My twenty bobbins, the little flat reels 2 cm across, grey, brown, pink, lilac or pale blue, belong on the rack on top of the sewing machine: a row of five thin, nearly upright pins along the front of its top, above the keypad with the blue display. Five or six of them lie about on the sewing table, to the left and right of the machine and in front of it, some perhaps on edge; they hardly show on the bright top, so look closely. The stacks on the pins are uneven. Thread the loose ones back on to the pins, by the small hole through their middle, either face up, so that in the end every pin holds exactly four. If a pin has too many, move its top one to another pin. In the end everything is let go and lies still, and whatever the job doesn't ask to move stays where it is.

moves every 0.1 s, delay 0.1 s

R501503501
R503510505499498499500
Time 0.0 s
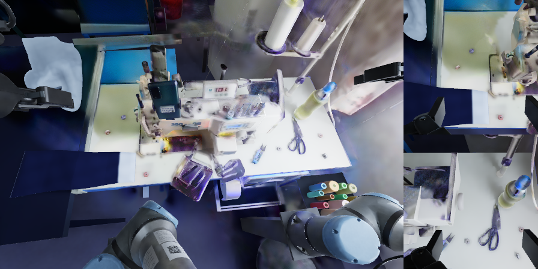C565 R617584336493588548599501513087 L423588309494589546599500513087

R506521511498495499500
R510532516497493498500
R516541519496491499500
R522548519496490499500
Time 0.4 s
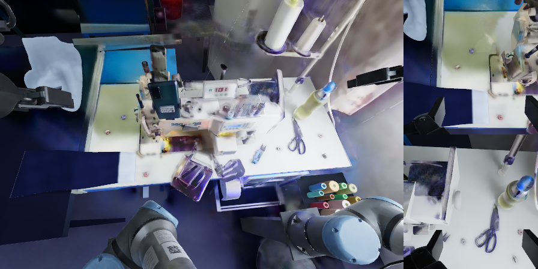C565 R620593340492589545598499520087 L423588309494589546599500513087

R528555518496488499500
R532559515498488500500
R536560511499488501500
R539559506500488502500
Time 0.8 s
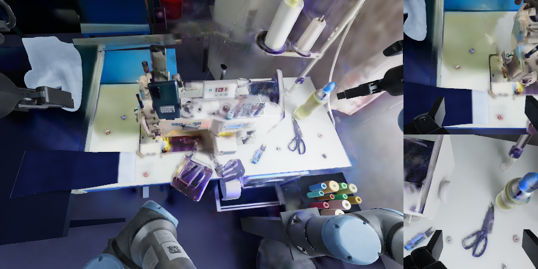C565 R630613347486591540594500534087 L423588309494589546599500513087

R539555501501488501500
R537551496503489501500
R532544493504491502500
R527536491503493502500
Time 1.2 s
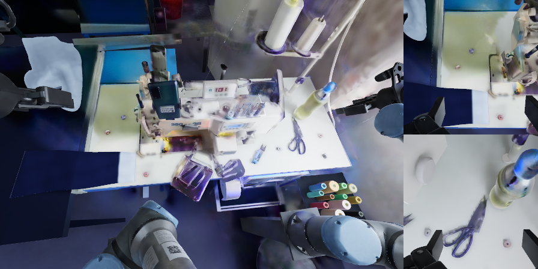C565 R644633347479590539588500547087 L423588309494589546599500513087

R520526492503494501500
R513516494502496500500
R505507498
R501502500
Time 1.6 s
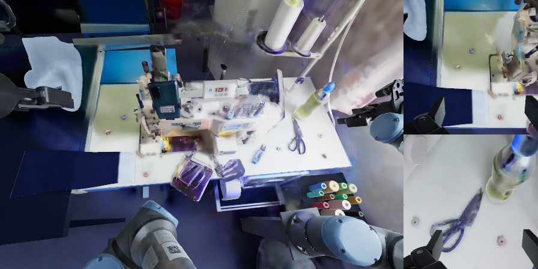C565 R651642344475588540585500553087 L423588309494589546599500513087

hold
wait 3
R502504502500499500500
R507516506499495499500
R515532512498489499500
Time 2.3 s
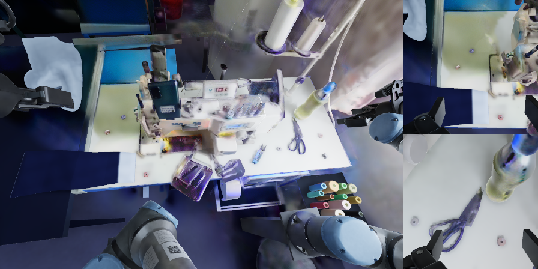C565 R652643345474588540584500554087 L423588309494589546599500513087

R522547516498484498500
R527560515499481499500
R528569512500480499500
R528571508500480501500
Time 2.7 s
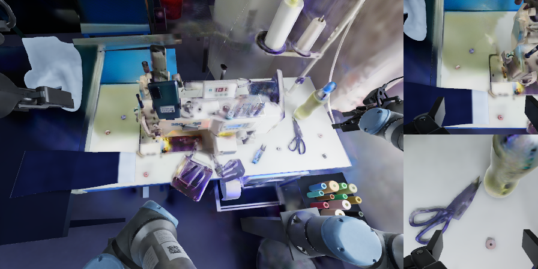C565 R659661350469589532572500570087 L423588309494589546599500513087

R524566504501482501500
R519555500501486502500
R512536499501491501500
R506516499501496501500
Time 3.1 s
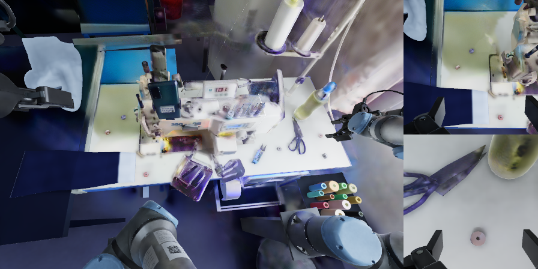C565 R667684351461589525555500583087 L423588309494589546599500513087

R502503500
hold
hold
hold
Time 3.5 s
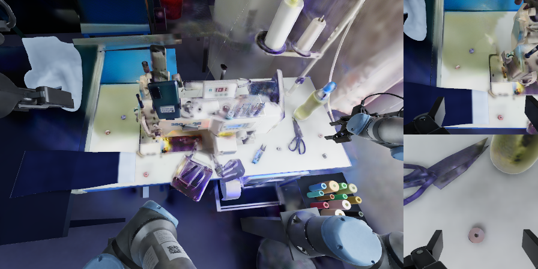C565 R668686351460588525553500585087 L423588309494589546599500513087

R498506499500500500460
R497511499500500500460
R497511499500500500460
R498510499500500500465
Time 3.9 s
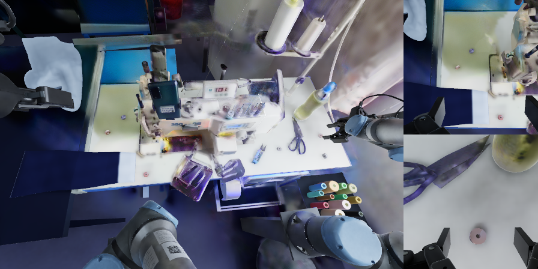C565 R668689351460588525553500585065 L423588309494589546599500513087

R498510499500500500480
R498509499499500500491
R498507500
R499506500
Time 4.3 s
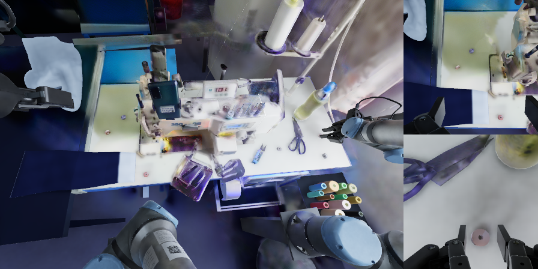C565 R667692350460588525553500585037 L423588309494589546599500513087

R500506501
R500505500
R500503500500500500462
R500501500500500500462
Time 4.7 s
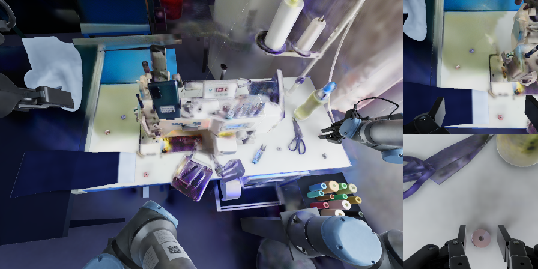C565 R667694350460588525553501585038 L423588309494589546599500513087

R500500500500500500462
R500500500500500500476
R500500500500500500479
R500500500500500500479
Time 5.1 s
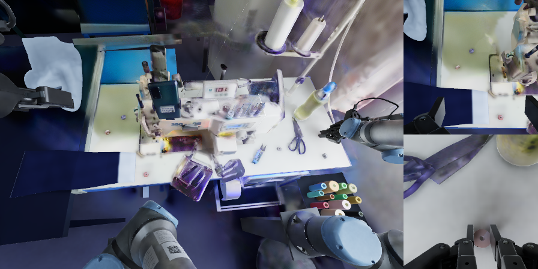C565 R667694350460588525553501585021 L423588309494589546599500513087

R500500500500500500479
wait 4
R500496500
R500492500
R500486500
R501484501
R501482501
R501485501
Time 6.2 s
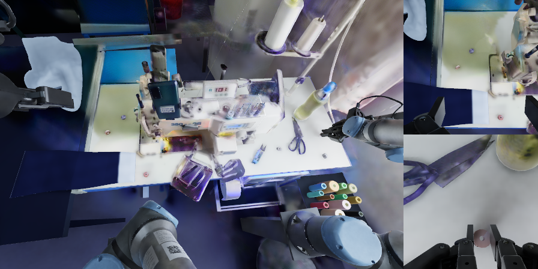C565 R667690350460588524553501585020 L423588309494589546599500513087

R501490501
R500496501
R500498501
hold
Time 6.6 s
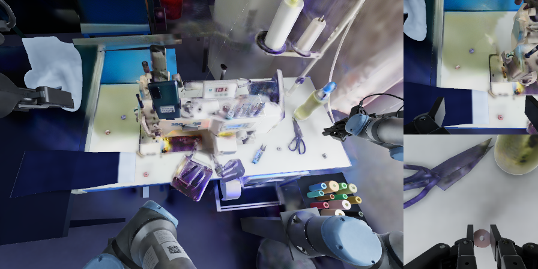C565 R667687350460588524553501585020 L423588309494589546599500513087

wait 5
R496495501
R483481502501497500490
R464463502502494501490
R446446499502491502490
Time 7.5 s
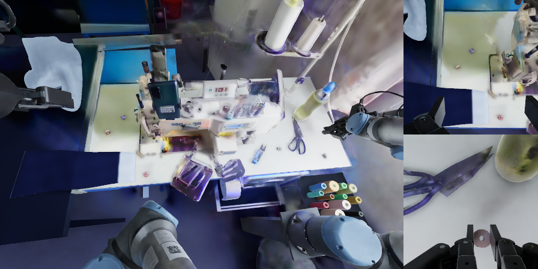C565 R663682351459588524552500586020 L423588309494589546599500513087

R432434493502489503490
R424428483502487503490
R420428472503486503490
R422432462502486503490
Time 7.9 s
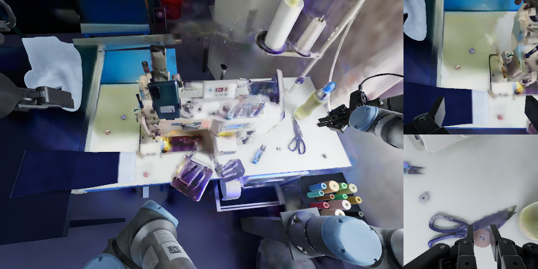C565 R638658347453586520539499592020 L423588309494589546599500513087

R428440455502486503490
R438449452501487503490
R450461453501489503490
R464472461501492503490
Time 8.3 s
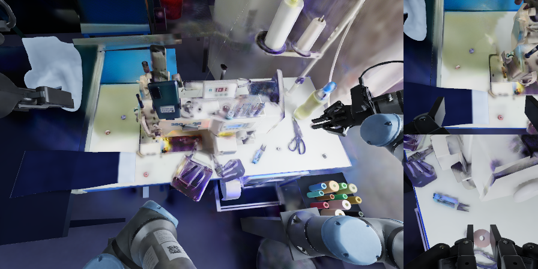C565 R613637330447584514522498597020 L423588309494589546599500513087

R479484474501495502490
R491494489
R498500497
hold
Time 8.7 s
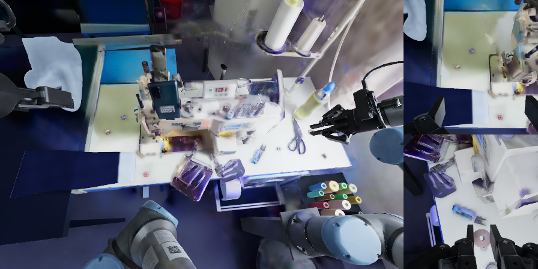C565 R606631322444582511516497599020 L423588309494589546599500513087

hold
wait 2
R490494510500498500490
R462480531501494501490
R423464554502489502490
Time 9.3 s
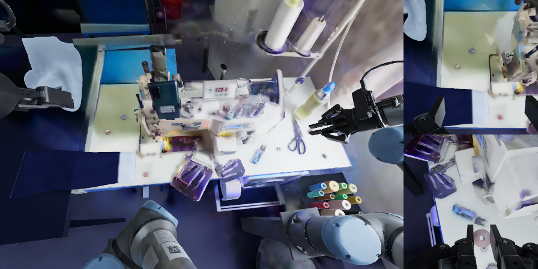C565 R603630324444582510515497599020 L423588309494589546599500513087

R392457561502486503490
R385461550502487503490
R411474530501491503490
R456489512500496501490
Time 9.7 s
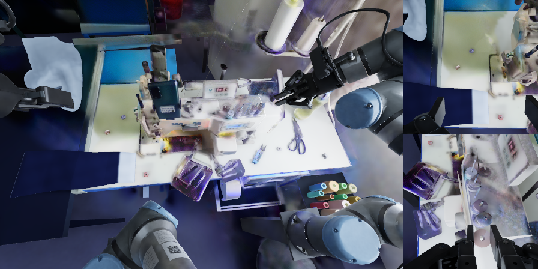C565 R567616342440580503499495600020 L423588309494589546599500513087

R489497503
hold
hold
hold
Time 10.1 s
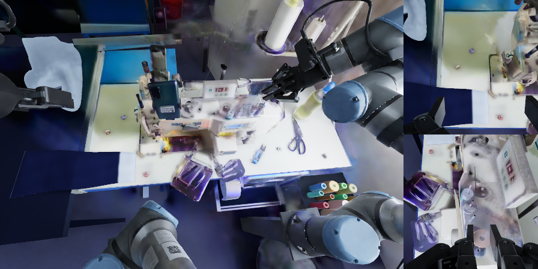C565 R560614344440580502497496600020 L423588309494589546599500513087

R490504499
R473513497
R466517495
R478512496
R494504499
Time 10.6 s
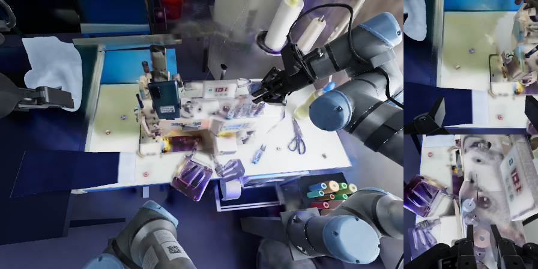C565 R552618343440580502497495600020 L423588309494589546599500513087

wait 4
R500503500
R499505499
R499506499
R499506499
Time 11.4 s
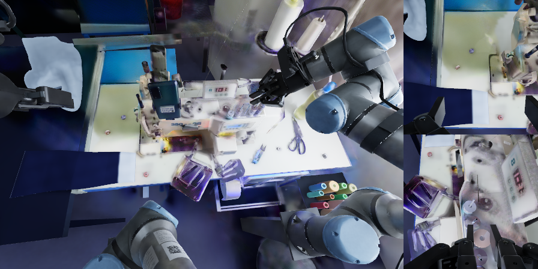C565 R551619342440580502497495600020 L423588309494589546599500513087

R500505500
R499505499
R499505499
R499505499
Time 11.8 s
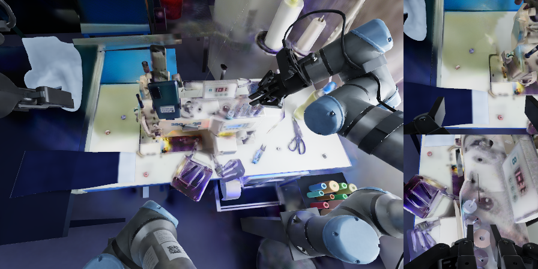C565 R551621342440580502497495600020 L423588309494589546599500513087

R500503500
R500503500
R500504500
R500504500
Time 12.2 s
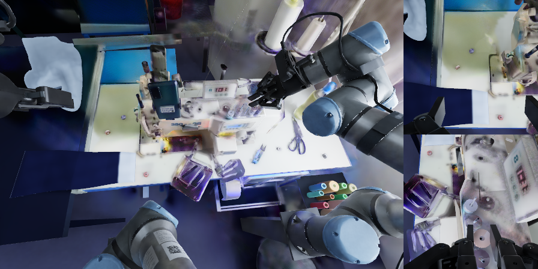C565 R550622342440580502497495600020 L423588309494589546599500513087

R500503500
R500503500
R500503499
R499504499
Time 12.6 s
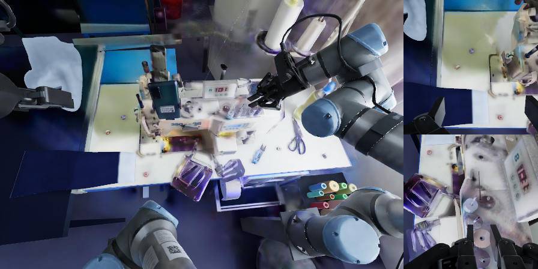C565 R551623342440580502497495600020 L423588309494589546599500513087

R499503499
R499503500
R500503500
R500504500
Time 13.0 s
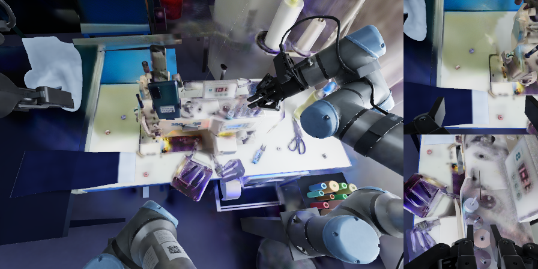C565 R550623342440580502497495600020 L423588309494589546599500513087

R500503500
hold
hold
hold
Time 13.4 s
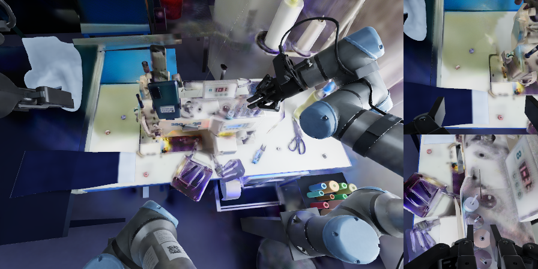C565 R550624342440580502497495600020 L423588309494589546599500513087

hold
R499505499
R499510499
R498513499
R499512499
R500500500
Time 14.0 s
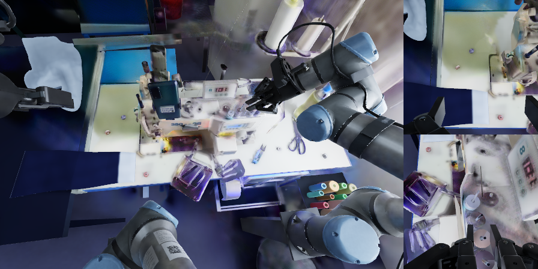C565 R550627342440580502497495600021 L423588309494589546599500513087

R500500500
R501496500
hold
hold
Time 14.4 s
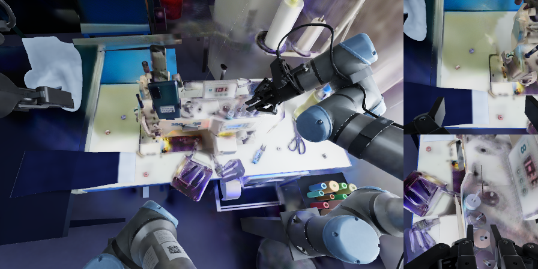C565 R550628341440580502497496600021 L423588309494589546599500513087

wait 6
R500499499500500500514
R500500499500500500510
R500500500500500500510
R500500500500500500506
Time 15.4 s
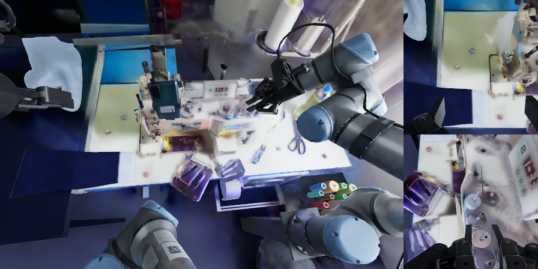C565 R550627341440580502497495600028 L423588309494589546599500513087

hold
hold
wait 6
R500494501
R501489501
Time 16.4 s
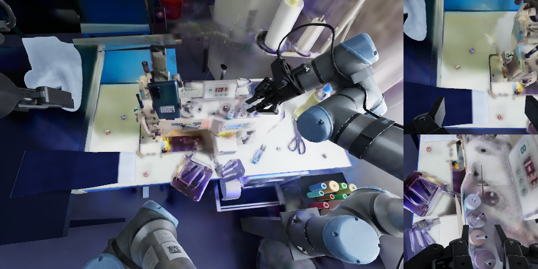C565 R550627341440580502497495600030 L423588309494589546599500513087

R502484502
R502484502
R501487501
R501488501500500500507
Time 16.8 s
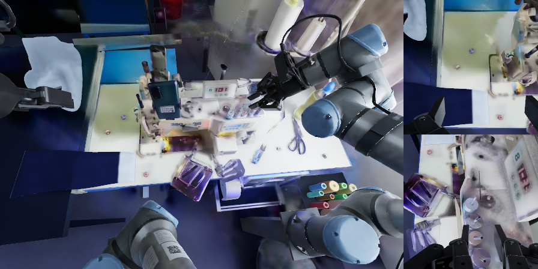C565 R551622342440580502497495600030 L423588309494589546599500513087

R502487501500500500507
R502484502500500500507
R502486501
R501492501
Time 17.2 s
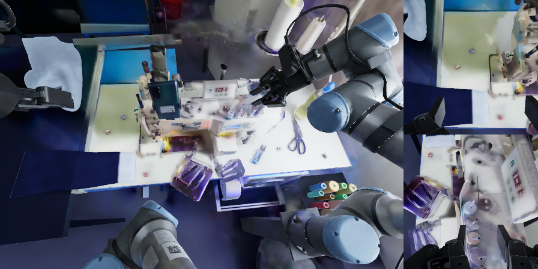C565 R551617342440580502497495600037 L423588309494589546599500513087

R501497500
hold
hold
R502501501499499498500
R508503504497498494500
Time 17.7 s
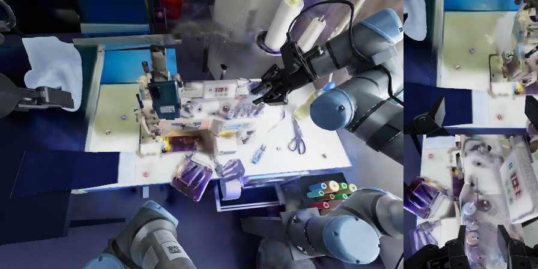C565 R551616342440580502497496600037 L423588309494589546599500513087

R517505506495496488500
R525506506493494484500
R529504502492493483500
R527501500492493486500
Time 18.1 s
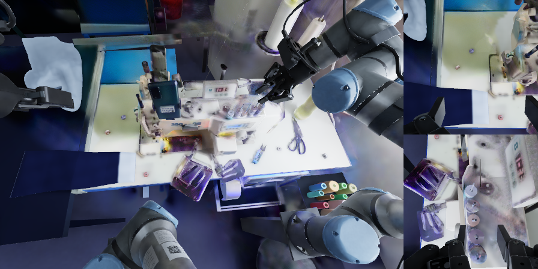C565 R558617344453588493491503600037 L423588309494589546599500513087

R520500498494495491500
R510500499497498496500
R503501500
hold
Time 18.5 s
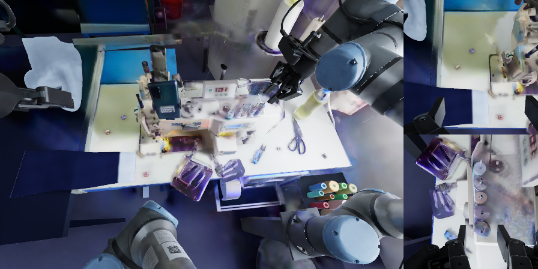C565 R564617344463592485487511599037 L423588309494589546599500513087

hold
hold
R499506500
R498512499
R497517498
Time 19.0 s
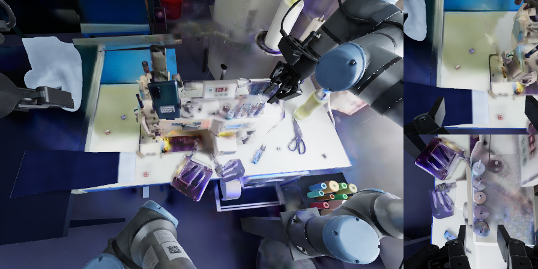C565 R564618344463592485487510599037 L423588309494589546599500513087

R497517498
R497517499
R498517499
R499513499
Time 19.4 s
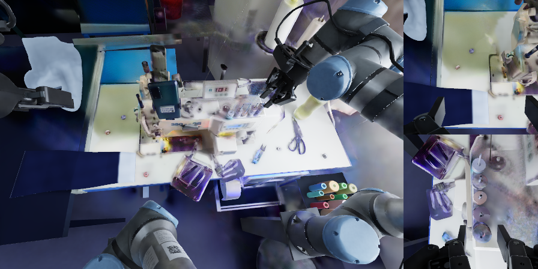C565 R563623344463592486487510599037 L423588309494589546599500513087

R499510498
R499508499
R499507499
R500506499
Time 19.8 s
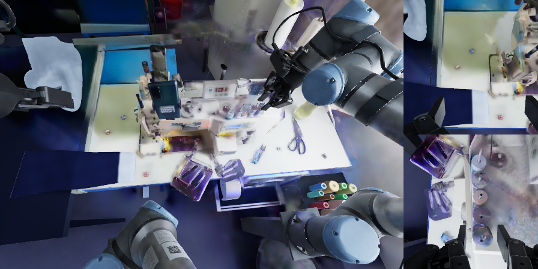C565 R563627343463592485487510599037 L423588309494589546599500513087

R500504499500500500462
R500503499500500500462
R500501500500500500462
R500501499500500499477
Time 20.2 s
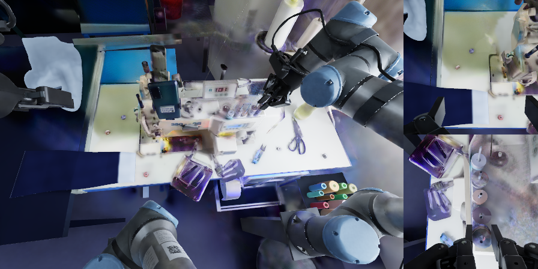C565 R563628343463592486487510599022 L423588309494589546599500513087

R500501499500500499479
R500500499500500500479
R500500500499500500479
hold
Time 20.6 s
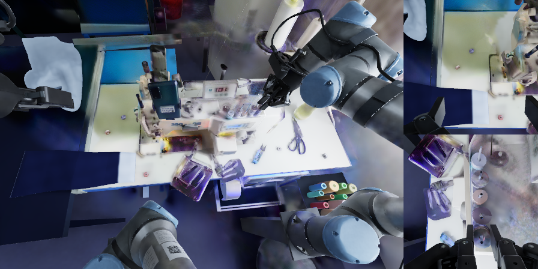C565 R563628343463592486487510599021 L423588309494589546599500513087

hold
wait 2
R500499500
R500497500
R501494500
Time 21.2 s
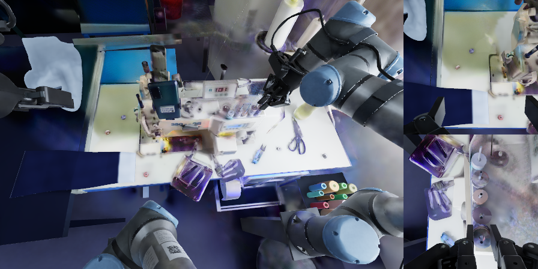C565 R563628343464592485487511599021 L423588309494589546599500513087

R501491501
R501489501
R501489501
R502487501
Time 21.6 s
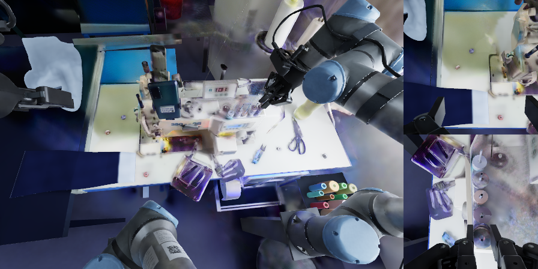C565 R563625343464592485487511599021 L423588309494589546599500513087

R502486501
R502484502
R502484502
R502483502
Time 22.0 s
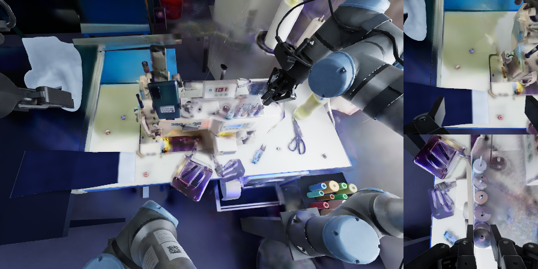C565 R564621343464592485487511599021 L423588309494589546599500513087

R502486501
R501492500
R500497500
hold
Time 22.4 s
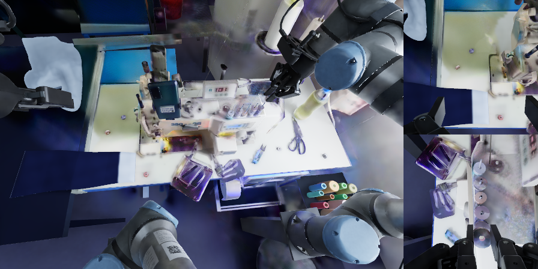C565 R564617344464592485487511599021 L423588309494589546599500513087

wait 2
R489499500499499500490
R469499498498498500490
R461500497497497499490
R474500498498498499490
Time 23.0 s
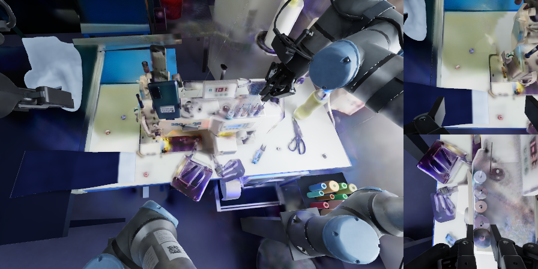C565 R558616343464592483486512598021 L423588309494589546599500513087

R492500500
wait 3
R498504500
R493509499
R490511498
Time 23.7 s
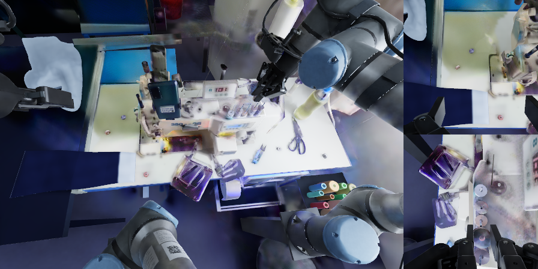C565 R553617343465592482484514598021 L423588309494589546599500513087

R493507498
R498503499
hold
hold
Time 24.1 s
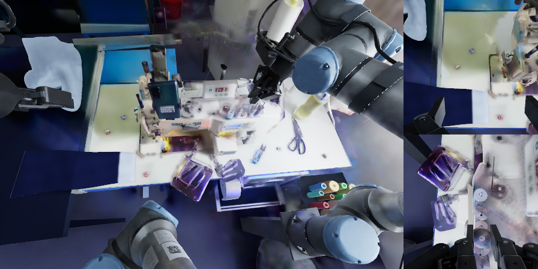C565 R551619342465592482484514598021 L423588309494589546599500513087

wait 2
R500503500
R500505500
R499506499
R499504499
R499503499
R500503500
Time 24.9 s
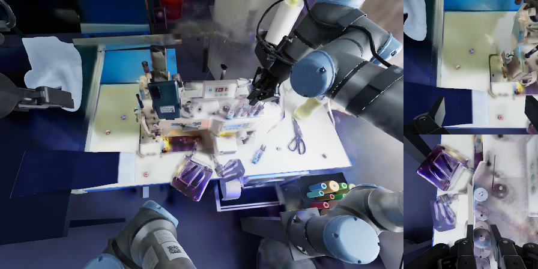C565 R551621342465592481484514598021 L423588309494589546599500513087

R500504500
R500504500
R500503500
R499503499
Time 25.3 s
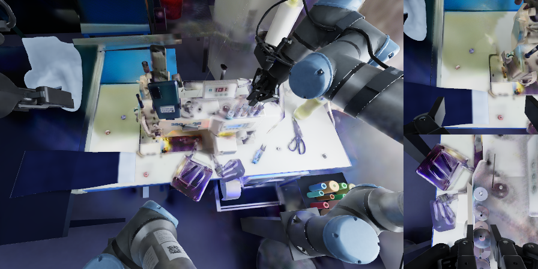C565 R551622342465592481484514598021 L423588309494589546599500513087

R499503499
R499503499
R500502500
hold
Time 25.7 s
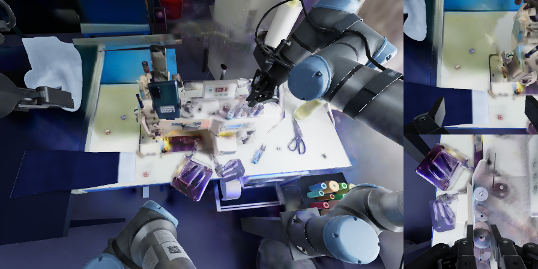C565 R551623342465592482484514598021 L423588309494589546599500513087

R500502500
R500503500
R500504500
R500503500
R499503499
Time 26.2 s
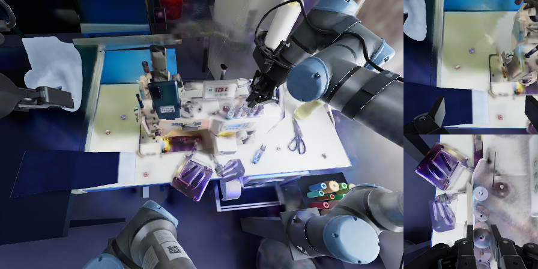C565 R551624342465592481484514598021 L423588309494589546599500513087

R499503499
R499503499
hold
hold
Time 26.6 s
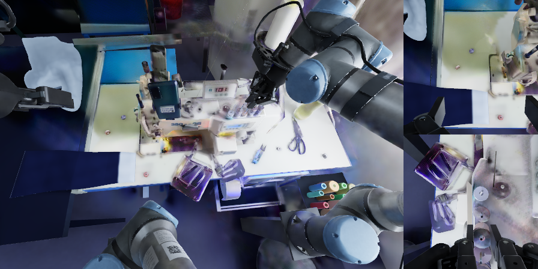C565 R550625342465592482484514598021 L423588309494589546599500513087

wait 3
R500503500
R500505500
R500506500
R499505499
R499504499
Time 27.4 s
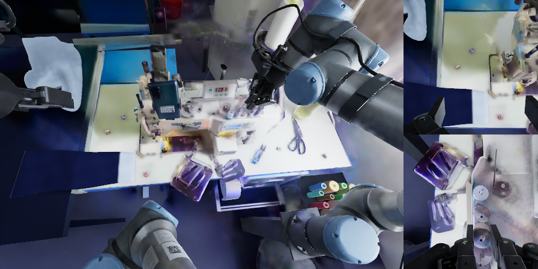C565 R550627342465592481484514598021 L423588309494589546599500513087

R499503500
R500501500500500501514
R500500500500500500510
R500500500500500500510
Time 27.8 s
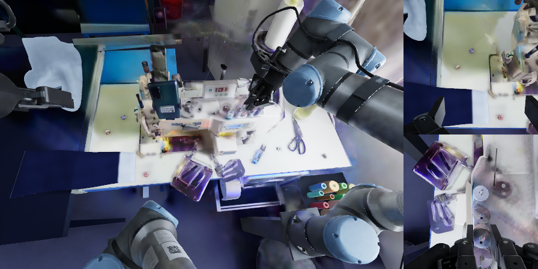C565 R550628342465592481484514598023 L423588309494589546599500513087

R500499500500500500506
hold
hold
hold
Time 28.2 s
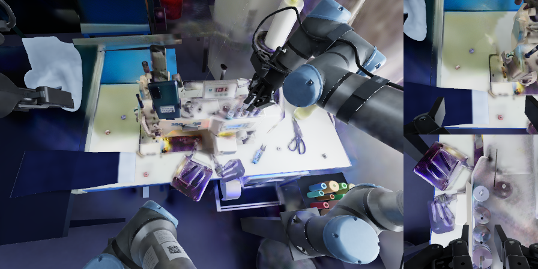C565 R550628341465592481484514598031 L423588309494589546599500513087

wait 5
R501494501
R502488502
R501489502
R501489501
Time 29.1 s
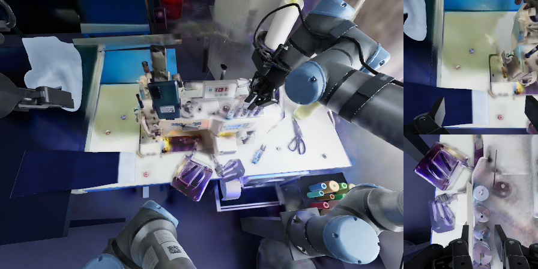C565 R550625342465592481484514598031 L423588309494589546599500513087

R501488501
R502484501500500500507
R501484502500500500507
R501483502500500500507
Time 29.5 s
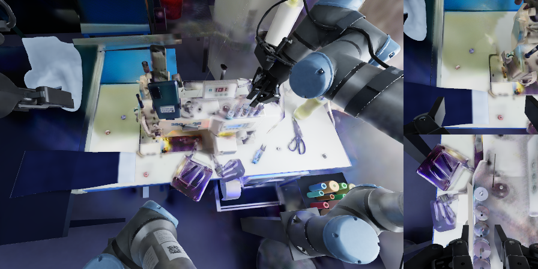C565 R551621342465592481484514598034 L423588309494589546599500513087

R501485502
R501491501
R500496500
hold
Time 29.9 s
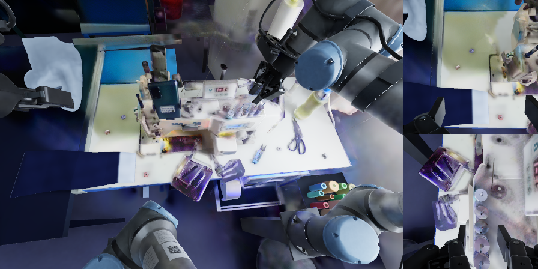C565 R551617343465592481484514598038 L423588309494589546599500513087

hold
hold
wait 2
R512501495500501501500
R540503480501502502500
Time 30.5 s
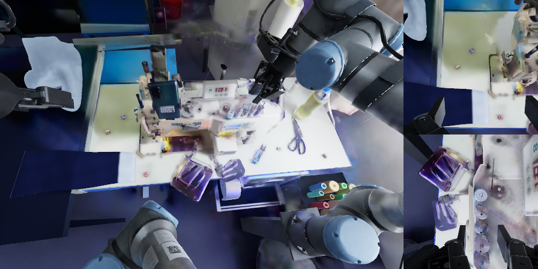C565 R552616342465592481484514598038 L423588309494589546599500513087

R572509460502504504500
R586516444503505505500
R577521442503505505500
R552518456503504504500
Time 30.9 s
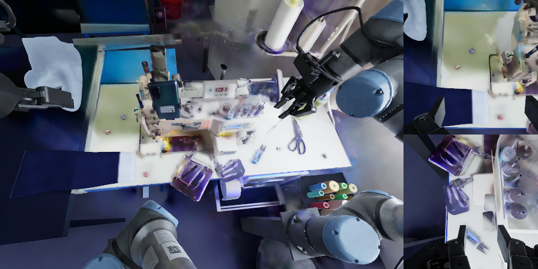C565 R576620328459590485489511599038 L423588309494589546599500513087

R523510480502502502500
R506503495
hold
hold
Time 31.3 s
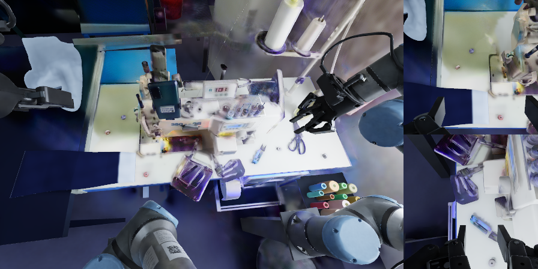C565 R585623320457589488491509599038 L423588309494589546599500513087

hold
R504508502500501501500
R513527506501503503500
R525550509503506506500
R535565506504508508500
R539566498505509509500
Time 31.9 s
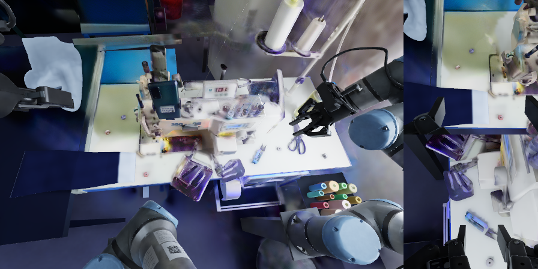C565 R591635322452587493496506600038 L423588309494589546599500513087

R535557492505508508500
R524538491504505505500
R511517495502502502500
R503504498
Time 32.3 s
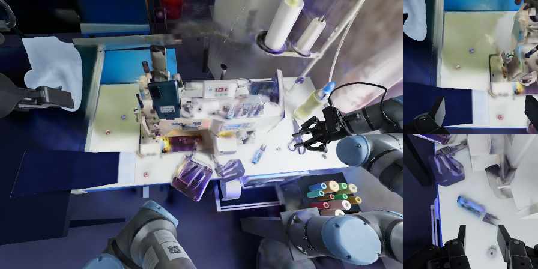C565 R602653321444583502504500600038 L423588309494589546599500513087

hold
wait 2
R501507504
R504524512
R509548521
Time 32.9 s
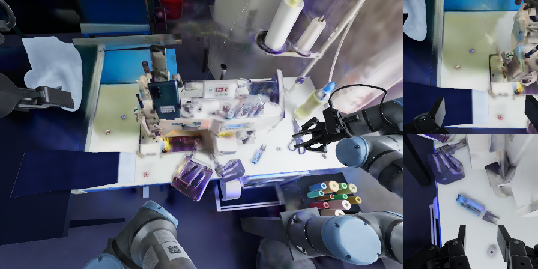C565 R603655321444583502504500600038 L423588309494589546599500513087

R513567523
R515573518
R514565510
R510545504
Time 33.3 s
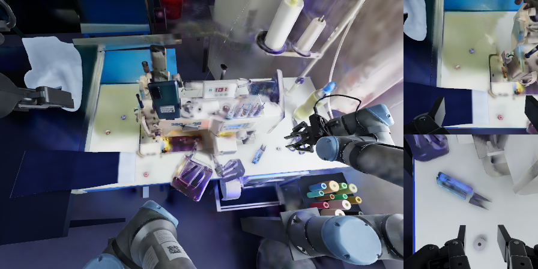C565 R607678329444583502504500600038 L423588309494589546599500513087

R505521501
R501505500
hold
hold
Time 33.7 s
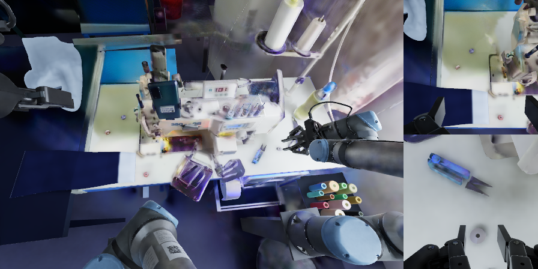C565 R609686329444583502504500600038 L423588309494589546599500513087

hold
R498506499
R496511498
R496511498
R498510499
R498510499
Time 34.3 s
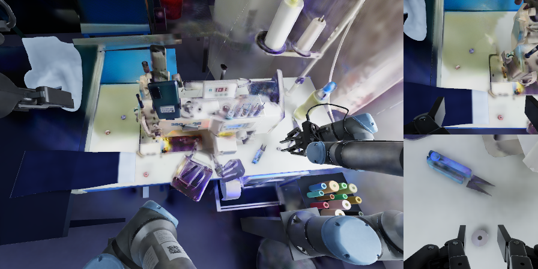C565 R608689329444583502504500600038 L423588309494589546599500513087

R498509499
R499507499
R500506500
R500507500
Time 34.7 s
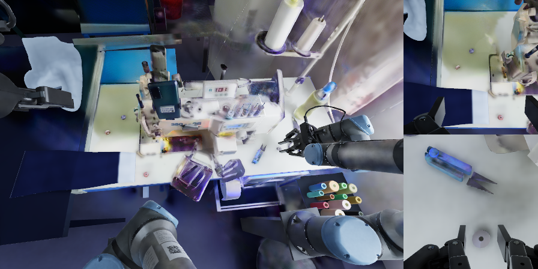C565 R608692329444583502504500600038 L423588309494589546599500513087

R500505500
R500503500500500500462
R500501500500500500462
R500501500500500500462
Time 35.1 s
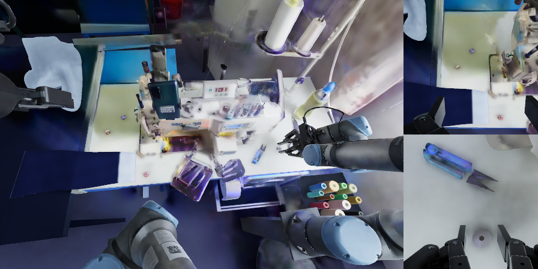C565 R608694329444583502504500600030 L423588309494589546599500513087

R500501500500500500476
R500501500500500500481
R500500500500500500481
R500500500500500500481
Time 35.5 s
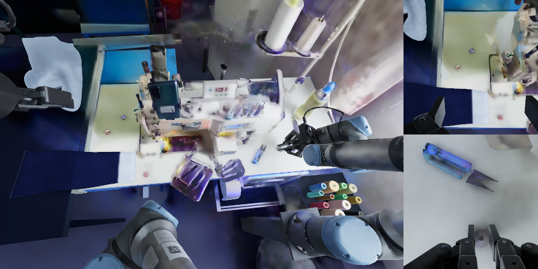C565 R608694329444583502504500600018 L423588309494589546599500513087

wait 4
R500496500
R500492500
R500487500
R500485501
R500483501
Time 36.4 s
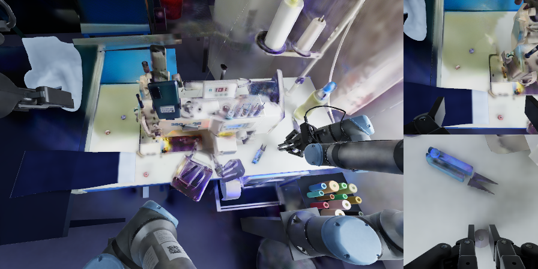C565 R608691328444583502504500600018 L423588309494589546599500513087

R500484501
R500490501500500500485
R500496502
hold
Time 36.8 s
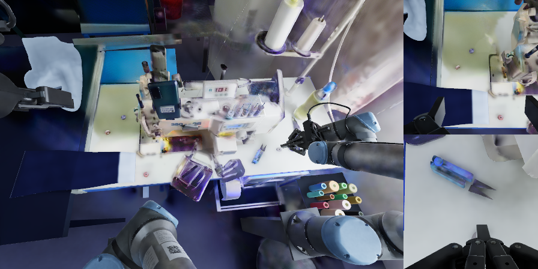C565 R608686328444583502504500600000 L423588309494589546599500513087

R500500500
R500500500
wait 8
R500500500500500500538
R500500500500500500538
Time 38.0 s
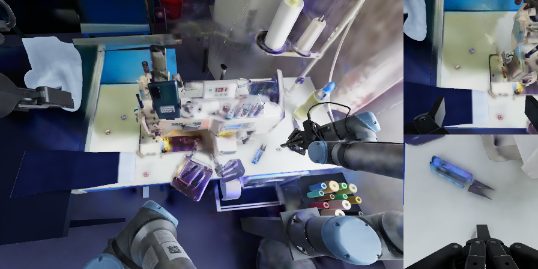C565 R608686328444583502504500600000 L423588309494589546599500513087

R500500500500500500537
R500500500500500500526
R500500500500500500514
hold
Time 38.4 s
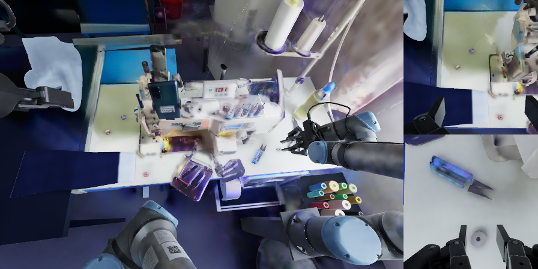C565 R608686328444583502504500600036 L423588309494589546599500513087

hold
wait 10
R500506499
R499511499
R499511498
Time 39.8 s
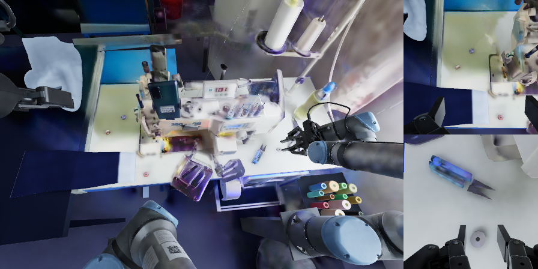C565 R608687329444583502504500600037 L423588309494589546599500513087

R499511498
R500511498
R500511498
R500507499
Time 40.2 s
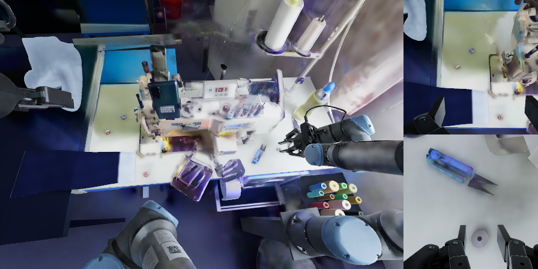C565 R608691328444583502504500600037 L423588309494589546599500513087

R499507499
R499506499
R500506498
R500503499500500500462
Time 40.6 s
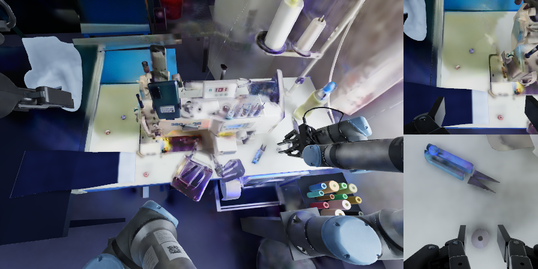C565 R607694328444583502504500600037 L423588309494589546599500513087

R500502499500500500462
R500500499500500500463
R500500499499500500477
R500500499499500500479
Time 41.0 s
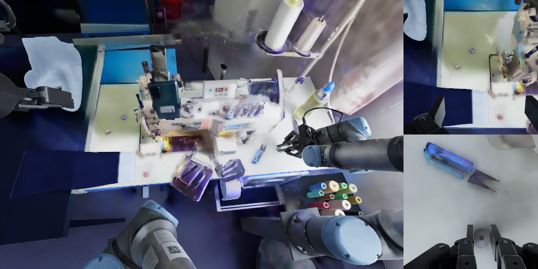C565 R607694328444583502504500600021 L423588309494589546599500513087

R500500499500500500479
R500500500500500500479
hold
hold
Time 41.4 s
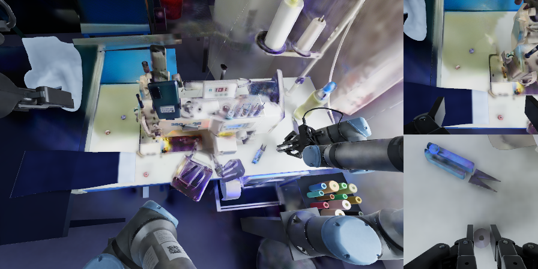C565 R607694328444583502504500600021 L423588309494589546599500513087

hold
hold
R500496500
R500492500
R500487500
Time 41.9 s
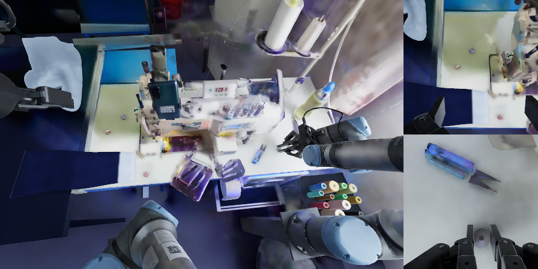C565 R607694328444583502504501600021 L423588309494589546599500513087

R500485501
R500483501
R500485501
R500491501
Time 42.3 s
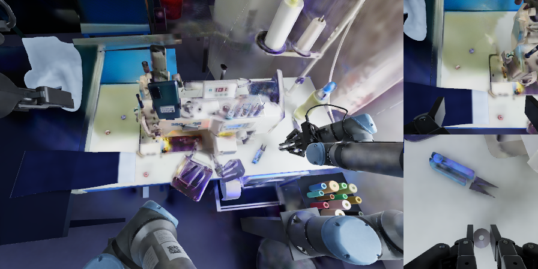C565 R607688328444583502504501600021 L423588309494589546599500513087

R500496501
hold
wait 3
R499495500
R497481499
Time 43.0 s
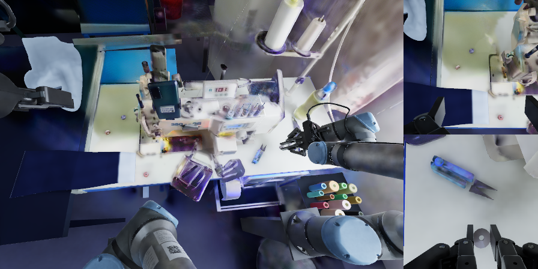C565 R607687328444583502504501600021 L423588309494589546599500513087

R493462497
R490446494
R489438488
R489436481
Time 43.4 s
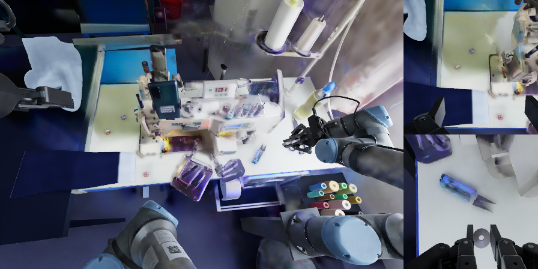C565 R605672326444583502504501600021 L423588309494589546599500513087

R491441476
R493453477
R496470484
R498487493
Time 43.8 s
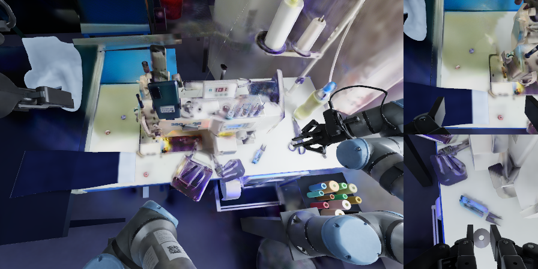C565 R602653318444583502504501600021 L423588309494589546599500513087

R499497498
hold
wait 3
R496495504
R485483514498497501490
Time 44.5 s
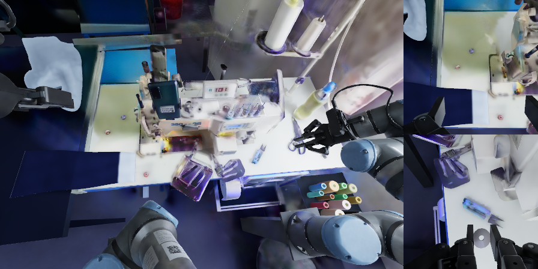C565 R602650317444583502504501600021 L423588309494589546599500513087

R468465527496493501490
R452450535494490502490
R440441536493489502490
R435439532492490502490
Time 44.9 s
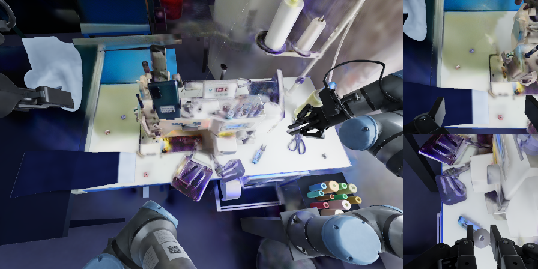C565 R589637327443582493495506600021 L423588309494589546599500513087

R436443525493490501490
R446453516494492501490
R464470508496494500490
R483487503498498500490
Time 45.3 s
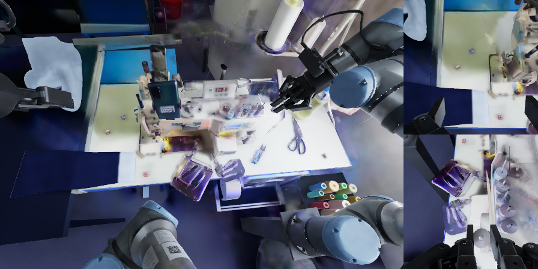C565 R568618335444580479483514598021 L423588309494589546599500513087

R496497501
hold
hold
hold
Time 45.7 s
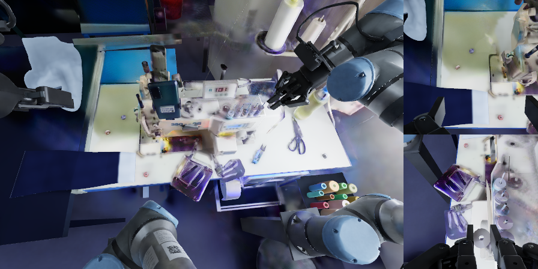C565 R565616335444580478483515597021 L423588309494589546599500513087

hold
R487499508
R461500523
R449501528
R466502518
R489501505
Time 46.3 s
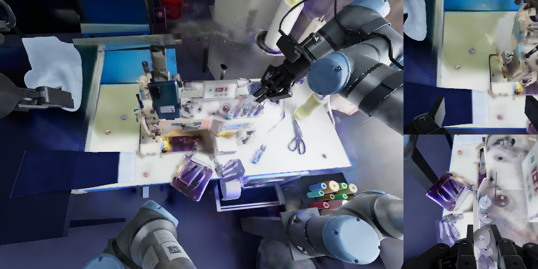C565 R553616342444580478482515597021 L423588309494589546599500513087

hold
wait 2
R499503500
R499506500
R499506499
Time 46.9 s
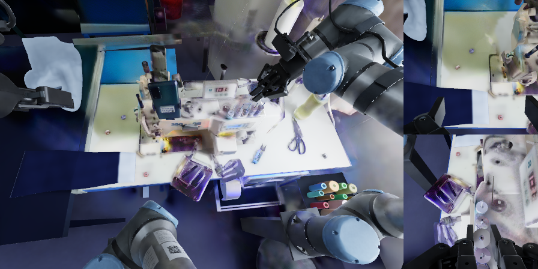C565 R551616343444580478483515597021 L423588309494589546599500513087

R500507499
R499507499
R500507499
R499506499
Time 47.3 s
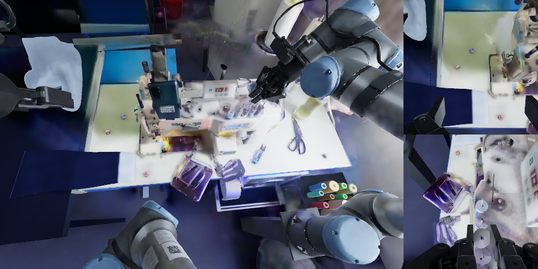C565 R551618342444580478482515597021 L423588309494589546599500513087

R500506499
R499506500
R500505499
R499505499
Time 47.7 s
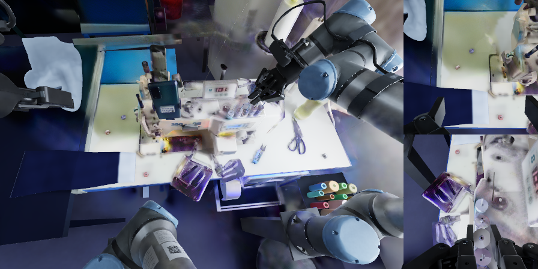C565 R551620342444580478483515597021 L423588309494589546599500513087

R500505499
R500503500
R500503500
R500503500
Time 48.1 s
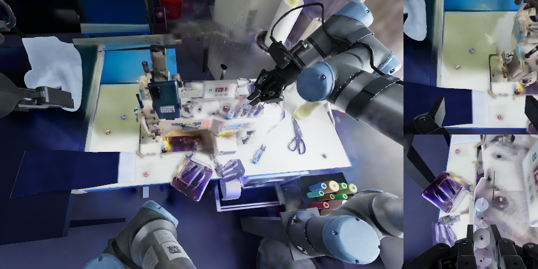C565 R551621342444580478483515597021 L423588309494589546599500513087

R500504499
R500504499
R500504499
R500503500
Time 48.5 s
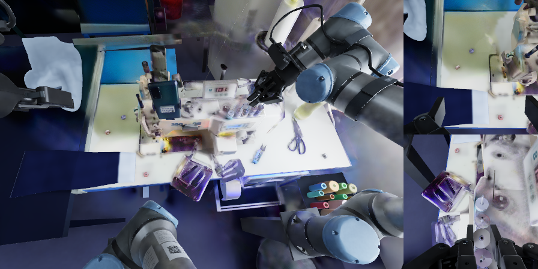C565 R551622342444580478483515597021 L423588309494589546599500513087

R500504499
R499504499
R499504499
R500503500
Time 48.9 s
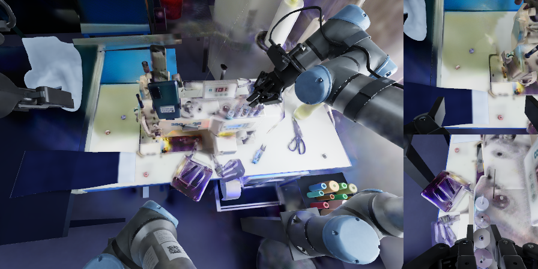C565 R550623342444580478483515597021 L423588309494589546599500513087

R500504500
R500504500
R500503499
hold
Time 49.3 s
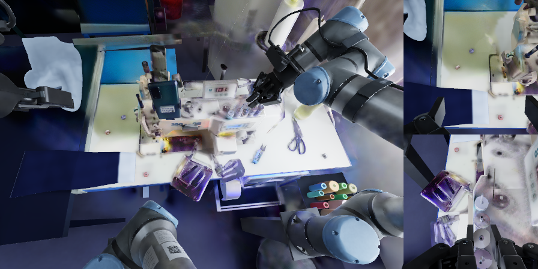C565 R550624342444580478483515597021 L423588309494589546599500513087

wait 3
R500502500
R500505500
R499506500
R499507499
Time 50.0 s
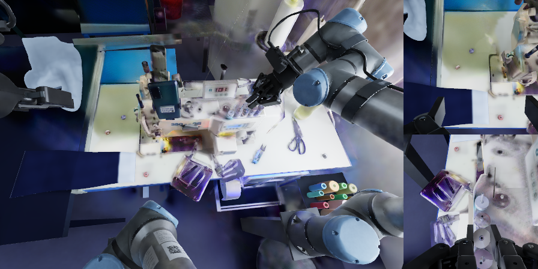C565 R550625342444580478483515597021 L423588309494589546599500513087

R499505499
R500504499
R500502500500500500514
R500501500500500500510
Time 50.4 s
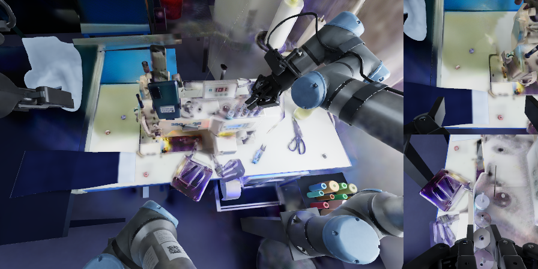C565 R550626341444580478483515597021 L423588309494589546599500513087

R500501500500500500510
R500501500499500500506
hold
hold
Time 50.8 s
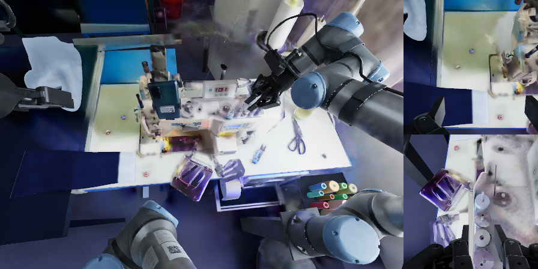C565 R550627341444580478483515597030 L423588309494589546599500513087

hold
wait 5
R501494501
R502488501
R501489501
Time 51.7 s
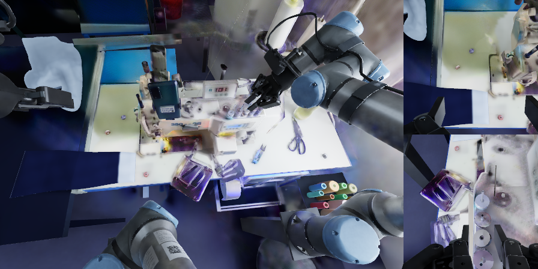C565 R550626342444580477483516597030 L423588309494589546599500513087

R501490501
R501489501
R502485501501500500507
R502484501501500500507
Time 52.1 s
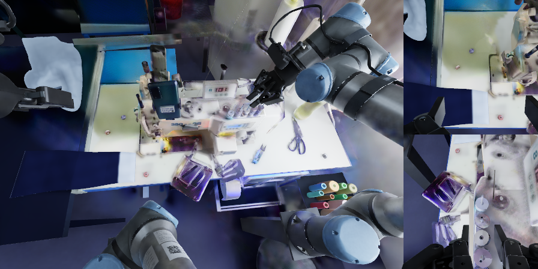C565 R551622342444580477482515597030 L423588309494589546599500513087

R502484502500500500507
R502485502
R501491501
R500497500
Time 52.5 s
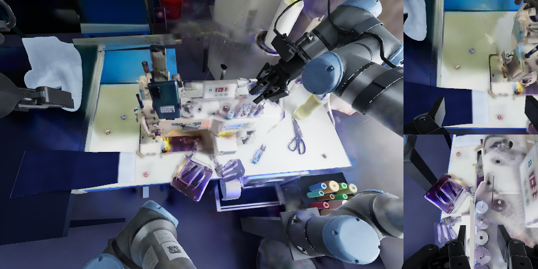C565 R551616343444580477482515597037 L423588309494589546599500513087

hold
hold
R515500494502499498500
R550501479505498493500
R592504457508496487500
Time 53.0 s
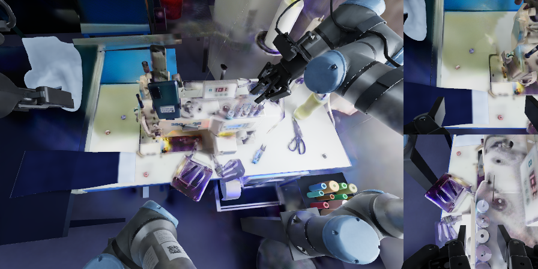C565 R555616341445581478482514597037 L423588309494589546599500513087

R614507438508494484500
R607510433507493484500
R575510448504495489500
R535506475502498494500
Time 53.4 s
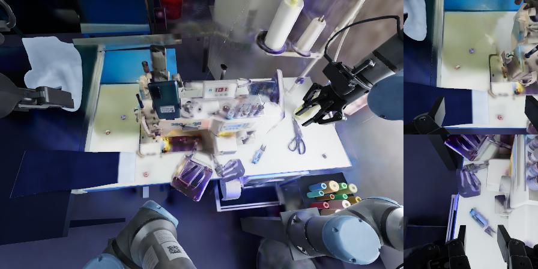C565 R592618321462591483477508597037 L423588309494589546599500513087

R509503494
hold
hold
hold
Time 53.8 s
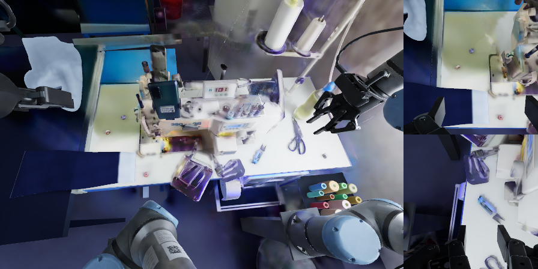C565 R597619317465592484476508597037 L423588309494589546599500513087

hold
R502504501
R506513506502499498500
R514527514504497496500
R522541521507496493500
R530553525508496490500
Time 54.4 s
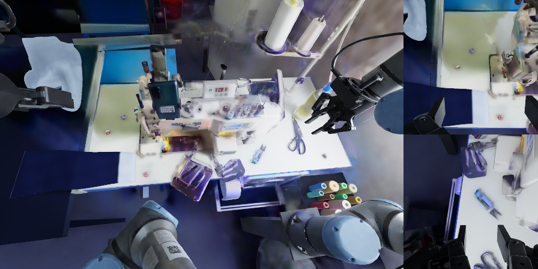C565 R600625321469594486475506597037 L423588309494589546599500513087

R537561525509495488500
R545566524510494486500
R551569520510493485500
R556568515510494484500
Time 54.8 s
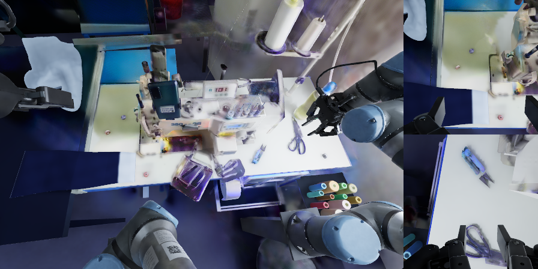C565 R614648330484599497468498595037 L423588309494589546599500513087

R559565508509494483500
R562560501509494482500
R562553493508494481500
R560545487507495482500
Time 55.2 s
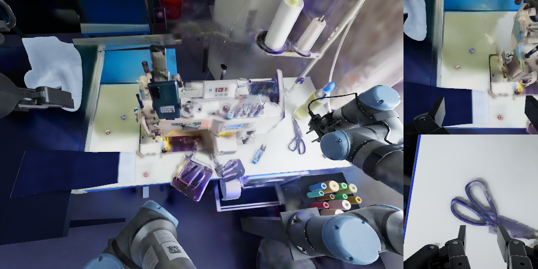C565 R636671333506599509460494592037 L423588309494589546599500513087

R556535482505496483500
R551528479504496484500
R544520478503497486500
R536514479502498488500
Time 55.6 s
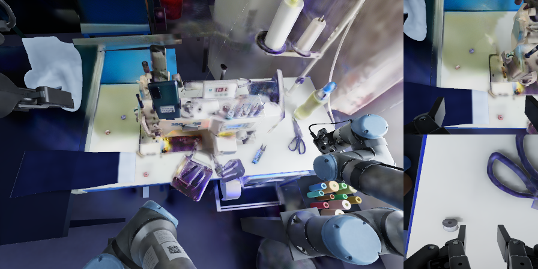C565 R656684327526595517454497589037 L423588309494589546599500513087

R527508483501499491500
R516504489501499495500
R507502495
R502501498
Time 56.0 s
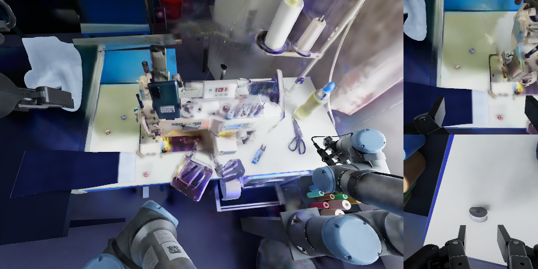C565 R665687322536591519453500588037 L423588309494589546599500513087

hold
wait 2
R498506499
R496511498
R497510499
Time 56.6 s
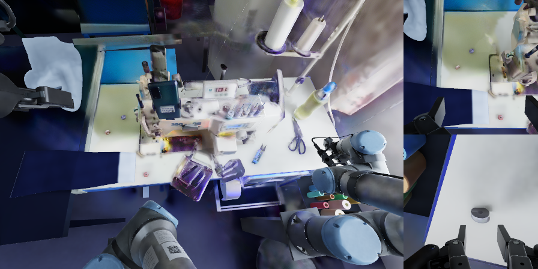C565 R665688321536591520452500588037 L423588309494589546599500513087

R498510499
R499510499
R499509499
R500506500
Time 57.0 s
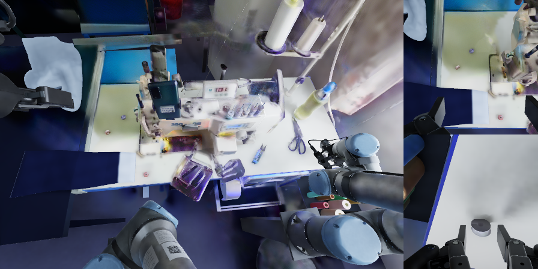C565 R664692321535591520452500588037 L423588309494589546599500513087

R500505501
R500506500
R500505500
R500503500500501499462
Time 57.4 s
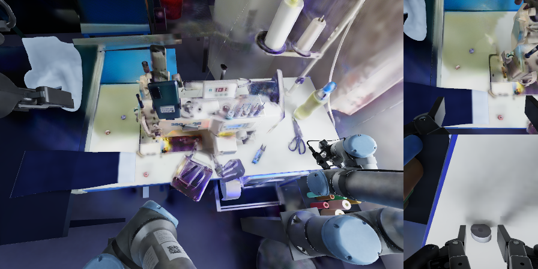C565 R664694321535591520452500588037 L423588309494589546599500513087

R500501500500501500462
R500500500500501500462
R500500500500500500476
R500500501500500500479
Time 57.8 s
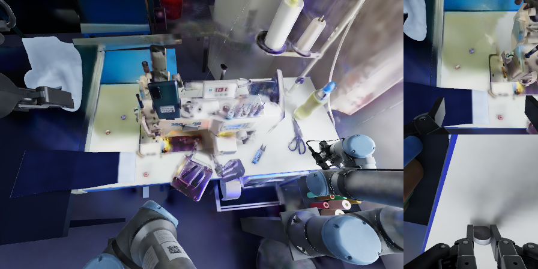C565 R664694321536591519453500588021 L423588309494589546599500513087

R500500500500500500479
R500500500500500500479
hold
hold
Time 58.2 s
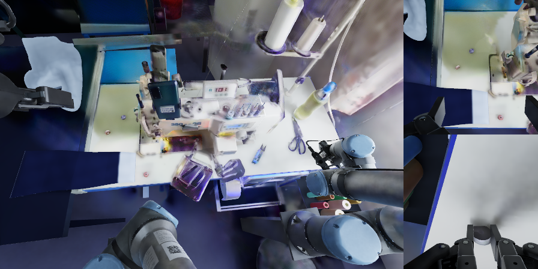C565 R664694321536591519453500588021 L423588309494589546599500513087

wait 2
R500499500497500504490
R500498500495500508490
R500498500493500515490
R500498500492500518490
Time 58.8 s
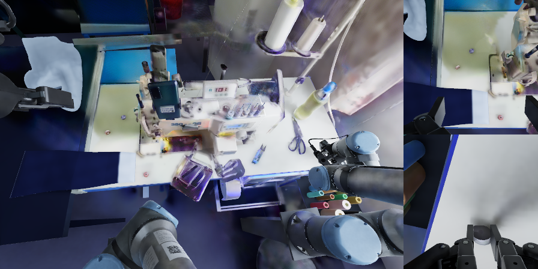C565 R664694321530594515453501588021 L423588309494589546599500513087

R500498501491500519490
R499498501490500519490
R499499501490500519490
R500500500490500520490
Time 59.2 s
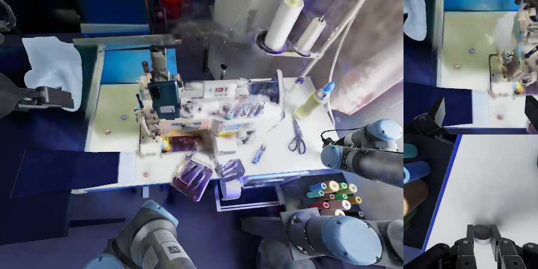C565 R664694321507600503453500588021 L423588309494589546599500513087

R500500500491500519490
R500500500491500519490
R500500501491500518490
R500501501491500517490
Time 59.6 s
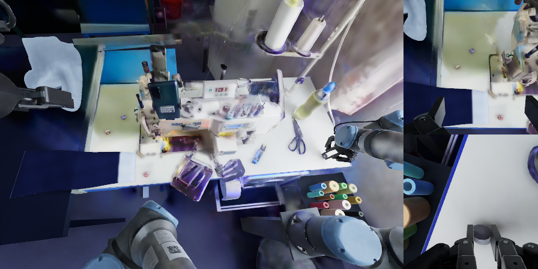C565 R664694320482598490453500588021 L423588309494589546599500513087

R500501501493500513490
R500501500495500511490
R500501499498499506517
R500501499499499503517
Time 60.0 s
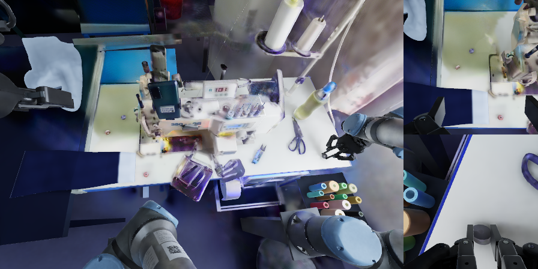C565 R664694321466593482453500588021 L423588309494589546599500513087

R500501499500500500517
R500501500499500500512
hold
hold
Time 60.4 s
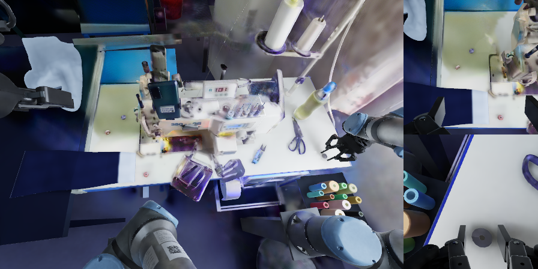C565 R664694320465592481453500588038 L423588309494589546599500513087

hold
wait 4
R500495500
R500489500
R500484500
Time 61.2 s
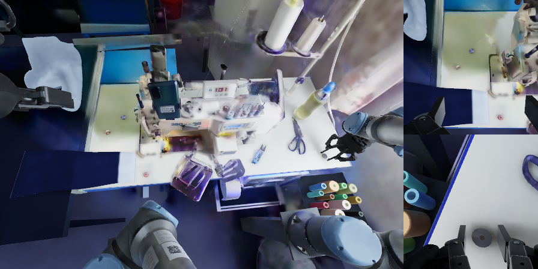C565 R664693320465592481453501588038 L423588309494589546599500513087

R500483501
R500489501
R500495501
hold
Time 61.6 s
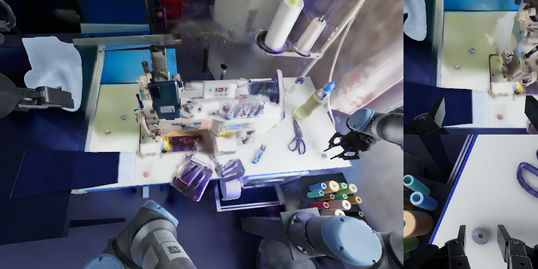C565 R664689320465592481453501588038 L423588309494589546599500513087

hold
R500504500
R500509500
R500512499
R499512499
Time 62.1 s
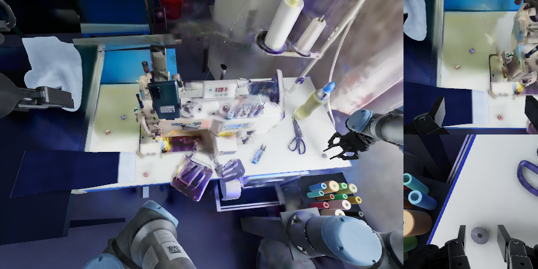C565 R664690321465592481453500588038 L423588309494589546599500513087

R500510499
R500508499
R500506499
R500506499
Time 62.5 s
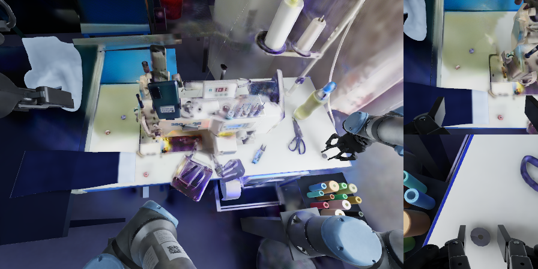C565 R664693321465592481453500588038 L423588309494589546599500513087

R500504499500500500462
R500502499500500500462
R500501499500500500462
R500500499500500500476
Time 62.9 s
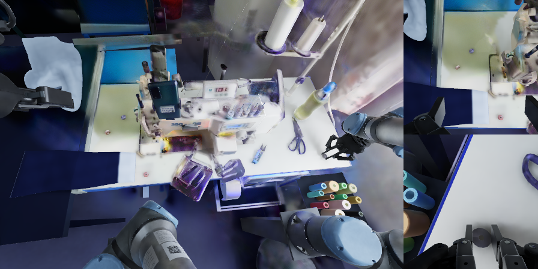C565 R664695321465592481453500588022 L423588309494589546599500513087

R500500499500500500479
R500500499500500500479
R500500500500500500479
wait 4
R500496500
R500492500
R500487500
R500485501
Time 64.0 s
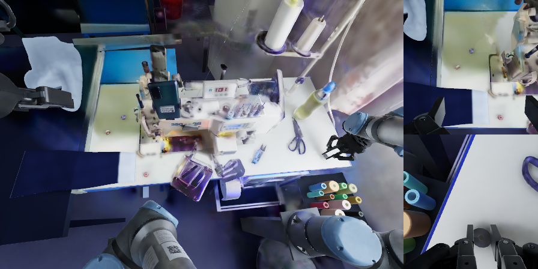C565 R664693320465592481453500588021 L423588309494589546599500513087

R500483501
R501485501
R501491501
R500497501
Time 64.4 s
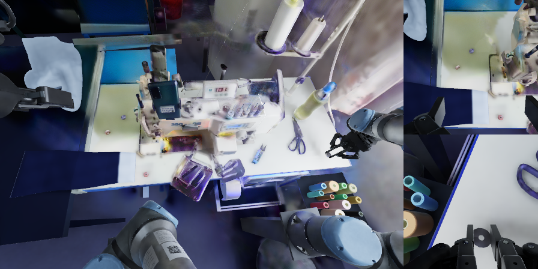C565 R664688320465592481453500588021 L423588309494589546599500513087

hold
hold
R496495504
R484483512500503501490
R467465523499505502490
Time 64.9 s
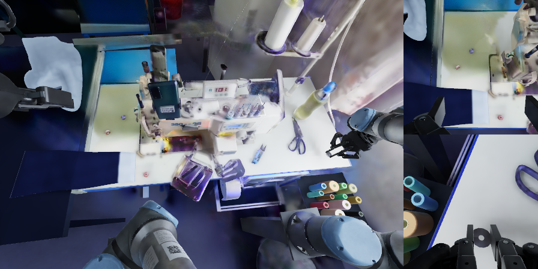C565 R663686321465592481453500588021 L423588309494589546599500513087

R448447531498508503490
R432433532497508503490
R419422526495509504490
R412415516494509505490
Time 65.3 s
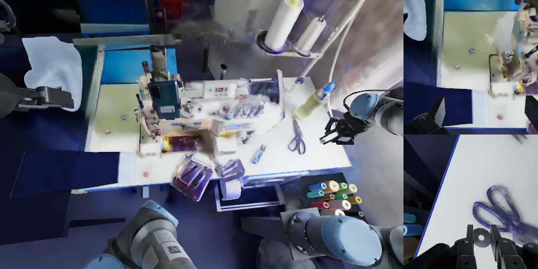C565 R643667331461590482462502592021 L423588309494589546599500513087

R410412503492510506490
R413414490492509505490
R421420480491508505490
R435431475492506504490
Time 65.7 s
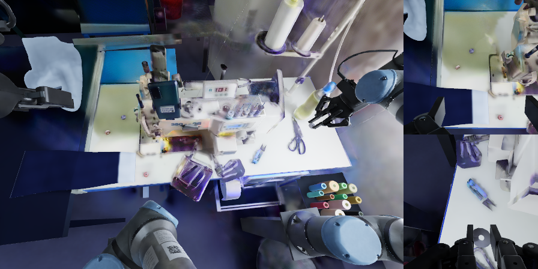C565 R611635330453585478472509596021 L423588309494589546599500513087

R452447476493505503490
R471467483495502502490
R487486492
R497496499
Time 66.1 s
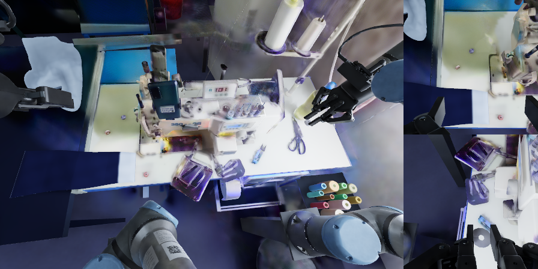C565 R595618323448582474477516596021 L423588309494589546599500513087

hold
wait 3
R492499507
R471498522500501500490
R442497540500502500490
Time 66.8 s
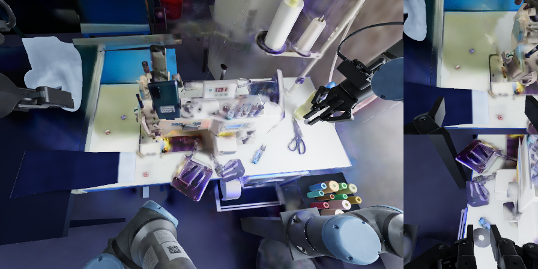C565 R593617324448581473477516596021 L423588309494589546599500513087

R417497548499503500490
R405497545498502501490
R410499533498502501490
R436500519
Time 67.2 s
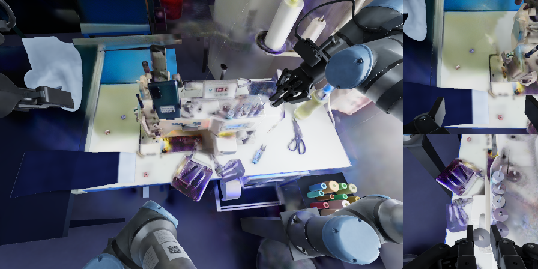C565 R563616340447581474479517596021 L423588309494589546599500513087

R469500507
R492500502
hold
hold
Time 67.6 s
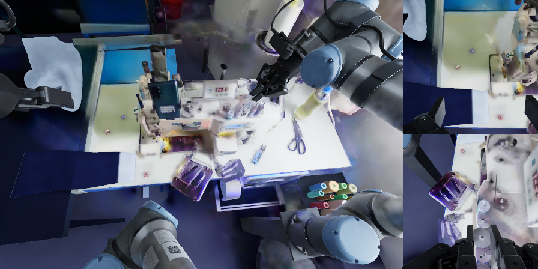C565 R551616343447580474480518596021 L423588309494589546599500513087

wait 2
R499503499
R499506499
R499506499
R500506499
R500507499
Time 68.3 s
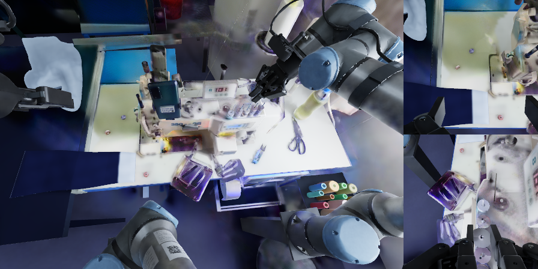C565 R551617343447580474480518596021 L423588309494589546599500513087

R499507498
R499506499
R499506499
R500506499
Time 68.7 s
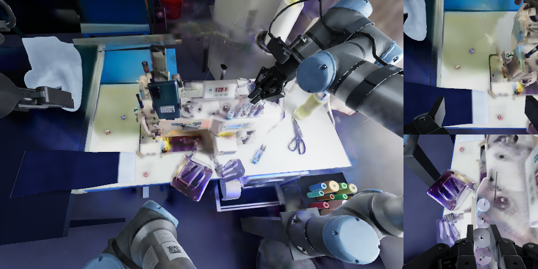C565 R551619342447580474480518596021 L423588309494589546599500513087

R500505499
R500505499
R499505499
R500504499
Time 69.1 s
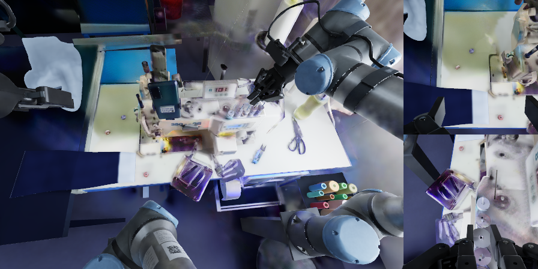C565 R551621342446580474480518596021 L423588309494589546599500513087

R500503499
R500503499
R500504499
R500504499
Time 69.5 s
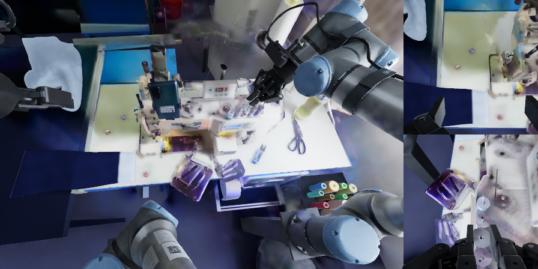C565 R551622342447580474480518596021 L423588309494589546599500513087

R500503499
R500503499
R500503499
R500504499
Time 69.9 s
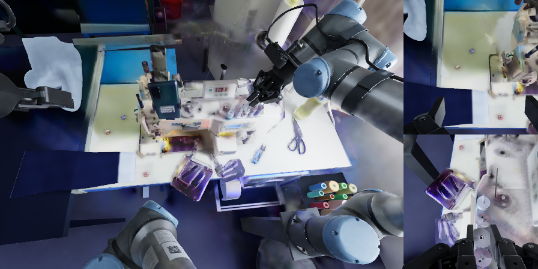C565 R551623342446580474480518596021 L423588309494589546599500513087

R499504499
R499504499
R500504499
R500504499
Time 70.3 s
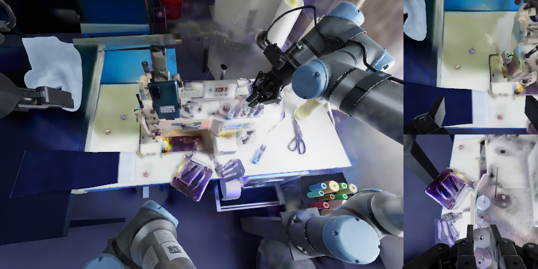C565 R550624342446580474480518596021 L423588309494589546599500513087

R500503499
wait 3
R500503500
R500505500
R500506500
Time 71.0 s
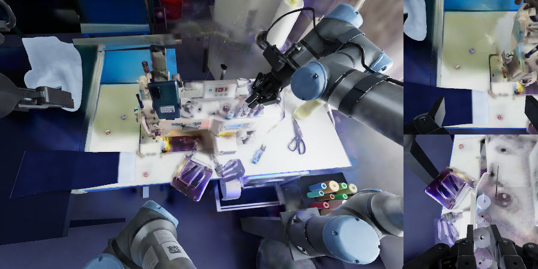C565 R550625342447580474480518596021 L423588309494589546599500513087

R500506499
R499504499
R499503499
R500501500499500501514
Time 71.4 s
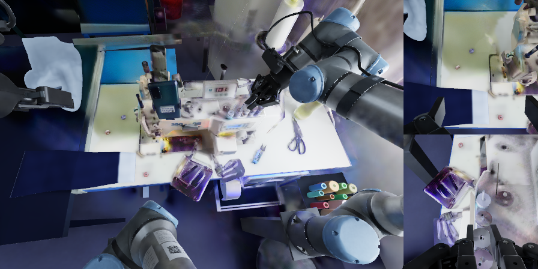C565 R550627341447580474480518596021 L423588309494589546599500513087

R500501500499500501510
R500500500500500500510
R500500501500500500506
hold
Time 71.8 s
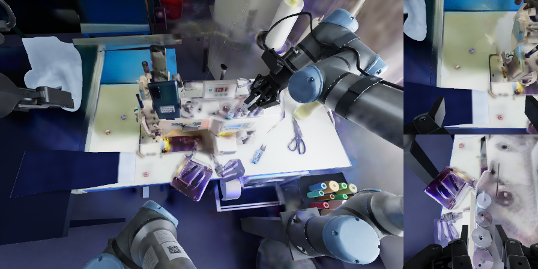C565 R550627341446580474480518596031 L423588309494589546599500513087

hold
hold
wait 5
R501494500
R501488501
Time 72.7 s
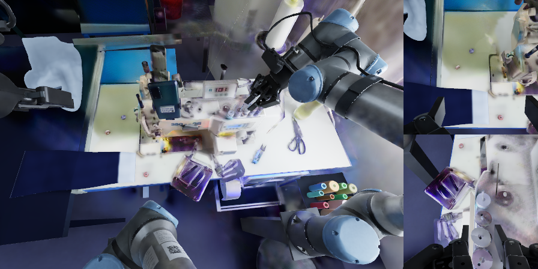C565 R550627342446580473480519596031 L423588309494589546599500513087

R502484501
R502484501
R502484501501500500507
R502483502501500500507
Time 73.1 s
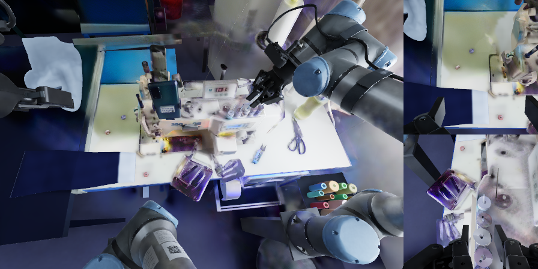C565 R551622342446580473480519596031 L423588309494589546599500513087

R502483502500500500507
R502485502
R502485501500500500540
R502485501501500500540
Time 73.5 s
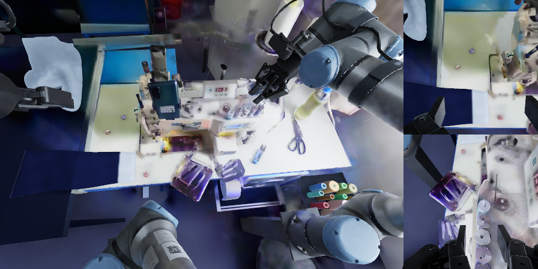C565 R551616343446580473480519596038 L423588309494589546599500513087

R502483501501500500540
R502484502500500500538
R502490501500500500525
R501495501500500500514
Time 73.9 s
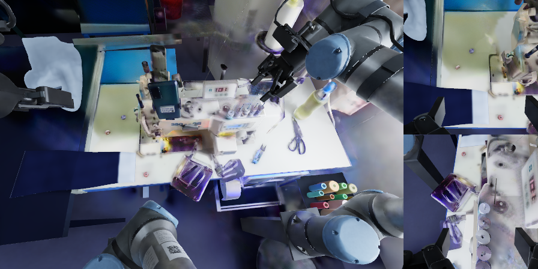C565 R552611343446580473480519596080 L423588309494589546599500513087

hold
hold
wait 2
R519500502502501499500
R566498506508502496500
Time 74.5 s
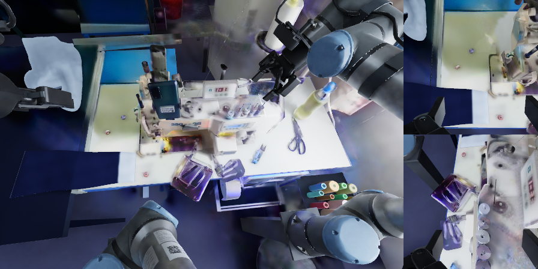C565 R552610343446580474480518596087 L423588309494589546599500513087

R621497502514504491500
R653496489516504487500
R601497486510503491500
R584497479507502491500
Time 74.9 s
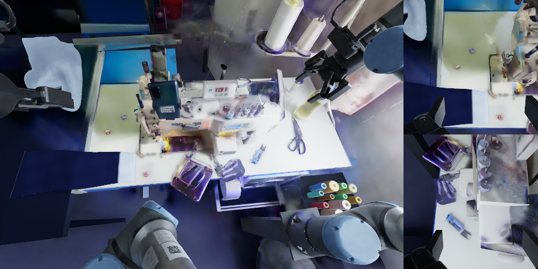C565 R593609343455588489485505599087 L423588309494589546599500513087

R558499480505501493500
R548499483504501495500
R511500495
hold
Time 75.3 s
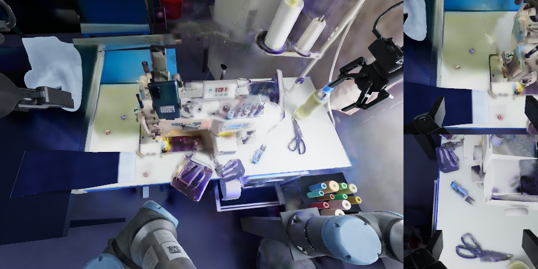C565 R613608338461592495487500599087 L423588309494589546599500513087

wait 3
L499501502500501500500
L495505507499504501500
L490510515498509501500
L485516523496515502500
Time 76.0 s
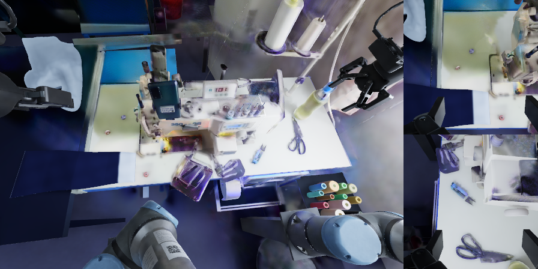C565 R613608338461592495487500599087 L422589310495589545600500510087

L481523530495519503500
L479531537495523503500
L478539542495526503500
L478547547495530503500
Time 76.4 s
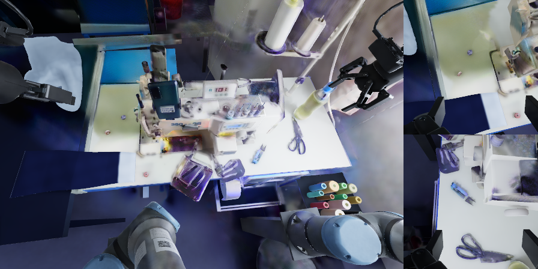C565 R613608338461592495487500599087 L415598321503592540599503485087

L481556550495532503500
L484566551495534502500
L488573550496534501500
L493579548497535501500
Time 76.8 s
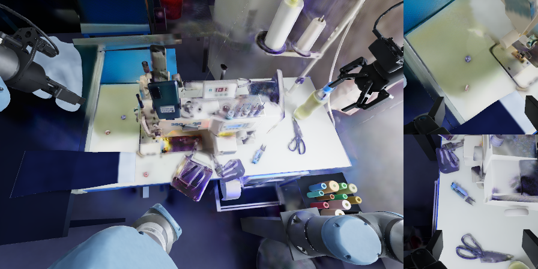C565 R613608338461592495487500599087 L408620339515594530584504446087

L499583545498534500500
L504586541498534500500
L508587535498532499500
L512583529499530499500
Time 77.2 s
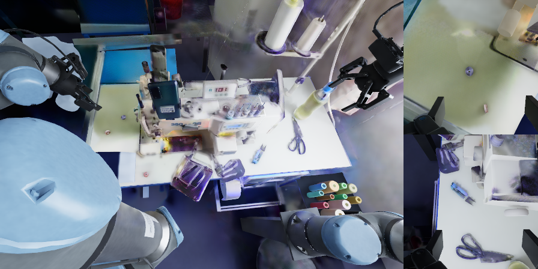C565 R613608338461592495487500599087 L407650355526595518554501416087

L514577523500526498500
L514568517500523498500
L513557512500519498500
L511543508500514498500
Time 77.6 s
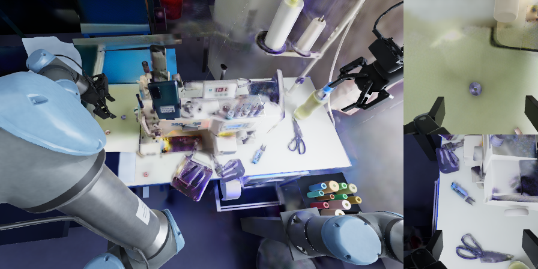C565 R613608338461592495487500599087 L412678363532594508524500403087

L507527505500508499500
L503512502500503500500
L501503501
hold
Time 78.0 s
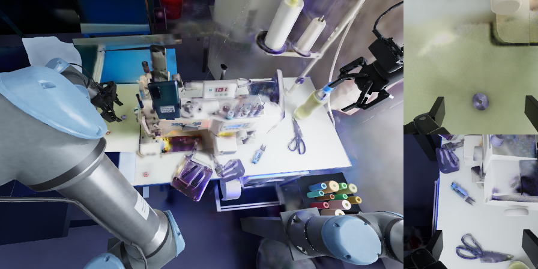C565 R613608338461592495487500599087 L414687365534594505514500401087

hold
hold
L500506501500501500460
L499511501500500500460
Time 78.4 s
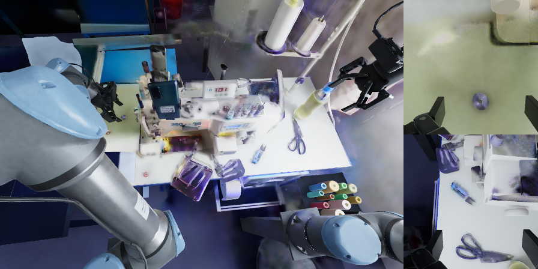C565 R613608338461592495487500599087 L414687365534594505514500401087

L499511501500500500460
L499510501500500500467
L499511500500500499483
L500510500500500499491
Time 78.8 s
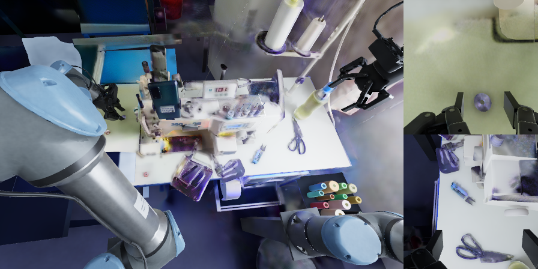C565 R613608338461592495487500599087 L414691366534594505513500401043

L500507500
L500506500
L500507500
L500506500
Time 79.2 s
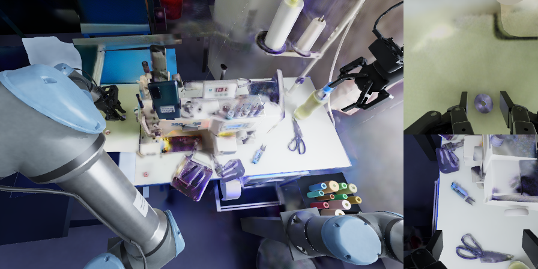C565 R613608338461592495487500599087 L414693366534594505514500401038

L500504500500500500462
L500502500500500500462
L500501500500500500462
L500501499500500500478
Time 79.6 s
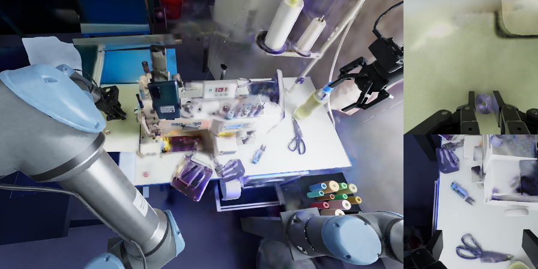C565 R613608338461592495487500599087 L414694366534594505514500401020

L500501499500500500482
L500501499500500500482
L500500499499500500482
L500500499
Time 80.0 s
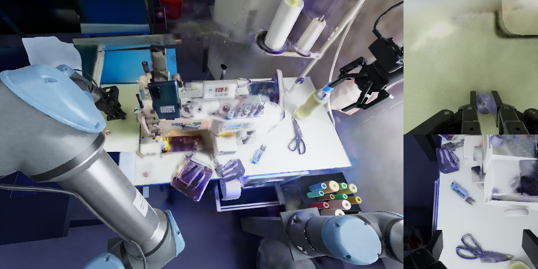C565 R613608338461592495487500599087 L414694366534594505514500401018

L500501499
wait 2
L500496500
L500492500
L500487500
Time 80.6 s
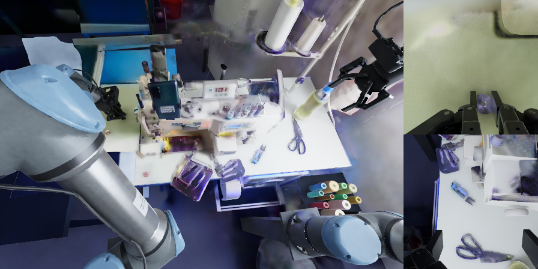C565 R613608338461592495487500599087 L414694365534594504514500401018

L500483501
L500481501
L500483501
L499489502
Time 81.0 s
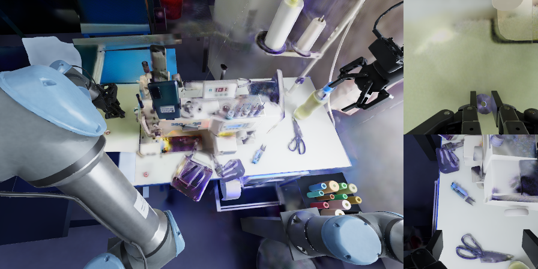C565 R613608338461592495487500599087 L414689365534594504514499401018

L499495501
L499497501
hold
hold
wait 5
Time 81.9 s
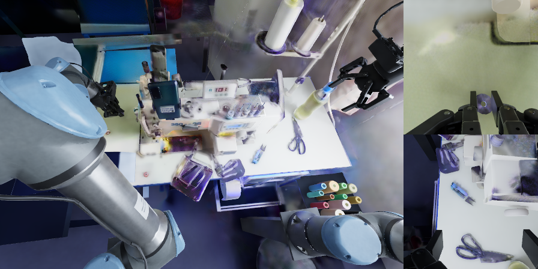C565 R613608338461592495487500599087 L414687365534594504514500401018

hold
L501495498
L504481490
L508461479
L514443465
L520431453499500499490
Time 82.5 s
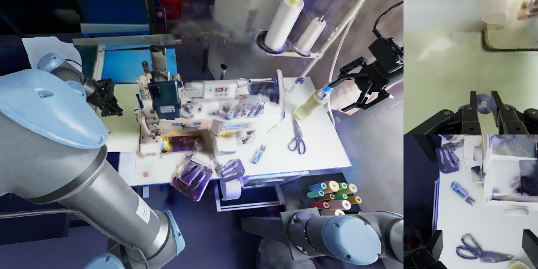C565 R613608338461592495487500599087 L416678361534594504514500401018

L527424442498500499490
L533423433
L539427426498500500490
L544436421
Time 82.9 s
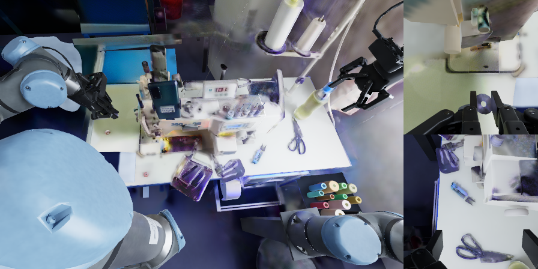C565 R613608338461592495487500599087 L426650339535594503514498401018

L546446421498500499490
L546457424
L542469432498500499490
L537479442
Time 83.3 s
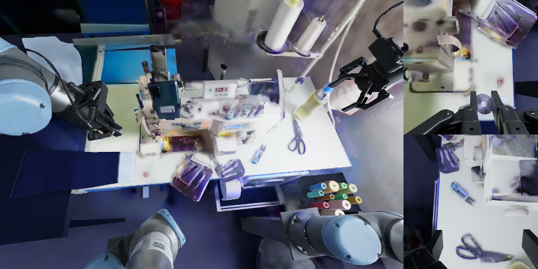C565 R613608338461592495487500599087 L444630311536593501514496401018

L529487456
L518494473
L508499488
L502501497
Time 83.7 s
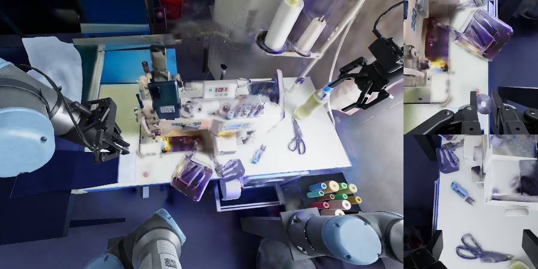C565 R613608338461592495487500599087 L453625297536593500514495401018

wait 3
L504501501
L515500504
L531499509499500500490
L548497512
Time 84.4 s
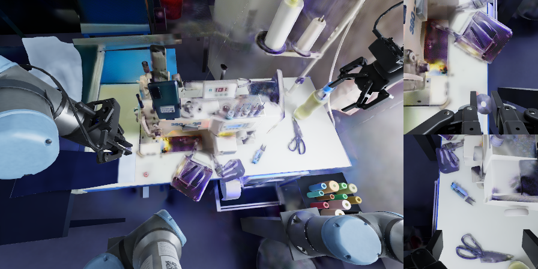C565 R613608338461592495487500599087 L457625297536593500514494401018

L562496511498500500490
L572494507
L578494501
L579493494499500499490
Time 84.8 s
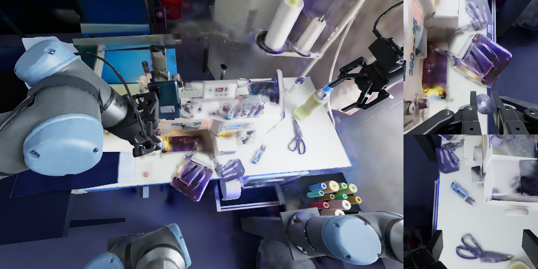C565 R613608338461592495487500599087 L480624301535593498514492401018

L576493488498500498490
L567493485498500498490
L553494485
L533496489499500499490
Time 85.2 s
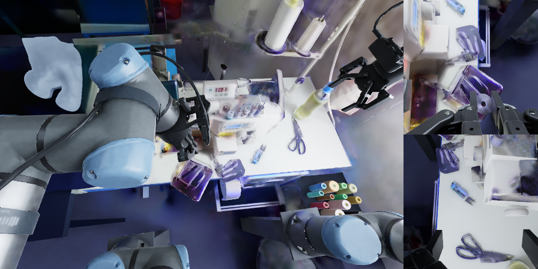C565 R613608338461592495487500599087 L506622297537593496513490401018

L515498495
L504499500
hold
hold
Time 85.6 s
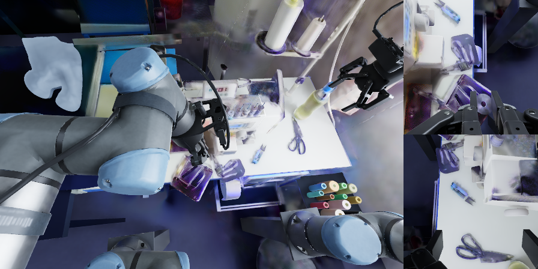C565 R613608338461592495487500599087 L512621295538592495513489401018

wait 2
L503497506
L510490524
L521482547
L533479568
L543483579499500499490
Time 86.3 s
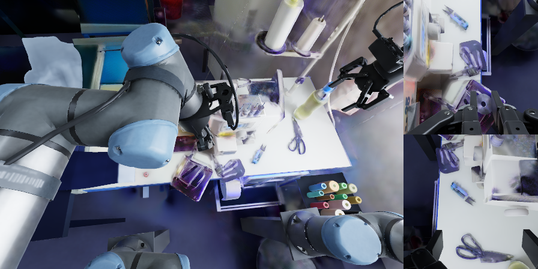C565 R613608338461592495487500599087 L517616306538592495513489401018

L551492582
L553500576498500499490
L548506560
L532506538
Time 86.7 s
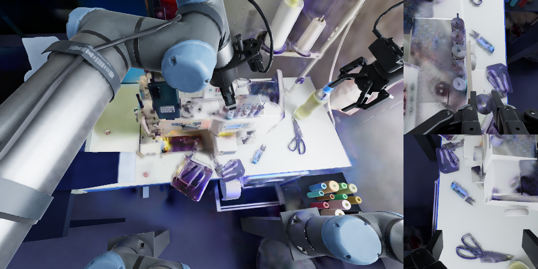C565 R613608338461592495487500599087 L534613335539592494513488402018

L515504516
L503502504
hold
hold
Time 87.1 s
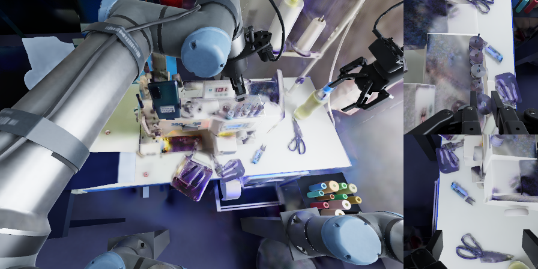C565 R613608338461592495487500599087 L540615342539592494513488402018

hold
L499505500
L499509500
L499512500
L499508500
L498507500
L498508499
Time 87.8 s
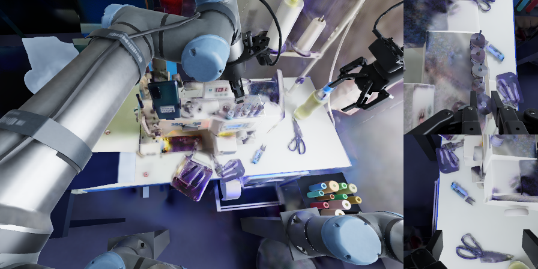C565 R613608338461592495487500599087 L540618342539592494513488402018

L498509499
L499508499
L499506499
L499505499
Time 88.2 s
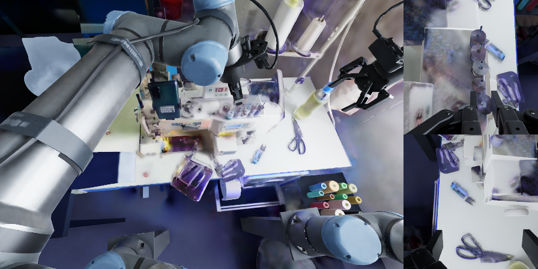C565 R613608338461592495487500599087 L540620342539592494513488402018

L499505499
L499505500
L498505499
L498505499
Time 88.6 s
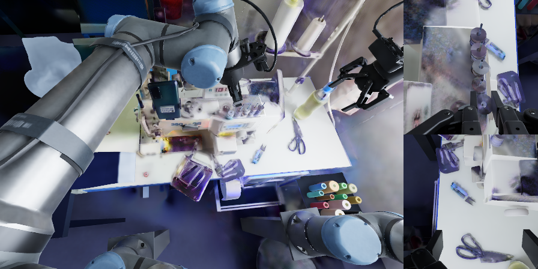C565 R613608338461592495487500599087 L540622342539592494513488402018

L498505499
L499503500
L499503500
L499503499
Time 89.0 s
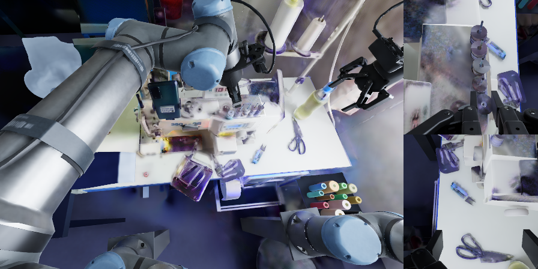C565 R613608338461592495487500599087 L539623341539592494513488402018

L499503499
L499504499
L499503500
L499503500
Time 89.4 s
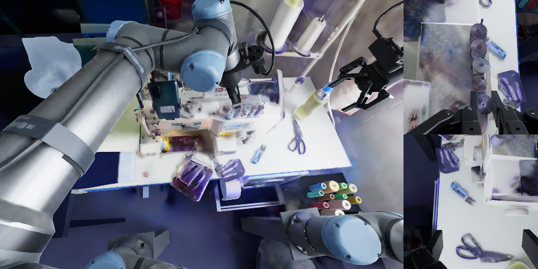C565 R613608338461592495487500599087 L539624341539592494513487402018

L499503499
L499504499
L499503499
L499503500
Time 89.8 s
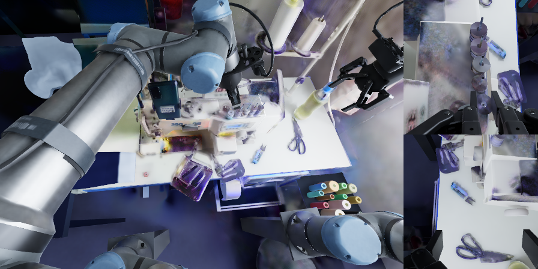C565 R613608338461592495487500599087 L539625341539592494513487402018

L499503499
L499504499
L499503499
hold
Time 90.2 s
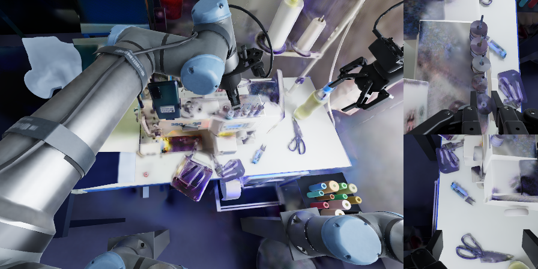C565 R613608338461592495487500599087 L539626341539592494513487402018

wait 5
L499503500
L499505500
L499507499
L499508499
L499506499
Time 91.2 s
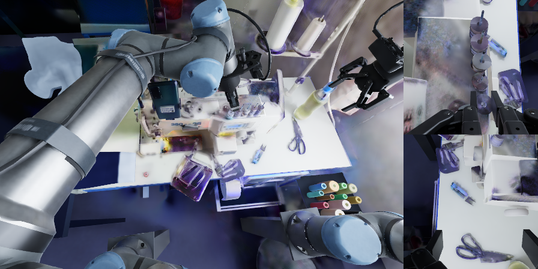C565 R613608338461592495487500599087 L539628341539592494513487402018

L499504500
L500502500500500500514
L500501500500500500513
L500501500500500500513
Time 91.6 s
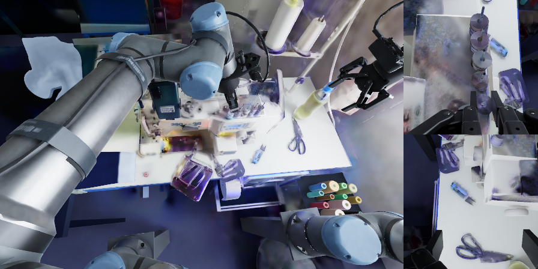C565 R613608338461592495487500599087 L539629340539592494513488402021

L500501500500500500507
hold
hold
hold
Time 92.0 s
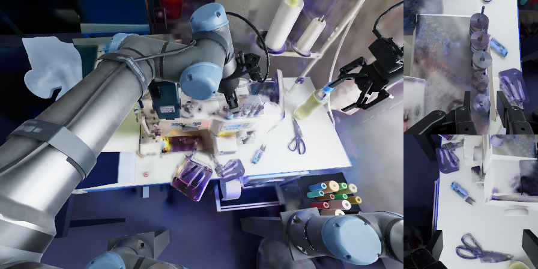C565 R613608338461592495487500599087 L539629340539592494513488402031

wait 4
L501494501
L501488502
L501489502
L502488501
L502486501
L502485502
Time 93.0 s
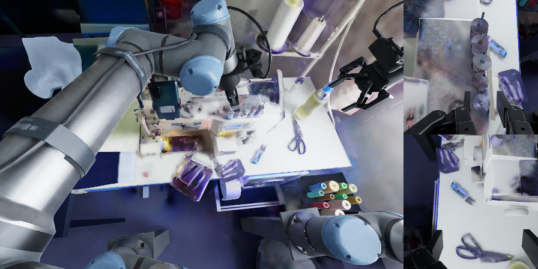C565 R613608338461592495487500599087 L539626341539592493513487402031

L502486502500500500507
L503485502500500500507
L503482502500500500507
L502485502
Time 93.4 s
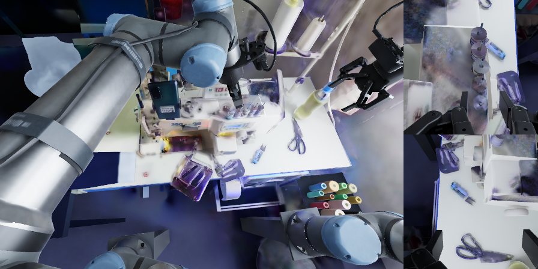C565 R613608338461592495487500599087 L539621342539592493513487402037

L501491501
L501496500
hold
hold
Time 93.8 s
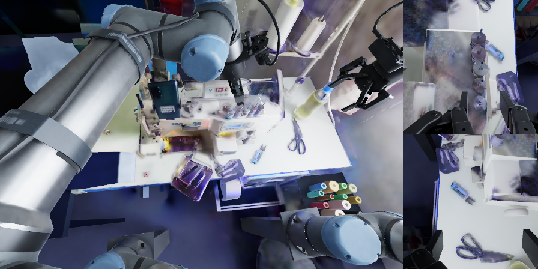C565 R613608338461592495487500599087 L540618342539592493513487402038

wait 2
L495499495
L483497480
L466497458502500501500
L453500438503500501500
L447508424504500501500
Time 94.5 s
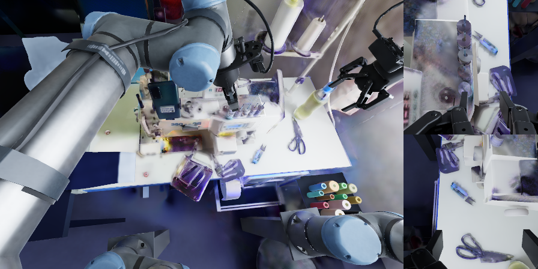C565 R613608338461592495487500599087 L532617332538592494513488402038

L448517418504500501500
L454526418504500502500
L464531427503500502500
L474530442
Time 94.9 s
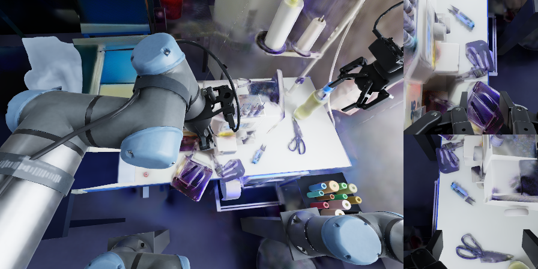C565 R613608338461592495487500599087 L515623303537593499513493401038

L484522463
L493511483
L498504496
hold
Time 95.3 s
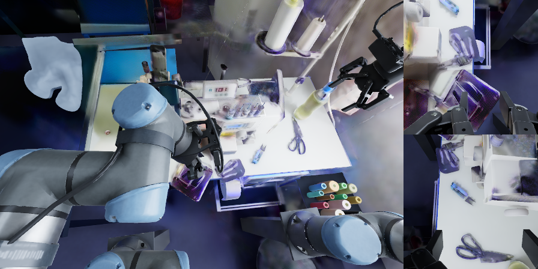C565 R613608338461592495487500599087 L510630290536593500513494401038

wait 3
L495506504501500500500
L482519513
L463539525502500502500
L445557531
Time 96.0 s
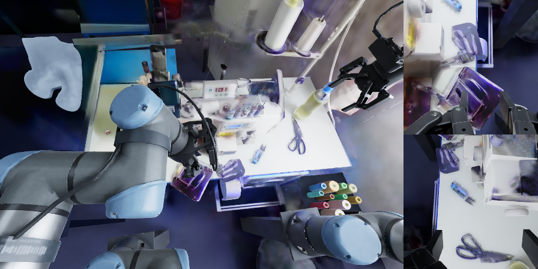C565 R613608338461592495487500599087 L506634293536593501513496401038

L430571529502500502500
L421577519
L420579506501500501500
L426574494501500501500
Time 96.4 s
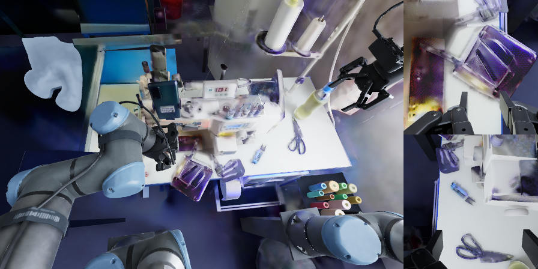C565 R613608338461592495487500599087 L480660302534594503514498401038

L436566484
L449555479502500500500
L464541479
L480524485
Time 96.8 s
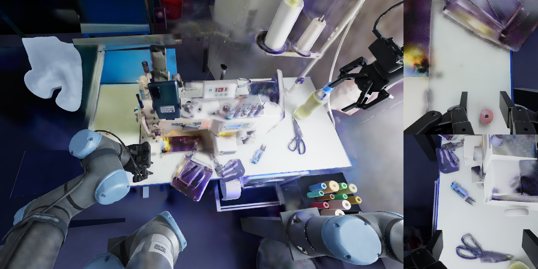C565 R613608338461592495487500599087 L458683296533594504514500401038

L492510493
L498502499
hold
hold
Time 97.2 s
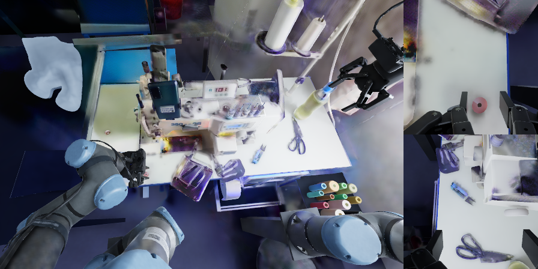C565 R613608338461592495487500599087 L455688293533594505514500401038

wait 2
L498505501
L496511502
L496511501
L498510500
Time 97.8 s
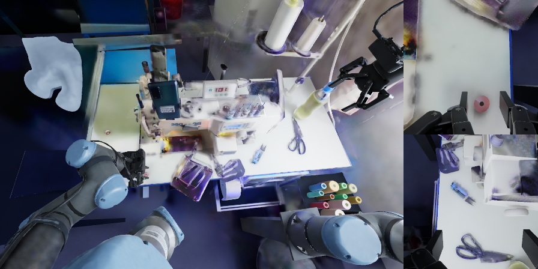C565 R613608338461592495487500599087 L454690294533594505514500401038

L498510500
L499509500
L500507499
L501506499
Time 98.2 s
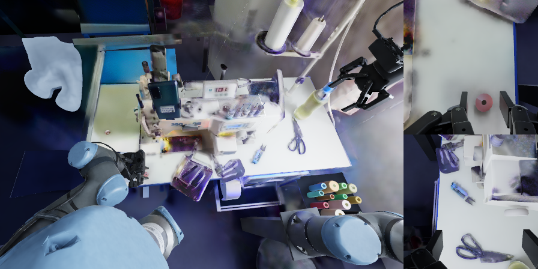C565 R613608338461592495487500599087 L453693294533594505514500401038

L501507499
L500506500
L501503499500500499462
L501501499500500499462
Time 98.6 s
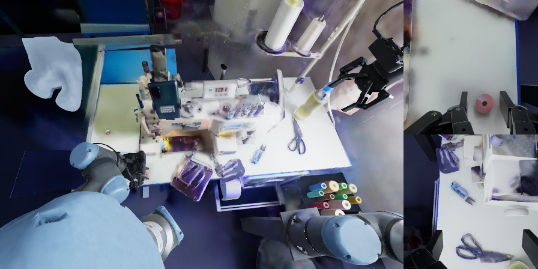C565 R613608338461592495487500599087 L453695294533594505514500401038

L501500499500500499463
L501500500500500500478
L501500500500500500482
L500500500500500500482
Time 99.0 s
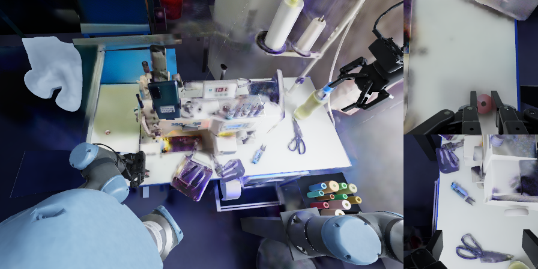C565 R613608338461592495487500599087 L453695294534594505513500401018

L500500499500500500482
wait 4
L500496500
L500492500
L499487501
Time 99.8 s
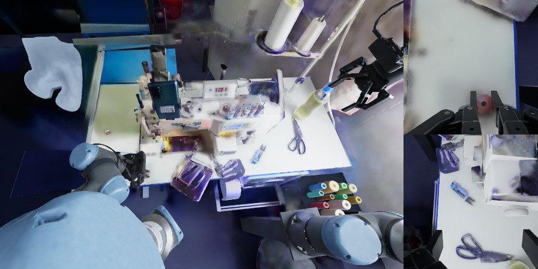C565 R613608338461592495487500599087 L453694294534594505513500401018

L499485501
L499483501
L499485501
L499491501
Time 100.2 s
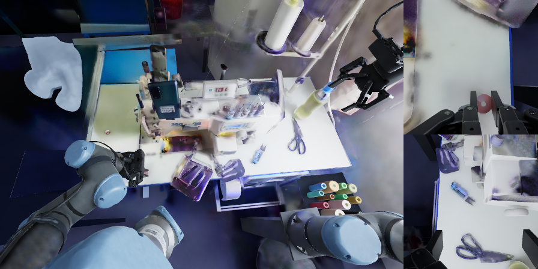C565 R613608338461592495487500599087 L453689294534594505513500401018

L499497501
hold
hold
L503494503
L513479510
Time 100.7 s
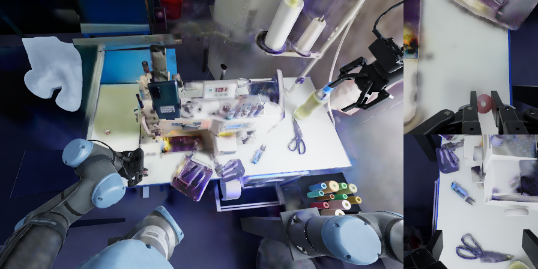C565 R613608338461592495487500599087 L453688294534594505514500401018

L529457518
L547434521500499501490
L564416514
L576406500500499500490
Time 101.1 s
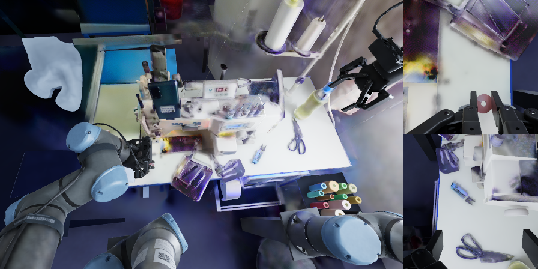C565 R613608338461592495487500599087 L465671300533594504514500401018

L581404482500499498490
L575411468
L560428463500499498490
L537454472
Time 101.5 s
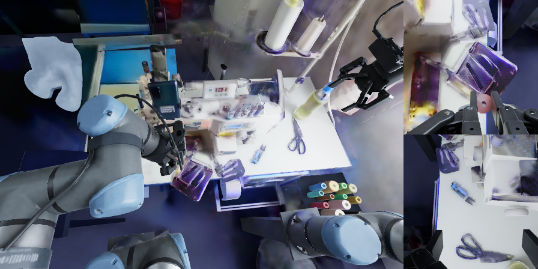C565 R613608338461592495487500599087 L493637293535594505515499401018

L517479486
L504494497
hold
hold
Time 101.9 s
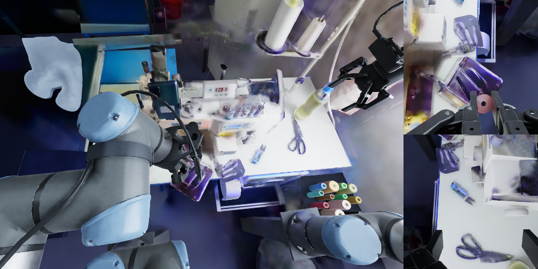C565 R613608338461592495487500599087 L500629288535593505516499401018

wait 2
L502497504
L507489516
L515480534
L525473551
L536472564
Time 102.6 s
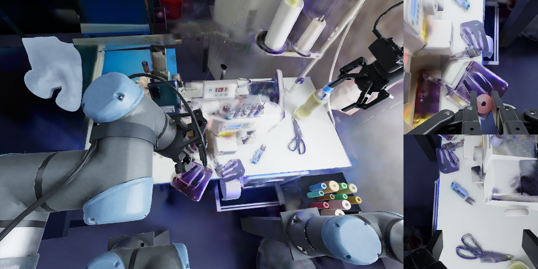C565 R613608338461592495487500599087 L503624296535593505516499401018

L549475572
L561482576
L571491573500499500490
L574500565
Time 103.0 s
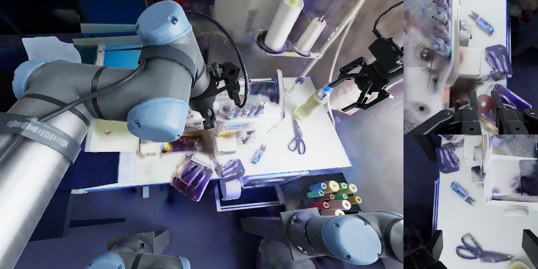C565 R613608338461592495487500599087 L521615323535593505516499401018

L571506553500499499490
L559508539
L539507523
L518504509
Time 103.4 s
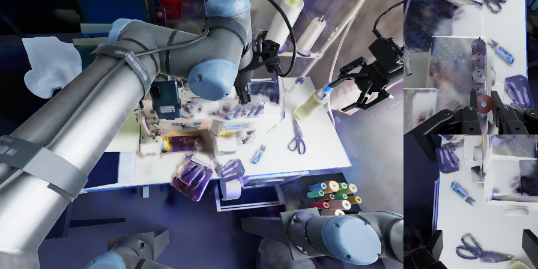C565 R613608338461592495487500599087 L545617341536593505517499401018

L505502502
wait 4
L500503500
L499506499
L499506499
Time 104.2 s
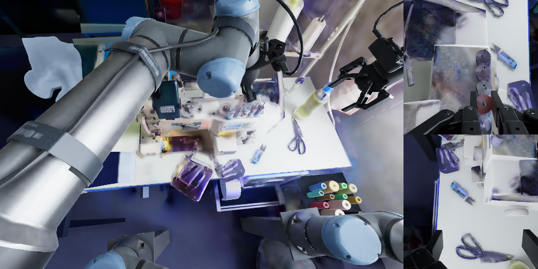C565 R613608338461592495487500599087 L548618343536593506517499401018

L499507499
L499506500
L499507499
L498506499
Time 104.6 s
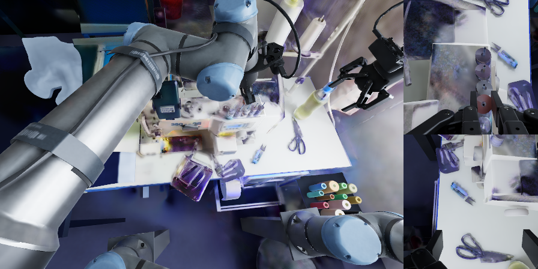C565 R613608338461592495487500599087 L548620343536593506517499401018

L498506499
L498505499
L499505499
L499504499
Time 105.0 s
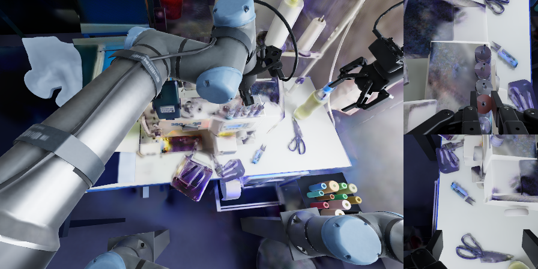C565 R613608338461592495487500599087 L547622342536593505517499401018

L499504500
L499503500
L499503500
L499504499
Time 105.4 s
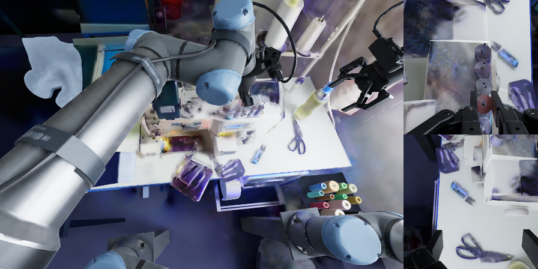C565 R613608338461592495487500599087 L547623342536593506517499401018

L499504499
L499504499
L499503500
L499503500
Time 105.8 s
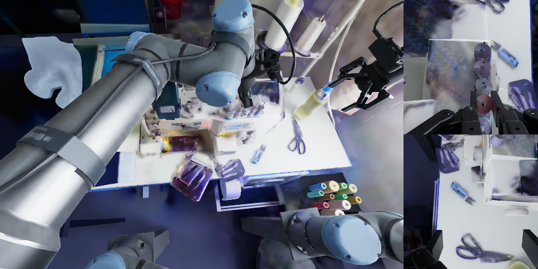C565 R613608338461592495487500599087 L547624342536593505517499401018

L499503500
L499504499
L499504500
L499504500
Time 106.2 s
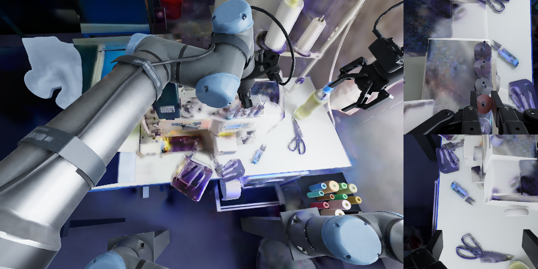C565 R613608338461592495487500599087 L547625342536593506517499401018

L499504500
L499504499
L499503499
L499502500
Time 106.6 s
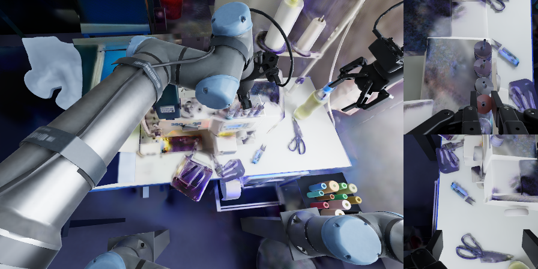C565 R613608338461592495487500599087 L547626342536593505517499401018

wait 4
L499502499
L499504499
L499505499
L500503500
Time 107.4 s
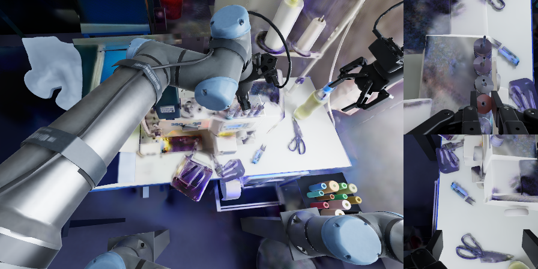C565 R613608338461592495487500599087 L546627342536593505517499401018

L500502500
L500502500
L500502499500500499514
L500501500500500499513
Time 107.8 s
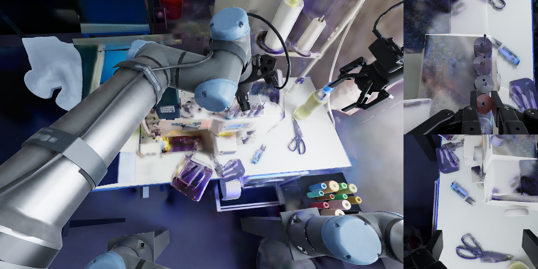C565 R613608338461592495487500599087 L546628342536593505517499401018

L500500500500500500513
L500498500500500500507
hold
hold
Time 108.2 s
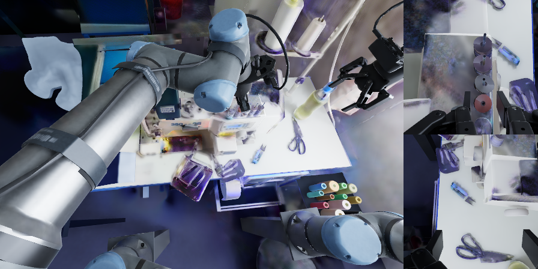C565 R613608338461592495487500599087 L546628342537593505517499401031

hold
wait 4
L501494501
L501488502
L502485502
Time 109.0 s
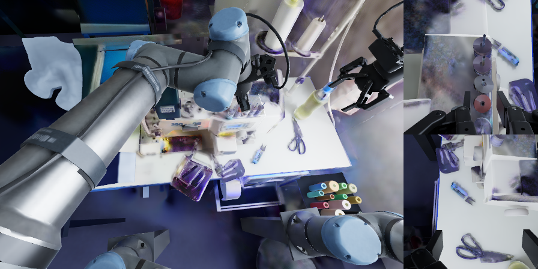C565 R613608338461592495487500599087 L546627342537593505517499401031

L502487501
L502487501500500500507
L502485501500500500507
L503484502500500500507
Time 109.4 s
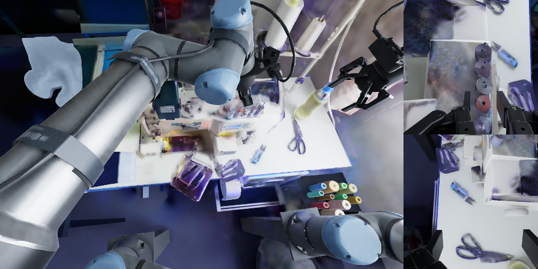C565 R613608338461592495487500599087 L547622343537593505517499401034

L503485501
L502492501
L501498500
hold
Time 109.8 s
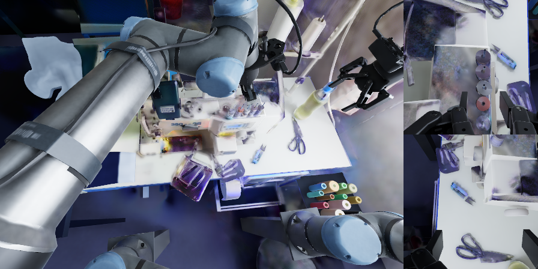C565 R613608338461592495487500599087 L547617343537593505517499401038

hold
L497501498501501501500
L488501494503504504500
L475502488506509507500
L462503482509514511500
L451505476510517514500
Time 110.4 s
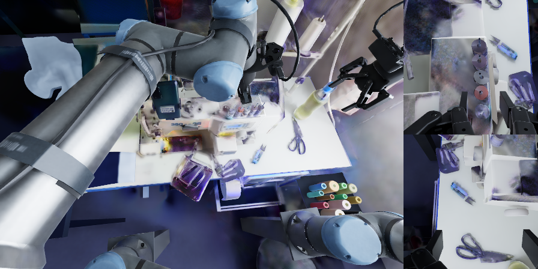C565 R613608338461592495487500599087 L542618340532594507510504401038

L444505472511520517500
L438507468511522519500
L435507465510524520500
L434508463508524521500
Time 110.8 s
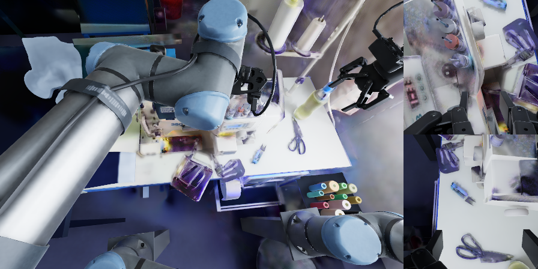C565 R613608338461592495487500599087 L522620329513598514482517403038

L436507463506524522500
L441508464504522521500
L448507468502520519500
L456507473501517516500
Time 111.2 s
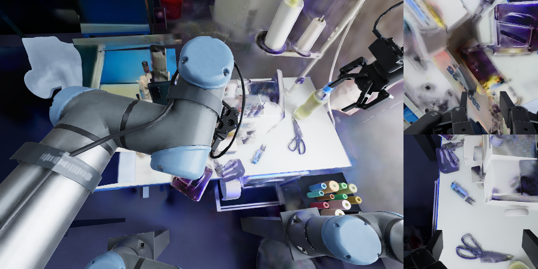C565 R613608338461592495487500599087 L499622316492598520450514415038

L467505479500513512500
L480503487500507508500
L491502494500503503500
L497502498
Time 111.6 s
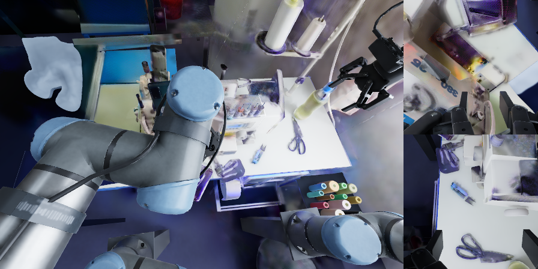C565 R613608338461592495487500599087 L488623309481596523436506423038

hold
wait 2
L497501500
L487502502500501501500
L472503504500502501500
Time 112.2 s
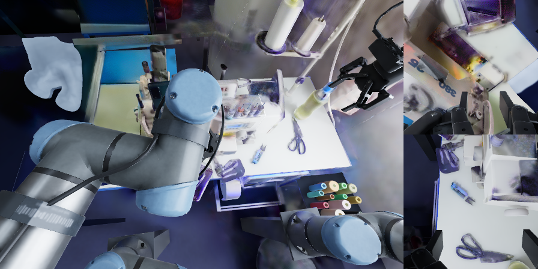C565 R613608338461592495487500599087 L487624308481596523436506423038

L458504505501504501500
L448505503502505501500
L442507501502505502500
L439508498502505504500
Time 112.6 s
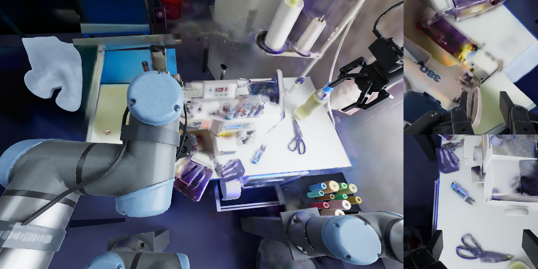C565 R613608338461592495487500599087 L471626310481595525432506427038

L440508495502505505500
L443508492502506505500
L448508490502505505500
L456507490501504505500
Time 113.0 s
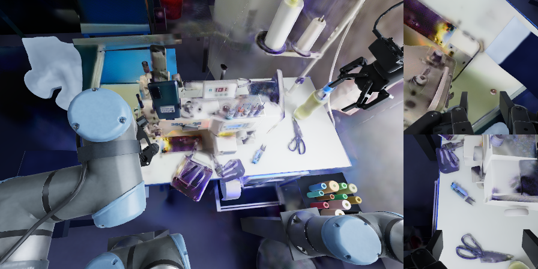C565 R613608338461592495487500599087 L450629307477593529427503432038

L467506491501503505500
L480503494500502503500
L492502497
hold
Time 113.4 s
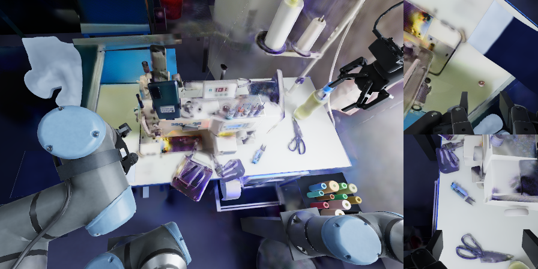C565 R613608338461592495487500599087 L439630304473591530425500434038

hold
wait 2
L498501503
L492506512
L483513525
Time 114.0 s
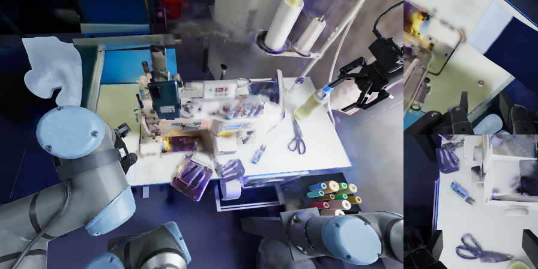C565 R613608338461592495487500599087 L438631305473591530425500434038

L474521537
L467529546
L461538550
L457548551
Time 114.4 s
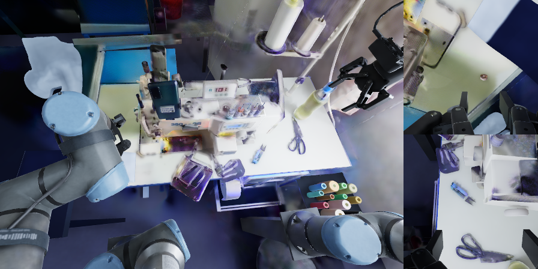C565 R613608338461592495487500599087 L428639318473591530425500434038

L455556548
L456563543
L458566536
L462567528
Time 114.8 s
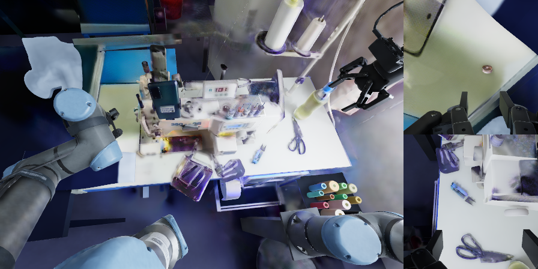C565 R613608338461592495487500599087 L412660335473591530425500434038

L467563520
L474554513
L481542508
L488527505
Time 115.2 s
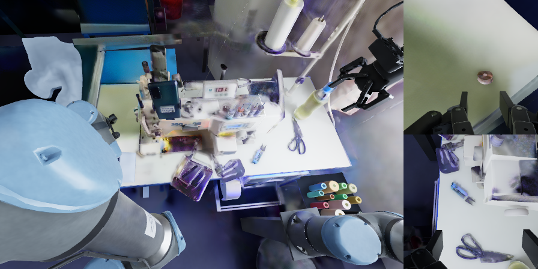C565 R613608338461592495487500599087 L401683342473591530425500434038

L494512502
L498502501
hold
hold
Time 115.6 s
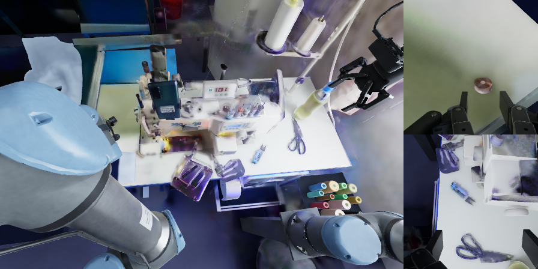C565 R613608338461592495487500599087 L399688342473592530425500434038

hold
L498505501
L498511501500499500500
L498511501
L498510501
L499510501500499500500
L499509501
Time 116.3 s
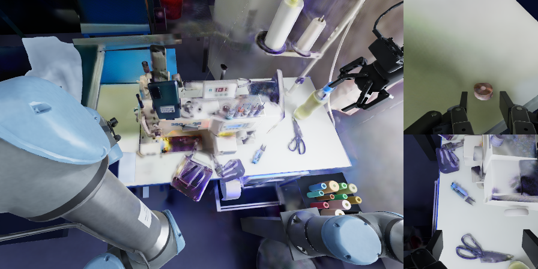C565 R613608338461592495487500599087 L398691343473592530425500434038

L499506500
L499505500
L500506500
L500506500
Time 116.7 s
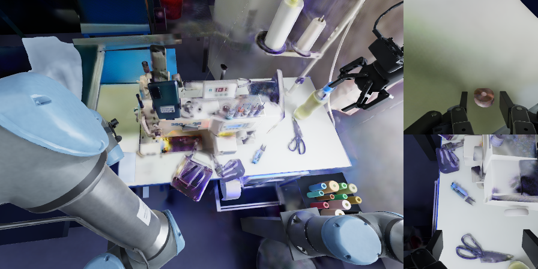C565 R613608338461592495487500599087 L398694343473592530426500433038

L500504500500500500462
L500502500500500500462
L500501500500500500463
L500501499500500500478
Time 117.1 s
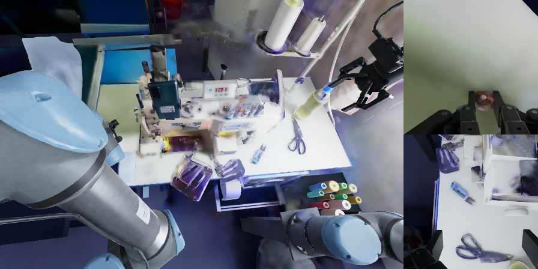C565 R613608338461592495487500599087 L398695343473591530426500433021

L500501499500500500479
L500501499500500500479
L500501500500500500479
hold
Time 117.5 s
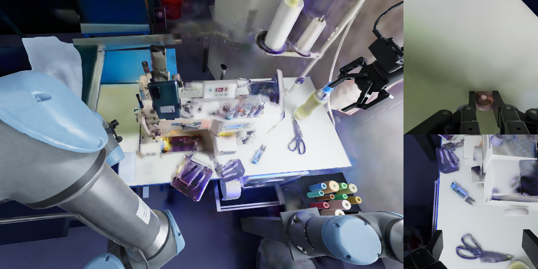C565 R613608338461592495487500599087 L398695343473591530426500433021

hold
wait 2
L500500499496500497490
L500499499493500494490
L501498499488500489490
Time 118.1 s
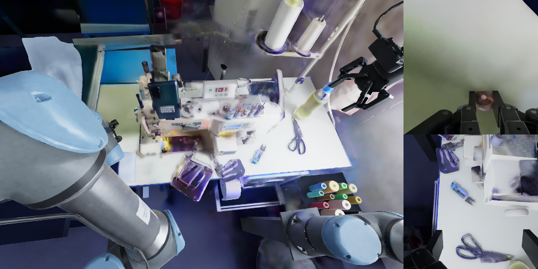C565 R613608338461592495487500599087 L398695343475593528426500433021

L501498500485500487490
L500498500483500486490
L499499500484500486490
L499499500485500486490
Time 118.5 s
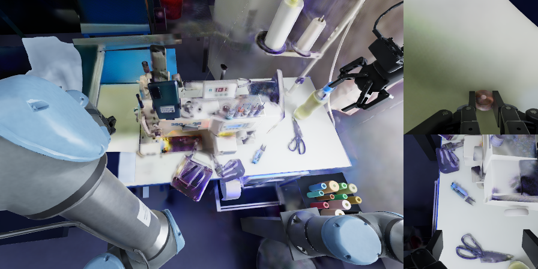C565 R613608338461592495487500599087 L399694343491599510426500433021

L500500500484500486490
L500499501484500486490
L499499501484500486490
L499500500485500487490
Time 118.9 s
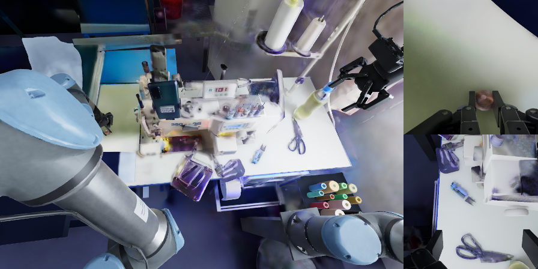C565 R613608338461592495487500599087 L399694342509599489426500433021

L499501500486500488490
L500501500489500490490
L499501501491500492490
L500500501495500496517
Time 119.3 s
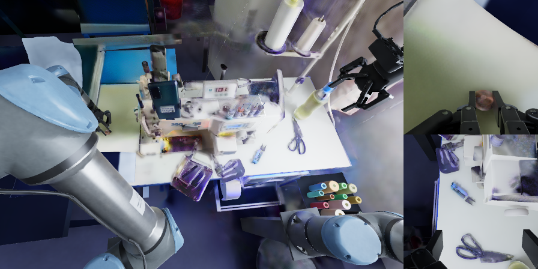C565 R613608338461592495487500599087 L399694342524593473426500433021

L499500501498500499517
L500500500501500500517
L500500500501500500511
hold
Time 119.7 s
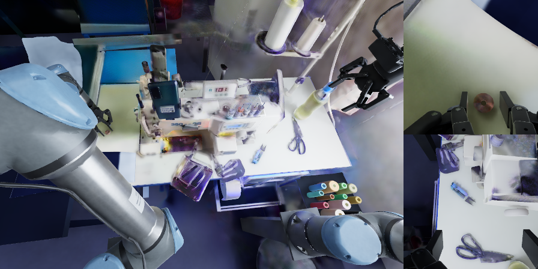C565 R613608338461592495487500599087 L399695342526592471426500433038

hold
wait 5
L500494500
L500489500
L500484500
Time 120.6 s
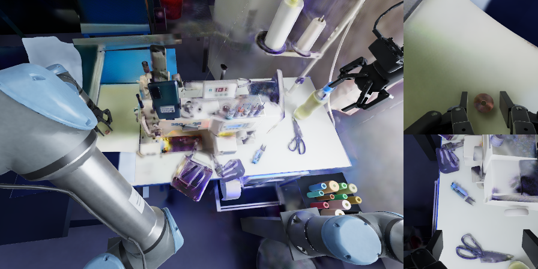C565 R613608338461592495487500599087 L399694342526592471426500433038

L499484501
L499489501
L499495501
hold
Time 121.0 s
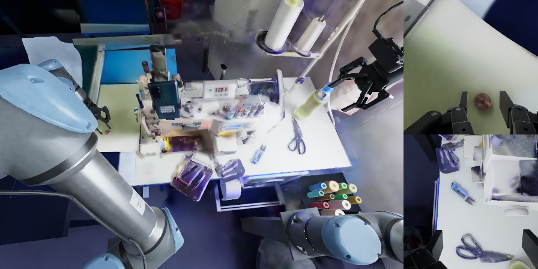C565 R613608338461592495487500599087 L399689342526592471426500433038

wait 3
L500505500
L501510499
L501513499
L502513498
L501511499
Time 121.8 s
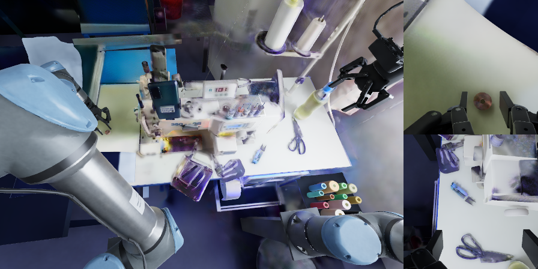C565 R613608338461592495487500599087 L398691343526592472426500433038

L501510499
L501508499
L502507499
L502505499499500500462
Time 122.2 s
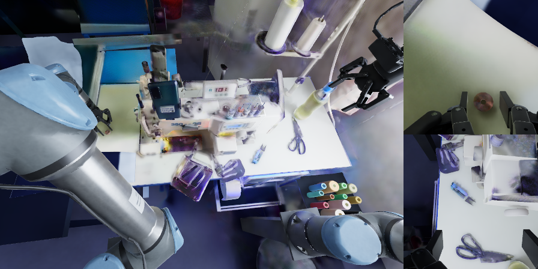C565 R613608338461592495487500599087 L398694343526592472426500433038

L501503499499500500462
L501502499499500500463
L501501500500500500478
L501501500500500500480
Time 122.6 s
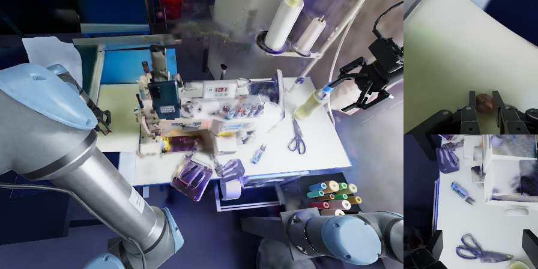C565 R613608338461592495487500599087 L399695342526592471426500433020

L501501500500500500480
L501501499500500500480
hold
hold
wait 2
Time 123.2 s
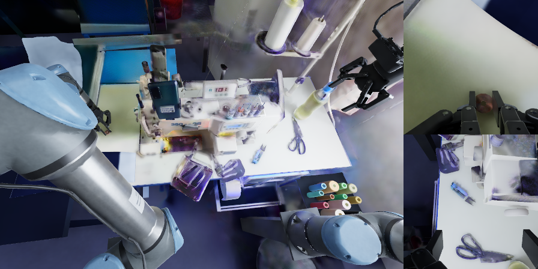C565 R613608338461592495487500599087 L399695342526592471426500433020

L501497499
L501493499
L501487499
L500484501
L500482501
L500485501
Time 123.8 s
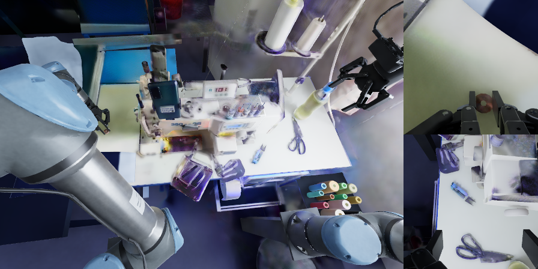C565 R613608338461592495487500599087 L399691342526592471426500433020

L500491500
L500496501
hold
hold
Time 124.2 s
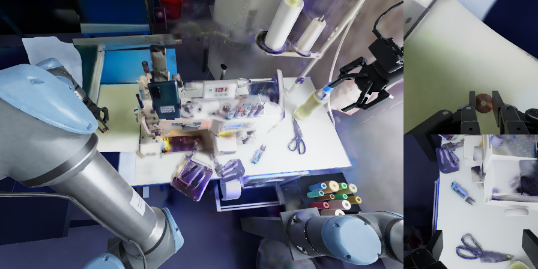C565 R613608338461592495487500599087 L399688342526592471426500433020

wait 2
L503494498500498500490
L511479491500495500490
L523460481500489500490
L536443469500484500490
L547434459500480501490
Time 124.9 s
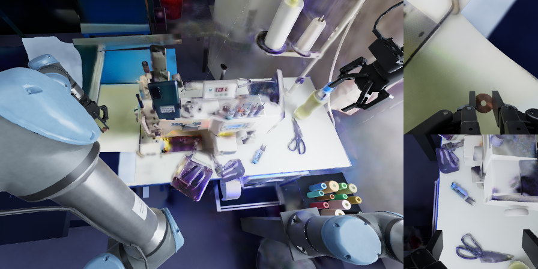C565 R613608338461592495487500599087 L404678338528592473432500427020

L556431451499478501490
L562434445499476500490
L566442442499476499490
L566454441499476499490
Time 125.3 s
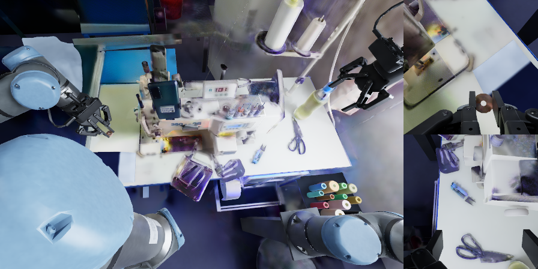C565 R613608338461592495487500599087 L425653321534592481455499411020

L562466445498478499490
L553477453498481498490
L541486464499486498490
L525494478499491499490
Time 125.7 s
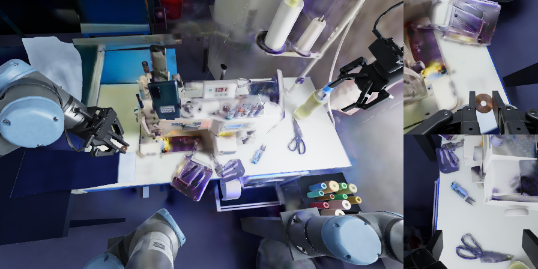C565 R613608338461592495487500599087 L447641302539591490480497402020

L512498490500496499490
L503501497
hold
hold
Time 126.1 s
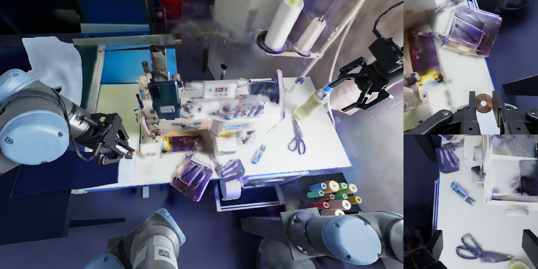C565 R613608338461592495487500599087 L452640298541591492486498401020

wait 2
L504499501
L516496506500500501490
L534491511500499502490
L551485514
L565480512500499502490
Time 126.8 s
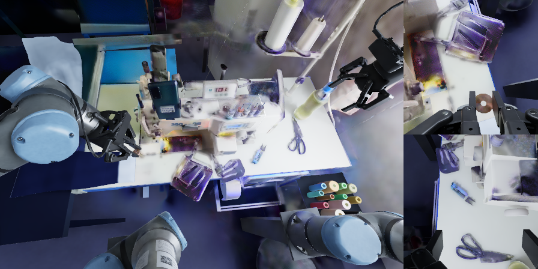C565 R613608338461592495487500599087 L460638300540591492486497401020

L576477507
L583476501
L585475493501499500490
L580476486500499499490
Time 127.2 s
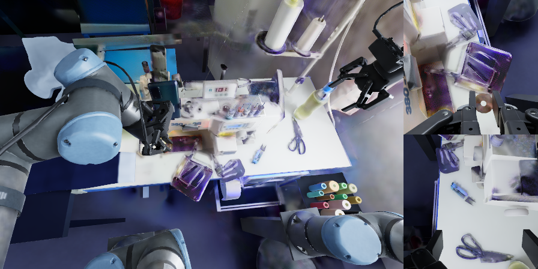C565 R613608338461592495487500599087 L487630302539592492487497401020

L570477481500499498490
L554482482
L535488487
L515494495
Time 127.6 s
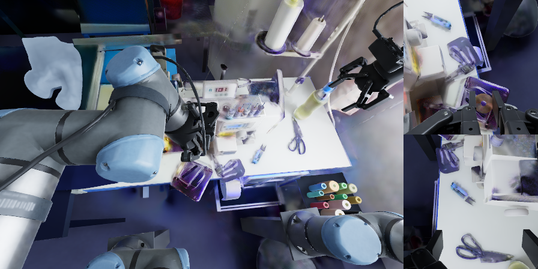C565 R613608338461592495487500599087 L511623297540591492488497401020

L504498499
hold
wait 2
L503497507500499499490
L509493524500496500490
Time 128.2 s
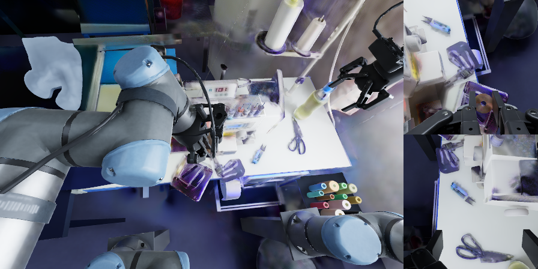C565 R613608338461592495487500599087 L514622296540591492488497401020

L519487548499492500490
L531486568499488501490
L541488579499486500490
L548493580500485500490
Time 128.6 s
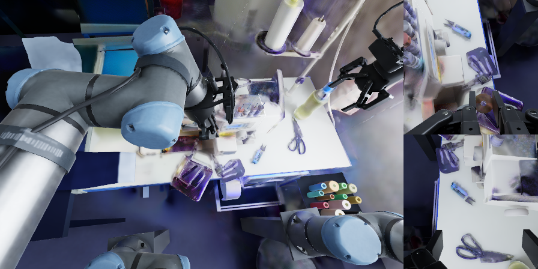C565 R613608338461592495487500599087 L521618314541591496499496400020

L549499574499486499490
L544503559499489499490
L530504538499493499490
L515502517500497500490
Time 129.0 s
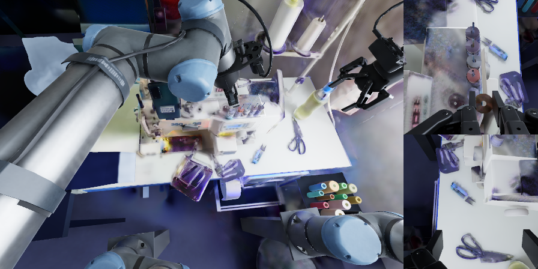C565 R613608338461592495487500599087 L537617340542591502515495401020

L504500505
hold
hold
hold
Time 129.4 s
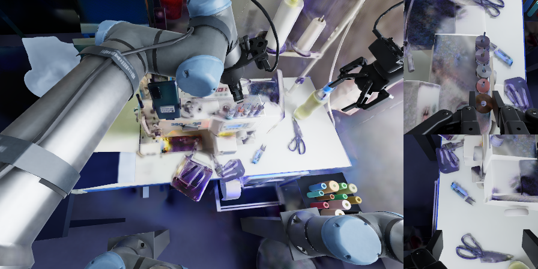C565 R613608338461592495487500599087 L540617342542591503517496402020

hold
L500504499
L499507499
L499507499
L499506499
L499507499
L499508499
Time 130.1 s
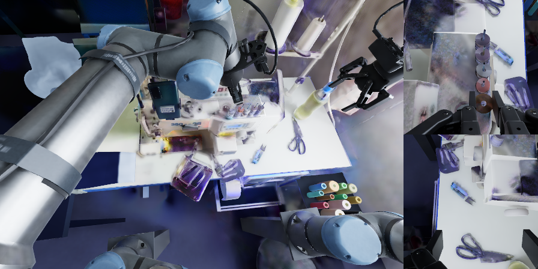C565 R613608338461592495487500599087 L540619342542591503517496402020

L499506499
L499506499
L498505499
L498505500
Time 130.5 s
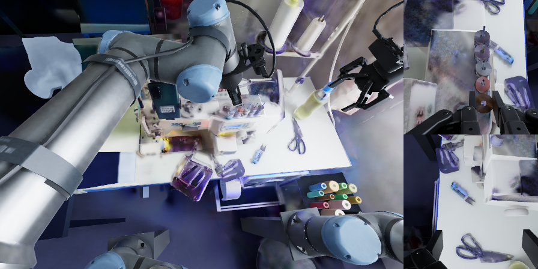C565 R613608338461592495487500599087 L540621342542591503517495402020

L498505500
L499505500
L499504499
L499503500
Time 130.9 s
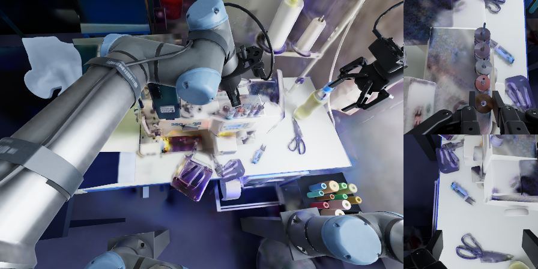C565 R613608338461592495487500599087 L539623341542591503517496402020

L499503499
L499503500
L499504499
L499502500
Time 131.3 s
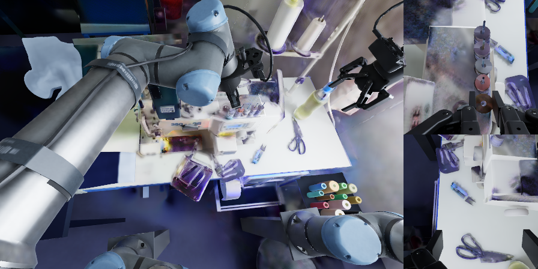C565 R613608338461592495487500599087 L539624341542591503517495402020

L499503500
L499503500
L499504500
L499504499
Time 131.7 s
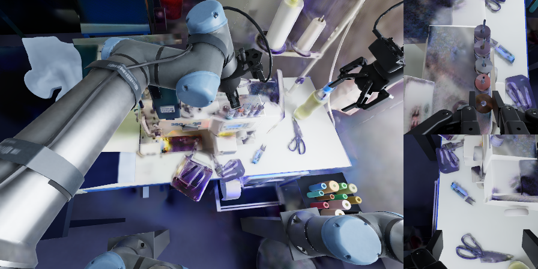C565 R613608338461592495487500599087 L539624341542591503517496402020

L499503500
L499503500
L499503500
L499503500
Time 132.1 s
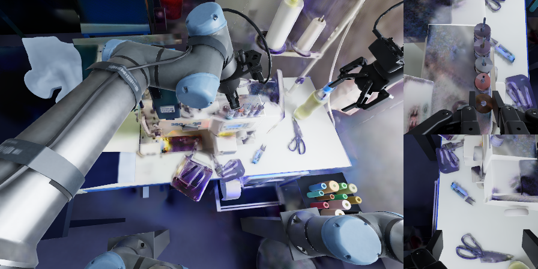C565 R613608338461592495487500599087 L539625341542591503517496402020

L499502500
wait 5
L500502499
L500504499
L500505499
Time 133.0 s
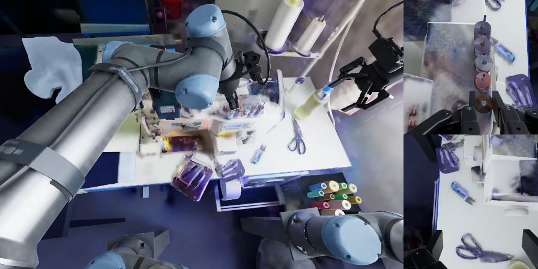C565 R613608338461592495487500599087 L539626341542591503517495402020

L500504500
L500503500
L500502500
L500501499500500500514
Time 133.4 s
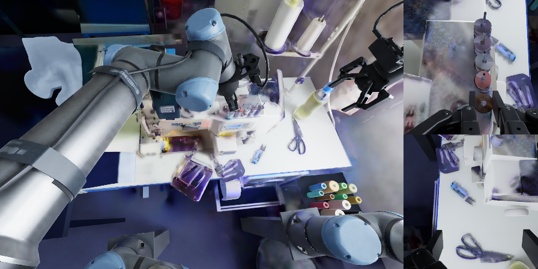C565 R613608338461592495487500599087 L539628341542591503517496402020

L500501499500500500511
L500500500500500500511
L500499500500500500505
hold
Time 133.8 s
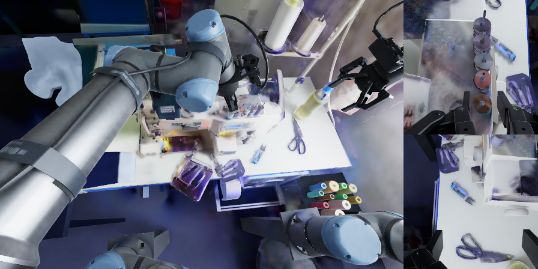C565 R613608338461592495487500599087 L539628341542591503517495402032

hold
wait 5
L501494501
L501488502
L501490502
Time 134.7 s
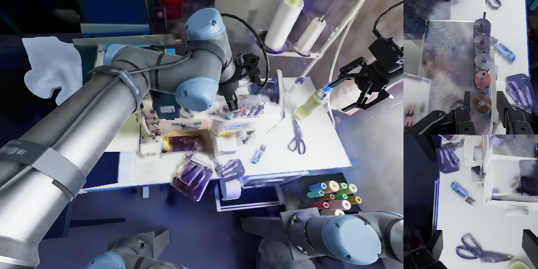C565 R613608338461592495487500599087 L539627341542591503517495402031

L501492501
L502492501
L502487501500500500507
L502485501500500500507
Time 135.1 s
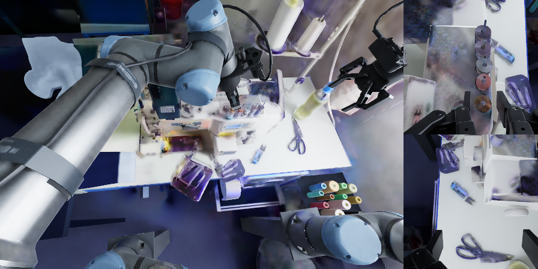C565 R613608338461592495487500599087 L539623342542591503517495402031

L502484502500500500507
L503486502
L503486502500500500540
L502486501500500500540
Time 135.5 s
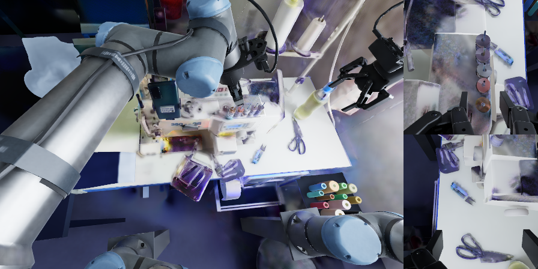C565 R613608338461592495487500599087 L540617342542591503517496402038

L502485502500500500540
L502486502500500500536
L502491501500500500524
L501498500499500500510
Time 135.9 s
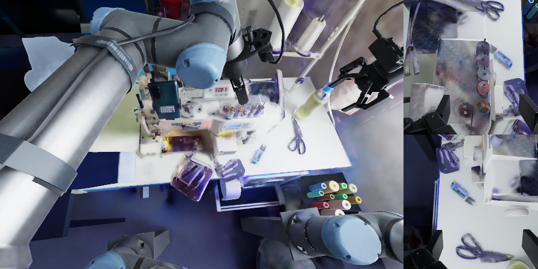C565 R613608338461592495487500599087 L540612343542591503517496402082

hold
hold
hold
hold
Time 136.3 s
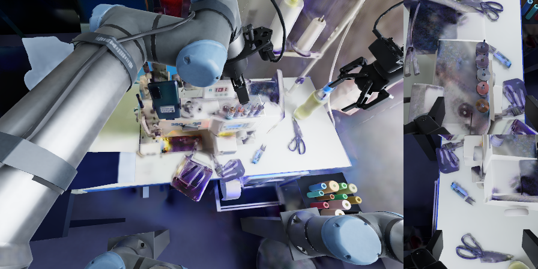C565 R613608338461592495487500599087 L540612343542591503517495402087

L494495493
L479480475501501501500
L461464450502501502500
L450457430503502502500
L450461421503502502500
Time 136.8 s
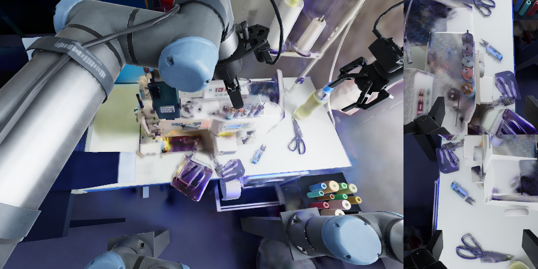C565 R613608338461592495487500599087 L532603331541591503516497401087

L458471427503502502500
L473484449502502502500
L487495476
L496500494
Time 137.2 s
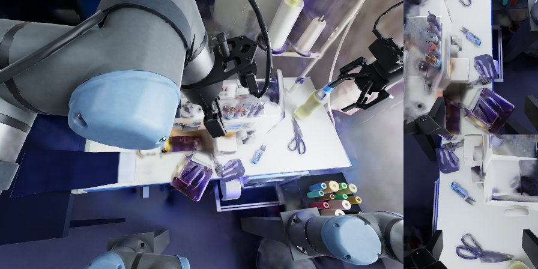C565 R613608338461592495487500599087 L519593308539592505513500401087

hold
hold
hold
hold
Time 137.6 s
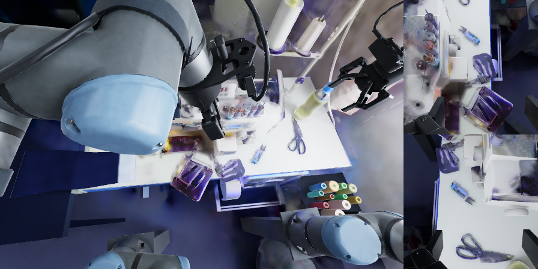C565 R613608338461592495487500599087 L518593307539592505513500401087

hold
hold
hold
hold
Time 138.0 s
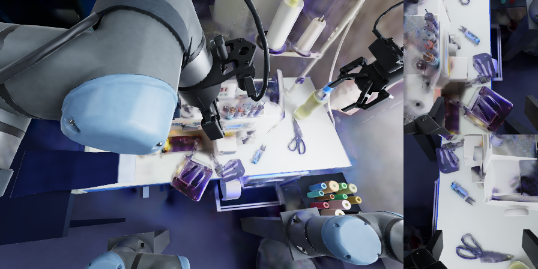C565 R613608338461592495487500599087 L518593307539592505513500401087

hold
hold
hold
hold
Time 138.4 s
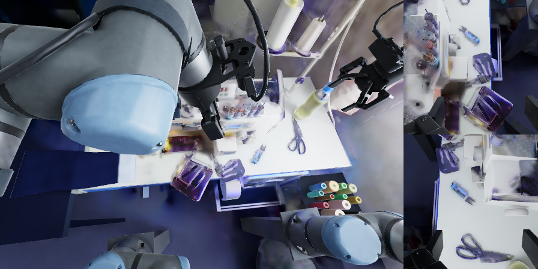C565 R613608338461592495487500599087 L518593307539592505513500401087

done
